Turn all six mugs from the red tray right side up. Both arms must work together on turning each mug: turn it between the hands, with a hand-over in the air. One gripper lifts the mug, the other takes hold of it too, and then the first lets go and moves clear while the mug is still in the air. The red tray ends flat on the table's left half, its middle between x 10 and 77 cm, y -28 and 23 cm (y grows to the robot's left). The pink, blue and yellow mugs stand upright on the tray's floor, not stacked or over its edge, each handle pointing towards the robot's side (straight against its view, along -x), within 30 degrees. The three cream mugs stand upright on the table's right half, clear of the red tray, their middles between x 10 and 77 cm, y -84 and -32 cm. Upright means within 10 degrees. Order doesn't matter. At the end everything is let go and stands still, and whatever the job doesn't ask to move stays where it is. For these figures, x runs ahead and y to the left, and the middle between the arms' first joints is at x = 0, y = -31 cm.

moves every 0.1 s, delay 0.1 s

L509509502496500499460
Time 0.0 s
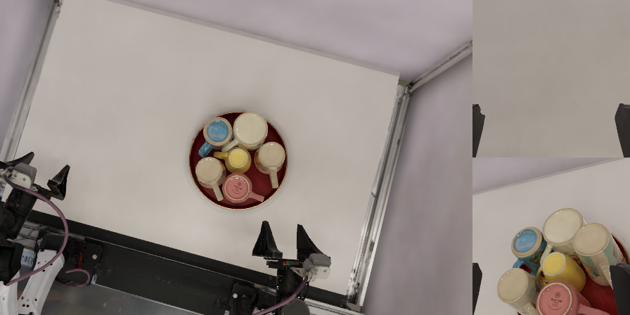C585 R523789238507510599591541489087 L384802277532529590594504465087

L519519505491500498460
L529528507487499497460
L530534509484497496478
L526533510485494496483
L524531509486492496493
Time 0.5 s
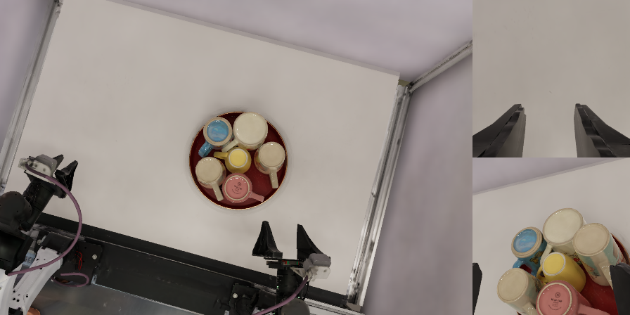C585 R523789238507510599591541489087 L394810279537540584592498460031

L526528508487492495500
L529528508487493495500
L521518507491494495500
L522516507492494495500
L526517507491494494500
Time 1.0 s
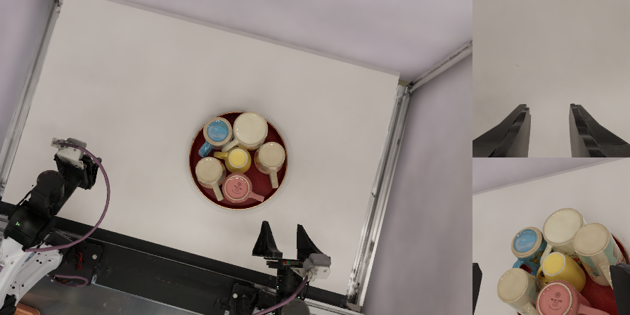C585 R523789238507510599591541489087 L405825281534558575593489466028

L534521508490495494500
L528515508492496495500
L528513508493496494500
L530511509494495493500
L537514509492496493500
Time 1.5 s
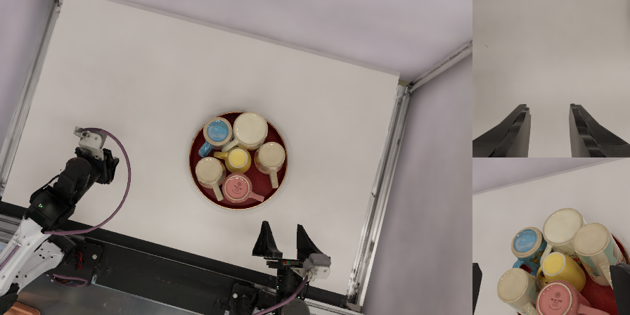C585 R523789238507510599591541489087 L415837282532569565594483471028

L532508509494496494500
L532506510494496493500
L536502511495496491500
L542505511494497490500
L537503509495498491500
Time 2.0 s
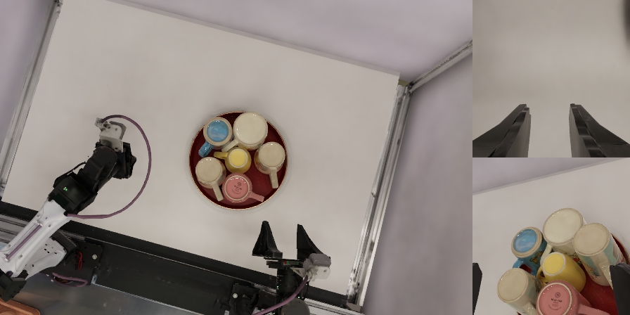C585 R523789238507510599591541489087 L425848284530578555595479478028

L538505507494498491500
L541503508494498491500
L547507509492498490500
L540505507494499491500
L538507505493499491500
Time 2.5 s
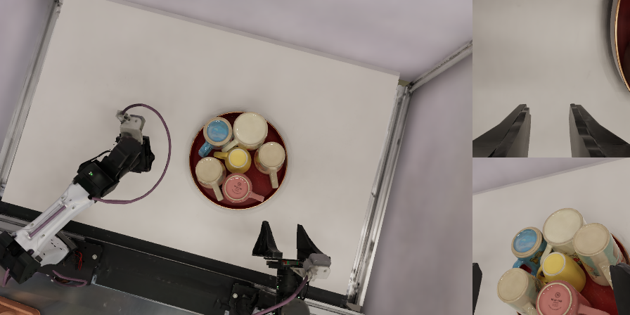C585 R523789238507510599591541489087 L436858286530584545595475484028

L537503505493499491500
L540502507494499491500
L538503506494499492500
L529498503496500493500
L526494502497500493500
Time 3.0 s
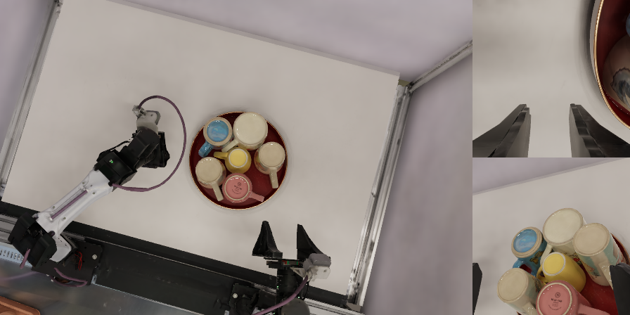C585 R523789238507510599591541489087 L445865286531588536595471490028

L524492503498500493500
L523493503498500493500
L522495502498500494500
L521495502499500495500
L521493503499501494500
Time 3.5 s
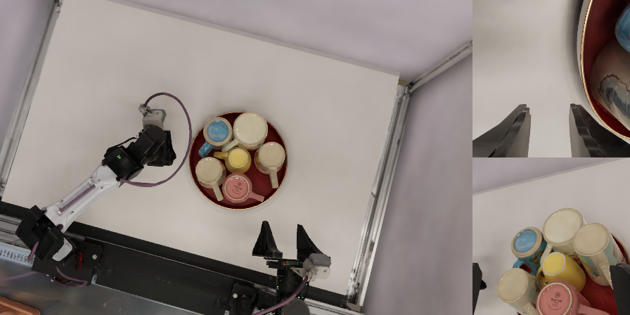C585 R523789238507510599591541489087 L448868287532589533595469493028

L522492503499501494500
L520493503499501494500
L518491503500501495500
L516490502501501495500
L514488502501501495500
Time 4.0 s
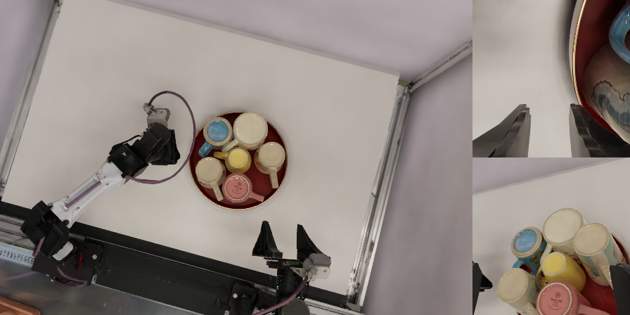C585 R523789238507510599591541489087 L450870287533589531594468494028

L514487502502501495500
L513487502502501495500
L513487502502501495500
L512489502502501496500
L508492502501501497500
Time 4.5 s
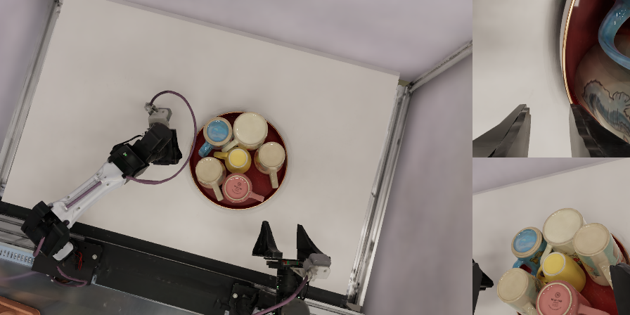C585 R523789238507510599591541489087 L453867287536588531593465493028

L504496501
hold
hold
L498502500
L498502500
L498502500
L499502500
L498502500
L499502500
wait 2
L501507497
L504513494
L509527495
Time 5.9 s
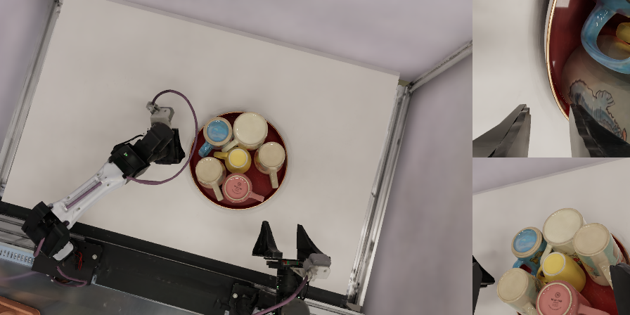C585 R523789238507510599591541489087 L455866288538587532592463492028

L513541496
L510540498
L510539501
L511535504
L512530504
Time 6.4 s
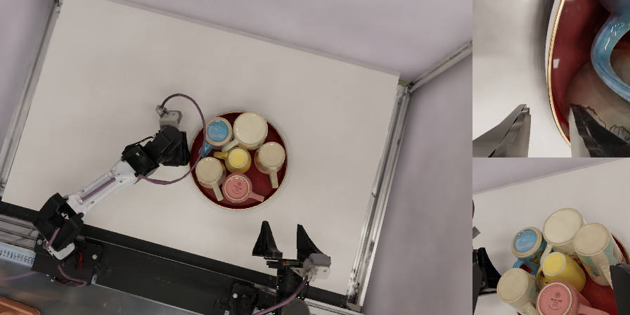C585 R523789238507510599591541489087 L459879288538588530593463492028

L510529502
L505520500
L502510500
L499505499
L498504498
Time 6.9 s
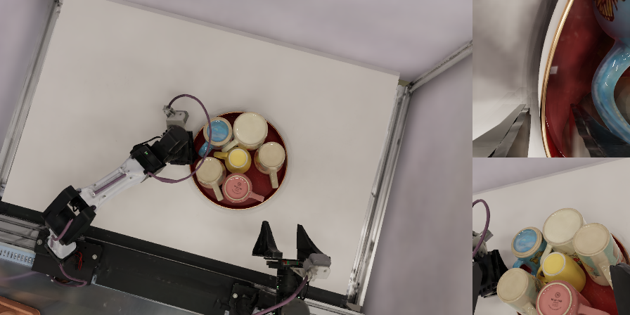C585 R523789238507510599591541489087 L462885289539587530592462491028

L497505497
L496505497
L496505497
L497503498
L498500500501499501473
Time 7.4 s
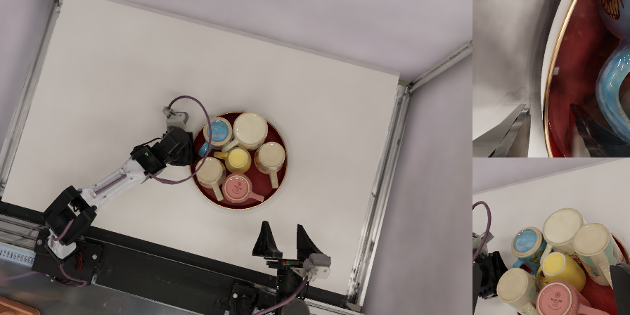C585 R523789238507510599591541489087 L462887288537588530593463492028

L499499501501499500473
L500498501501499500484
L501498501
L501498501
L501498500
L487499496
L472500491500497499496
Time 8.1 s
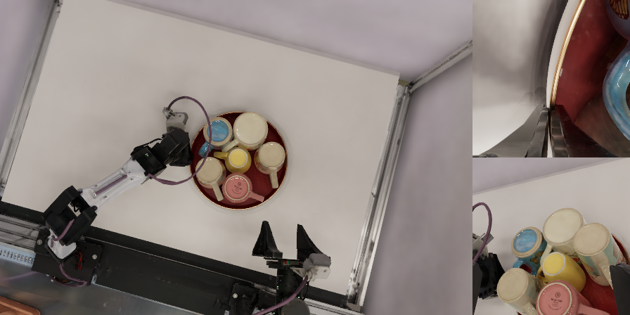C585 R523789238507510599591541489087 L461887288537587531593464492005

L459501487500496500496
L450501481497495503495
L445501480496495505495
L440503480495494506495
L438503481496494506495
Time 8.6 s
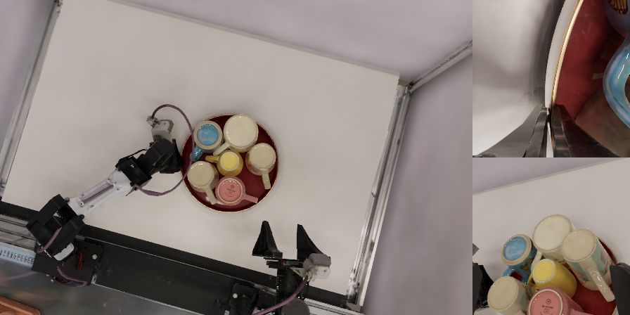C585 R523789238507510599591541489087 L451887282539584537591458498006

L446503485496495506495
L445503487496496507495
L444503488496496507495
L446503489496496506495
L441504488496497507495
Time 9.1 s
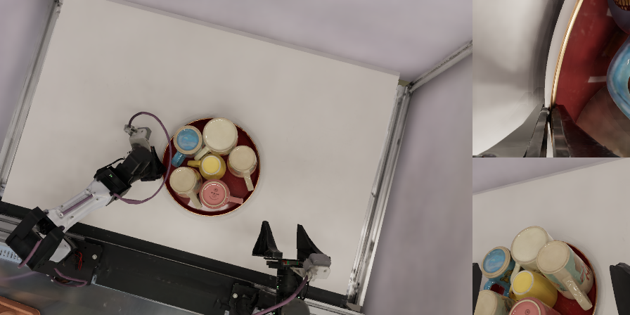C585 R523789238507510599591541489087 L437887278538584538591458504006

L439504489497497507495
L444504490497498507495
L441504491497499507495
L440504492497500507495
L447504492497500506495
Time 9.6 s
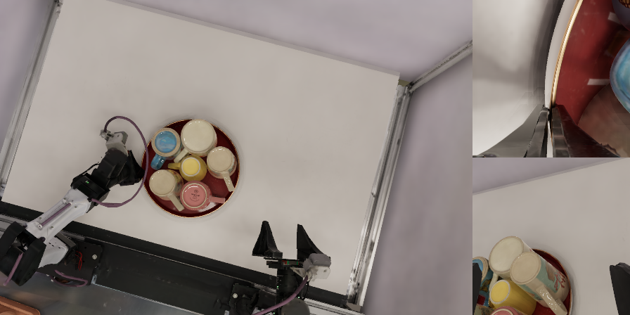C585 R523789238507510599591541489087 L423886276536585539590458507006

L445504493497501507495
L445504493497502507495
L445505495497503506495
L445505496497503507495
L451505497497504507496
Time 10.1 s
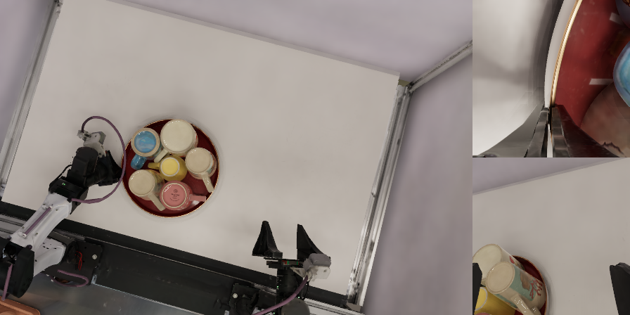C585 R523789238507510599591541489087 L405886276536585539590458507006

L456505498497505507496
L479504498497504506496
L501503498497503506496
L505503498497502506520
L503503499497501506520
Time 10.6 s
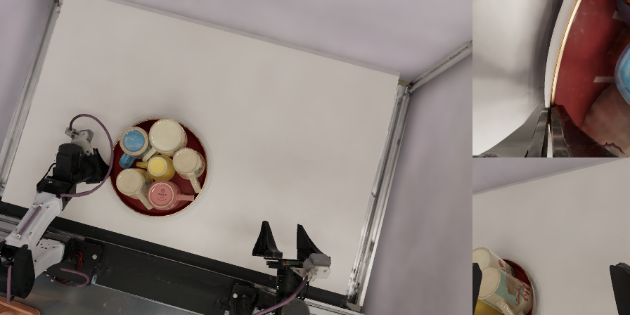C585 R523789238507510599591541489087 L399886277533586539592462505006

L502502499497501503518
hold
L501498501
L501497501
L502497501
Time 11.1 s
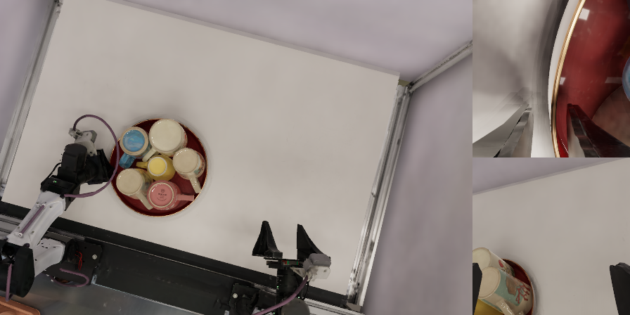C585 R523789238507510599591541489087 L400887276531587538593464506024

L499485498
L496473493
L494461491
L494452491501500501500
L495453490501499502500
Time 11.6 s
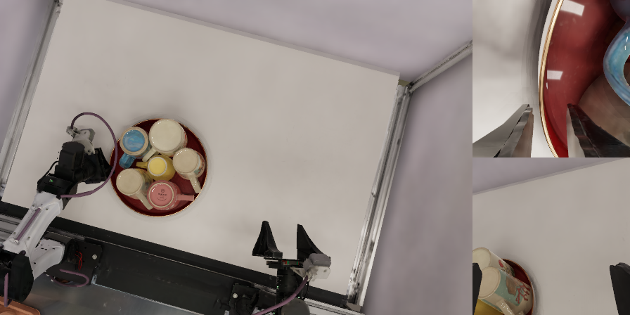C585 R523789238507510599591541489087 L400877277531587539593464506024

L497457492501497505500
L499461495501494507500
L502460499502492509500
L500471500501492507500
L499470501501490508540
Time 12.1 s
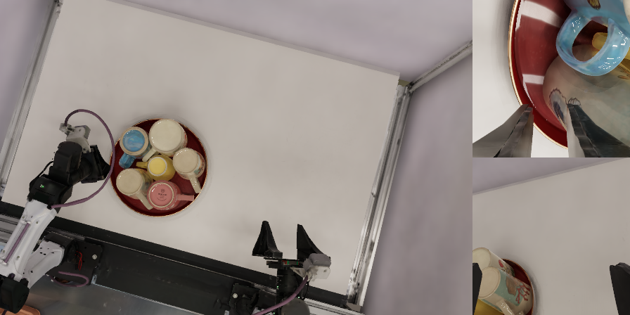C585 R523789238507510599591541489087 L402859278526586544595469506024

L500470500501489509540
L504462502502488510540
L502472502501490508525
L505478498500489510520
L510483492499489512509
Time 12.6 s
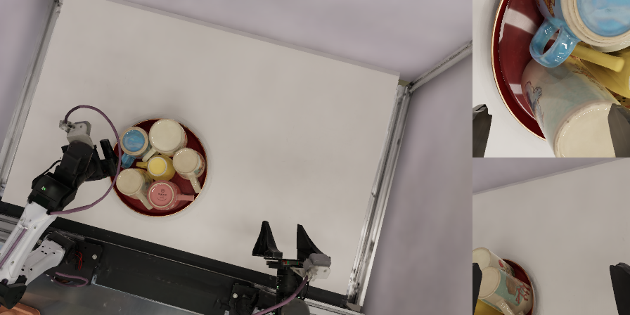C585 R523789238507510599591541489087 L406846279515586549596475513086

L520478490500489513500
L512483493501490510500
L507495489501488511500
L504506485501487512500
L509509483501489512500
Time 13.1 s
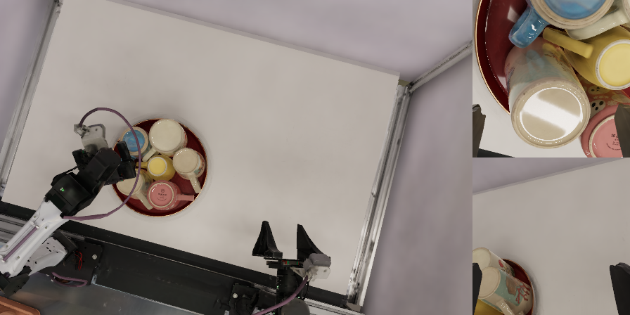C585 R523789238507510599591541489087 L416841275503587549597486519086

L511507486502490511500
L503506491502490509500
L498505494503491507500
L496506495503492506500
L495506496503494505500
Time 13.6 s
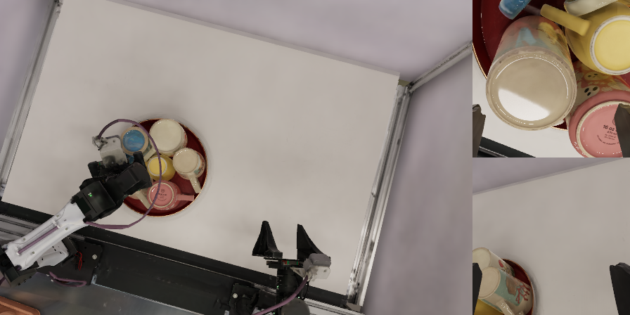C585 R523789238507510599591541489087 L423843269494587549597494523086

L495507496503495506500
L495508497502495506500
L495509496502496506500
L494509497502496506500
L493506498502497506500
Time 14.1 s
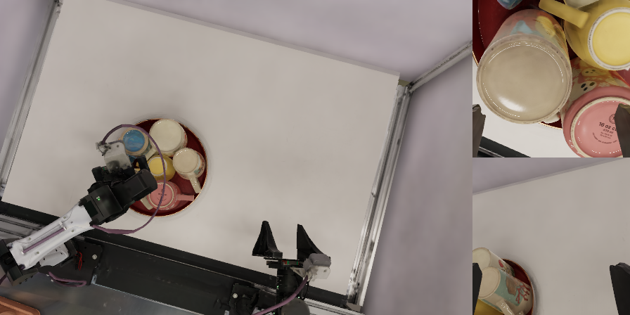C585 R523789238507510599591541489087 L425845267491586550596495526086

L491505500501497506500
L489505501501497506500
L490504502501498505500
L490503502502498504500
L490502502502498504500
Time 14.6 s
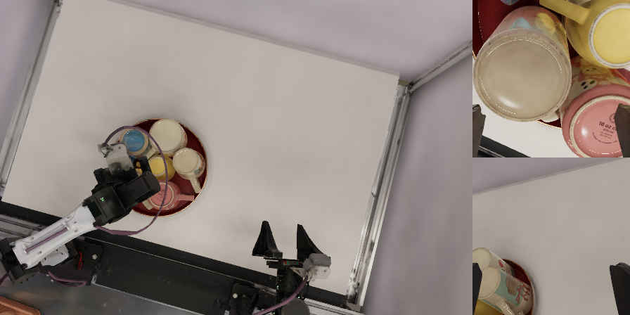C585 R523789238507510599591541489087 L425846266489586550596496527086

L491502501501498504500
L492503500501499504500
L494503499
L496503499
L498502499
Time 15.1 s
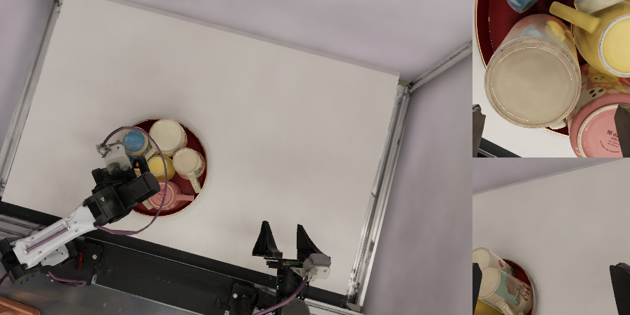C585 R523789238507510599591541489087 L423846267485585551596500528086

hold
hold
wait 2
L497505501493504497500
L492510503486508496500
L494520503486508495500
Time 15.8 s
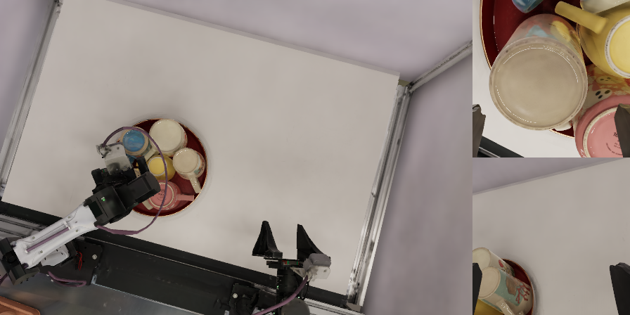C585 R523789238507510599591541489087 L422847267484586549596501528086

L499526502489508494500
L508529498494508493500
L514528498497507492500
L512529498496506495500
L511527498495505497500
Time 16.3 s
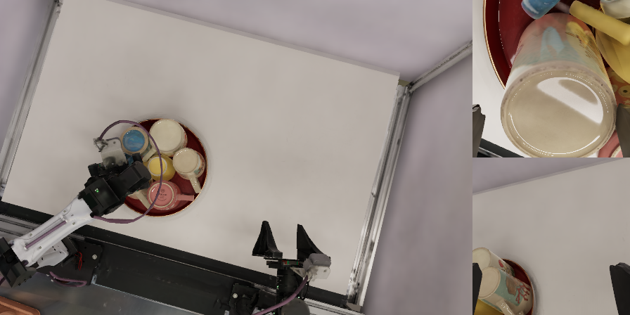C585 R523789238507510599591541489087 L418858268488590542597501525086

L510515500497504497500
L509508501497503497500
L509504501498503496500
L509503501498503496500
L509503501498503497500
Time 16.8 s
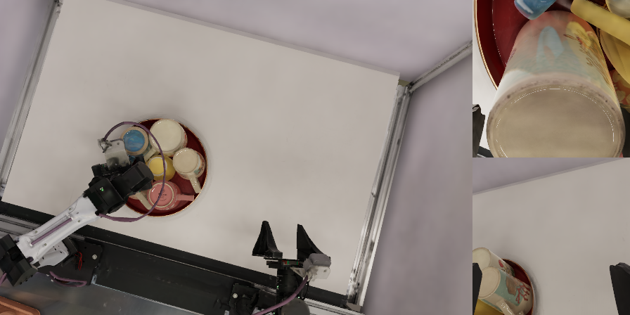C585 R523789238507510599591541489087 L419861267488590541597501524087

L508502501498503497500
L507502500498503497460
L505501500498502498460
L504500501499501498460
L504500501499500498460
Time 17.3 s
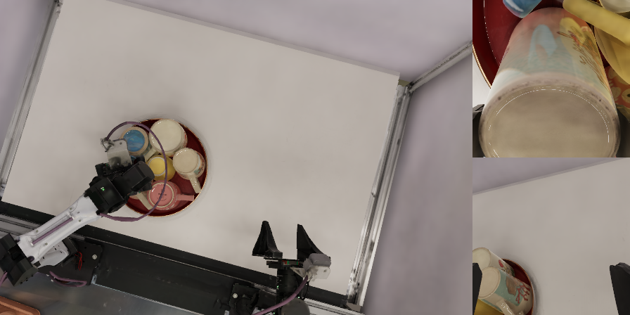C585 R523789238507510599591541489087 L420862267490591540598501521078

L504500501500500498460
L505487503501500497490
L506474505503500496490
L505460505503500496490
L504448504504500497490
L501440505505499497490
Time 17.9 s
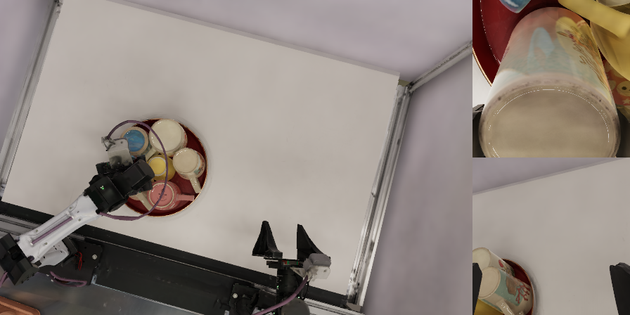C585 R523789238507510599591541489087 L421857267492592538598501520078

L500439504505498497490
L495440502504498495490
L489441500504498493490
L489454499504498493490
L482455493504500490490
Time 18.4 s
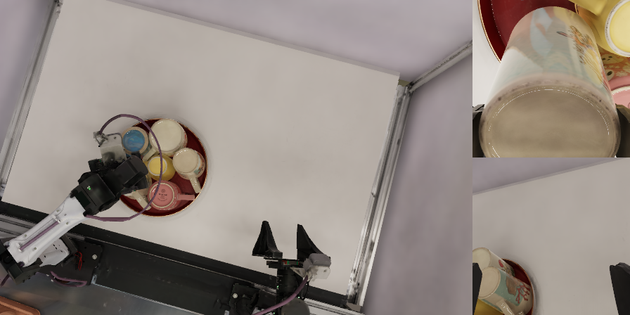C585 R523789238507510599591541489087 L421841268495592538598497520078

L476452486504501487490
L472446483504501485490
R497503504499498503460 L473439480505503480490
R495506508499496507460 L478439477505504477490
R494507508499495507460 L485451481504505480490
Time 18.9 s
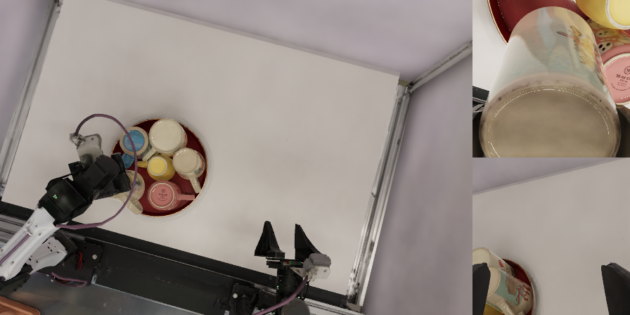C585 R523790238507510599590542490048 L413829264511592537596481520078

R491511514498492512486 L496454482504506478490
R487513518498489516490 L507455485503507476490
R483513522498486520500 L519454490503507472490
R481514524498485522500 L526451494504507468490
R479512524498484523500 L534451498505507466490
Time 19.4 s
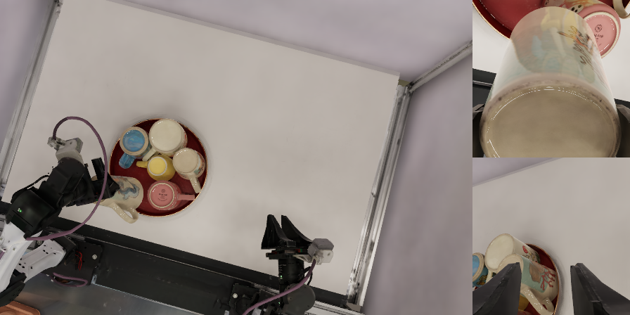C585 R520797245493517598582557496035 L413820260531589532591462518078

R478511523499483523500 L541450503506508464490
R478509522499483524500 L547451508507508463490
R478509521500483524500 L551454510506508462490
R478507520500483524500 L553460513505507462490
R478507520500483524500 L554464513503507462490
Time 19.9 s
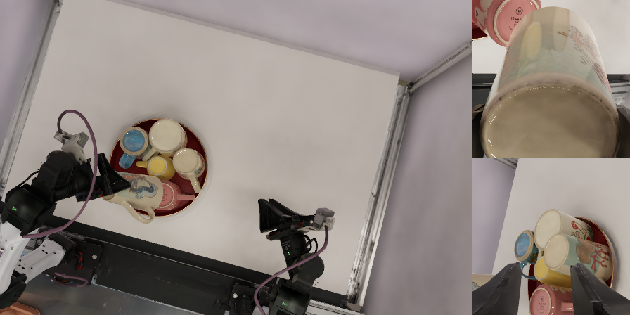C585 R514806255472519594561579502035 L425814262559576528576437513078

R478504519500483523500 L555463516504507461490
R477503518501482523500 L556459518504508460490
R476503517500481523500 L557457520505508460490
R476505516500481523500 L558456521505509460490
R480499510501486517500 L545455514506508467490
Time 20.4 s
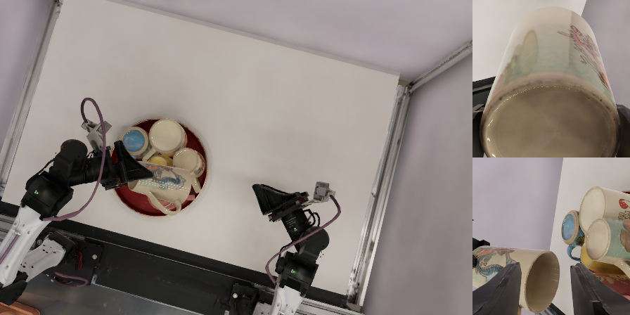C585 R510812264452513587535594505035 L441817270580556522554417515078

R480498509502486516500 L543453513506508467490
R481496508502486516500 L542449509507509467490
R483498507502487514500 L538450504507509469490
R485503506500488513500 L536453503506509471490
R485500503500489512500 L531453501507509473490
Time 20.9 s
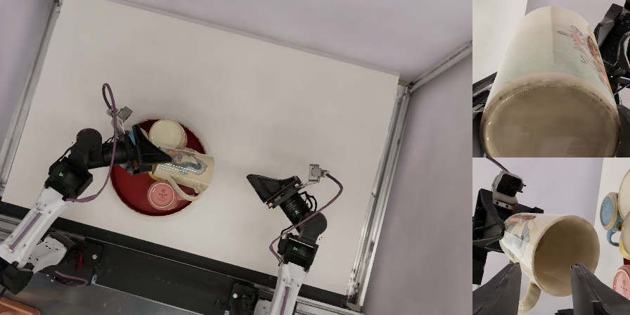C585 R506815269441505580515599506035 L454818278591538518535408516078

R485497503501490510500 L527452500507508474490
R487499502501491509500 L524453498508508476490
R489499500501493506500 L516454494508506480490
R491499499501494506500 L514454493508506482490
R491499499501494505500 L511455492508505483490
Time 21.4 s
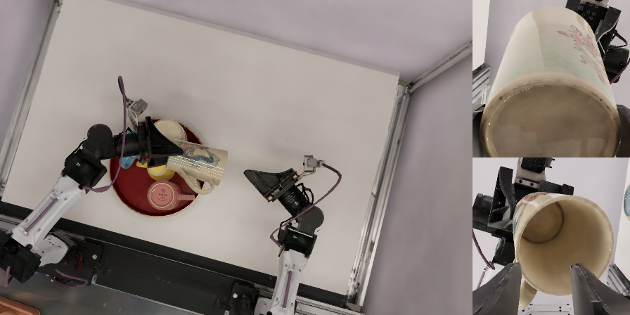C585 R503816271435498576505600507035 L461816281596525515523404516078

R491501499500494505500 L512458493507505483490
R491503500499494505500 L512461494506505484490
R491503500499494505500 L512462494506504484490
R491503500499494505500 L511462494506504485490
R492502499499495503500 L508461492507504486490
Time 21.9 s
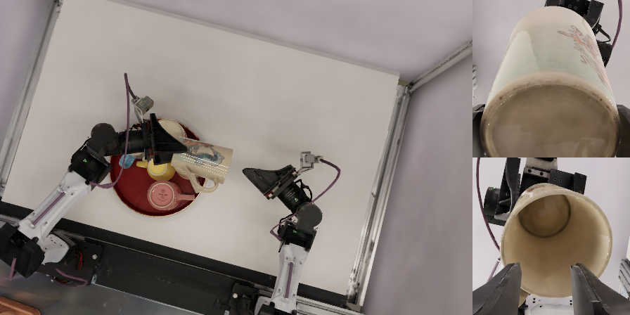C585 R502816272432495573499600506035 L465816283597519513517403516078

R493501497500496502500 L505460491507503487490
R494500496 L503460490508503488490
R494500497 L502460490507502489490
R494502497 L502462490507502489490
R495503498 L502463490507502490490
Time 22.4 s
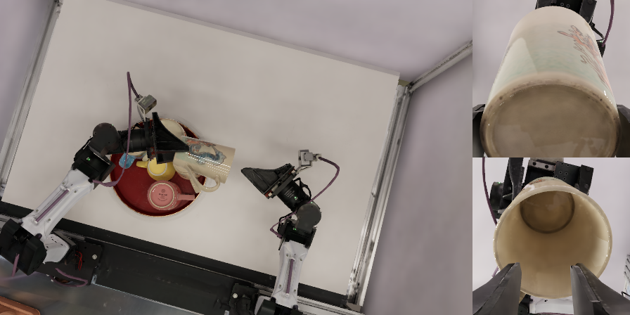C585 R501816272430493571497600507035 L466815283598516512514402516078

R497503499 L502464491507502490490
L500468493507501491490
L498472495507500493490
L497476498507499494490
L497481498505499496490
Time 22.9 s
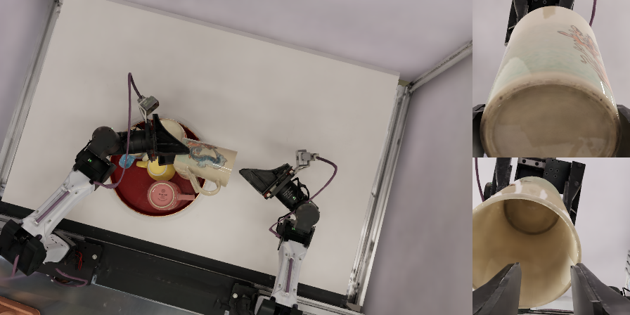C585 R500816272429493570497600506035 L467809281599509510508401513078

L499488500504499498490
L500496502
L501501504
L501502504
L501502504
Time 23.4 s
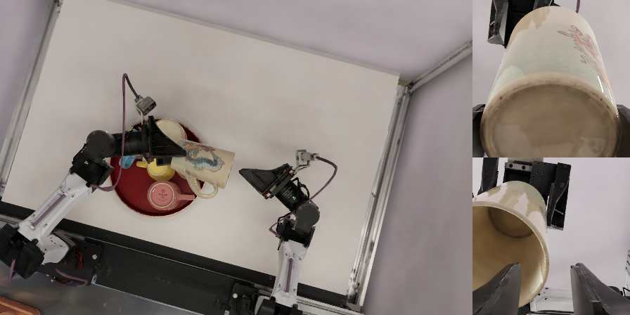C585 R500816272429493570497600506035 L466805280599506510505401509078

L501503504
L501505504
L501507503
L501507503
L501506503
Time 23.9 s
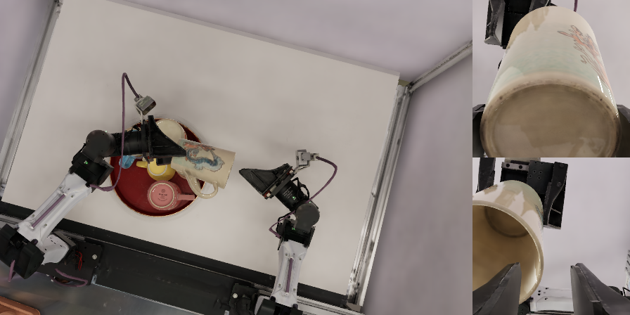C585 R500817272429493570497600506035 L466805280599506510505400508078

L501505502
L501504503
L501503502
L501503502
R488499502499500500500 L501503502
R475497503498500501500 L501503502
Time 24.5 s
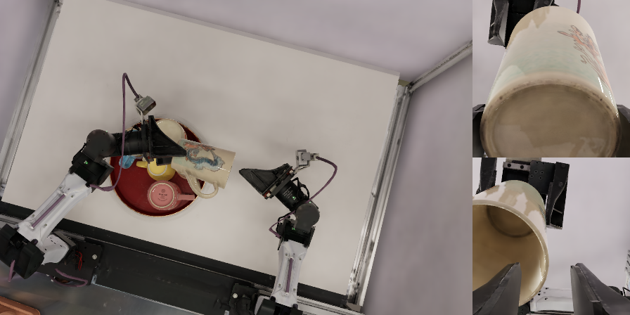C585 R500817271429493570497600506035 L466805280599506510506401509078

R467497506 L501503502
R469495509 L500502501
R479493510501505499500
R487492511502506499500
R496490509503506498500
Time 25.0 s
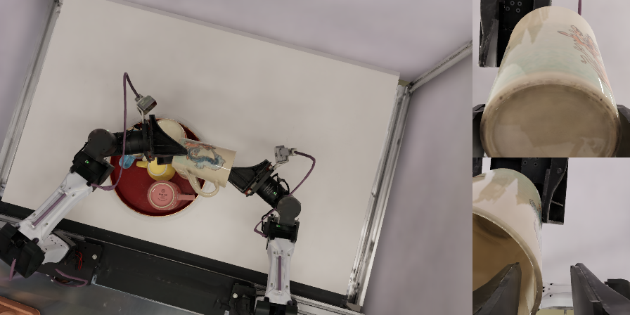C585 R486818273426495567494600500035 L467806281599507511506401509078

R501489507504506498500
R504488506505505498500
R504487504505504498500
R503487503505503498500
R503487503506503498500
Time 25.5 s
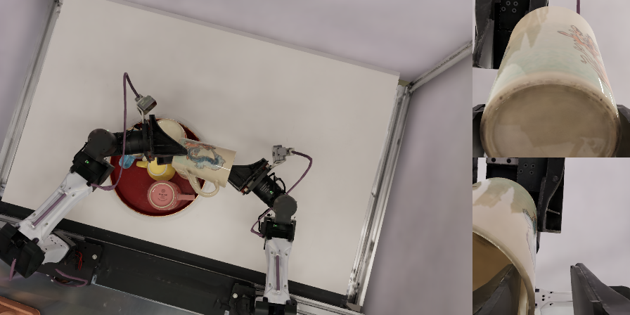C585 R486819274427496568494600499035 L467806281599507511506401509078

R502487502505503498466
R502486502505502499465
R501488501504501499478
R500494500504500499495
R500495500504500499495 L500500499497500500490
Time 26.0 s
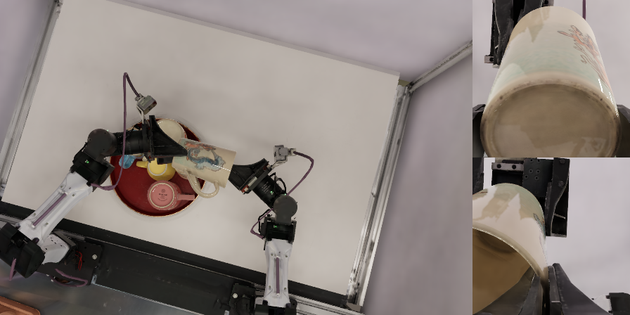C585 R486817274429496570495600501006 L467806281599506510506400506078

R500496500504500499495 L500500499497500500490
R500496500504500499495 L500500500497500500514
R500495500504500499495 L500500500497500500509
R500496500504500499495 L500500500497500500509
R500496500 L500502499
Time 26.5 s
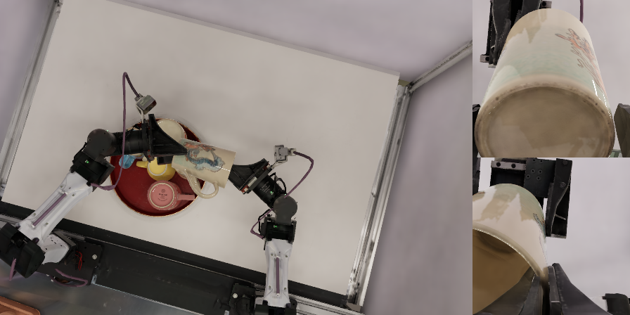C585 R486817274429495570497600504006 L467805281599506511505401510087

R500497500 L500503499
R500498500 L500503499
L500503499
L487503503
L474504508
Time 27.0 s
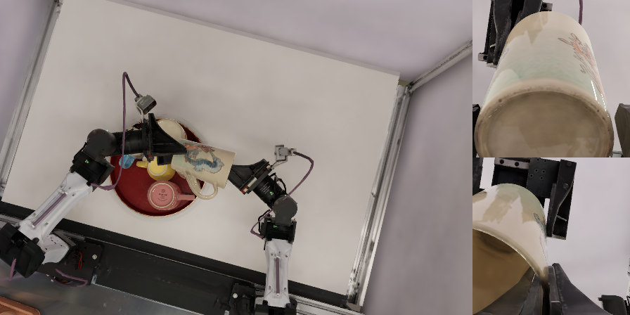C585 R486816274429494570498600506006 L467805281599506511505401511087

R512501498497500500495 L462507511502500505500
R524503496497500497495 L453511514503499508500
R523505496497500497495 L464514508502500508500
R531509497495501490495 L479524500502500515500
R530510496495500484495 L495537495501501522500
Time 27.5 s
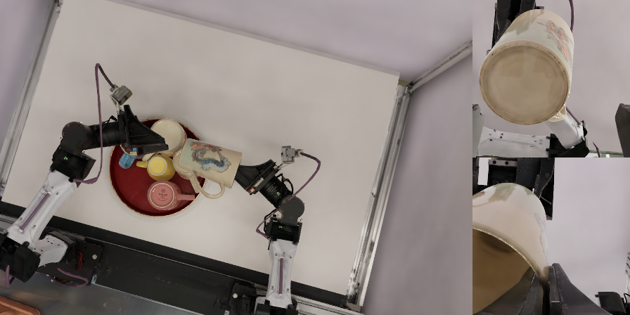C585 R493818275431498573499600502006 L453801287598506517506400503087

R534512494494499478495 L502545494500500529500
R537515490493499475495 L503548493501498532500
R537520487491499474495 L503553493501496534500
R534524483488498474495 L501558494500495536500
R532528482486497474495 L500561496500494537500
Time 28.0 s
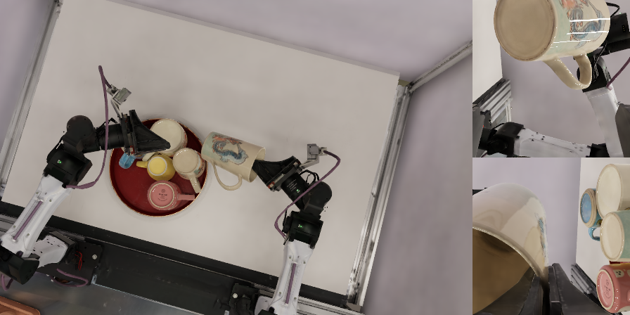C585 R509821277439522576529596496006 L455805285593529521531405494087

R533533483484497475495 L499561498500493538500
R534535482483497477495 L499565500499493539500
R534534480483497478495 L497567500499493540500
R533528479484496478495 L495566500499493540500
R532522479485495479495 L493563498500493540500
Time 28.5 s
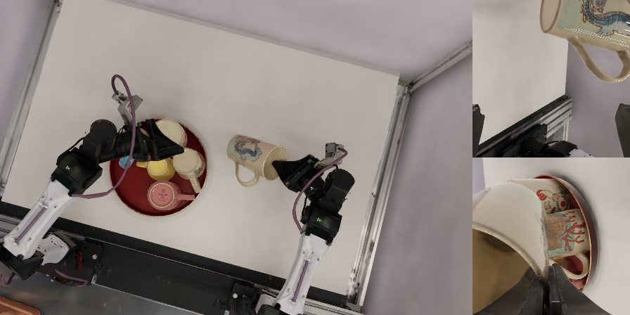C585 R526831277457553573560577480006 L458813285577555532560421490087

R533518480486495479495 L492561497501493540500
R533517480486496480495 L491560497501493540500
R534517481486496481495 L490561497502493540500
R534517481486496481495 L488561498502493541500
R534517483486497481495 L487562497502493541500
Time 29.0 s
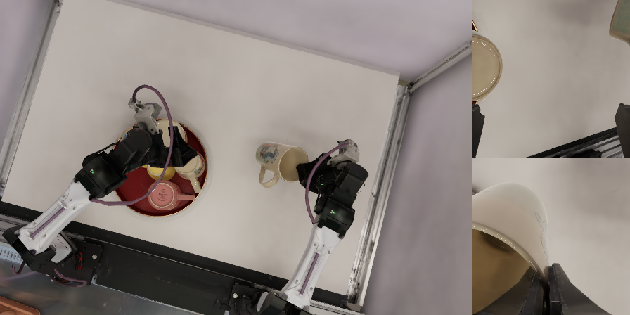C585 R543837275479574564581550470006 L462823284553573543583445491087

R535518483486497480495 L486561497503493541500
R535518484486497480495 L485560496503493541500
R536519485486498480495 L484559496503493540500
R525514486489498486495 L481548497502495533500
R522514487490498488495 L479543497501495529500
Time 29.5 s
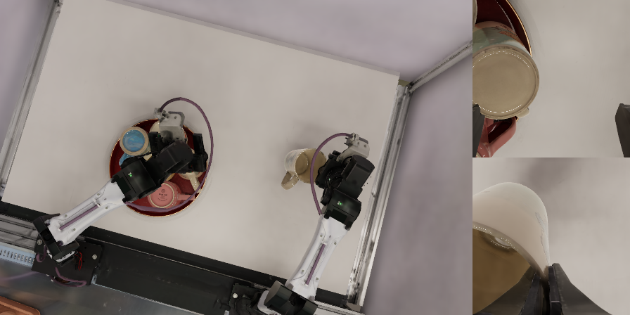C585 R557844273503585553591520463006 L466836283526582551596474493087

R519512489492497489495 L477537497500495526500
R519512491492497489495 L481533497501496524500
R514510493494497492495 L483532495499497521500
R509513495496497496495 L481531493498498519500
R504514495497497498495 L480527494497498517500
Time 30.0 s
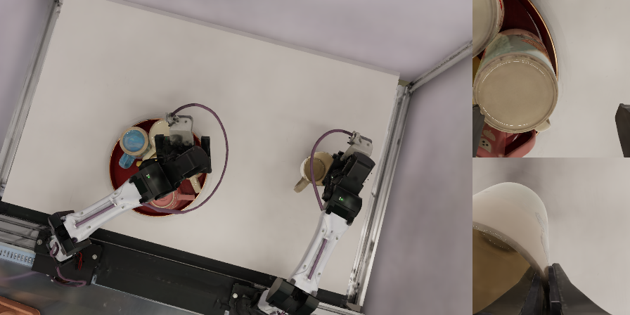C585 R564847272514587547592505462006 L466840284515582555599485495087

R501516495497497500495 L481523495497498515500
R499519493496497501495 L482524494496498515500
R498521491495497502495 L483523494496498514500
R498521491495497502495 L485522494496499513500
R497522491496497502495 L487516494497500510500
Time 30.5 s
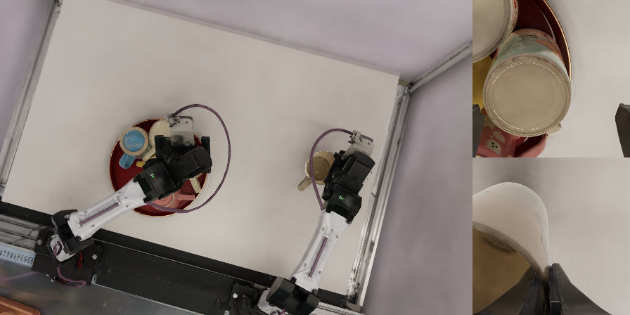C585 R566849273518587547592502462006 L463844284507584554600494497087

R497521492496497502495 L490508495498500506500
R496517492496497502495 L493503497499500503500
R496512492496497502495 L495502498
R496510492497497502495 L497501499
R496511491497497503495 L498501499
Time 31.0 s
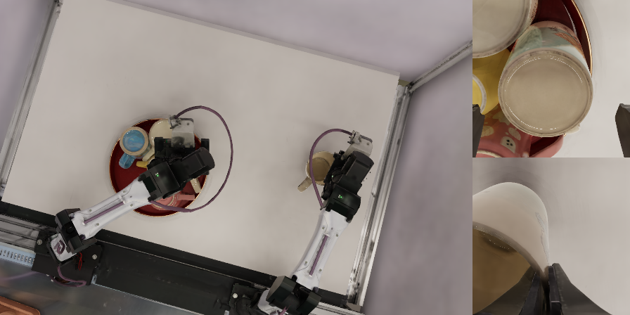C585 R567852272519587546592500462006 L461846283503585553600499497087

R496511491496497503495
R494509491496497503495
R494505494498498503495 L500498500
R494504495498498503495 L501497500
R495503495499499503495 L501497501
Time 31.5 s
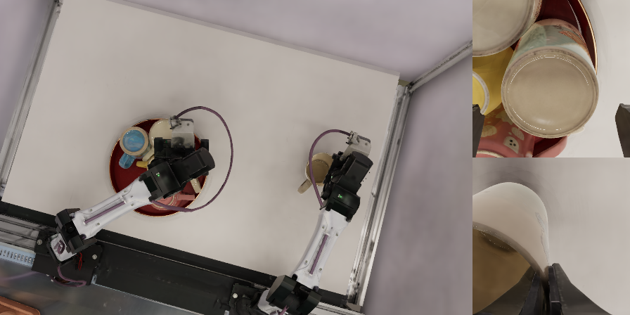C585 R566854271517588545593500464006 L460847282501585553600500497087

R496500497 L501496501
R498499498 L501496501
R499498499 L501497501
R499498499 L501496501
R500498499 L501496501
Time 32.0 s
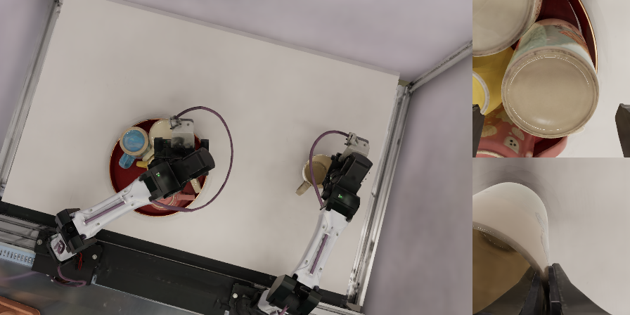C585 R565855271515589544594502465006 L460847282501585553600500497087

R500498500 L501497501
R500498500 L501497501
R500498500 L501497500
R500498500 L501498500
R500498500
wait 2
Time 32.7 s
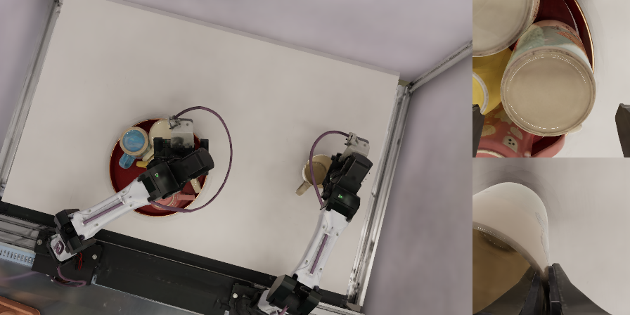C585 R565855271515589544594502465006 L461846283503585553600499497087

hold
R499507499500499500495 L500516499500498500500
R498515499500497501495 L500530499499497500500
R498520499500496501495 L500540499499497500500
R500518502502496500495 L504539501501497499500
R502511507504496498495 L508529503502497497500
R503506509505496498495 L508521503502498496500
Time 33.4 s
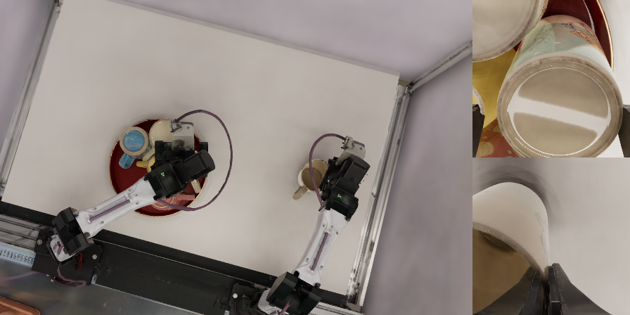C585 R563863268511591541594504466006 L459860281499586551600502498087

R504500509505496498495 L507510503503498496500
R504497509505497498495 L505505502502498497500
R503497507503497498495 L505499502502498498500
R502497506503497498495 L504497501502498498500
R502497505502497498495 L503497501
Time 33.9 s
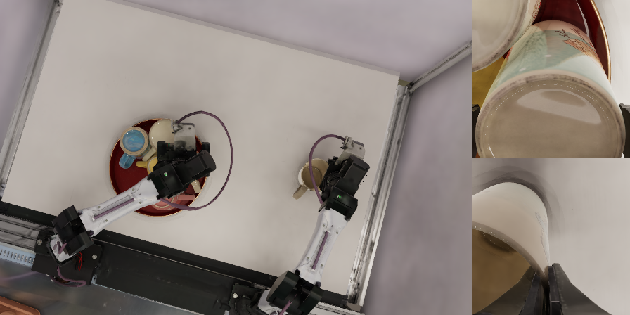C585 R564864269511590543594504467006 L460863282500586552600500499087

R502497505502498498495 L502497501
R501498505502498498519 L502497501501499499460
R501498504502499499519 L501497501501499500460
R501498503501499499517 L502497500501500500460
R501504497 L502497500501500500460
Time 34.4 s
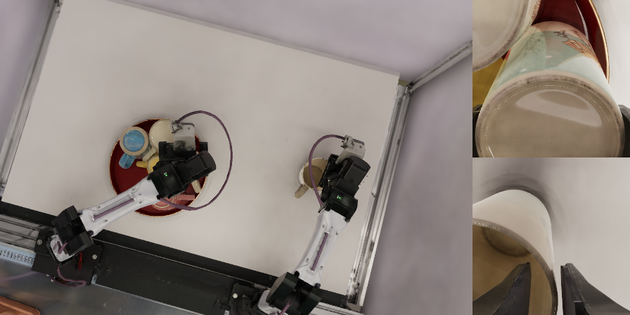C585 R564861271512587548595504469023 L460863282500585552600500500079

R500510495495500500500 L502497500501500500460
R500510494495500501500 L502497500
R500510494495501501500 L502498500
R501510494495501501500 L503483503503500498490
R500510495495501501500 L505468505504500496490
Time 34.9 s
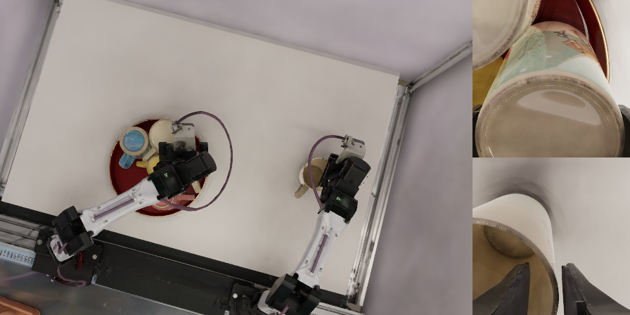C585 R564861271512587548595504470024 L460863282500585552600500500079

R500509496496501500500 L505465506504499495490
R500493497 L502458507504499496490
R501475498 L500456506503499497490
R500454499500500500500 L498450504503499498490
R499439501502500501500 L495451503
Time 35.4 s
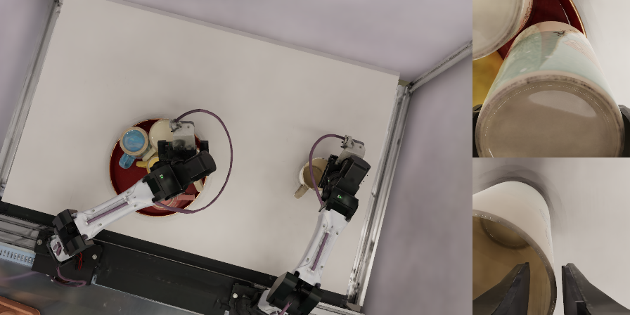C585 R564858270512589545595503469024 L463847283505583556600494500079

R484448501502500510500 L494462502500500498490
R470465499500501518500 L494475503498500496490
R456484499499501527511 L497487504497501492490
R449491501499502532511 L501488506497502486490
R447489504501502533508 L506481508498504477490
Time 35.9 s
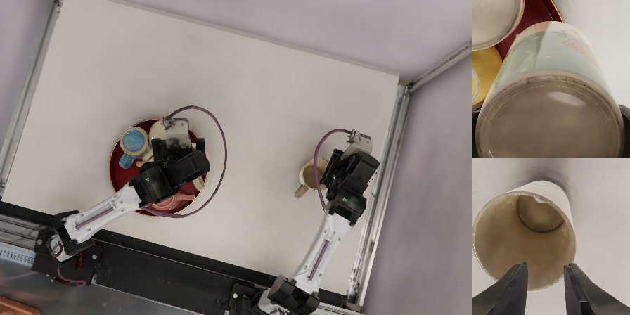C585 R559842272501588547593516468034 L462837282509583555599489500079

R446482507503503533500 L508473510500504470490
R445478510504502533500 L512464512501505464490
R443477512505502534500 L517459513503506461490
R443476513505501534500 L521461512503507459490
R443476513505501535500 L523464512503508459490
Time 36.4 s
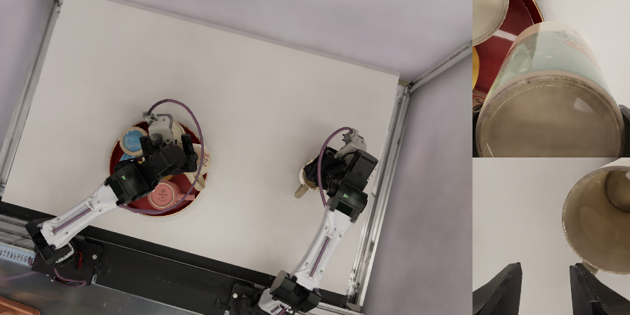C585 R544838274474582550582547466034 L459833283531580552593464500079

R444475513504501535500 L523465511503508459490
R445474513504501535500 L524462511503509459490
R446474513504501535500 L524457511504509458490
R447475513504500535500 L523453509505509457490
R448473513504500535500 L522451508506509456490
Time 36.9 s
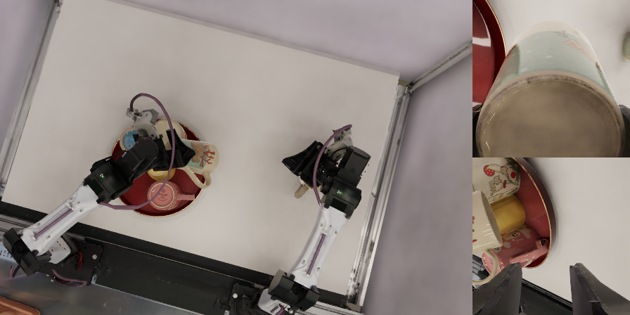C585 R528832278449567554560572465034 L460834285554569548579438501079

R449467513505500534500 L520449506506510456490
R451461512507500534500 L519447506507510455490
R453455510508500534500 L517445506508510455490
R455450509509499533500 L516443504509510455490
R459448508509498531500 L514441502510511457490
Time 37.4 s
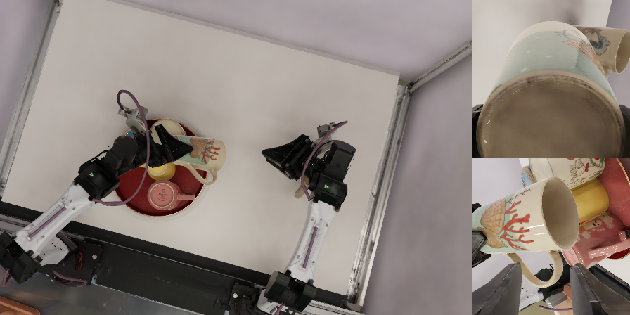C585 R514828284431546556529588463034 L461834287573551545555417506079

R467454506508497525500 L512439500511510462490
R472458503507496522500 L510438499512510465490
R477462500507496519500 L507439498513510468490
R478465498506495517500 L505444497512509470490
R479467496506495515500 L503449496512509473490
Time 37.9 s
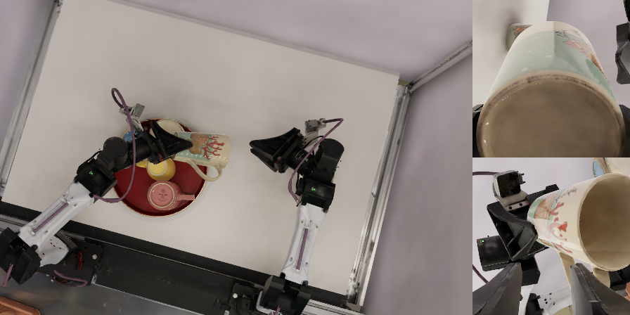C585 R506820288424527559507594465034 L463829289584532544533406506079

R483469494506495511500 L502454495512508477490
R484472491506495510500 L501457495512508479490
R485473491506495509500 L500460496511508480490
R484474490505494509500 L499463497510507481490
R483475490505494509500 L498466497510507481490
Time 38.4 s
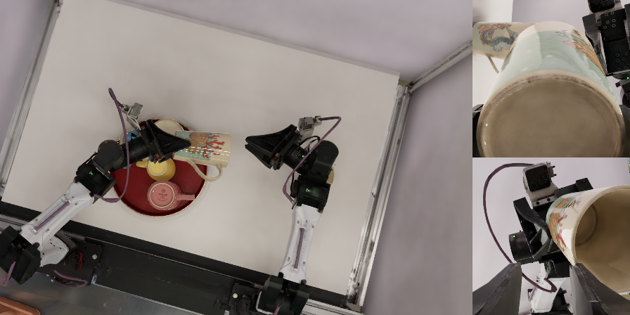C585 R503816290422519560497594467034 L464826289587522543522403505079

R484476490505494508500 L499469497510506482490
R487480489505495506500 L499472497510506485490
R489481488505495504500 L499474497510506487490
R490484487505495503500 L499475497510506489490
R490486487504495502500 L498476497510506489490
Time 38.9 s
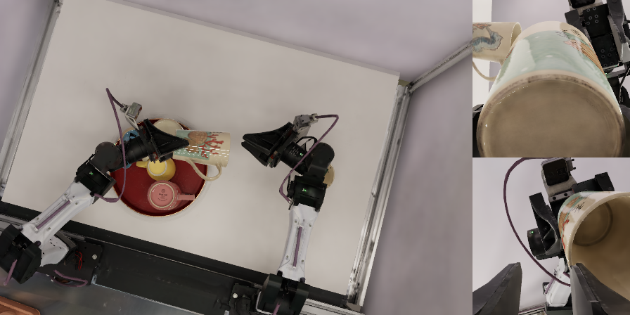C585 R502813291420512559491594468034 L464823289589515543514401505079

R490487486504495502500 L498478497510506490490
R490487486504495501500 L498479498509505491490
R491488488503496501500 L500478497509504492490
R494491492503497500500 L502477497509503492490
R498497497 L502478497509502493490
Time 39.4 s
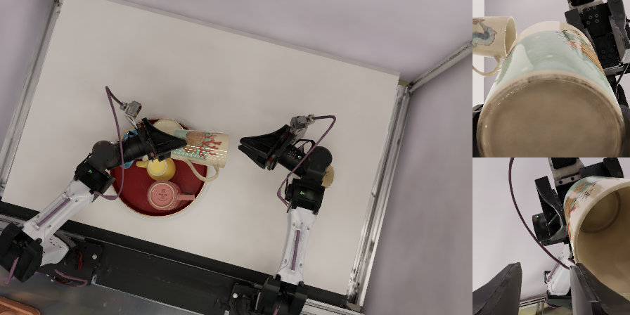C585 R499809287418509556491596472034 L463822289591511539511401503079

R501503500 L501482499508501494490
R501506502 L500487501506500496490
R501505502 L500492501504499497490
R502504503 L500496502
R502503503 L500500502
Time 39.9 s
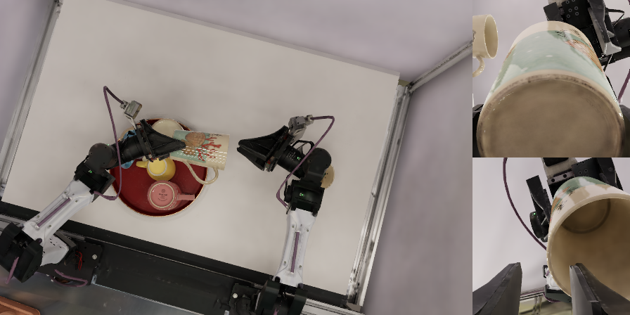C585 R499809287417509556491596472034 L464817288592502538505400495079

R502503503 L500502503
R501503503 L500503502
R501503503 L500503502
R501503503 L500502502
R501503502 L500502501
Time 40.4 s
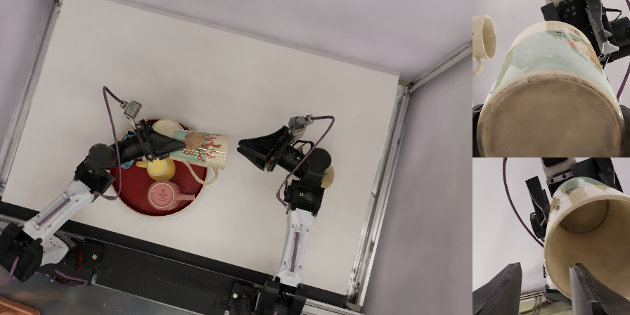C585 R499809287417509556491596472034 L464817288592502538504400495079

R501503502
R501503502
R501503502
R501502502
hold
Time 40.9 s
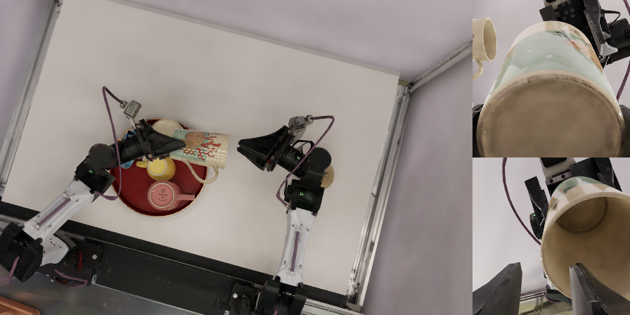C585 R499810287417509556491595471034 L464817288592502539505400495079

hold
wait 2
R487497502
R473496503501499500500
R462495504
R459493504
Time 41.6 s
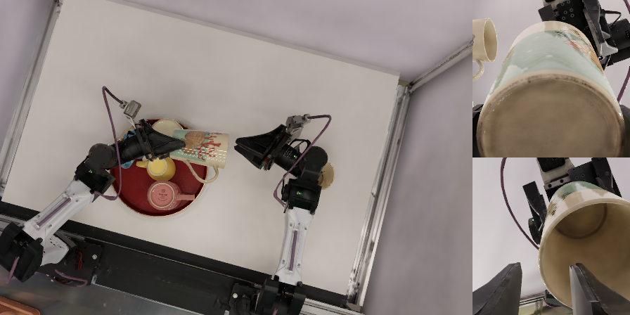C585 R493810288417510555492595470034 L464817288592503539505400496079

R468493504
R478494504
R489495503
R495495501
R498495500
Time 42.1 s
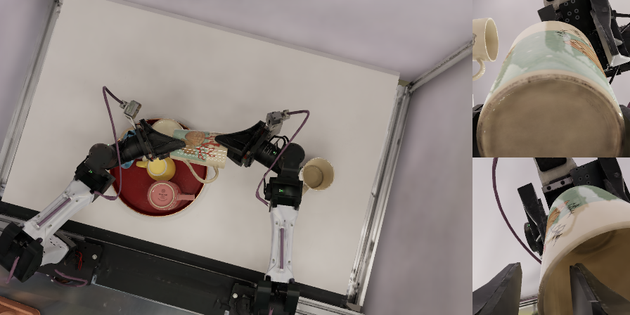C585 R484810290417510555492595470034 L464818288592503539505400496079

R498496499
R498496498
R497496498
R497496497502499501466
R498495497502499501466
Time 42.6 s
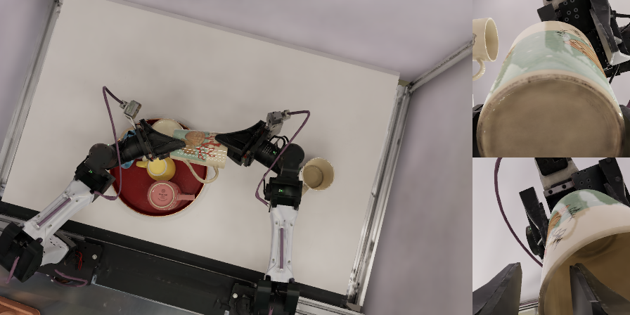C585 R484810290417510555491595470022 L464818288592503539505400496079

R499495497501499501478
R499494498502499500495
R499495498502499500494
R499495498502499500494
R499495498 L500499500499500500514
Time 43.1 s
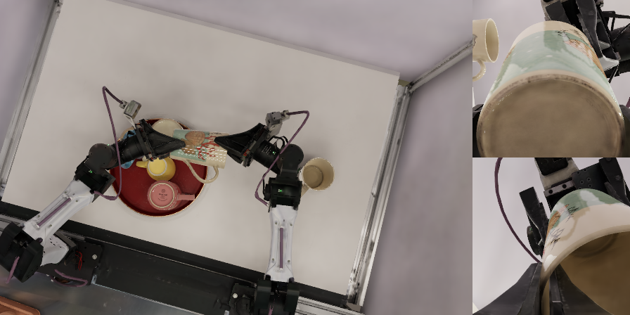C585 R484810290417510555491595469007 L464818289592503539505400495079

R499495498 L500499500499500500508
R499495498 L500499500499500500508
R500495498
R500495498
R500495498
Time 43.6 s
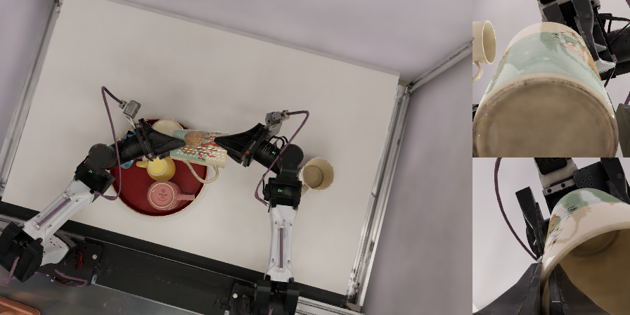C585 R484810290417510555491595470006 L464817289592502540504400496086

R500495498
R500495498 L487501502
R500495498 L474502503
R511499498501500497495 L461504502501502504500
R524503498500501495495 L453508501502504506500
R527510498499501488495 L468517493505509512500
R529515500498503481495 L485525485508514517500
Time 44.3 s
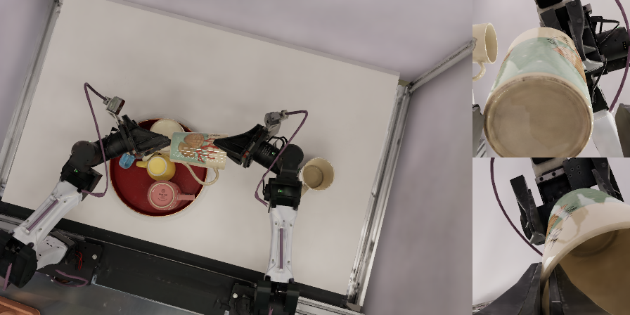C585 R486811289417512554495596471006 L450812292591500541504400491087

R522515499498502476495 L502540478507519523460
R514521498496501473495 L509547477507521525460
R511531497492501472495 L510546477508521525462
R511539497489501472495 L511550477507521525488
R511541497488501472495 L512554476506522526492
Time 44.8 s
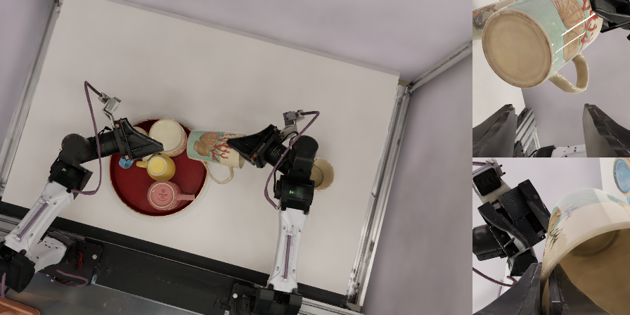C585 R493813289427535559524594474006 L451815286596513526520406472038

R509537496488500472495 L511556477506521527500
R508531495489500472495 L509557477506521527500
R508527495491499472495 L507556475506521527500
R509526495491499472495 L505555475506521527500
R511526495491499471495 L503555474505521527500
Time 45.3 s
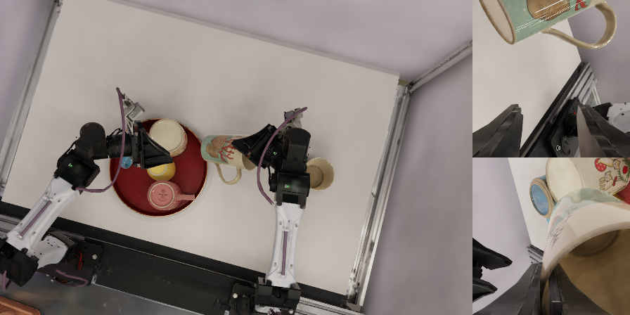C585 R496822289446562557554577466006 L455823280594533510533418453038

R512527496491500471495 L501554475506520527500
R513528496491500471495 L499554476506520528500
R514528496491501470495 L498553476506519528500
R515527497492501470495 L496552477506519528500
R517528499492501469495 L494551477506519529500
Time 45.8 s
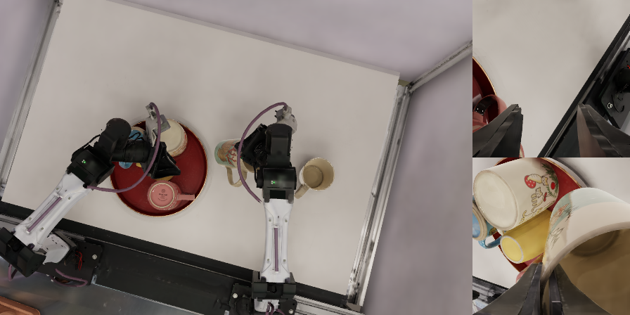C585 R498829289468579553574556462006 L459830274586551499538433436038

R519529500492501468495 L493550477506520529500
R520533502492501467495 L492548478506520529500
R521536502493501467495 L491547477506520529500
R521541502493501467495 L489546478506520529500
R522545501493501467495 L488544479506520529500
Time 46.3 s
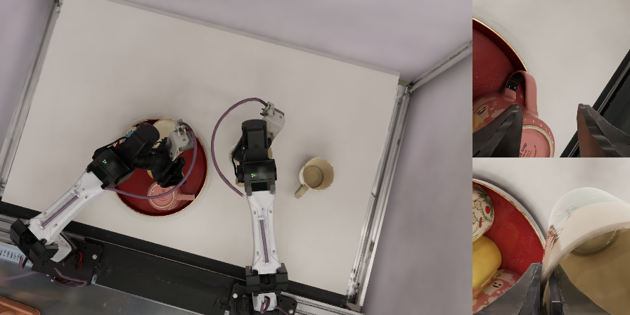C585 R500838289497588548588525460006 L462838268569572492536455418038

R522554501493502472495 L488543479506520530500
R522556502493502478495 L486542480506519529500
R521544503495502483495 L484537483503515525500
R519527504497501487495 L482536483503515525500
R516513505499501489495 L483534484504516526500
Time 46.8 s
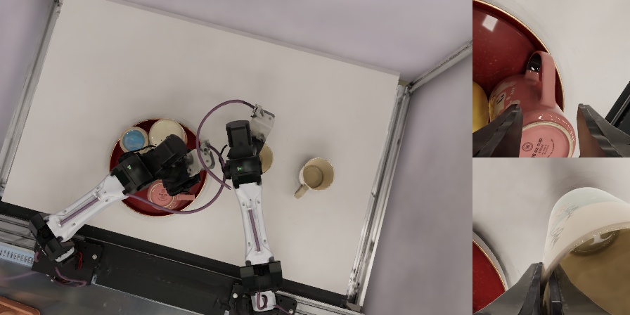C585 R502853289512590543590508458006 L463845264552585491528473408038

R515508502499500490495 L487535482506519528500
R515509499497500490495 L487537479506520530500
R515510496496500490495 L483537480506520532500
R515510495495500490495 L480535482506519531500
R514510495495500490495 L477530486504515527500
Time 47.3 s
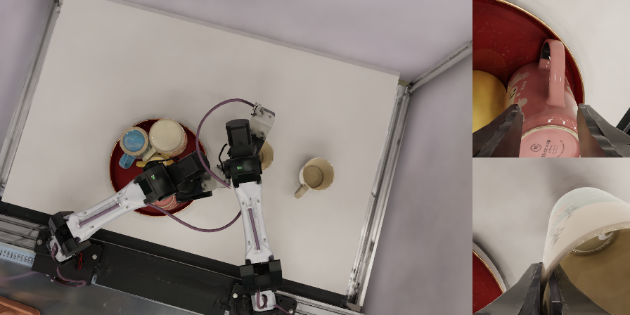C585 R502853291514588545591508458006 L467850260533594496514491401038

R511510495495501492495 L476527487503513526500
R508508495496501494495 L476522491501510521500
R505504495497501497495 L479520493499507518500
R502500496 L478520492497506516500
R500499498 L480520492496505515500
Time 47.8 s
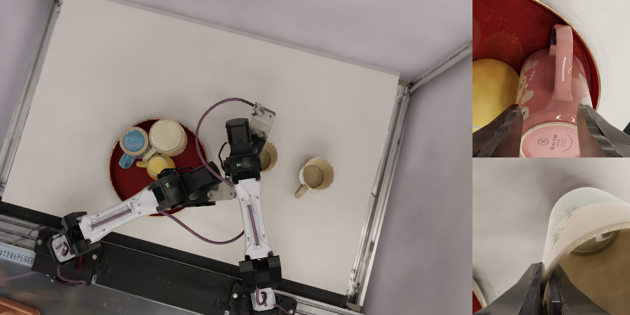C585 R505856290520589542591499458006 L466852259523597500507498400038

R499498499 L481519492496504514500
R499498499 L482519491495504514500
R499498500 L484518492495504513500
R500498501 L486512492496503510500
R500498501 L490503494498502506500
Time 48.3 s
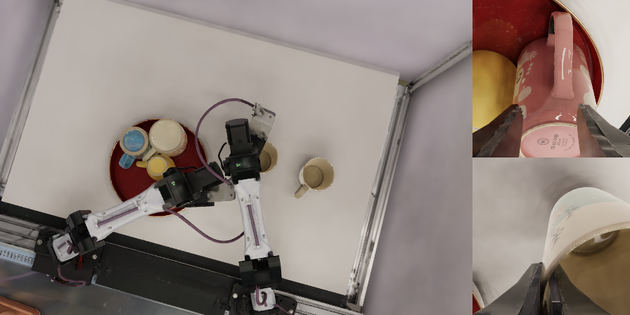C585 R505856289520589541591499458006 L463857258512599496504496400038

R500498501 L493497496
R500498501 L497496498
R500498501 L499496500
R499498501 L501496501
R499498501 L501497501
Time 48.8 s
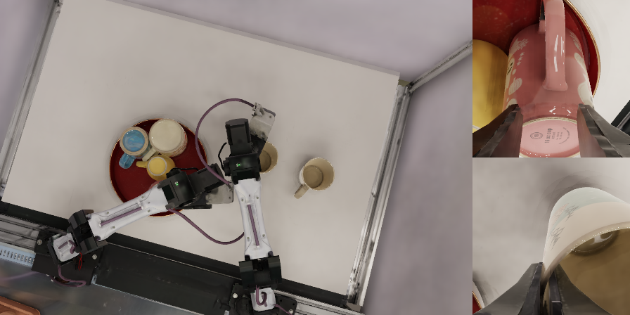C585 R505856289520589541591499458006 L461857257509599495503495400038

R499498501 L501497501
R500498501 L501497501
R500498501 L501497501
R499498501 L501497501
R499498501 L501497501
L501498501
L501497501
L501498501
L501498501
L501498500
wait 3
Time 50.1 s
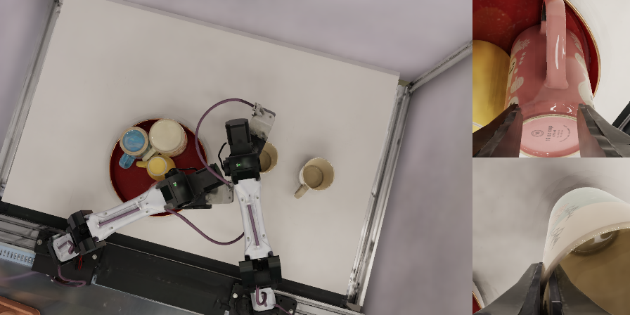C585 R505856289520589541591499458006 L461856257511599496503496400038

L500502500
L499502500
R507498498502499500495 L499502500
R513499496 L499502500
R518501494503498499495 L499502500
R520503492503497499495 L499502500
R518507493503497499495 L497509495502504507500
R513510497503497499495 L496517490504509514500
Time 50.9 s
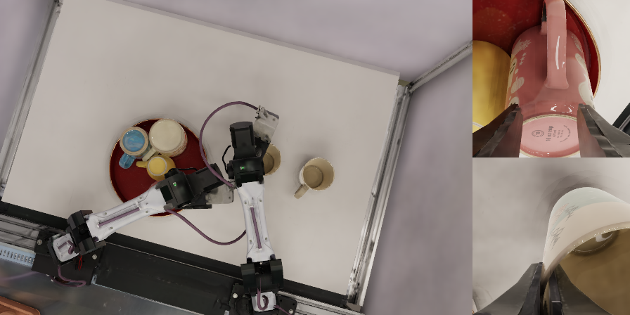C585 R509857287521588542591499458006 L461856257511599496503496400038

R506512500503497499495 L494527490504509515500
R503513502502497500495 L492537491502508514500
R502510501502497500495 L488546497501505511500
R503508501502497500495 L487551502500503508500
R502506500 L492548504501503504500
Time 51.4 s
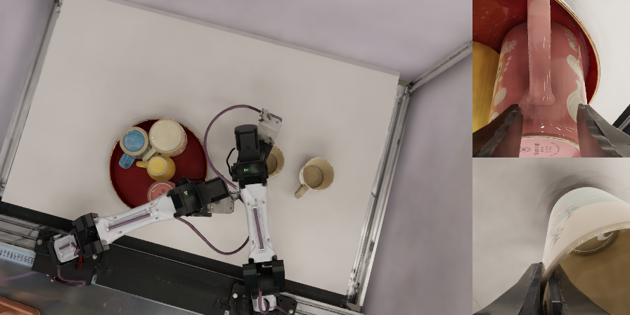C585 R510861287520588543591499458006 L458865253498600499496498400038

R502505499 L497540506
R503503499 L498531504
R503503498 L498524504
R503503498 L499513503
R503503497 L500506503
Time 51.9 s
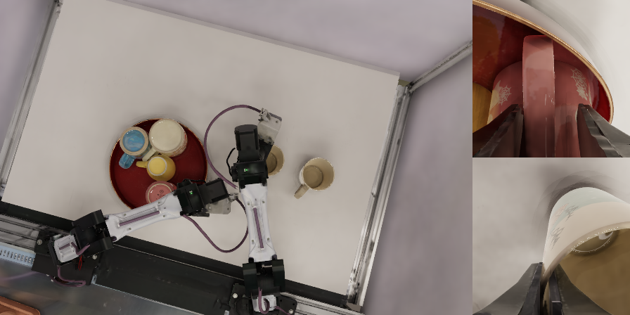C585 R510862288520588544591500459006 L456879253495600499495499400038

R503502497 L500501503
R503499499 L499499503
R502496501 L497499502
R501495502 L497499502
R500498501501501500519 L497499502500501500463
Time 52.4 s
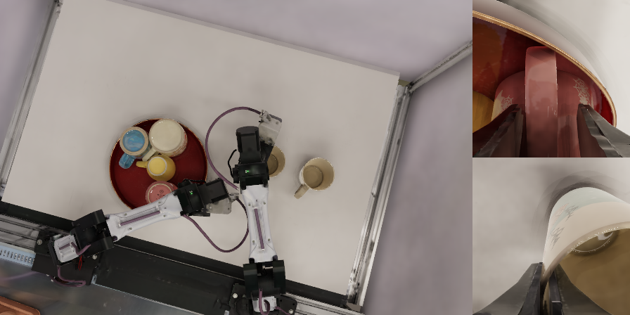C585 R511862287519588544592499461006 L457880253496600500494499400038

R500500500500501500519 L497499502500500500463
R500502500499501500517 L497499501500500500476
R500508497497501500500 L498500500499500500486
R500513496495501499500 L498500500499500500486
R500513496495501499500 L498500500499500501486
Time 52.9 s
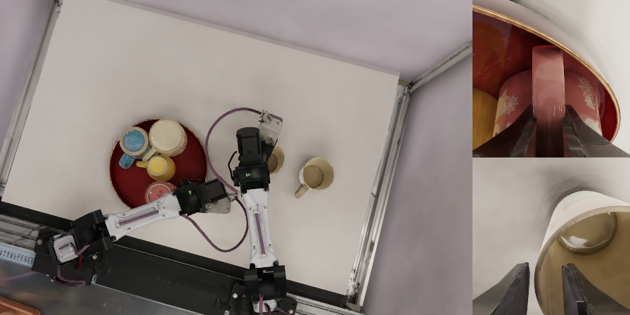C585 R511859288519585548592502461024 L456880254497600500494500400015

R500513497495501499500
R500513497495501500500 L499486499500500502490
R500511497496501500500 L498472499
R500492497 L499457499
R499472498 L499447499
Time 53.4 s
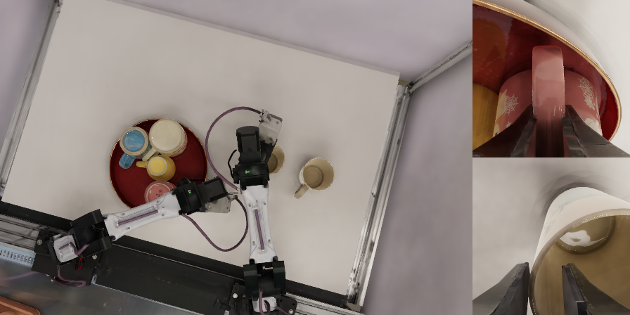C585 R511862287520587544592499461024 L457877255497600500494500400015

R498451499500500502500 L495442497
R496439499500500504500 L490441495500500504490
R488452493497498511500 L489447493502500498490
R479472485493497519500 L490454491504500492490
R473493478488495525510 L493463490505501485490
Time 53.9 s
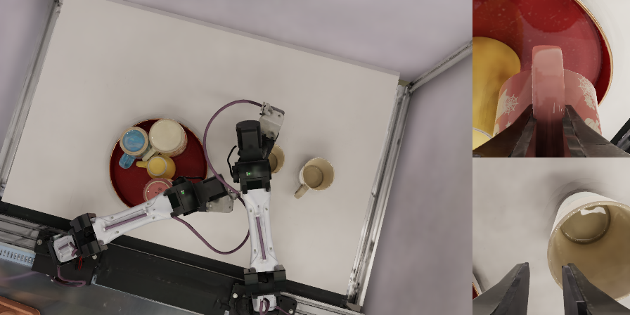C585 R509841289515586549592506462024 L458858255503600502493503400015

R467499479487494529510 L498463491507501479490
R463496483489494532507 L508463495509502473490
R460491485492494533500 L516465498510502470490
R459487486493494534500 L522464501510502468490
R458485487493493534500 L526463503510503467490
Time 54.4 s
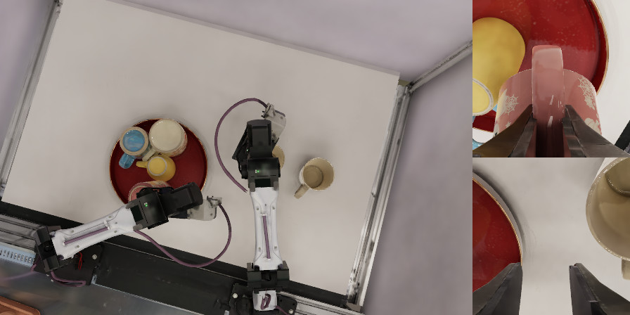C585 R501841284486592538589529464033 L453847253526596511495512401015

R458483489494493534500 L529458506511503466490
R458482490494493534500 L530453509512504465490
R458481489493494535500 L530449511513504464490
R459480490493494535500 L529445513514504464490
R459478490493494536500 L526443515515503463490
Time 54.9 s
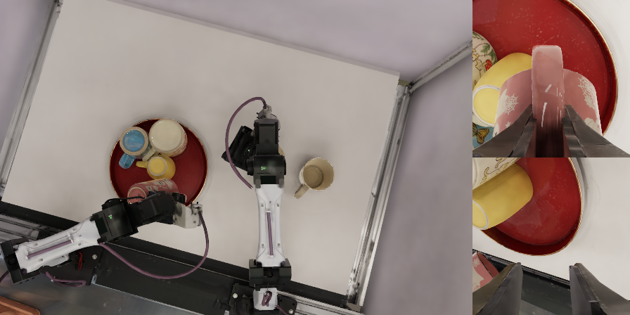C585 R489837281454584530577554465033 L455836253555582518498524403015

R460478490493493536500 L525441515516503463490
R460477489493493536500 L523440515517503462490
R461479489492493536500 L521437516519503461490
R463480490492493536500 L518434517520503460490
R463479491492492537500 L516431517520503460490
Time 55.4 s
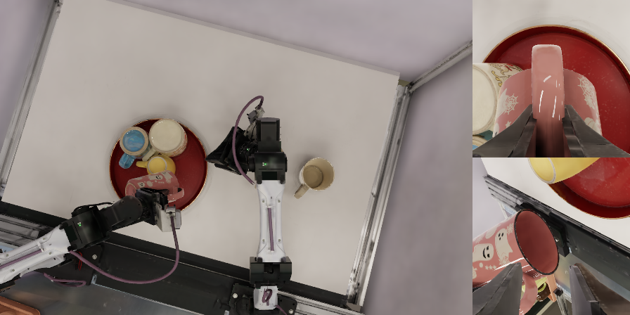C585 R478831279428566521557574464033 L453827256576559527506536407015

R466478493493492536500 L513429517521503460490
R470478494494493534500 L512428516521503461490
R475480494495493528500 L513433513519504466490
R478480493497493524500 L513435511518504469490
R481480493498493521500 L513436509517504471490
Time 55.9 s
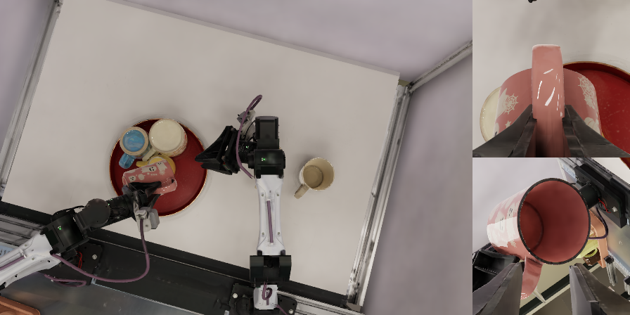C585 R472828278413546515537584460033 L449821261587537534516543411015

R483483492497493519500 L511439507517504473490
R485486491497494517500 L509440505516504474490
R487488492497494515500 L510441504515504476490
R489491492498495512500 L509442504515504477490
R491489492499495510500 L508443504515503477490
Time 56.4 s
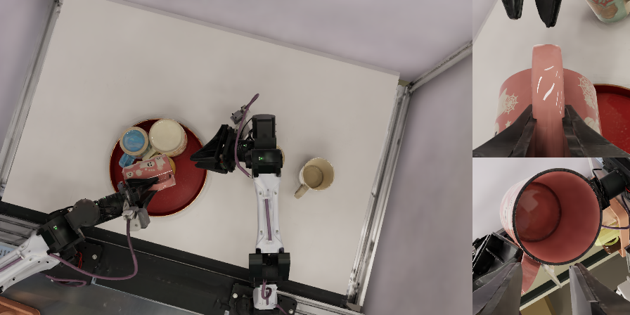C585 R468826279407536512528587459033 L448817263591523536522546414015

R492490492499495509500 L506444504515503477490
R493491491499495509500 L506444503515503478490
R493491491499495509500 L507444502514503479490
R493493491498496508500 L509445500513504481490
R495494493499497506500 L510447499512504482490
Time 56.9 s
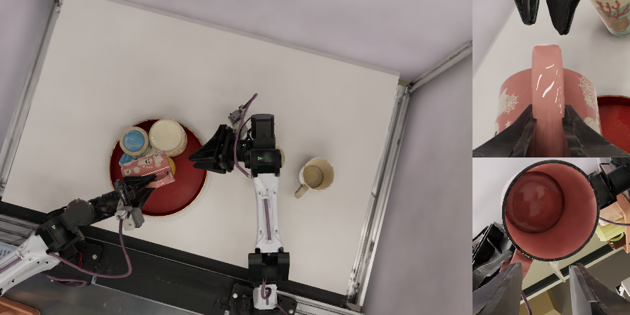C585 R467825278406532510525588459033 L447815264592516536525548416015

R498494496500498504500 L509450499511503483490
R500493498 L509451499511503483490
R501494499 L509451500511503484490
R501496500 L508453500510502484490
R501497500 L507457500509502486490
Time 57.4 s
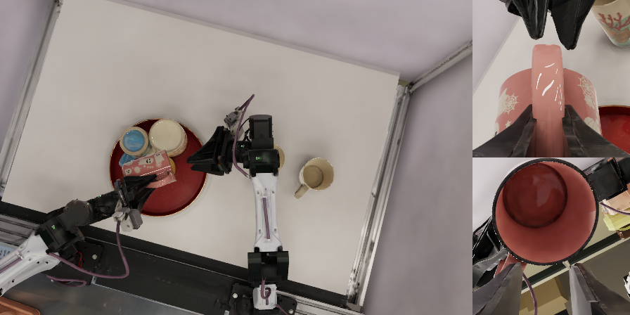C585 R466824276404528508522588458033 L448813264593512535525549417015

R501497500 L506461501508501487490
R501497500 L505465501507501489490
R501497500 L504470501506500491490
R501498500 L503475502505500493490
R501497500 L502483502504499495490
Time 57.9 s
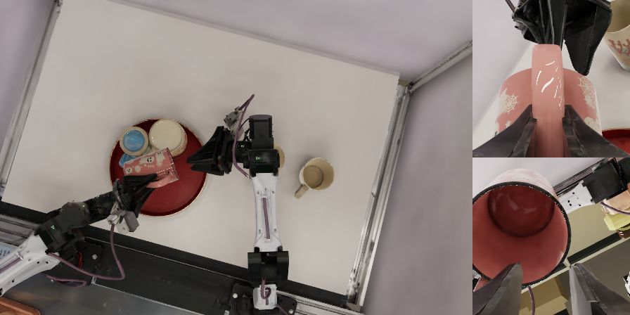C585 R466824276404528508522588458033 L449804264594501534529551419015

R501498500 L501493502502499497490
R501498500
R501498500 L500505502
R501498500 L500507501
R501498500 L500507501
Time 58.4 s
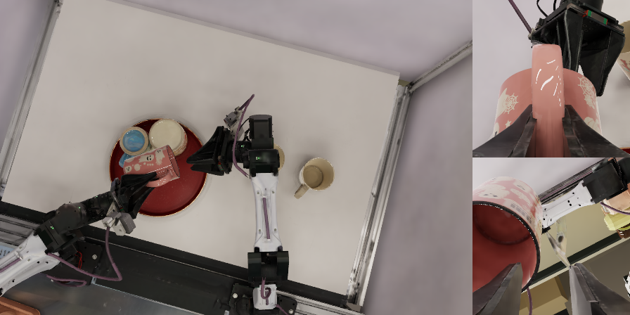C585 R466824276404528508522588459033 L450801265594497534531552421015

R501498500 L499506500
R501498500 L499506500
L499506500
L499506500
L499506500
L499506500
L500506500
R486501497499500499500 L500506500
R473501493498499498500 L500505500
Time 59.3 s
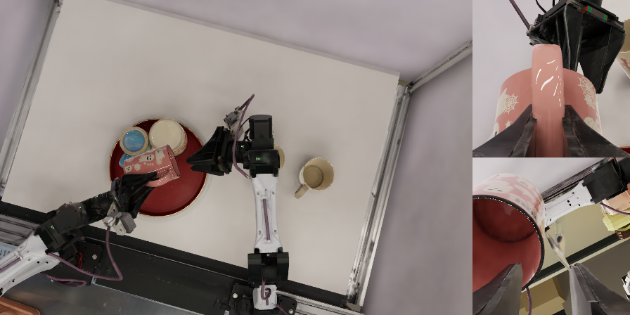C585 R466823276404528508523589460033 L450802265594497535531552421015

R464501489 L500503500
R458504487497499499500
R466509492496501499500
R475511498496502499500
R486511503497503500500
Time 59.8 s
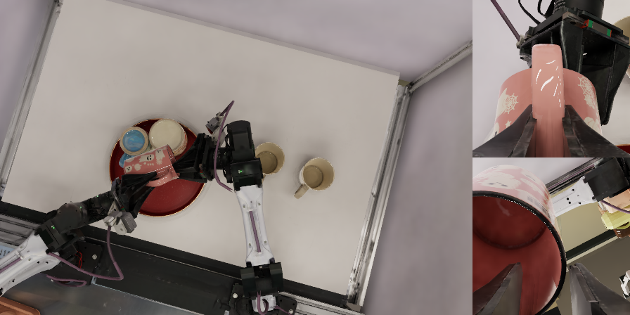C585 R454821271405530506525589461033 L450802265594498535531552420015

R492511504497502500500
R495510503497502500500
R495509502
R496509501
R496509500
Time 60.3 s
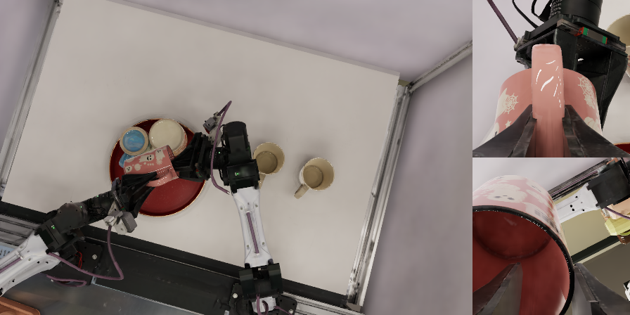C585 R453821272405529508524588460033 L450803265594498535531552420015

R496508499498500500467
R497506499498500500467
R498503500499500500478
R498498500503498501494
R499497500504498501494
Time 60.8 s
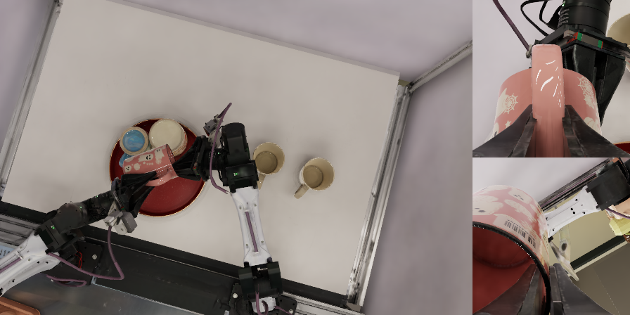C585 R452824272405531508524586455007 L449802265593498536531553421015

R499497500504498501494
R499497500504498501494 L501500499499501500523
R499497500504498501494 L501500499499501500523
R499497500504498501494 L501500499499500500521
R499495499 L499504501
R500494500499499503500 L499507501498499502500
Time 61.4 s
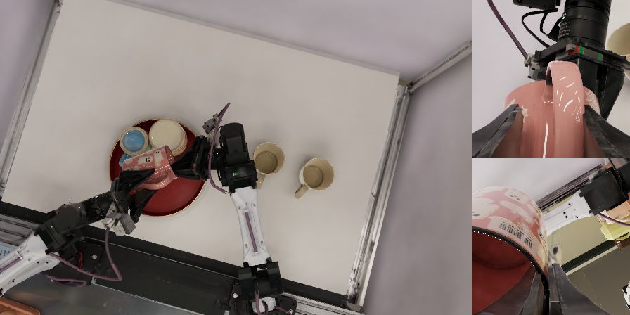C585 R452825272406532508526587459006 L450801264594495534531553421037

R500494499498499503500 L499507501498499503500
R500494499498499503496 L499507501498499503500
R500494499498499502496 L489502494498499503500
R500494499498499502496 L480497486498499503500
R510494503499499501496 L470492478497498502500
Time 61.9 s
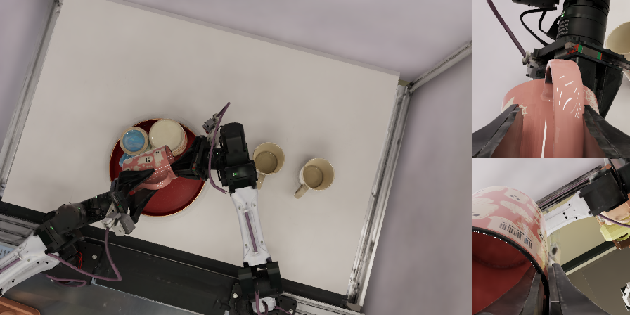C585 R452825272406532509526588460006 L449800264594496534531553421037

R520496506499500500496 L465490474497498502500
R524498507499500499496 L471497479495498504500
R531505508501502492496 L483514493489491505500
R535510508503503486496 L494531506483486506500
R536514507506503480496 L501543514479481506540
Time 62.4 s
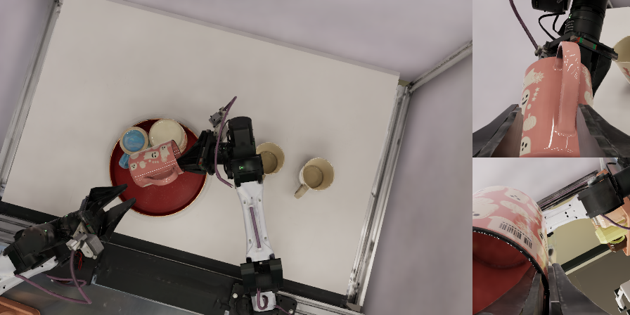C585 R458823277407534511528589465006 L436790254592490538538549422037

R539520507507504475496 L500548521477477506540
R542524508506505471496 L499548523478474505538
R544527509506506470496 L497549523478473504511
R546528509505506469496 L496549522479473504507
R547528509505507468496 L495550522479473504500
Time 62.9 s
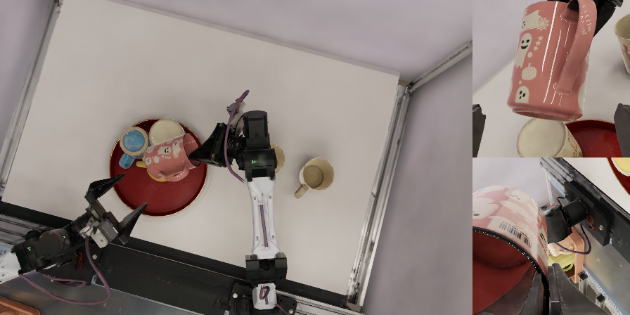C585 R470825282419554522550584478006 L437799259580501560557530424086

R547526511505506468496 L496551521479473504500
R548524511506506468496 L496550519479473504500
R549523512506506468496 L495546517480474502500
R551523512506507468496 L495541515481474501500
R553521514507507468496 L495538515482474500500
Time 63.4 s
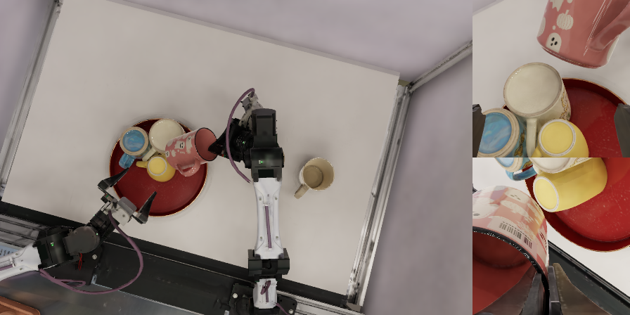C585 R482829288440572534573567486006 L438814266559520578577515438086

R554519516507507467496 L495538513482474500500
R554516517508507467496 L495540513482474500500
R554515518508508468496 L493541512482475501500
R551513516507508471496 L492542511483474501500
R549510517507508473496 L490542511483474502500
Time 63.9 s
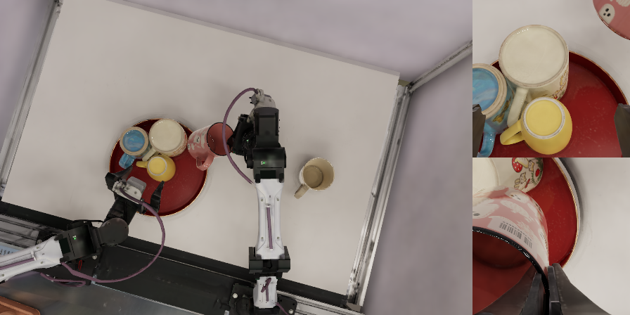C585 R494833293464582543589545489006 L440824270537535586592500460086

R540506515506507479496 L489543511483473502500
R533504512505506484496 L487544512483473503500
R526502510504506488496 L485544512483472503500
R523501508503506490496 L484544511483472504500
R521501507503506491496 L483543509483472504500
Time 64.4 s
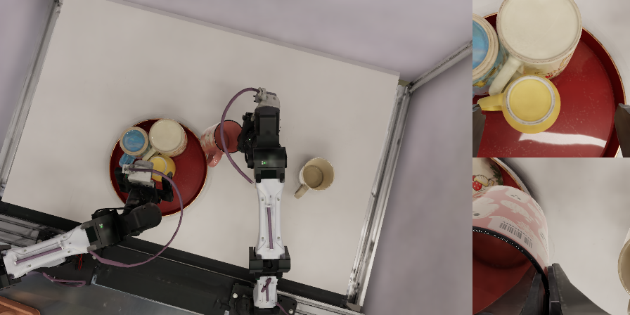C585 R499834295473584546593536490006 L442836274514552584599491489086

R521501507503506491496 L482543507483473504500
R519501507502505492496 L481543505483473505500
R516501505502504493496 L482541502483476505500
R511501502501503495496 L483535499485481505500
R506501501500502497496 L482532496486484506500
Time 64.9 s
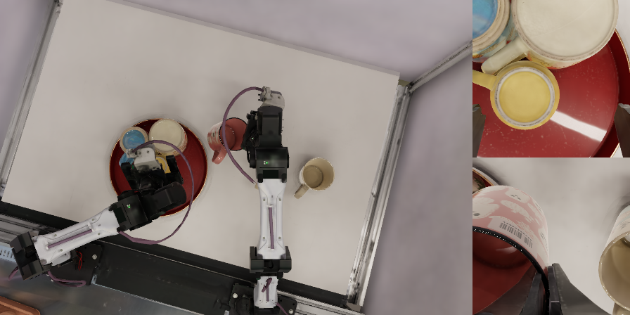C585 R504834296480585549595530487006 L443846278492565576597489520086

L482527495487486506500
L483525496488487506500
R498500499 L483525496488489507500
R498500499 L482524495489490508500
R498500499 L483523495489490508500
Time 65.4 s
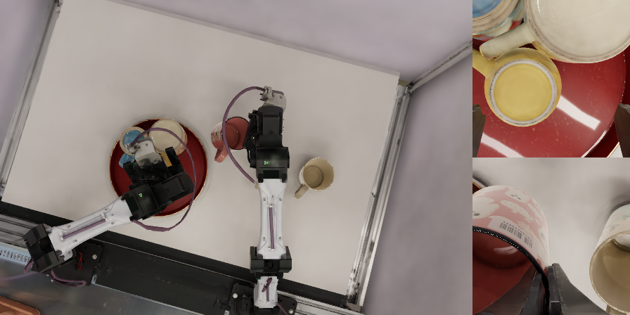C585 R505835297482585550595528486006 L442851279485571568594488533086

R498500499 L483522495489491508500
R498500499 L483521495490492508500
L482518495491494509500
L482514494493496509500
R500501498 L482512494494498509500
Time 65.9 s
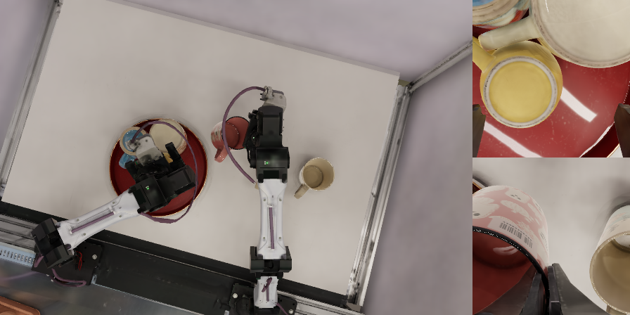C585 R505834297482585550595528486006 L443855279480575562590490542086

R499501498 L482512494494498509500
R499501498 L482512494494499509500
L482511494494499509500
L484510495495499508500
L487509495496500507500
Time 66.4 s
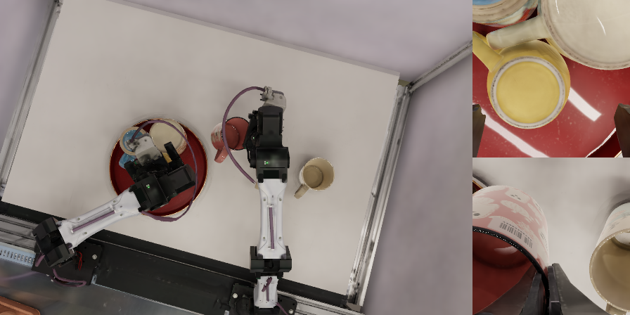C585 R505834296482585549595528486006 L440856279476576560590494543086

L492506496498500505500
L495504497499500503500
L497503498
L498503499
L499503500
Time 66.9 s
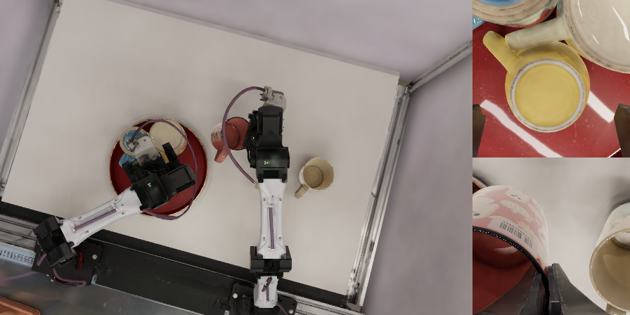C585 R505834296482585549595528486006 L438857278473577558590498544086

L499502500
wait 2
L502499501
L502499501
L502499501
L501499501
L501499501
L501499501
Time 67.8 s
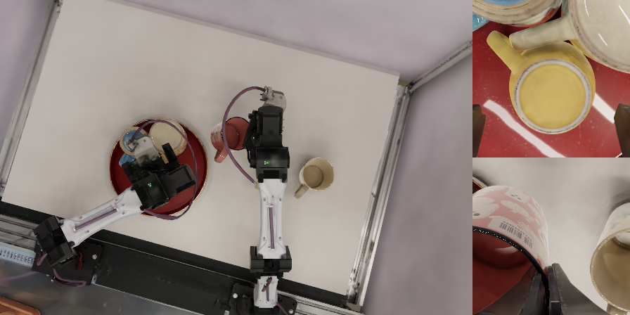C585 R505834296482585549595528486006 L438858278473577558590499544086

hold
hold
hold
L500503504501502501500
L500507508501505501500
L500517508501505501500
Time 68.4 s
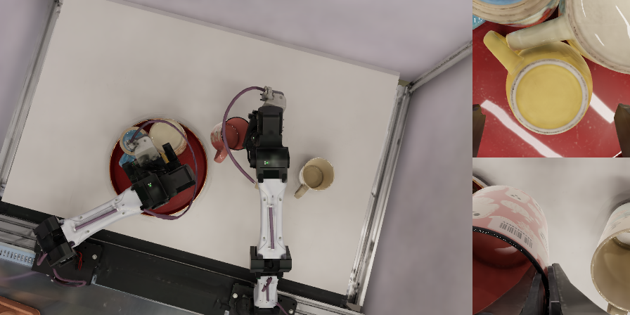C585 R504834296482585549595529486006 L438859278473577558590498543086

L500524507501505501500
L501524507502503500500
L503523506502503500500
L504518507502502499500
L504516506
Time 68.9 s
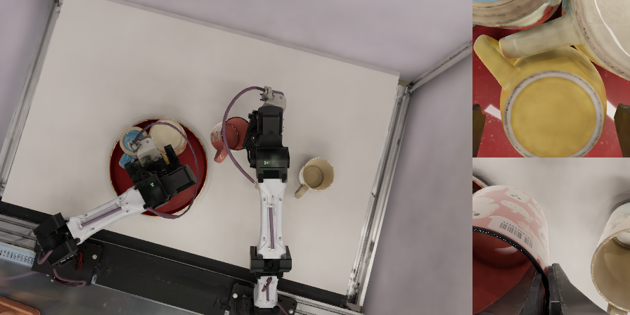C585 R504834296482585549595529486006 L438869278474577559591499541086

L503510506
L502505505
L500501505
L499500504
L498500503
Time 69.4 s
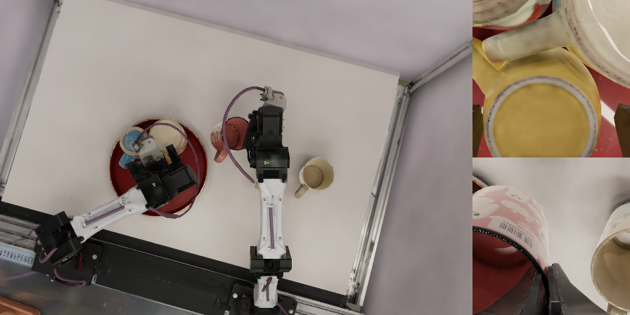C585 R504834296482585549595529486006 L439871279476577560591497541086

L497501503500502503500
L498501503501501502460
L498501502501501502460
L501500502501500500460
L501500502501500500460
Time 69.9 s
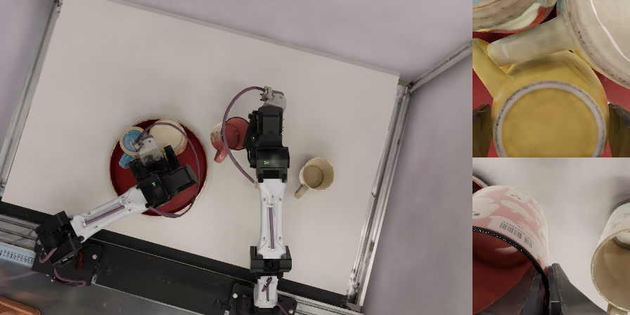C585 R504834296482585549595529486006 L438871279475576560592499540074

L501500502501500500460
L501500502501500500460
L502485505503500499490
L502470508505500498490
L502469508505500498490
L502456507505499498490
L502444506506499497490
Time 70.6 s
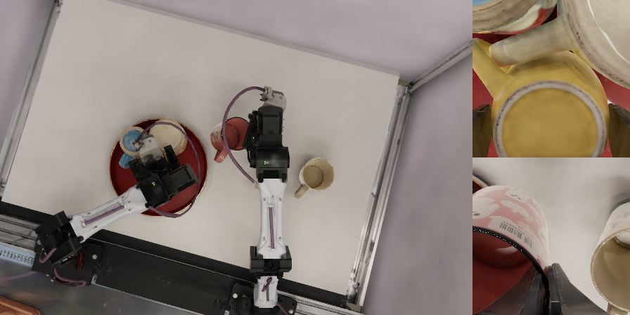C585 R504835296482585549595529486006 L438869279474576559592501539074

L501434506506499497490
L499430505506498497490
R489495497501496497496 L496432499503498493490
R477491494501492494496 L493434493501498490490
R466487489502489491496 L489445484497498486490
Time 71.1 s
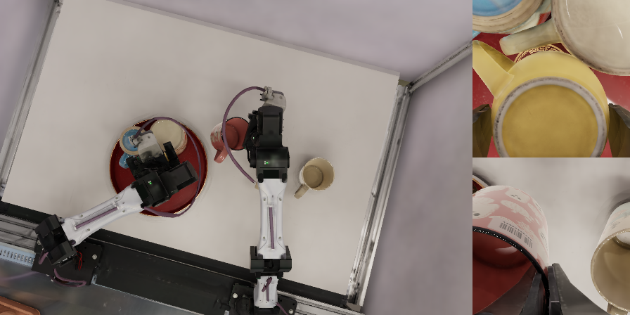C585 R503835296482585549595528486006 L439855280474576559592501539074

R457484483503486488496 L486449476493498481490
R459485482503486487496 L487455470490498479490
R465485480504486486496 L488461467488499478490
R470482479505487485496 L489469464486499479490
R472479479507487484496 L489475462484499480490
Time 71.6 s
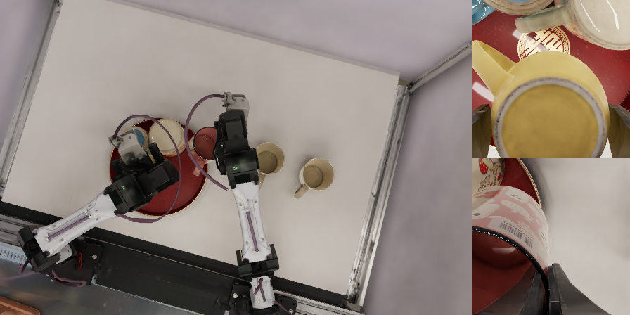C585 R484834290480587544598519505006 L435842274487584553591488540074

R483477484507491487496 L492480468487499484490
R481479484508491488496 L492480467486499483490
R481480486509491488496 L492480465485499482490
R478484486509490487496 L491479463484499481490
R484486489508492489496 L493479468487499484490
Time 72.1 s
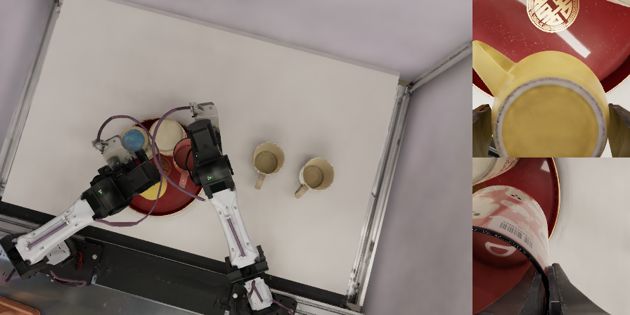C585 R472833284483588544598509519006 L430839267498592540588483544074

R489495492506494490496 L495479467487500484490
R499501496505497491496 L496481467487500484490
R502504499505498491496 L495482467487499484490
R503502501506499491496 L494481468488499484490
R501494503507498493496 L498481473491499486490
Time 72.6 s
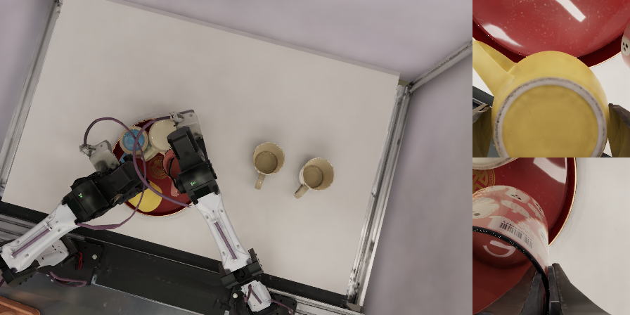C585 R467838281486590541597504525006 L427836260507595530586479546074

R502489503508498495496 L499483475491500487490
R505486503507499495496 L500485477491500489490
R507486503507500495496 L500486477491500489490
R507486502506500495496 L499484477491500489490
R507486502506499495496 L498483476492500488490
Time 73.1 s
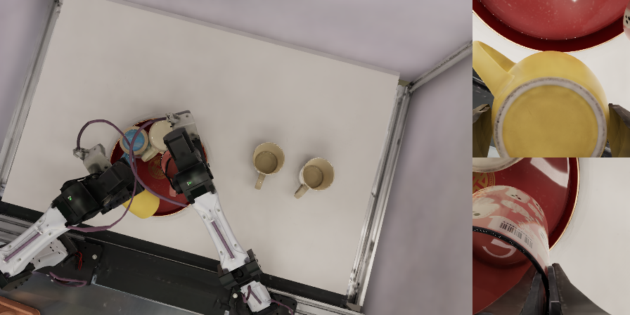C585 R465839281486590542597503526006 L425835257511596525585478548074

R506486501506499496496 L498483476492500488490
R504487501505499497496 L500485478493500489490
R502489500504500499496 L502486481494500490490
R501495501 L504487483495500491490
L504487485495500492490
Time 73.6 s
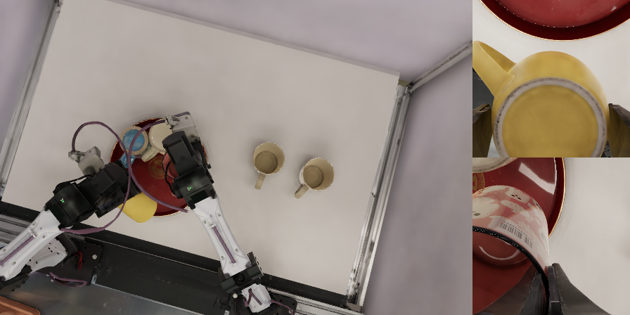C585 R467835281489588547596498527006 L424834255514597522584477549074

R499502502 L504487485496500492490
R499502502 L504487485496500492490
R499502502 L504487487496500492490
R499502502 L504489489497500493490
R499502502 L504494493498501496490
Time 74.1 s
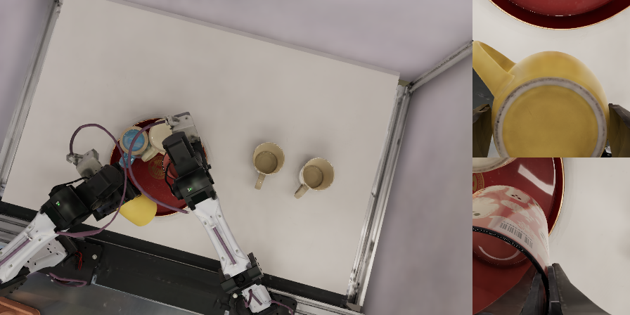C585 R467835281489587547596497527006 L424832252519596520582474550074

R499502502 L504497498
R499502502 L503498500
R499502501 L503499502
R499502501 L502499502
R499502501 L502499502
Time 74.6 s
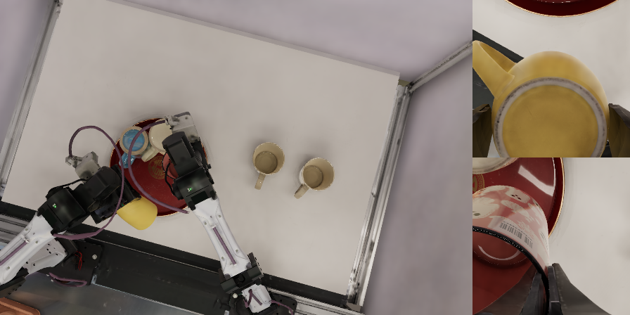C585 R467835281489587548596498527006 L424831251521596518582473551074

R499502501 L502499503
R499502501 L502499503
R500503501 L501500503
R500503500 L501501502
R500504500 L501502501
R500504500 L501501501
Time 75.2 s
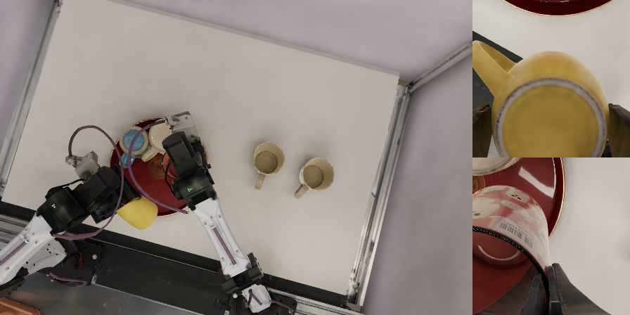C585 R467834282489587548596498527006 L424831251521596519582472551074

R500504500
R500504500
R500504500
R500504500
R501513500499502500496
R503522500499503500496
R503536499498503500496
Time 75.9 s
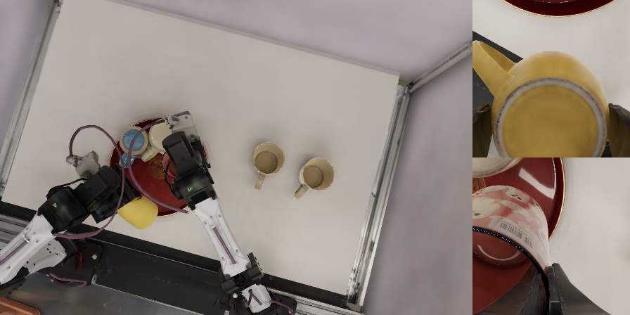C585 R466836282489587548596498526006 L425831251521596518582473551074

R503537497
R502515499504502502496
R501506502507502504496
R500503504509502505496
R500506502508502504496
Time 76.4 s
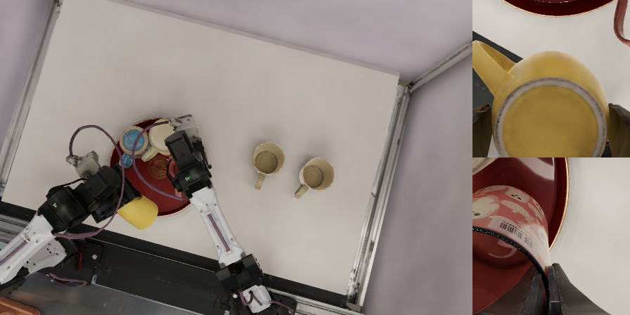C585 R467856282492590543597497525006 L425831251521596518582473551074

R501511500506502503496
R501503500505501502496
R501494500505501502496
R501485500505501502496
R501483499504501502496
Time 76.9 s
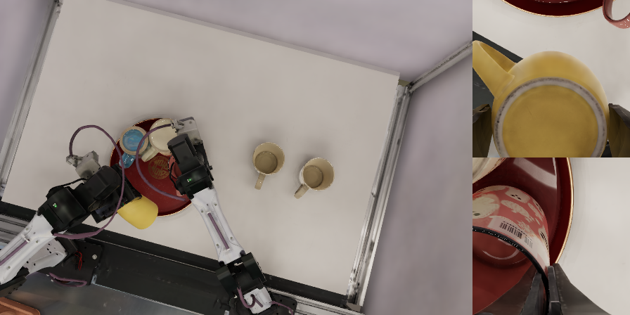C585 R467863283491589545597497525006 L425831251521596518582473551074

R503484496503501502496
R503485495503501501496
R504492494
R503502495
R502512497
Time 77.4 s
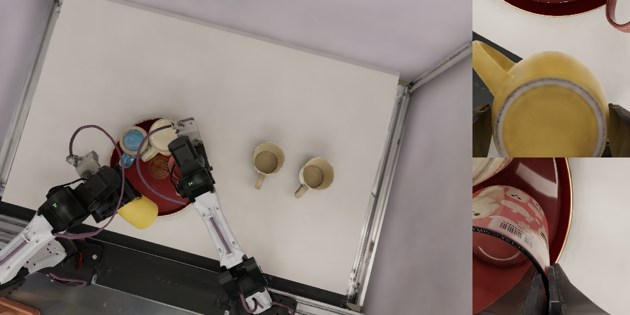C585 R467859281490587548597498525006 L425831252521596518582473551074

R501519499
R500518501
R500513502
R499508503
R499506503
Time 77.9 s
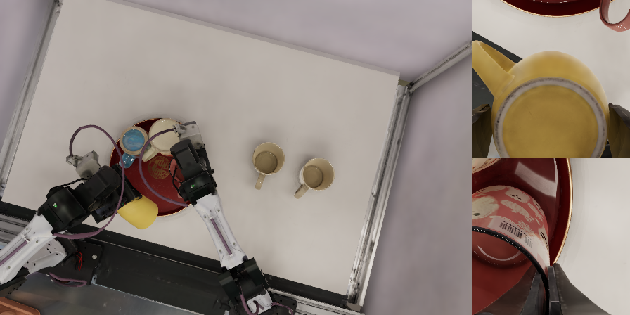C585 R468864281490588547597498525006 L425831252521596518582472551074

R499505502500501500520
R500505501500501500520
R500505501499501499517
R502509497497500498500
R504514494495500497500
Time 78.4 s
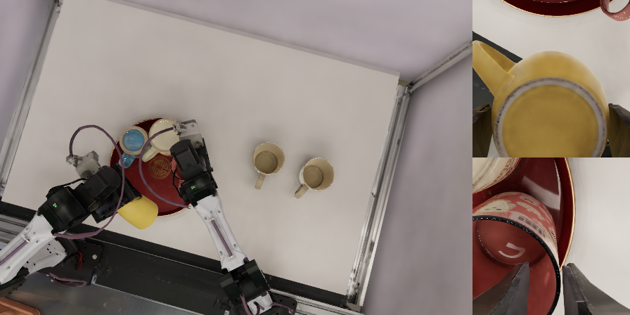C585 R467862283488585551597500524024 L425831252521596518582472551074

R504514494495500497500
R504514494495500497500
R504500494495500497500
R504486494495500497500
R503470495497499498500
R501456499
R501454498501499500500
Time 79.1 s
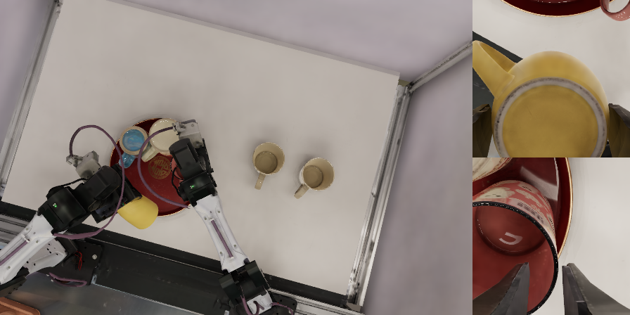C585 R467855282489586549597499524024 L425831252521596518582472551074

R501456491506496504500
R501460485511494508500
R501461479516492511510
R498454482522490515510
R493451489526488518508
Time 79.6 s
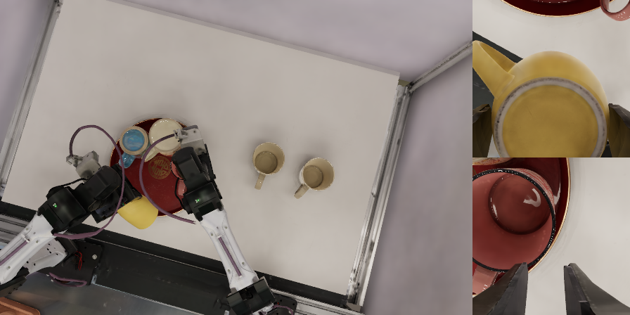C585 R469845276484582554597502525030 L425831252521596518582472551074

R491454493528487519500
R490457495527487519500
R490458495527487518500
R491455496528488518500 L504497504497500496490
R491453494529487518500 L509493508494500492490
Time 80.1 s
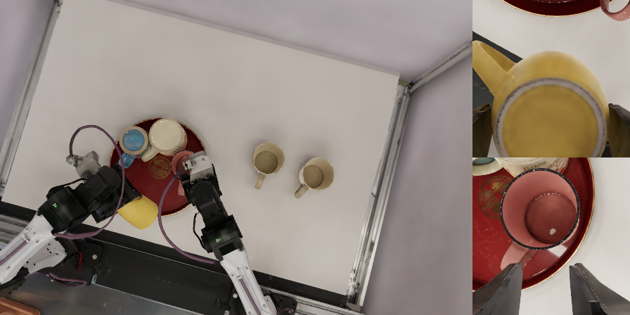C585 R468832268461558571591513539034 L425831252521596519582472551074

R491453491529487518500 L515488514490501486490
R492452490530487518500 L521485518487503482490
R492452488530487518500 L525483518485505478490
R493452487530487518500 L528480516484507475490
R493451486530488518500 L530477514483508473490
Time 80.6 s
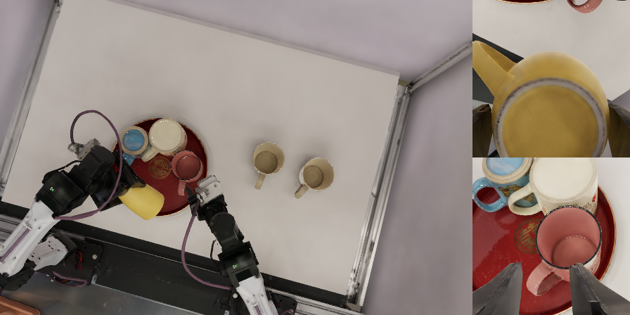C585 R468821261444528578583518553034 L430827260536593508575466557074

R493450484530488518500 L532474513482508471490
R494450481529488518500 L534472512482509470490
R495450480529488519500 L535471511481509469490
R496451479528488518500 L536468509481508469490
R497453477528488517500 L536466508481508468490
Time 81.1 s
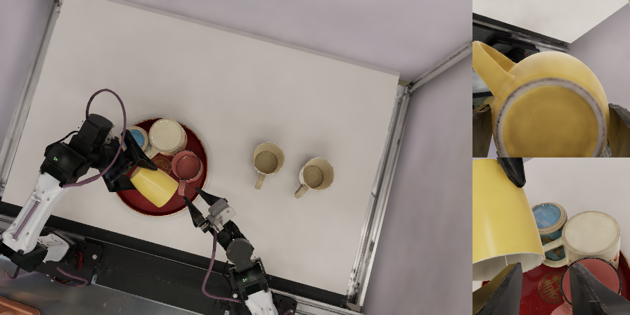C585 R467811256435497576575517564034 L439822268557582493568458560074

R497458479524490514500 L533466505482507470490
R498464482521491511500 L528467502483506473490
R499470485517493509500 L522469500485505477490
R500477488513495507500 L518470499486504480490
R500485491509496504500 L514473498487503482490
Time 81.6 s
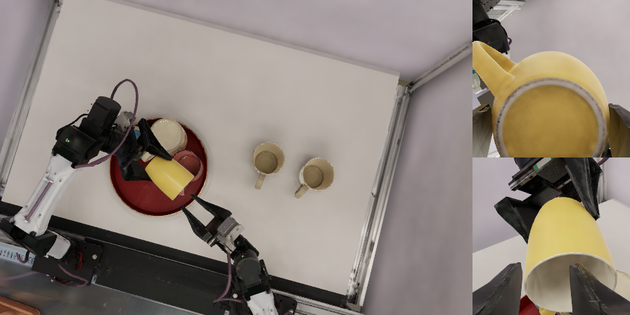C585 R467800250431471566566512574034 L451816273574564480559451563074

R500490493507497503500 L512475497488503484490
R501494495505498501500 L510478496489504485490
R501497496504498501500 L510480495488504486490
R501498497503499500500 L509482496488504487490
R501498498 L507484496489504488490
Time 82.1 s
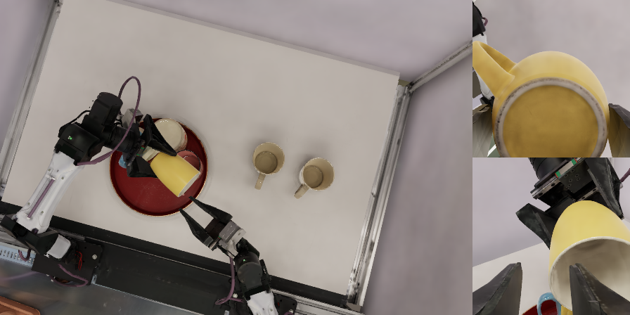C585 R466798249430466563564510576034 L454811275580555478554448566074

R501499498 L504486494489505490490
L502489493490505492490
L501490492491505493490
L500489492492504493490
L500488491492504493490
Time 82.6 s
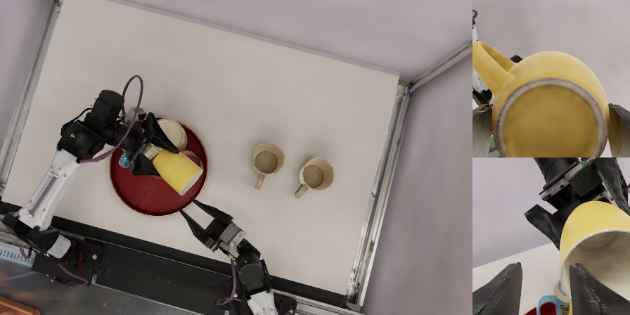C585 R466798248430465562564509577034 L456811275582552476553448567074

L499488492493504493490
L499490492494504494490
L499493493495504495490
L499496494496503497490
L499498497498502498490
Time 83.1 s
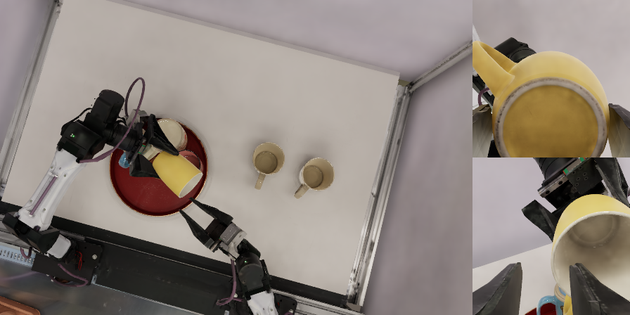C585 R466798248430465562564509577034 L456808273584546471552449568074

hold
L499503500
L499504501
L499504501
L500503501
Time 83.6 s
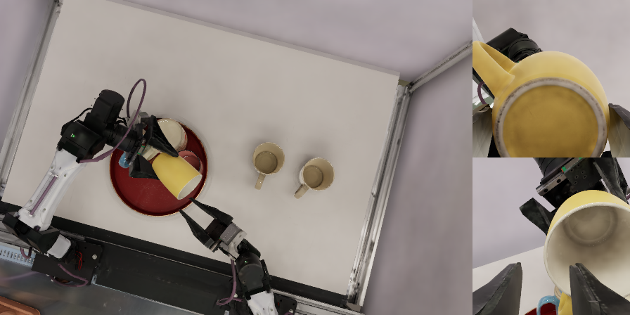C585 R466798248430465562564509577034 L456807273584545470552449568074

L500503501
L500503501
L500503501
L500502501
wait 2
R490503509498501498500
R480504517497502496500
R475505525497503496500
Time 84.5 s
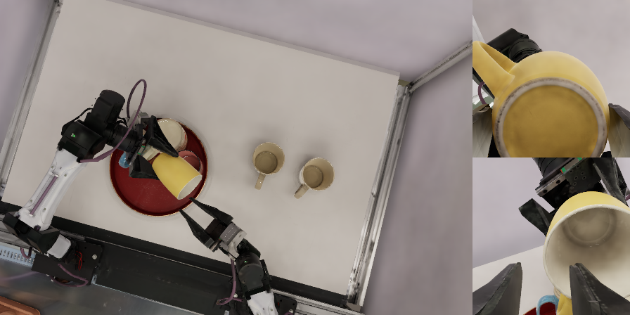C585 R465799249430467563564509576034 L456808273584545469552449568074

R472499526499503497500
R480494523501504499500
R486486517504503501500
R491482510506502501500
R494482505506501502500
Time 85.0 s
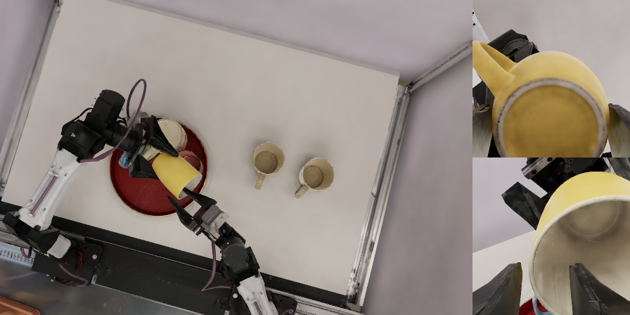C585 R458805258430474567566511574034 L456808273584545470552449568074

R495482501506500502500
R495482500505500502500
R495482500505500502500
R495482500505500502500
R496483500505500502466
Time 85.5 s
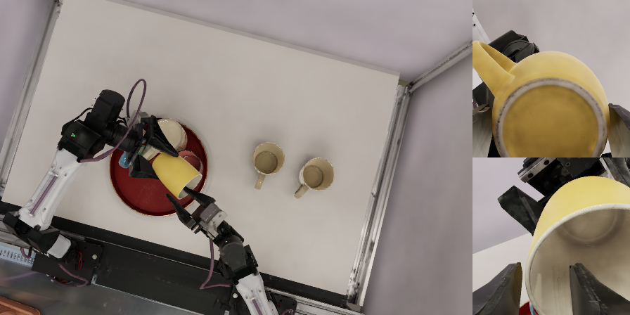C585 R457804258430473566566511574034 L456808273584546470552449568074

R499487500504500501466
R500492500503500501478
R500496500500500501495
R500496500500500502495
R500496500500500502495
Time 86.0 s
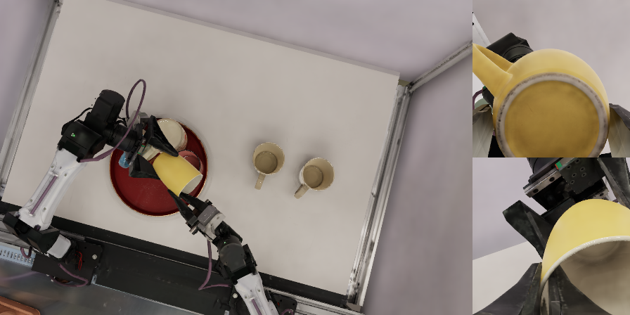C585 R456801258430471565567508574006 L456808273584546470552450569074

R500496500 L500499500501500499514
R501496500 L500499500501500499514
R501496500 L500499500501500499514
R501493498
R501489496504500501495 L498502498
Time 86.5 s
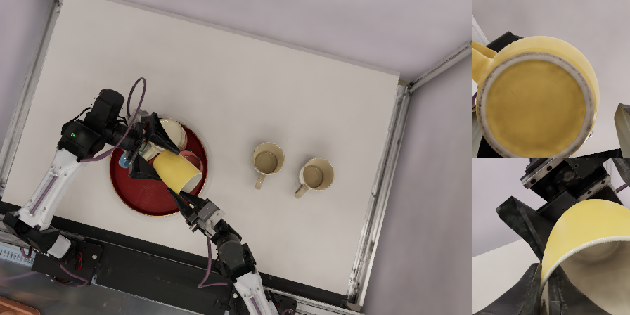C585 R456803259431473567567511574006 L456807274585544470551448568086

R501489496505499501495 L498502498
R501489496505499501495 L498502498
R501489496505499501495 L489504507
R501489496504499501495 L479506517
R506489491503500500495 L469510525502500503500
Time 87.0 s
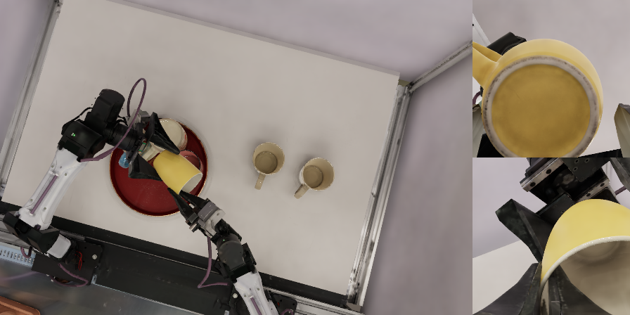C585 R456803259431473567567511574006 L454808274584545470551448568086

R511488487501501499495 L465513530504501504500
R513490485499501499495 L470516524504502504500
R507500492491504496495 L470522513509504508500
R499513501482506493495 L470525506514505511500
R492526510474509489495 L468526506521506514460
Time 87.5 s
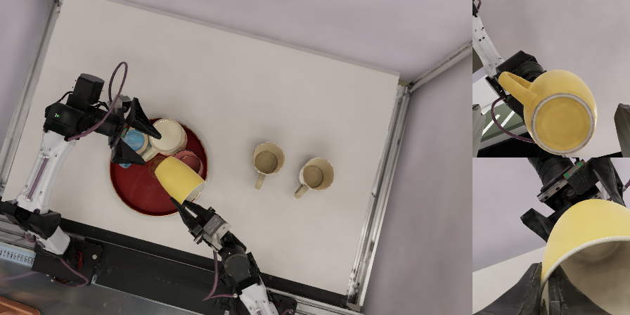C585 R459794253432470566567510573006 L443812283583549474553444564086

R489534512469511487495 L466529508524506516460
R488541512467513486495 L464530509526506518467
R489546514466514485495 L463528509526506519494
R487551514465516484495 L462525508527506519500
R487553513465516484495 L460523507528506519500
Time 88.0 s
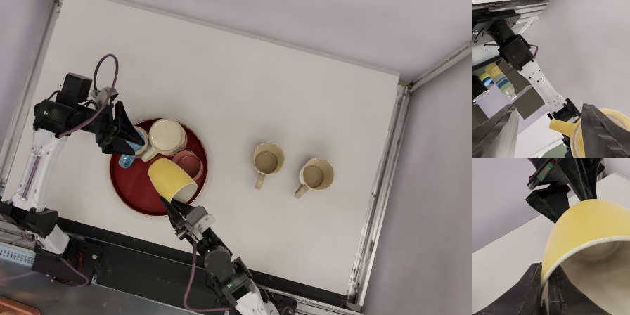C585 R452794254436492576573522564006 L433820286575565484564438546043

R486551510466516485495 L459522507528506519500
R486550507467516485495 L460522511528506519500
R486550505468517485495 L461522515529506518500
R486550502468517485495 L461523518529506518500
R487553500468518485495 L462522519530506519500
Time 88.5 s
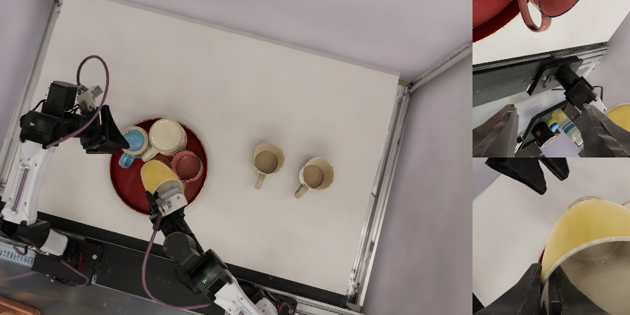C585 R441803258449528581585531543006 L420828287561579501578440520043

R488555499469518484495 L462519521531506519500
R491558498469519483495 L465517522531506519500
R493560497469519483495 L465516523531505519500
R498565497470520482495 L467515523531505519500
R502568496470520481495 L469515524531504519500
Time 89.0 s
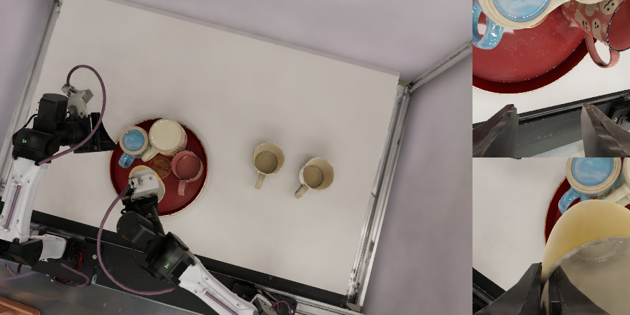C585 R430812260462553576592533522006 L411834289550585520586450498043

R509572497471519480495 L473512524530504518500
R513573499472518479495 L476510524529503518500
R519564496476515481495 L481505524525502515500
R525560496479514481495 L485504522523502514500
R528554495481512482495 L489502521522502513500
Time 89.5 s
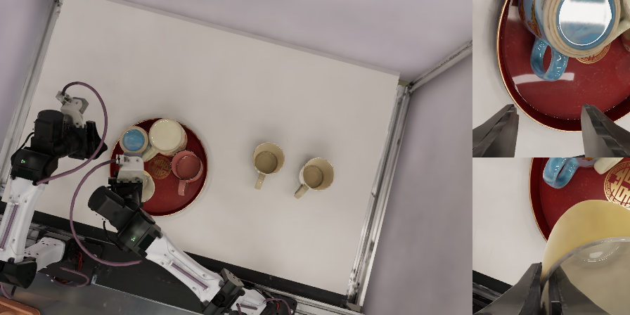C585 R423830264479574563596527500006 L403839291538583540592467481043

R528549496482511483495 L491503518520502513500
R528544497484509485495 L491500517518501511500
R528543494485507484495 L492498517517500510500
R528540489486505485495 L492498517516499509500
R525536488487504485495 L494498515515499508500
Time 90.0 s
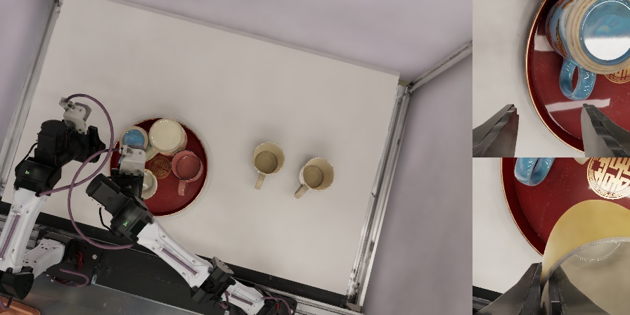C585 R424840266489582557597520490006 L401842293533579552594480471043

R525534488487504486495 L494497514513499508500
R525535488487504486495 L494496514513499507500
R525536487487503486495 L495496514512499507500
R526532487488503486495 L495497513510498506500
R526529487489503487495 L495498513513499507500
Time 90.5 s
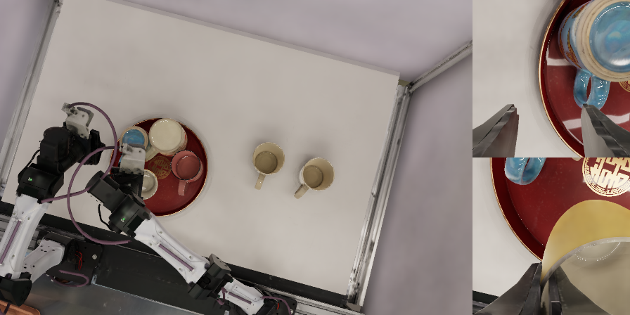C585 R423844267490583555598519489006 L400843293531575558594487467043

R526528487489503487495 L494499513516499509500
R527528487489503486495 L494498511514499508500
R527528487489503486495 L495493513512498506500
R527528487489503487495 L496490516509497504500
R526526487489503487495 L496493514507496504500
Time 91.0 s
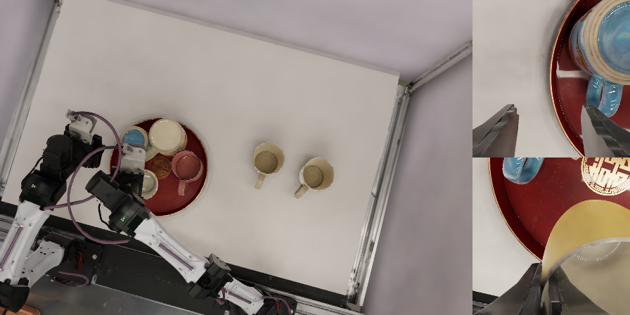C585 R424845267492584553598517488006 L400844293529571564593494464043

R523522487491502488495 L496494512506496504500
R518516488493501490495 L496495511505496503500
R513509489495500493495 L496496509504497503500
R510503492497500495495 L497497507503498502500
R506500495499500497495 L499499504
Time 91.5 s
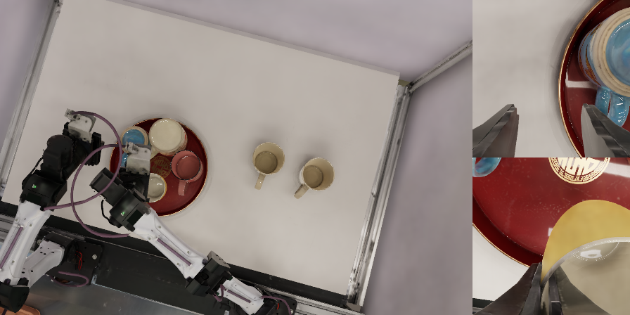C585 R429851264500588547599507485006 L399843296526569568594498466043

R503499498 L500500503
R501498500
R501497501
R501497501
R501497501
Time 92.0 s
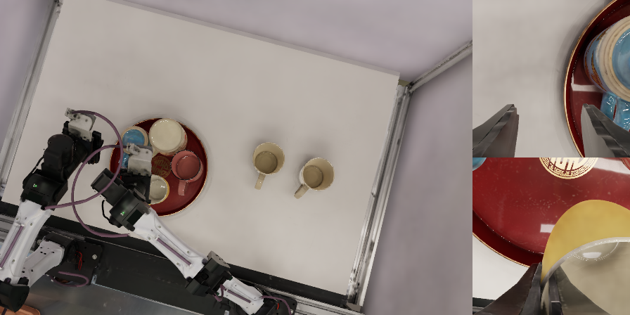C585 R430851263502589546599505485006 L399843296525568569594499467043

R500497501
R499495501
R499495501
R499495501
R499495501
R498503501500499501495
R498512500499498500495
R498523500
R497529500
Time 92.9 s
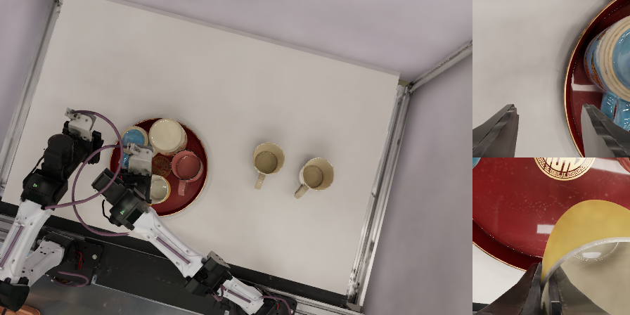C585 R431855263504589545599503485006 L399843296525568569594499467043

R495524501501498503495
R493516504503498505495
R491502505504498506495
R491493505504498506495
R492489504503498505495
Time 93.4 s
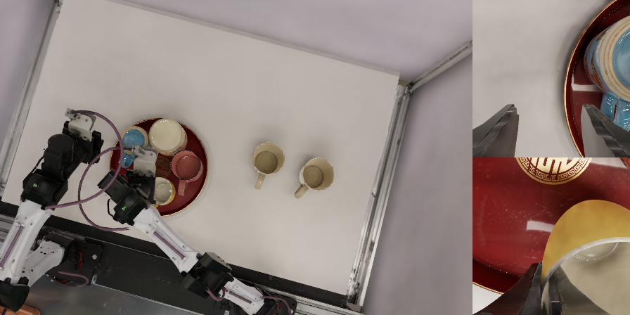C585 R431867263506590543599501485006 L399843296525568569594499467043

R495489502502498504495
R497490500501498503495
R497491499501498503495
R497498499500498502495
R498507498
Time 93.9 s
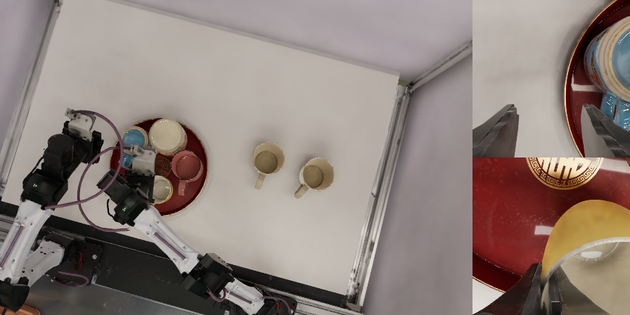C585 R430865264504589546599504485006 L399843297525568569594499467043

R499515498
R500521497
R499517498
R497511499
R496505500
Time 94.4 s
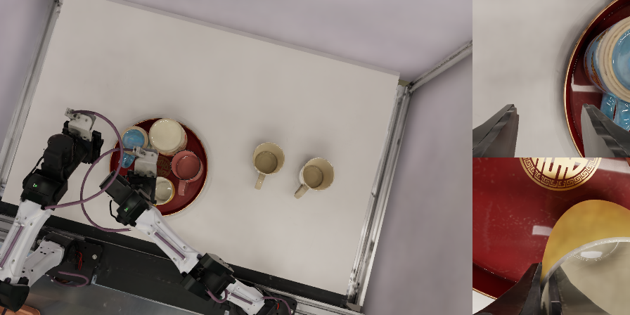C585 R431870263505589545599502485006 L399843297525568569594499467043

R496503500
R497502499500499502519
R498502498499499501519
R498502498499499501517
R499506498
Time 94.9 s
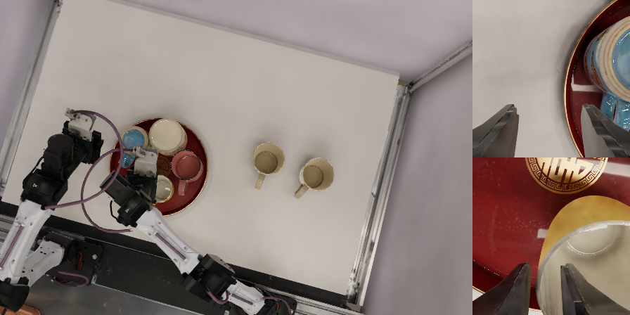C585 R430868264502588547599506485024 L399843296525568569594499467043

R500511498497499499500
R500512497497499499500
R500512497497499499500
R500499496497499499500
R501485497497500498500
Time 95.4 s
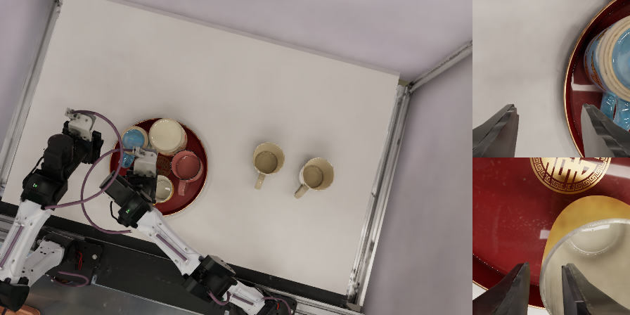C585 R430868264501588547599506486024 L399843296525568569594499467043

R501469497 L505503495499502500500
R501456499 L510506491499504500500
R504459497 L513509488498505501500
R512465495499501501500 L519514483497507501500
R519470493500502503500 L521519478497508501500
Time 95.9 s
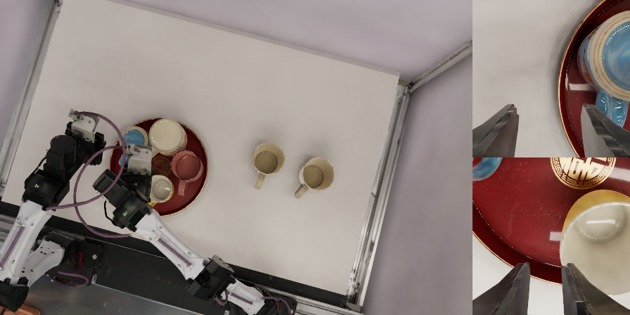C585 R428853265497587549599510487024 L401843295527569568593499464043

R522469493501503506500 L520523476496508501500
R523454497505504512511 L520528476496507502500
R521442500509504518511 L521526480498507501500
R517448501510504518508 L519523484499505500500
R512455503510503518500 L516522489500503499500
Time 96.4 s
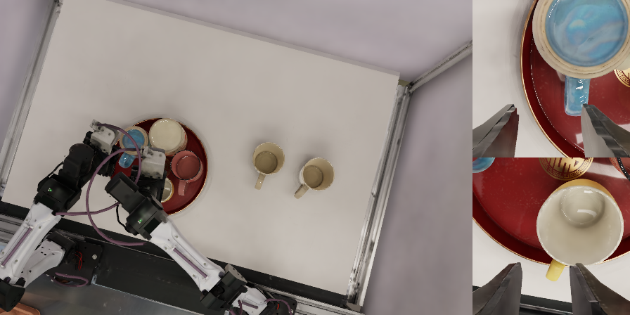C585 R438839262491585552596521484034 L411852286534573559587500450043

R507465505509503516500 L512519494501501499500
R504473505507503514500 L510519496501501499500
R503476505506503512500 L508518497
R501481504505502510500 L505515499
R501482503504502509500 L503512500
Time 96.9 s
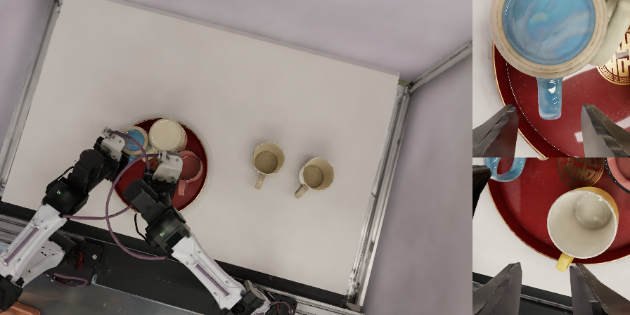C585 R441830263481578559593534484034 L415855284538573557584499446043

R501483503504502509500 L500510500
R502483503504502508500 L499510500
R502482503504502508500 L499510499
R502481503504503508500 L498511499
R502482503504503509500 L498509499
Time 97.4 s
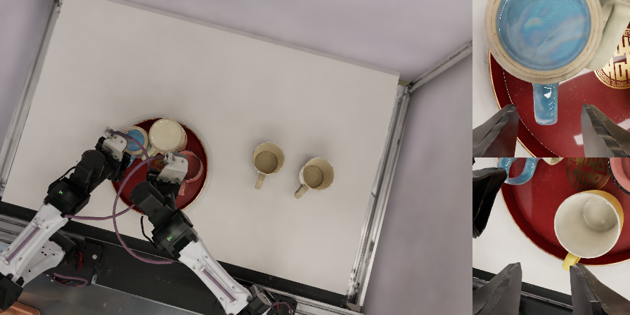C585 R443827263477576561591539485034 L416857284538572558584499447043

R502485502504503508500 L499505500
R501488502503502507500
R498489503503502506500
R497490504502502505500
R498492503501502504500
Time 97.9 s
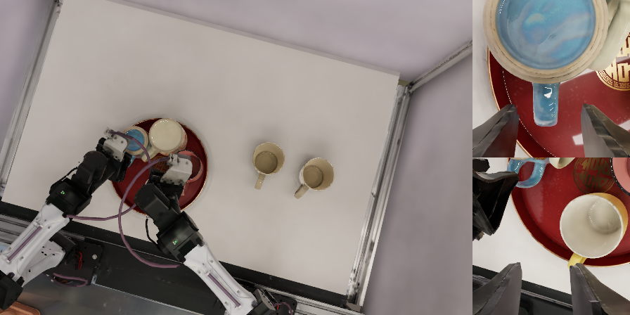C585 R444825263475574563589543485034 L416858285536572559586499448043

R498492503501502504500
R498493503501501504500
R498493503502501503500
R498493502502501503500
R499494500
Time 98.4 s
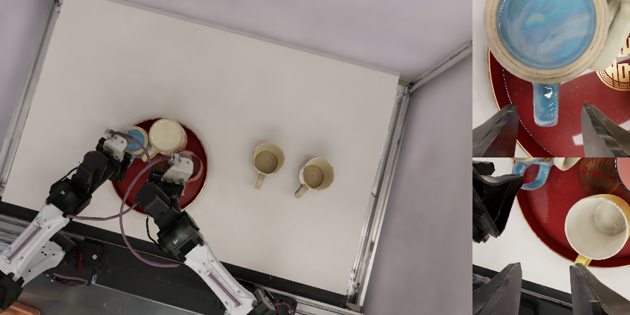C585 R443824264474573564588545483034 L416858285536572559586499448043

R500496500
R500497499
hold
hold
R500502500
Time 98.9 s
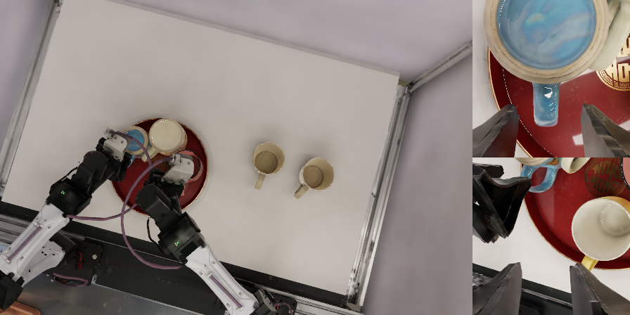C585 R443822264473571565587547484034 L416858285536572559586499448043

R500502500
R500502500
R500502500
R500502500
R501502500
R501502500
R501502500 L500516502
R500502500 L501530504499502500500
L502531505
R501502500 L505530511
R501502500 L510524516505502497500
L510520518506501496500
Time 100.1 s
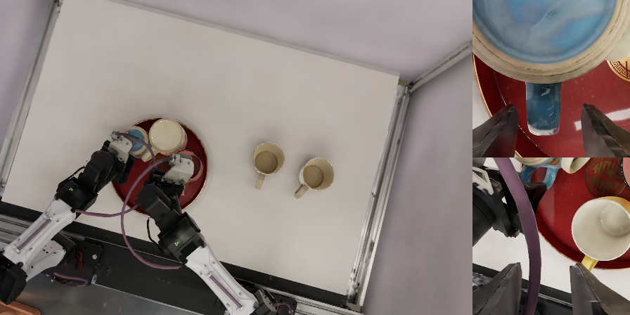C585 R443822264473571565587547484034 L415872283534577554585499448043

L509517516506501496500
R500502500 L508504515507501496500
L508494514507501495500
R500502500 L506490512506501496500
L504491509505501497500
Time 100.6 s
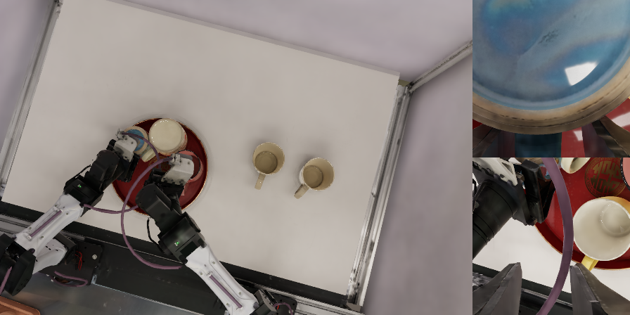C585 R443822264473571565587547484034 L416878286535575556585499448043

L503493508504501498500
L502494507503501498500
L502495506502501498460
L501496504502501499460
L501497502501500499471
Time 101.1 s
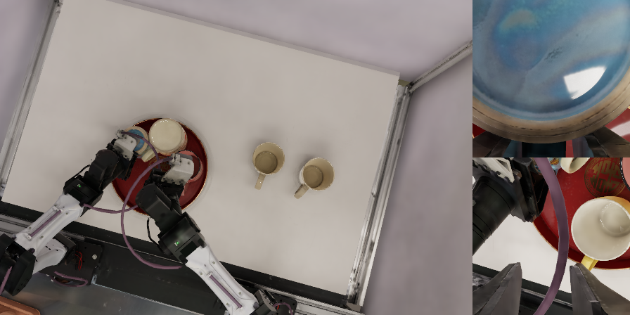C585 R443823264473572565587547484034 L417877287536574557585500447025

L502497502501500499476
L502497502501500499476
L502497502501500499476
L505483506504500497490
L507468510507500495490
L510455514510500493490
L510440513510500493490
L510427515510500493490
L511431516511500493490
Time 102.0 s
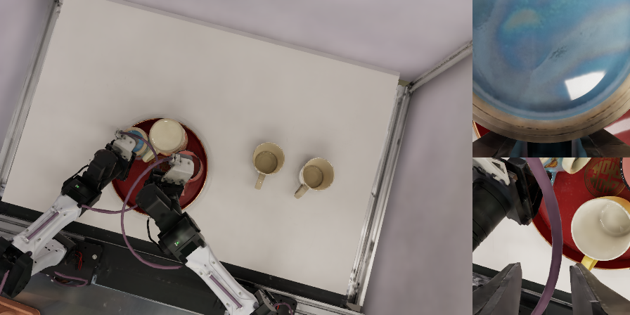C585 R443823264473572565587547484034 L417872286536574557585499447025

L509446514510500493490
L507448510509500494490
L506440509508500495490
L507440511509499494490
L502432518508499490490
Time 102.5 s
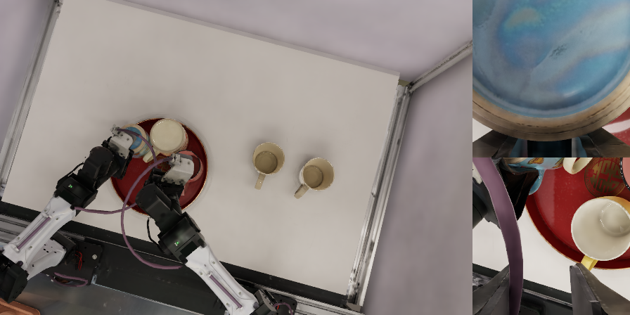C585 R443823264473572565587547484034 L417861287537573557584499446025

L494434521504498487490
L494444518503498489490
R504498507503499502500 L492443520501499486490
R508496513507499504500 L494446517498501483490
R507494513507499504500 L498454512497502484490
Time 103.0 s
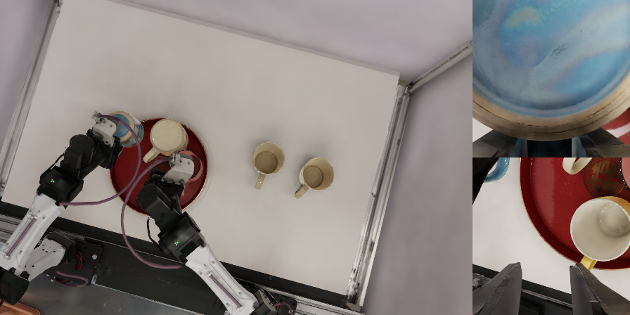C585 R444825265475572564587546483034 L412848293542571556586488450025

R510481519513497509500 L499450516497501481490
R509467524519495514500 L504448513495503478490
R513464531524494517500 L512444511491504474490
R514459536527494518500 L516441512490502471490
R510457539530493519500 L524443508489503470490
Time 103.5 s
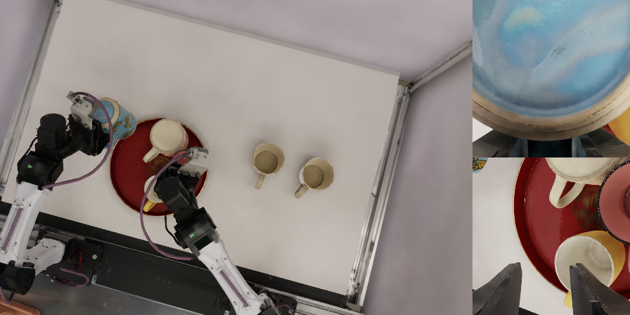C585 R453826274471561573583555486034 L408836300554568550583466457025

R508456539531491519500 L531446502488504469490
R508455538532491519500 L535449500487504469490
R509452537533491519500 L536449499487503468490
R508448535534490519500 L536448499488503468490
R508446532535490518500 L536446500489502467490
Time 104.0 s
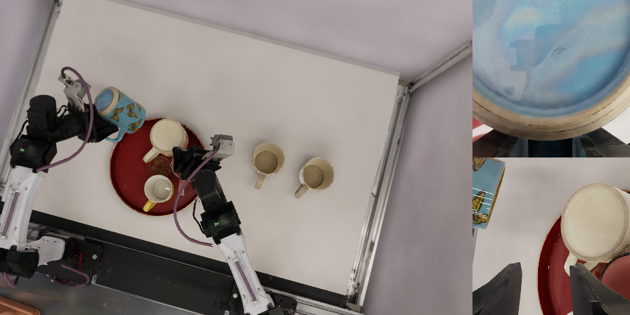C585 R462824289463535586572570502034 L417828302572559538570435469025

R508446531535490518500 L536442503491502467490
R508452531534490517500 L537440504493502467490
R507460530532490517500 L537441503493503467490
R508464528531491516500 L537444502493503467490
R506462524531491516500 L538450499492504468490
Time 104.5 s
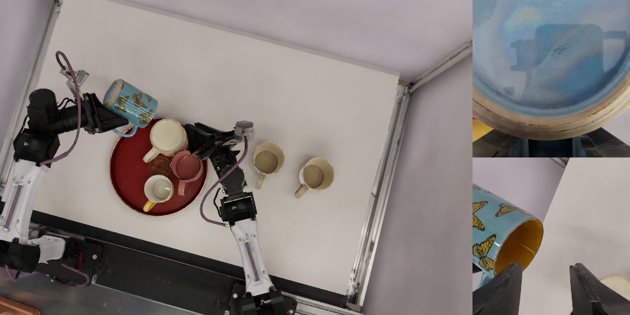C585 R470816304457500590558577527034 L427817305585539536546412486025

R503460519531491515500 L536455496491504470490
R500461510527492512500 L529458496495505476490
R497460505525492511500 L524458496497504479490
R496457502523493509500 L520459496500503481490
R496456503522493508500 L519462495500503483490
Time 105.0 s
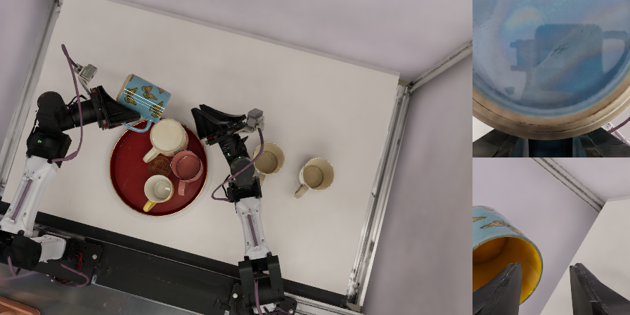C585 R472814312456476587546577545034 L436811307592522533523403500025

R497460503520494507500 L517467494501503485490
R497464500517495505500 L513470494502503488490
R496468499515495505500 L512472495503503489490
R496469500515496505500 L511473495503502489490
R495470502515496505500 L513474495502502488490
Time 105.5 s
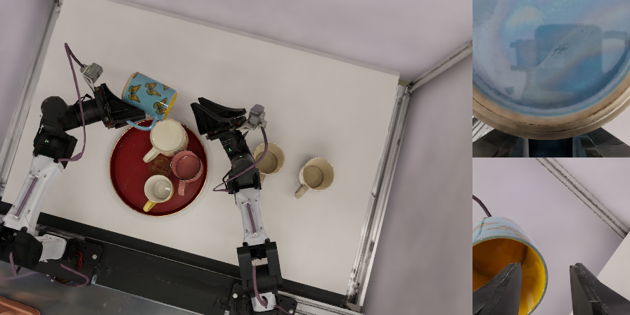C585 R472810315457463582540573554034 L440808307594513532512401506025

R495473502514496504500 L513475495502502489490
R495475499512496503500 L510476495503502491490
R496475497510496502500 L507476496505501493490
R496476495509497501500 L504477495507501494490
R496476495508497501500 L504478495507501495490
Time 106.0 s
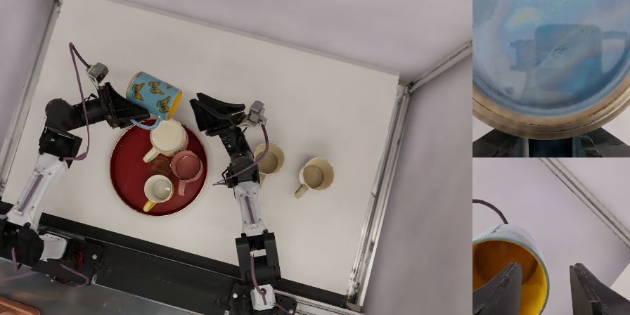C585 R472809316457457580538571559034 L442807307595509530506401511025

R496479496507497501500 L504480495507501496490
R497480496507497500500 L504480495507501496490
R497482496506497500500 L503482495507501496490
R497490497504498500500 L502484496506500497490
R498498498 L500487497505500498490
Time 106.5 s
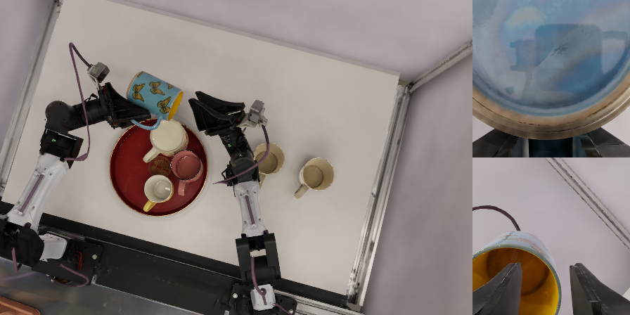C585 R471803315457451576536568564034 L443804306595505530503400507025

R499502500 L499491498503499499490
R499503501 L499493499
R499503501 L499494499
R500502501 L499494499
L499494498
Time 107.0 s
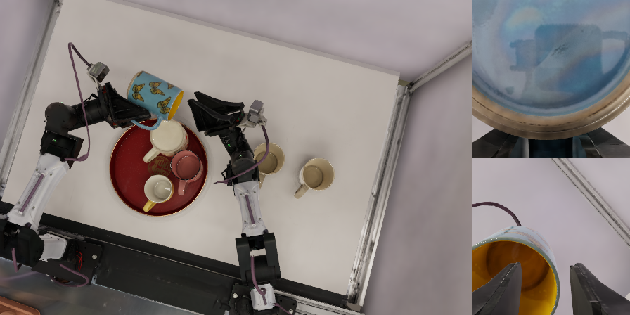C585 R471803315456451575535567565034 L443803306595504530502400506025

L499494498
L499495498
L500496499
hold
hold
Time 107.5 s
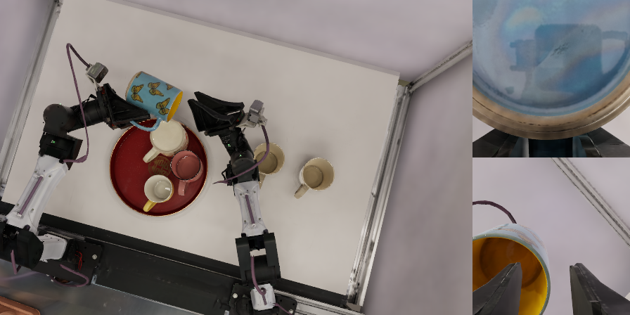C585 R471803315456451575535567565034 L443801305595503530502400504025

L500501502
L500501502
L500501502
L500501502
L500501502
L500501502
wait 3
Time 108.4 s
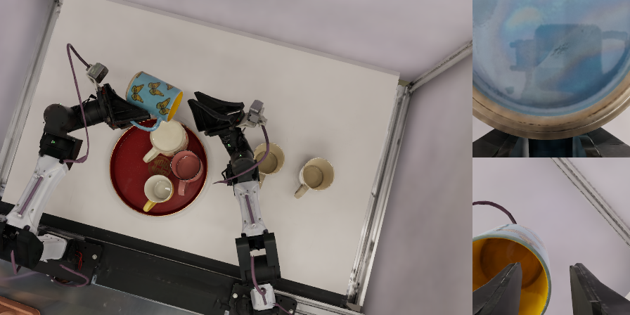C585 R471803315456451575535567565034 L443802305595503530502400505025

R488503506500500501500
R475505511501500503500
R469504516501501504500
R462505516500501504500
R469501512
R480496511501503501500
R492495508501504500500
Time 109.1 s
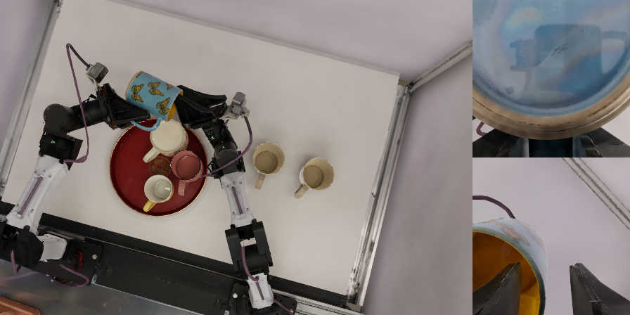C585 R459805320456450574531569566034 L443801305595503530502400505025

R498498506501504500500
R499501503500503500500
R498502502
R498502502
R497501502
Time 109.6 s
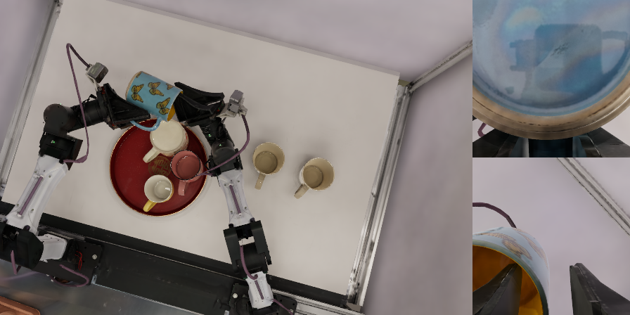C585 R459804321457449575532569565034 L443801305595503530502400505025

R497501501501502499466
R497501500501501499466
R498500500501501499478
R502498500500501501491 L500502499
R502498500500500501492 L500502498
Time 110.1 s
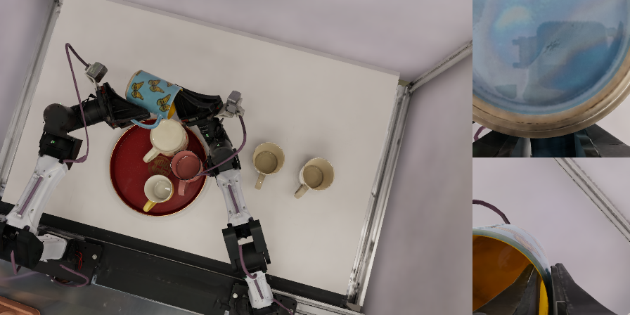C585 R458805322457449575534568565010 L443801306595503531502400505025

R502498500500500501492 L500502499
R502498500 L500501499500501500518
R502498500 L500501499500501500518
R502498500 L500501499500501500517
R502493498 L500506499497501501500
R502491497503500501492 L500506499497501501500
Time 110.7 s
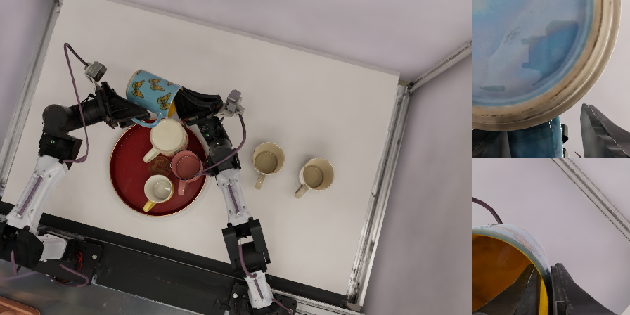C585 R458807323457452576534569563010 L443800306595502531501400502042

R502491497503500501492 L500506500496501501500
R502491497503500501492 L500506500496501501500
R502491497503500501492 L487506499496500501500
R502491497503500501492 L474506498496500501500
R509489493503500500492 L462506496496500502500
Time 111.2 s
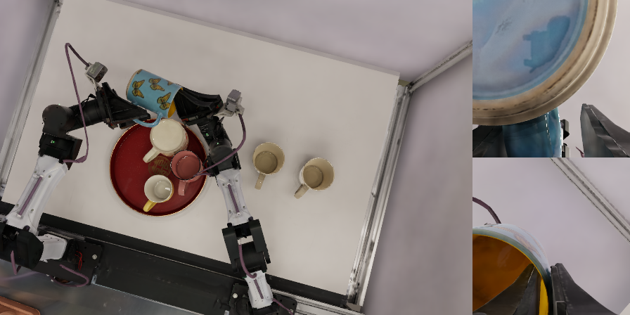C585 R458807323457452577535570563010 L442800305596502529502400501042

R517487490502500499492 L452507494496499502500
R519487487 L456509491496499502500
R521482486500500492492 L471522488500501508500
R522471485498500486492 L484534487505503513500
R518458481498498481492 L496547486507504519494
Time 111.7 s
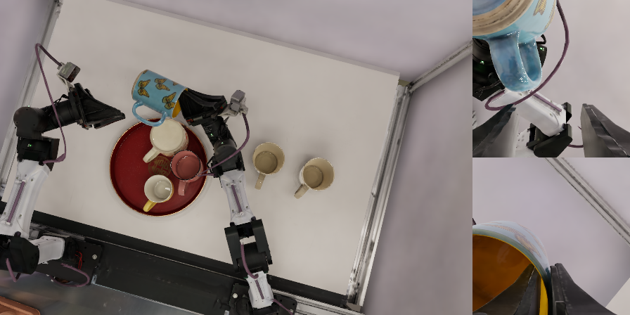C585 R462813324455461580540571557009 L427798304595503531506400493042

R513447475499497478492 L500556487508504521494
R508446471499495477492 L503558487508503523495
R505452472497494476492 L505556486510503524500
R504458472496493475492 L507553486511502524500
R505463470495493475492 L505550487512502525500
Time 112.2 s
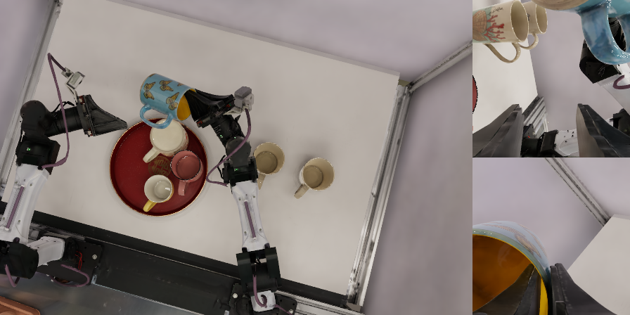C585 R467803319445481581557563553009 L428813300594520527527407475037

R504467465494493474492 L504550488512501525500
R501468461494493474492 L503550489512501526500
R497469455495492474492 L502549489512501526500
R495471451496492475492 L500550489512501527500
R492476446496491475492 L499550488512500527500
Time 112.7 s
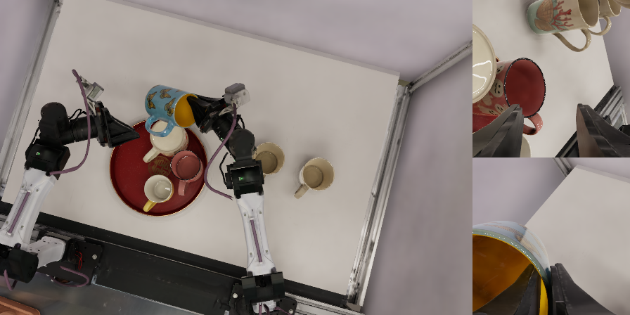C585 R469799313441510580573548548009 L432826297588537530547424455037

R486479442496491475492 L498551488512500527500
R482482438496490475492 L496553487512500527500
R482485436496491475492 L495558486511500528500
R484487435496492475492 L493559487510500528500
R486488435497493476492 L492557487509500528500
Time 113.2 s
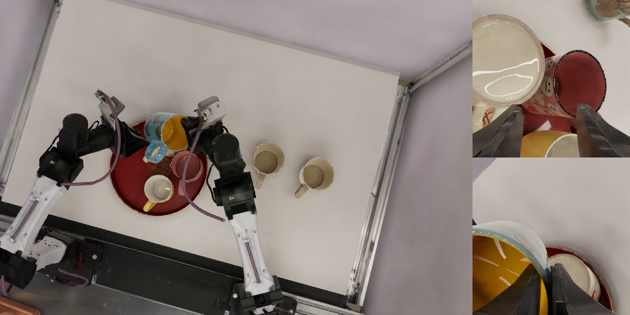C585 R464799299442534574581531550009 L436835294579549536560447440037

R492487447499495482492 L489547490506499523500
R493488447499495483492 L488545490506499522500
R494488448499496483492 L488545490506499523500
R494485454500496486492 L489543488505499521500
R492486455500495488492 L490540489505499520500
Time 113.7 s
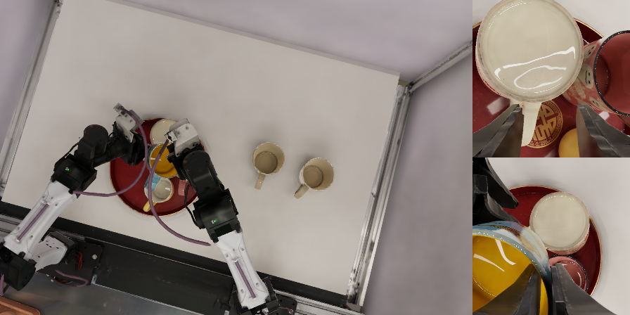C585 R458801281451555568584511552009 L437846292567560542568473431037

R494489460500496489492 L488538491505498518500
R497492464500497490492 L488536493505498517500
R497491467500497491492 L489532493504498515500
R497490471501497494492 L489528494503498513500
R499488476501497495492 L489527494502498512500
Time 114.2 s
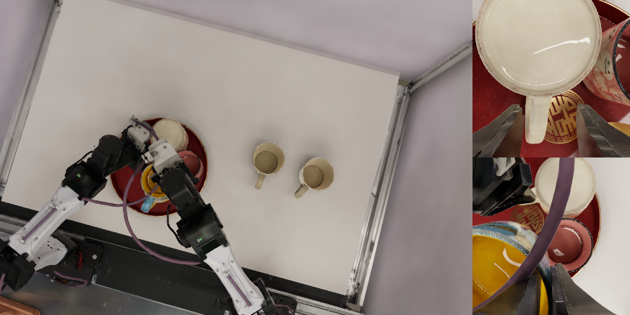C585 R455802272457563565584501554009 L437851290560565547569487429037

R499489479501497497492 L489527494501498511500
R499489480501497497492 L489527493500499510500
R497491482501497497492 L490527492499499510500
R496493482500496497492 L489528492499499510500
R496493483500496498492 L490527491498498510500
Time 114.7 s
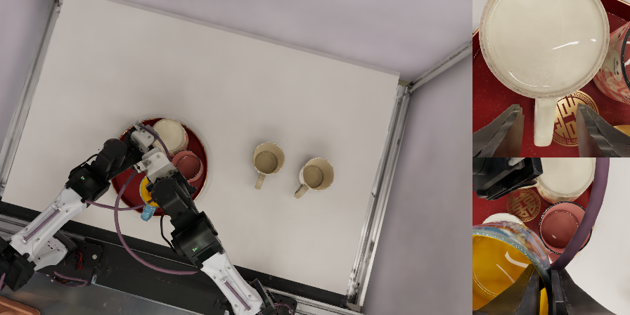C585 R455802266462566564584496554009 L438853290557565550569495428037

R496495488500496499492 L489527492497498509500
R497497491500497499492 L489526492497498508500
R497496492 L489525493496498508500
R497496493500497501492 L489526492496498507500
R496495493500497501492 L489525492496498507500
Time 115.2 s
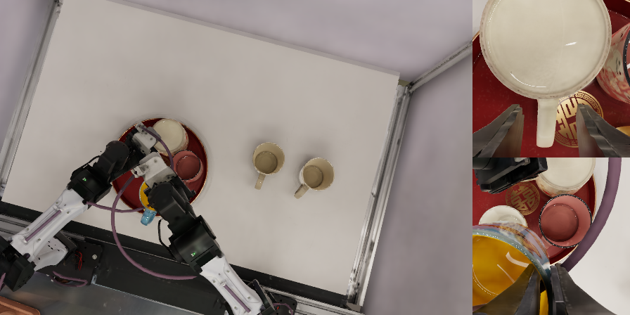C585 R455802265463567564584494554009 L438853290556565551570497428037

R496495494500496501492 L491523492496499506500
R496495494501497501492 L494515495497499505500
R496497496500497501492 L497508498498500503500
R497500497 L497506498
R498500498 L498504498
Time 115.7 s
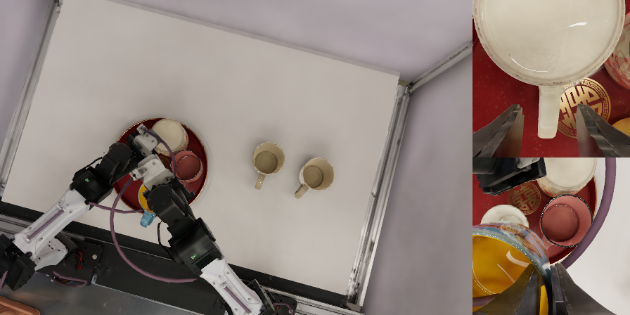C585 R454800264462567564583494556009 L436859289552569551570499429037

L498502498
L499501499
L499501499
hold
hold
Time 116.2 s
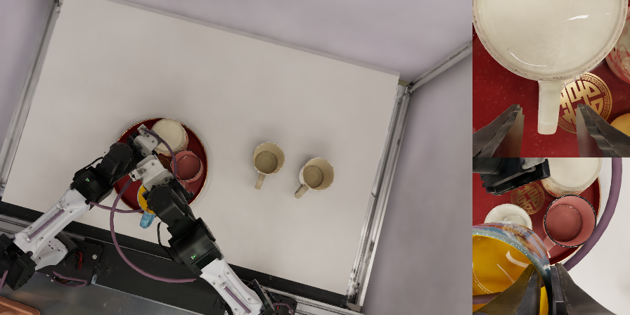C585 R453800263460567563582495557009 L435859288551570550570499429037

hold
L502513503
L505526505500501500500
L507536507
L509536510
L511522512504501496500
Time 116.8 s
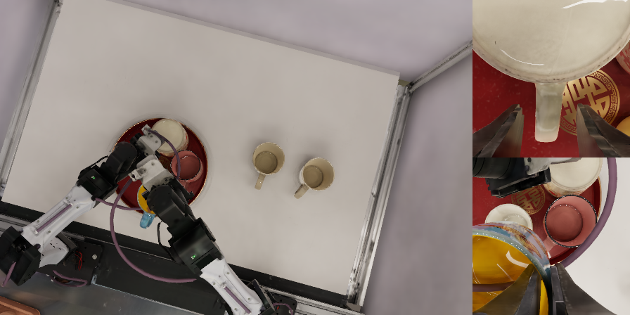C585 R453800263460567563582495557009 L434871288548575546570499429037

L513511513505501494500
L512500512506501494500
L510495510505501495500
L507493507504501496500
L506494505503501496500
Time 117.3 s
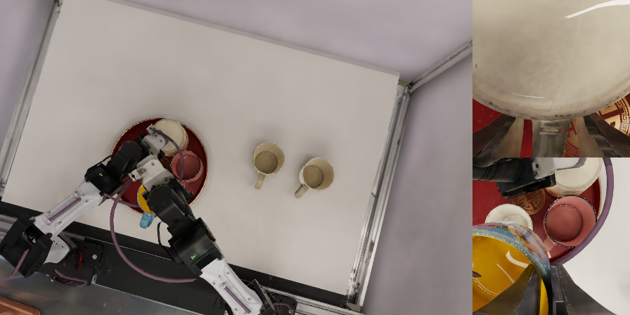C585 R453800263460567563582495557009 L436875290549573548570500428037

L505495504502501496500
L505495504502501497500
L504496502502501497464
L504497501501501498464
L502498500500501499477
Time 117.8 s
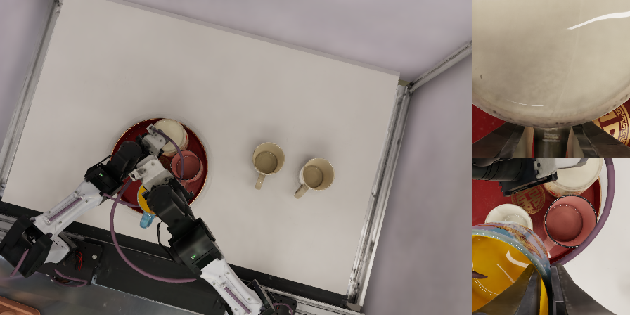C585 R453800263460567563582495557009 L437875291551571548569500428020

L501498502501499499485
L501498501501499499485
L501498501501499499485
L504483506503499496490
L507469510506499494490
L511455513509500491490
L512455512509500491490
L512442511509500491490
L512429512509500491490
L513430513510500491490
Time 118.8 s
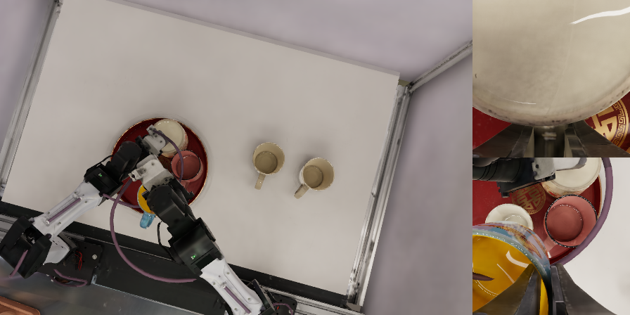C585 R453800263460567563582495557009 L437874289550572547569500427016

L514418515512500489490
L514428514512500489490
L511423512511500490490
L511430512510500490490
L498428511510497490490
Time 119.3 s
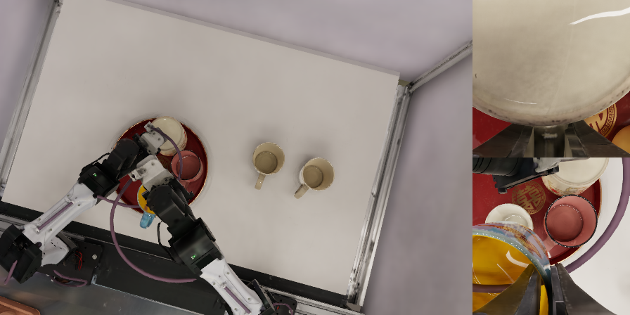C585 R453800263460567563582495557009 L437863290550573547569500427016

L486426510511494490490
L482430510511493490490
R496504505 L478432521512490490490
R492507510500501500492 L478435531513489490490
R488511515499501500492 L476438538513487490490
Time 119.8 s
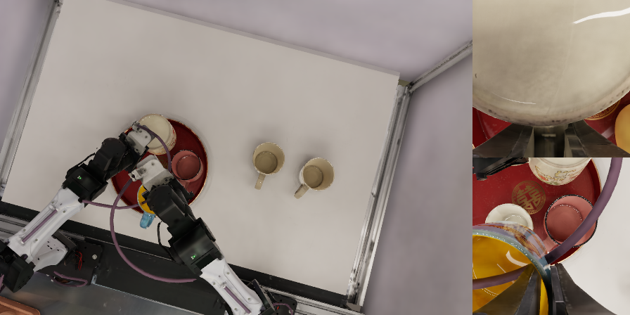C585 R453800263460567563582495557009 L428854291547572551574499433016

R483518523499502499492 L473439542514487491490
R477525530498502499492 L474438542515487491490
R473529535499503500492 L475437543516488491490
R471530536500503501492 L475442541514488492490
R470528536501504502492 L475449539512489494490
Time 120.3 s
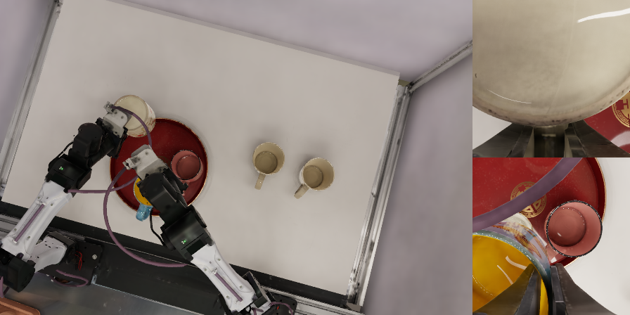C585 R448809270463571560582495557009 L415848303538570561585500447016

R471528534501504502492 L477457535510490495490
R470533534501504501492 L480465530507491497490
R470536534501503501492 L481470526506492497490
R471533532501503502492 L484470524506493498490
R473533529501503502492 L491466521508495497490
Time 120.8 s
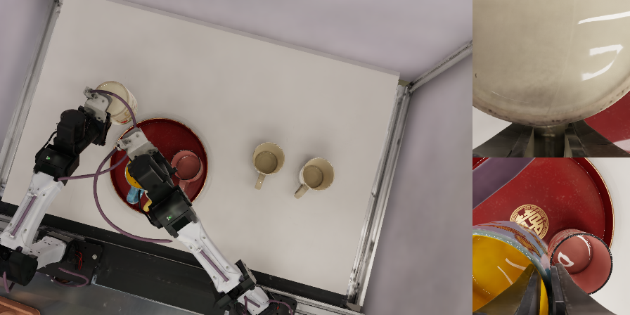C585 R441820280464571561584496554009 L404848309529573562591499458016

R476534526501503501492 L498463519510497496490
R479532522 L503461517512499496490
R481529518 L504460517512499496490
R485522513 L504460517512499496490
R487522510 L504460517512499496490
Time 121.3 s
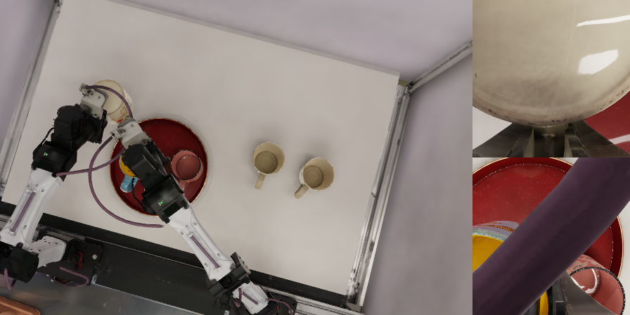C585 R436827287464570562585496553009 L403848310528574561591499459016

R489522508 L504463517512499496490
R490524506 L502471513510499497490
R491520505 L501481508507499497490
R491515505 L500488505505499498490
R492510505502502502492 L499490503504499499490
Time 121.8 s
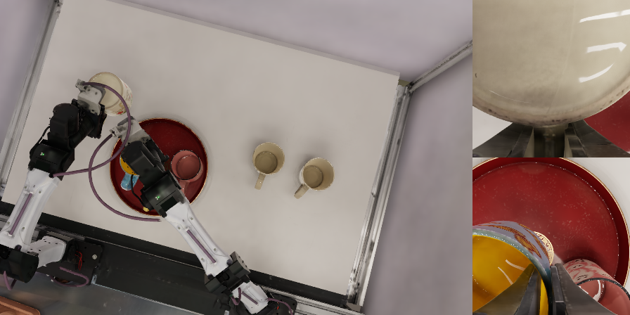C585 R435835288465572561585496553009 L404842313530569567591500460016

R492509504502502502492 L500491502503500499490
R493505503502502502492 L500492501503500499490
R494500502503501502492 L500494501
R494496502503501502492 L500496501
R494495501503501502492
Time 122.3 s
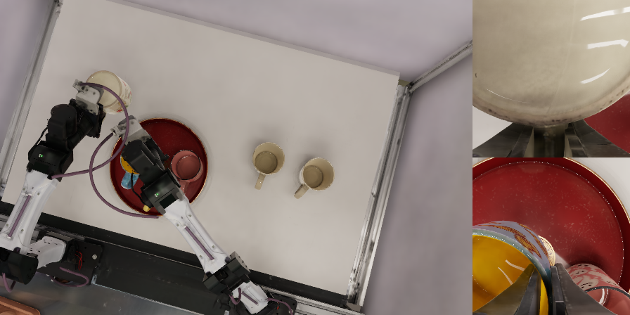C585 R435839289466572560585496553009 L404839314530566569592500460016

R495493500503501502492
R495493500503501502492 L500502499
R495494500 L500502499
R497494499 L500502499
R500493500 L500502499
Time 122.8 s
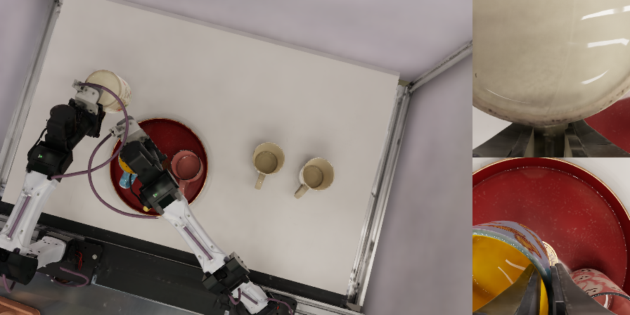C585 R433839289465571562585496552009 L404839314530566569592500460016

R502494500 L500502499
R502495500 L500502499
R502497500 L500502499
L500502499
L500502499
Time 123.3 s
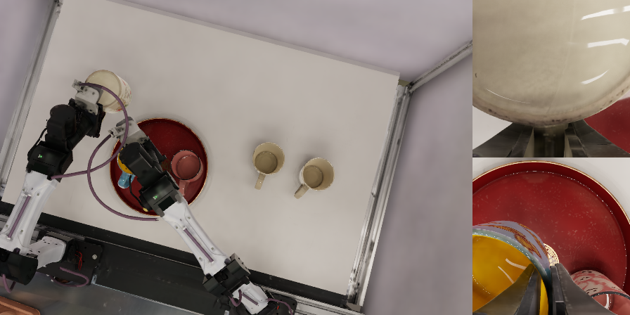C585 R433837289465569563585496552009 L404839314530566569592500460016

R501502501 L500502500
R501502501 L500502499
L500502499
L500502500
L500502499
L500502500
L500502499
R501510502499501499492 L500502500
R502519504499502499492
R502534504 L500502500
R501544503 L500502499
R500530502
R498522505503501502492
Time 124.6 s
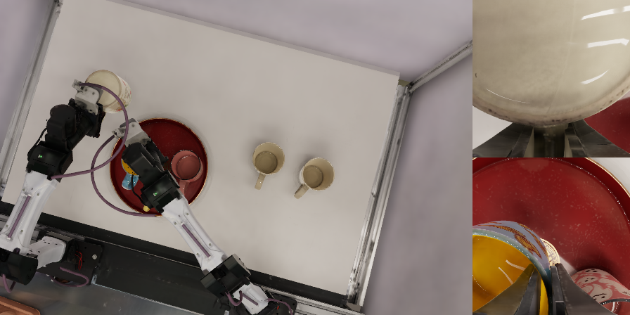C585 R434852287468574559586495551009 L404839314530566569592500460016

R496517507505501503492 L500502500
R496521506505501503492
R498524504503501502492
R498513505503501502492
R497501506503501503492
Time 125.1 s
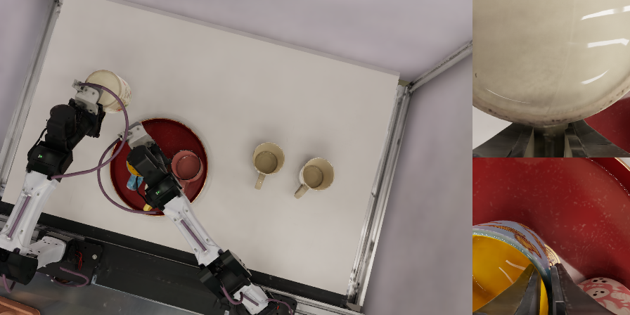C585 R434862288468573561586495551009 L404839314530566569592500460016

R496495506503501503492
R497495505502501502492
R499498503
R500498502
R500505501
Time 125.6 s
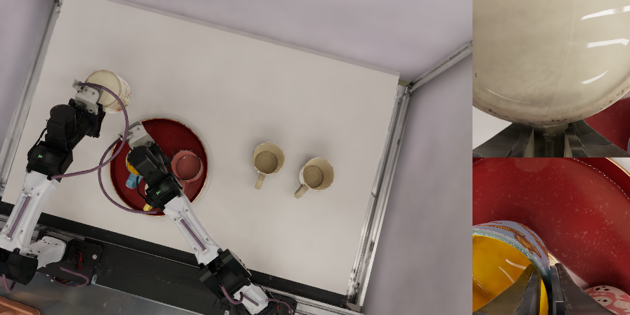C585 R433861289467571562586496551009 L404839314530566569592500460016

R500511500
R500515500
R502519499
R502516499
R501512500
R500508500
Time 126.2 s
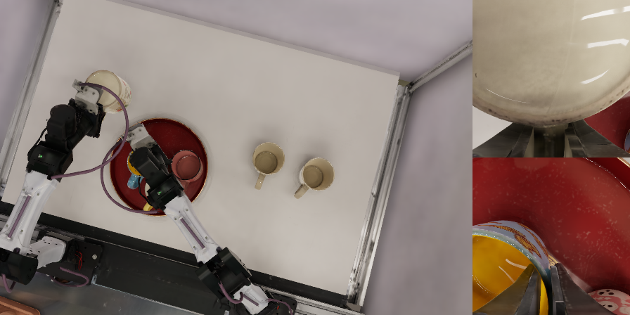C585 R434865289467570563586496550009 L404839314530566569592500460016

R500506500
R501506500500500500516
R502506500500500499516
R502506499500500499515
R505512494497499496500
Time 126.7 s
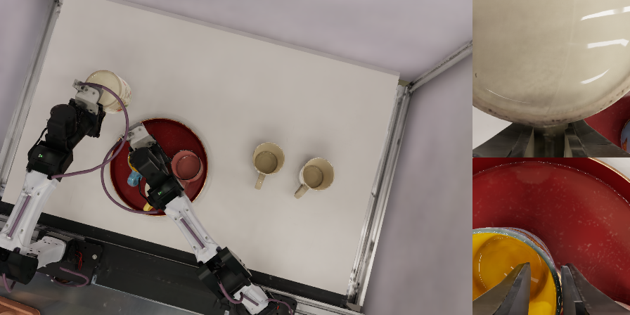C585 R432862291464565567587498550024 L404839314530566569592500460016

R508519491494499495500
R508522491494499494500
R507520491494499494500
R505504492495499495500
R505487495496499496500
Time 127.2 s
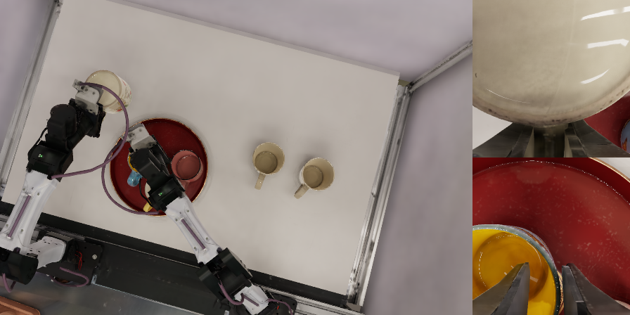C585 R433864290465567565587497550024 L404839314530566569592500460016

R504469498498500498500 L507498498499501497490
R501451502 L514496496498501493490
R500444503503500502500 L519495494498502491490
R513449500504501507500 L528492491497503487490
R526454497506502512500 L535489490496504484490
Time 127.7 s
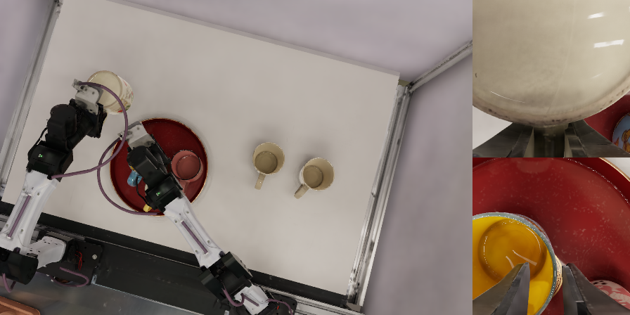C585 R434854288466570563587497550024 L406839313533566567592494460016

R532459497506502514500 L539487489496504483490
R534463499508503518510 L545484487496506480490
R528465502511502522510 L548482486496506478490
R521474500510501521508 L544482488497505479490
R522472500511500522500 L546480487497506478490
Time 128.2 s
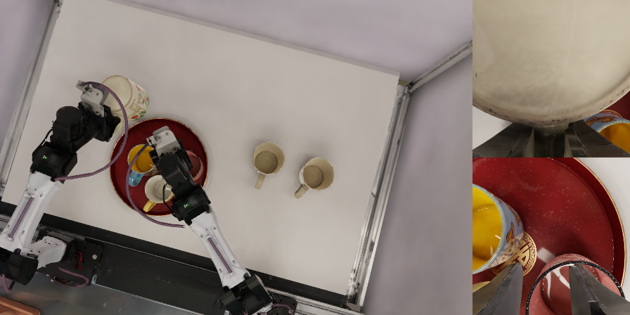C585 R451846285462563568590506544033 L416838309546564562588477459016

R522466502513500524500 L548479486497506477490
R519467501512500522500 L544480487497506479490
R522464501513500522500 L546480484496507478490
R522463502514500523500 L546482482495508477490
R520469500512499521500 L542484483495507479490
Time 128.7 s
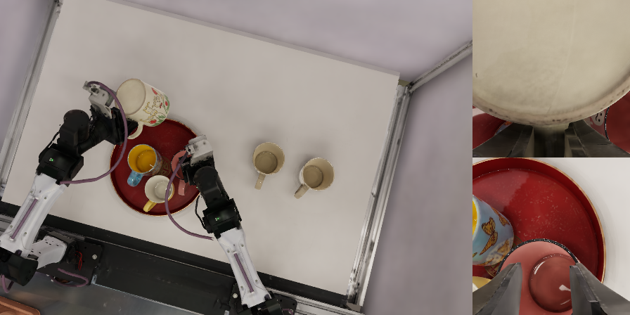C585 R465839283454545576589522540034 L430832305562555556578454458016

R524469499512500521500 L544486481494508479490
R524466498513499522500 L544488478492509479490
R522469496512498520500 L541491479492509481490
R525468496513499520500 L542491478492510480490
R525466495513498521500 L542490477491510480490
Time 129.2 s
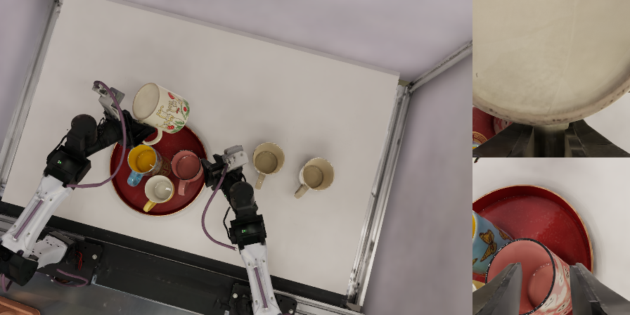C585 R478834281452530582586536537034 L442827300575545549565437459016

R523471494512498519500 L538490478492509481490
R526469493512498519500 L539488476492510481490
R527468491513498519500 L539486475491511480490
R524470491513497518500 L536487476492510482490
R527470490513498518500 L536487474492511482490
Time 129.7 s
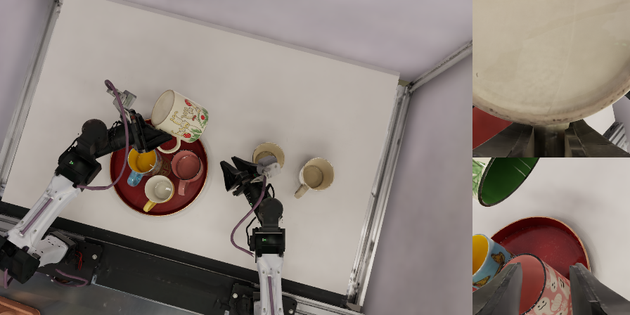C585 R492828279452511587579550536034 L454823295586534539548421463016

R527469489514497518500 L536486473491511481490
R525471488513497517500 L533487474492511482490
R528469487513498517500 L533485472491512482490
R528468486513498517500 L533484470490512481490
R522472488511497514500 L528484473492511483490
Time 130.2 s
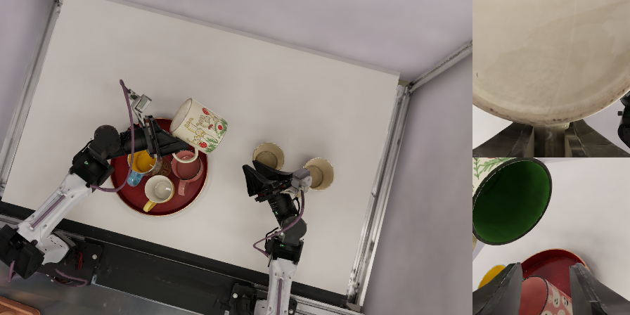C585 R508821275457489590567563539034 L467819288594520526528408471016

R523476488510497513500 L529484469490512482490
R519481490508497512500 L528483469490512482490
R514489492506497510500 L523485472492510484490
R508494496504497507500 L520487473492509485490
R500496498503496504500 L516488475493508486490
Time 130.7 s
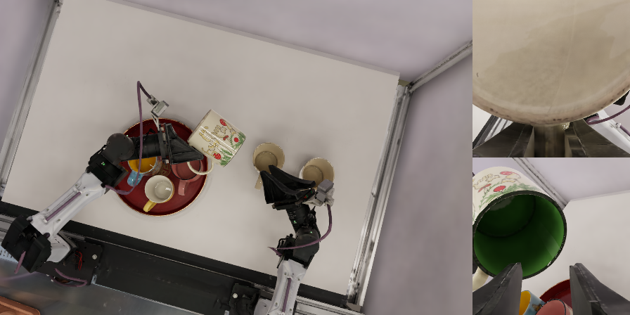C585 R517814271461475589559567544034 L477815280599507514509402482016

R498499500501497502500 L514488478494507487490
R499502501 L513490479495506489490
R499504502 L509493483497504491490
R500504502 L506494484497504493490
R499504502 L505496486497503493490
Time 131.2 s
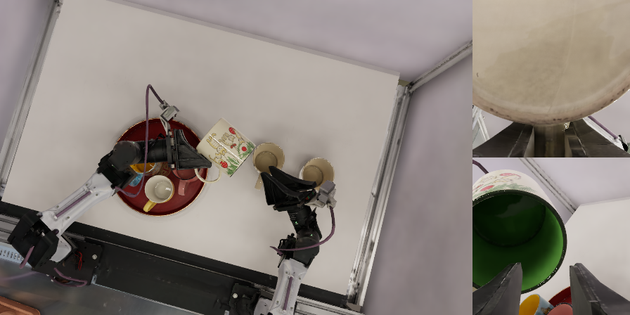C585 R516813271460473588557568547034 L481811275600497507498401489016

R500503501 L506498486497503493490
L507499486497503494490
L507500485496503494490
L506500487497502495490
L503500489498501495490
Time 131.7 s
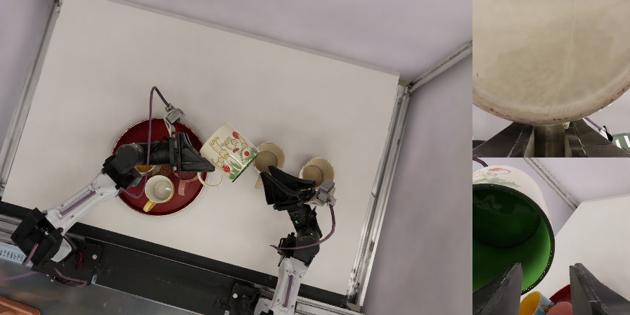C585 R516814271459474587556568547034 L483810273600493504493400493016

L502501492499500496490
L501502493
L501503494
L501504494
L501503495
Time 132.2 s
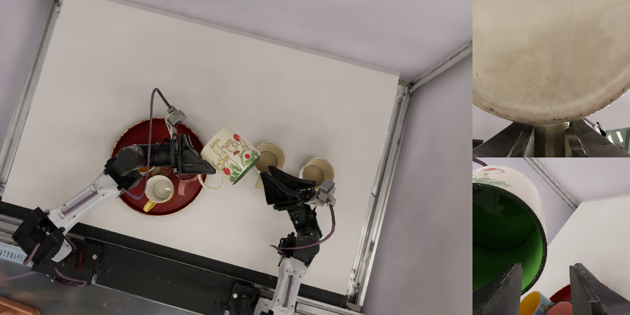C585 R516814271459474587556568547034 L483810270599490502490401494016

hold
L500497502
L500497504
L499498504
L499500502
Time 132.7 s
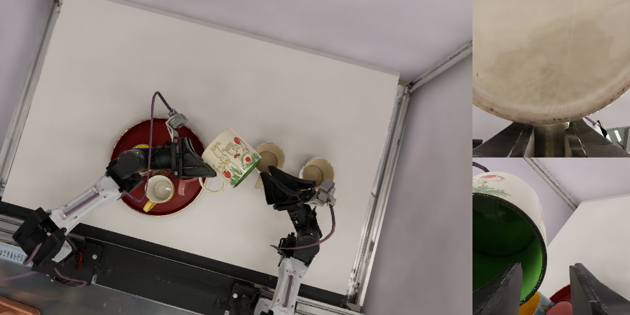C585 R516814271459474587556568547034 L484810270599489503489401494016

hold
hold
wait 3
R490502510
R480503519499501499500
R474503526
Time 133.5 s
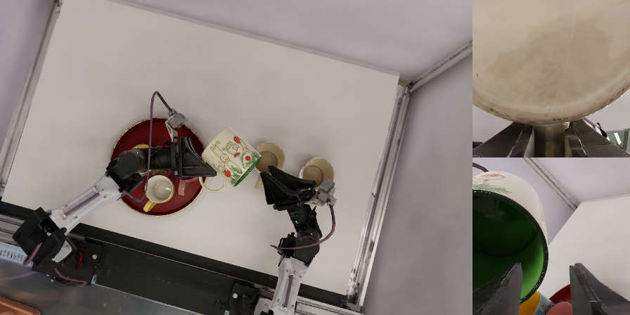C585 R515814272459474587556569547034 L484810270599489504489401494016

R472500530500503499500
R483494528502505498500
R490492524503506498500
R497491517503505498500
R499491511503504498500
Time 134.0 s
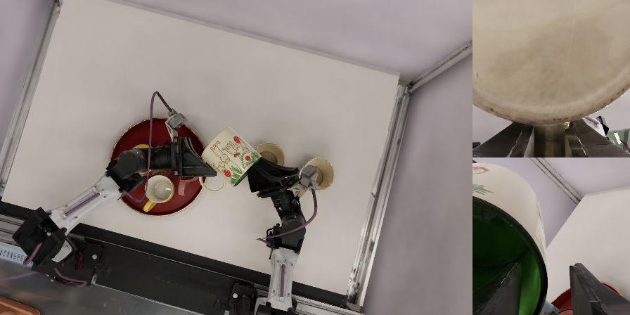C585 R506817280459477588555570545034 L484810270599489504489401494016

R500490507503503498500
R499490506503502498500
R498490505503502498500
R498489505503501498500
R498490504503501498466
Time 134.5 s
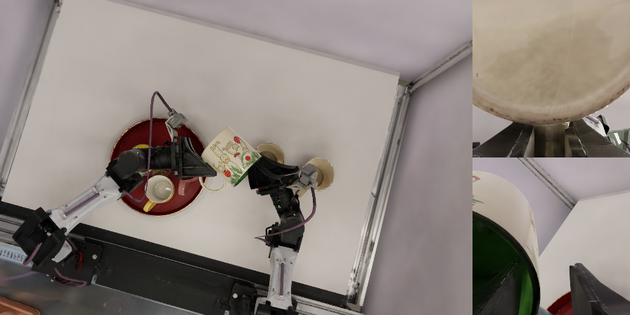C585 R506816281460476589557570544034 L484810270599489504489401494016

R499494502502501499466
R500499501501501500478
R501499500500500501495
R501499500500500501495
R500499500500500501495
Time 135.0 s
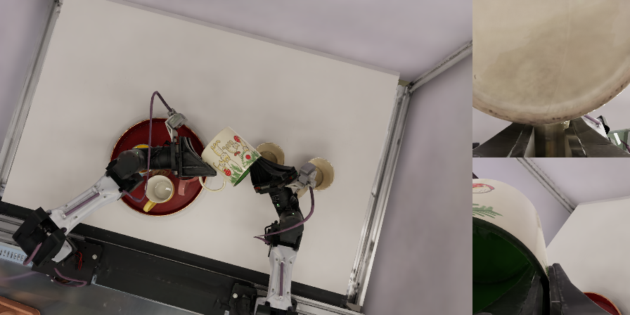C585 R505815281460476588558568545006 L484810270599488504489401494016

L500500499500501501521
L500500499500501501521
L500500499500501501519
R500493498 L501503500
R501492498504501500495 L501503500
R501492498504501500495 L501503500
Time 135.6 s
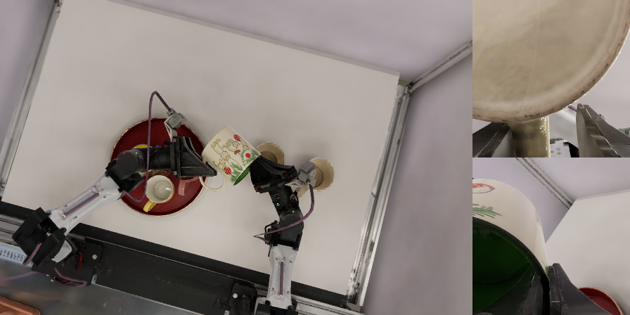C585 R505817282460478589558570543006 L484809270599487504488401493037

R501492498504501500495 L501503500
R501492498504500500495 L488505503
R501492498504501500495 L475507506
R507493492503501499495 L462509509
R514495486500501498495 L453512513498499502500
R518497481499500497495 L453512514498499502500
R520501475495500494495 L461504519498496501500
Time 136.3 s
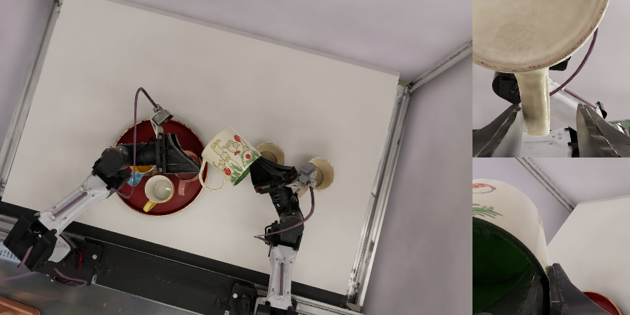C585 R507815281461476589558568544006 L473808273599488504488401491037

R515504472492498491495 L470500524497495501500
R509507470489496489495 L477500531495493502500
R503509475490495491495 L486507527493494503500
R503514475487495490495 L488501531494493502500
R505517475485495489495 L489497534494492502500
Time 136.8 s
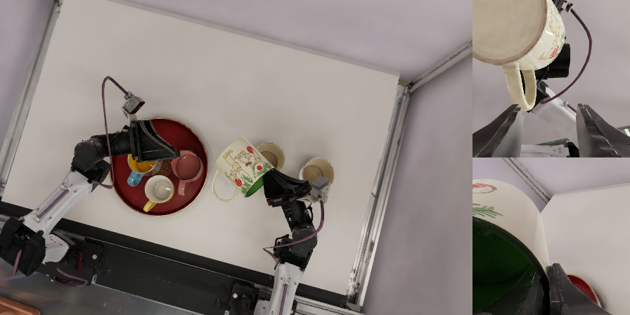C585 R514814273462485591567564538006 L461802281598485511486402484037

R508516473484495488495 L487494539493491501500
R510511467483495485495 L485494544493489501500
R510508463483494482495 L486497545492489502500
R510511457481493481495 L493507536490491502500
R509517453479492481495 L498516528489494503500
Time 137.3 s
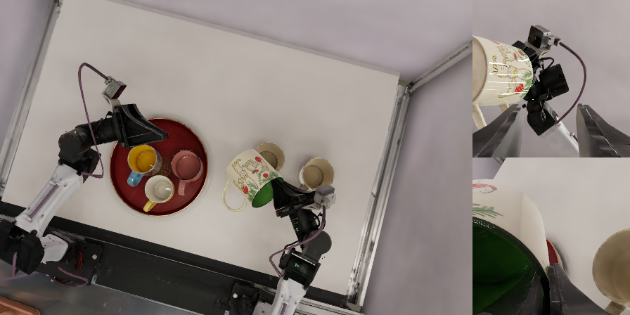C585 R523820264467511594581554522006 L453790292596480520485404476037

R508524451476491483495 L504525521487496503500
R507528450475491484495 L505527519487497504500
R507529450475490486495 L505526519488497503500
R509530453476490487495 L505525518488497503500
R502524463481490493495 L504523517489497503500
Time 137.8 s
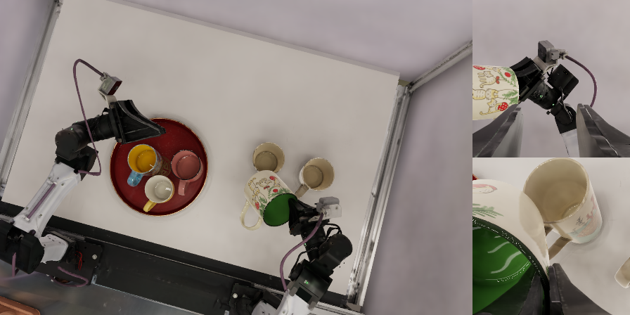C585 R533827252476540588593535509006 L453792294596481522486403478037

R502522466483490495495 L503518513491497502500
R504519467484490495495 L501510507495498501500
R501511473488490497495 L499503502
R507512474487492496495
R508514475487492496495 L499502499
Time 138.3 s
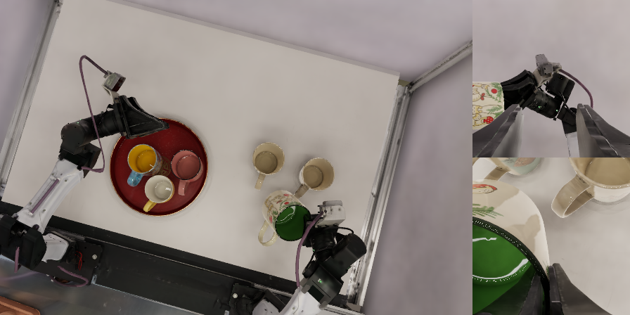C585 R544836242485563576598518504006 L454796298595485526489402487037

R506512478488492499495 L499502499
R511515479488493498495 L499502499
R514516481488493497495 L499502499
R512515483489493498495 L500502499
R515516486488494498495 L500500498
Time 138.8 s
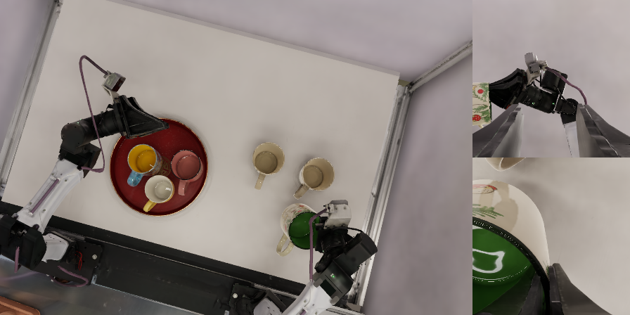C585 R557845236496578563600502504006 L454797298595486526489401487037

R517517488488494497495 L500499498
R518517490489494497495 L500499498
R519522492490495497495 L500498498
R519525495491495496495 L500498498
R513521497494496498495 L500498499
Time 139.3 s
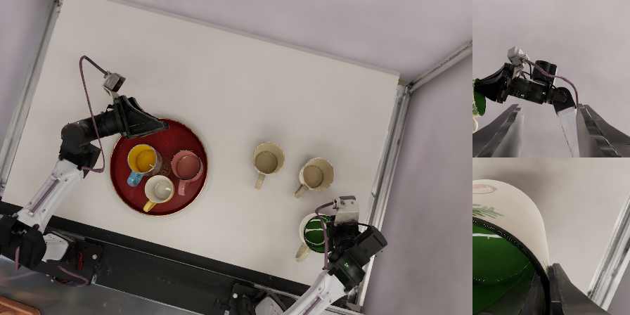C585 R569853233506587550599489506006 L454797298595486526489401487037

R502527497496496502495
R492534496498496506495
R484539493498496509495
R481539492498496510495
R481532494499496510495
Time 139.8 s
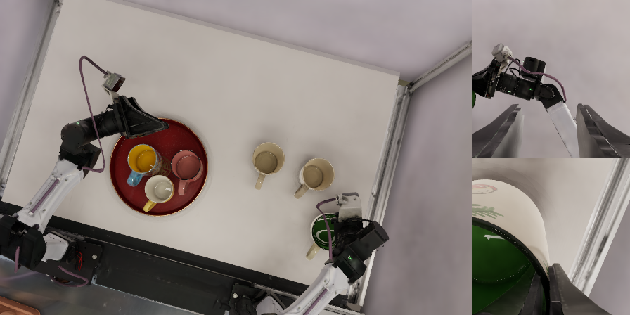C585 R574861233512587547598483506006 L454797298595485526489402487037

R483526496500496509495
R483521496500496509495
R482519495500496509495
R481516494499496510495
R480513494499496510495
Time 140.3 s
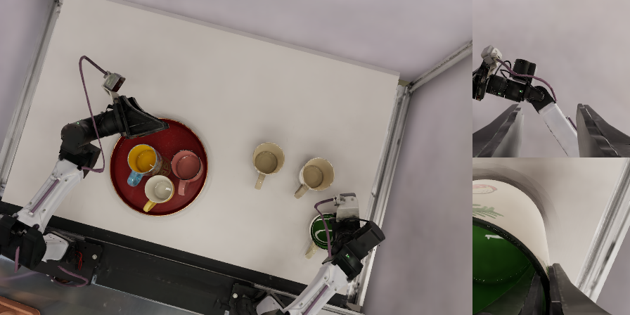C585 R574868233513587547598482506006 L454797298595485526489402487037

R480511494499496511495
R479511493499496511495
R478511493498496511519
R478511493498496511519
R479511493498496511517
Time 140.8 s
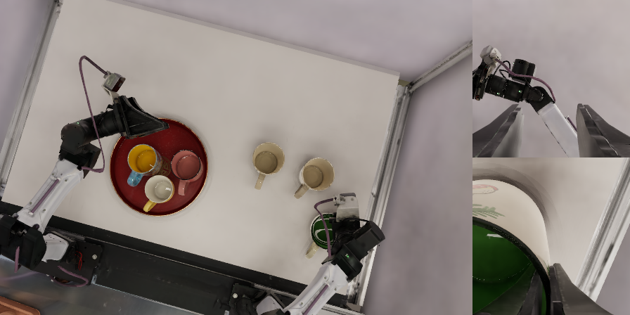C585 R574868234514587548598481506023 L454797298595485526489402487037

R478511492498496511500
R479511492497497511500
R479511492497498510500
R481511491496499509500
R484497491496499508500
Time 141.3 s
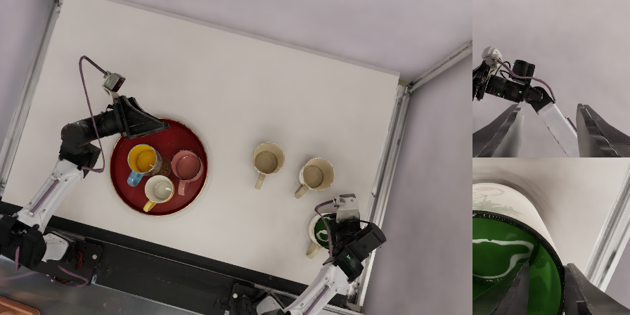C585 R573868234509586551598484509024 L454797298595485526489402487037

R487482491496500506500
R491466493497501504500
R499450498
R504444501501501497500
R496451493503501495500
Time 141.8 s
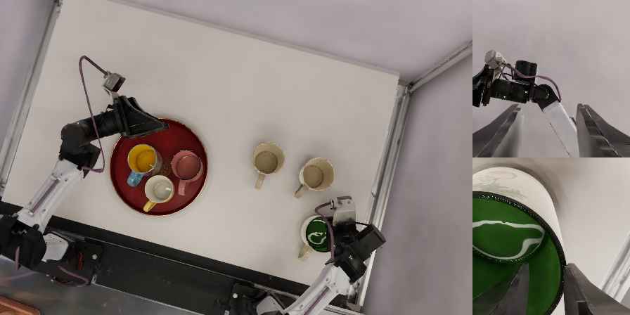C585 R567861231499589545599496511025 L454797298595485526489402487037

R485461483504501493500
R477468475504502492500
R475476473504501492510
R478485475503502493510
R483492479502502494507
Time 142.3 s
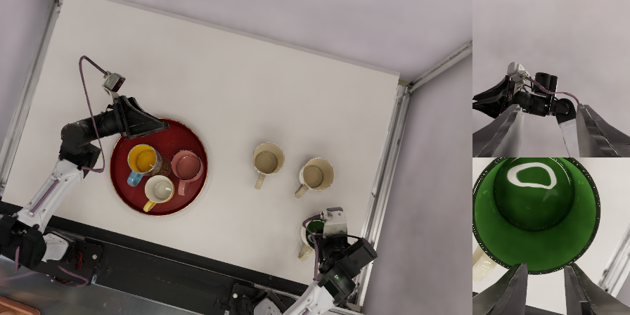C585 R557852222502587549599492511033 L454797298595485526489402487037

R488494483502501494500
R497493491502502494500
R500493494502501493500
R501493495502501493500
R501494494502502493500
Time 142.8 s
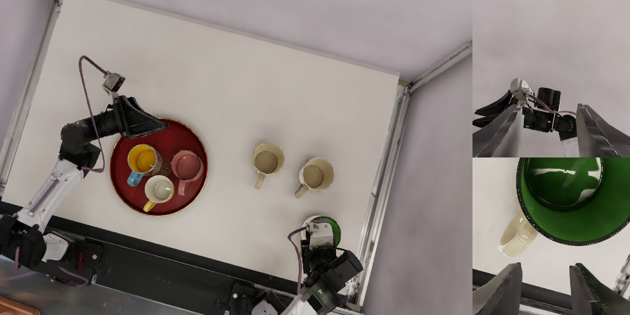C585 R550852217502587549599492511034 L454797298595485526488402486037

R502492494503502493500
R503492495502502493500
R504493496502502494500
R503494497502501494500
R504494497502501493500
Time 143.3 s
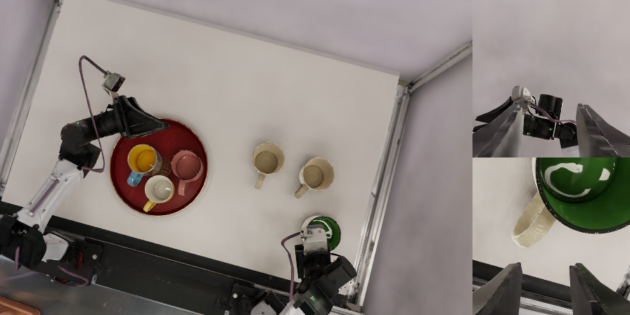C585 R547852214503587549599491510034 L454797298595485526488402486037

R506493499502501493500
R509493501502501493500
R511493502502502494500
R511494503502502494500
R511494503502502494500
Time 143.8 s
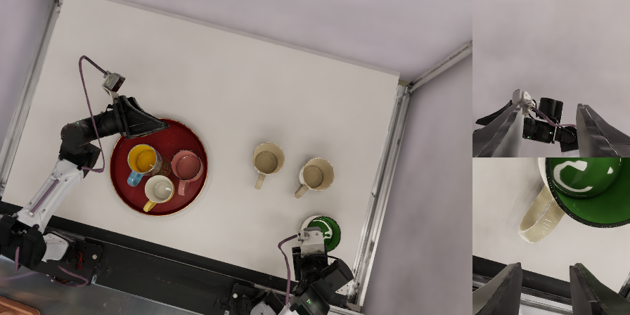C585 R546851213503587550599491510034 L454797298595485526488402486037

R511494503502501494500
R511494503502501494500
R510495502501501495500
R508496501500501496500
R506496500500501497500
R504497500
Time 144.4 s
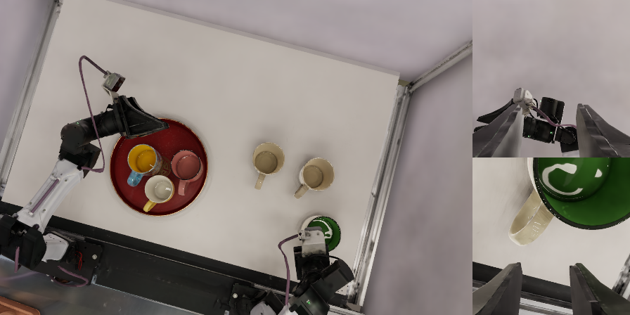C585 R548851214507586551599487510034 L454797298595485526488402486037

R502497500
R501497501
R501497501
R500497501
R500497501
R500498501
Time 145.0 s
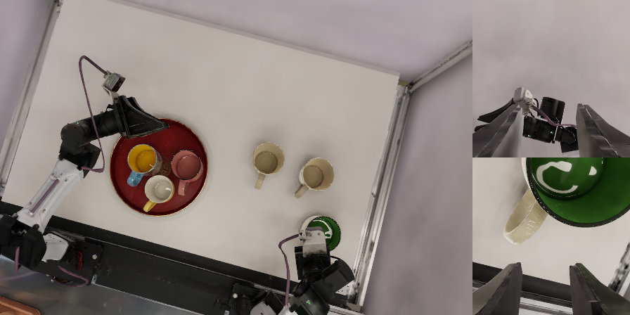C585 R548850214508586551599486509034 L454797298595485526488402486037

hold
hold
hold
hold
hold
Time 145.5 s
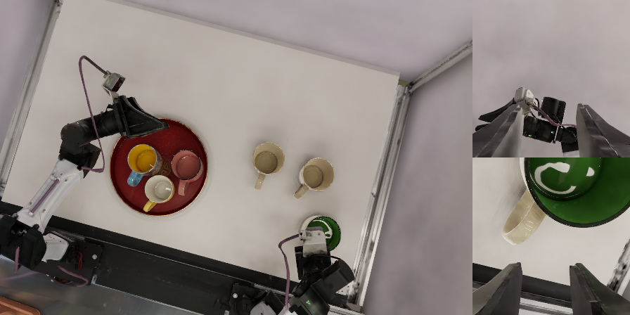C585 R548850214508586551598485509034 L454797298595485526488402486037

hold
hold
hold
hold
hold
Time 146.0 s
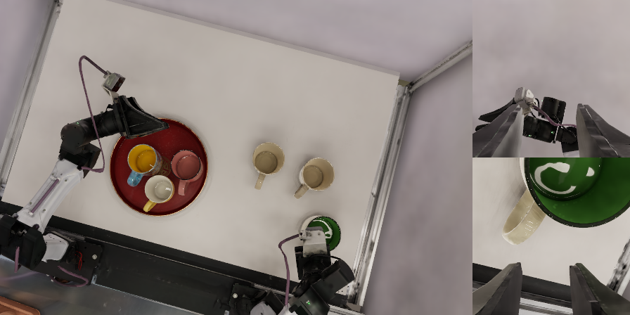C585 R548850214508586551598485509034 L454797298595485526488402486037

hold
hold
hold
hold
hold
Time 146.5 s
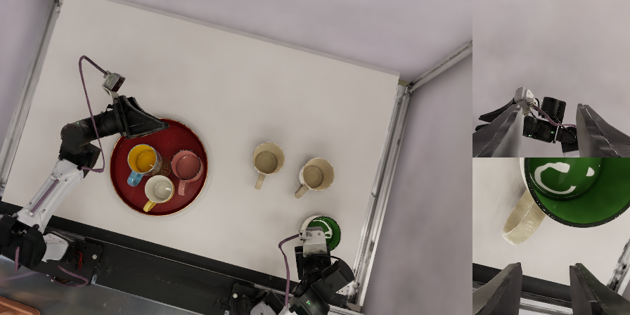C585 R548850214508586551598485509034 L454797298595485526488402486037

done
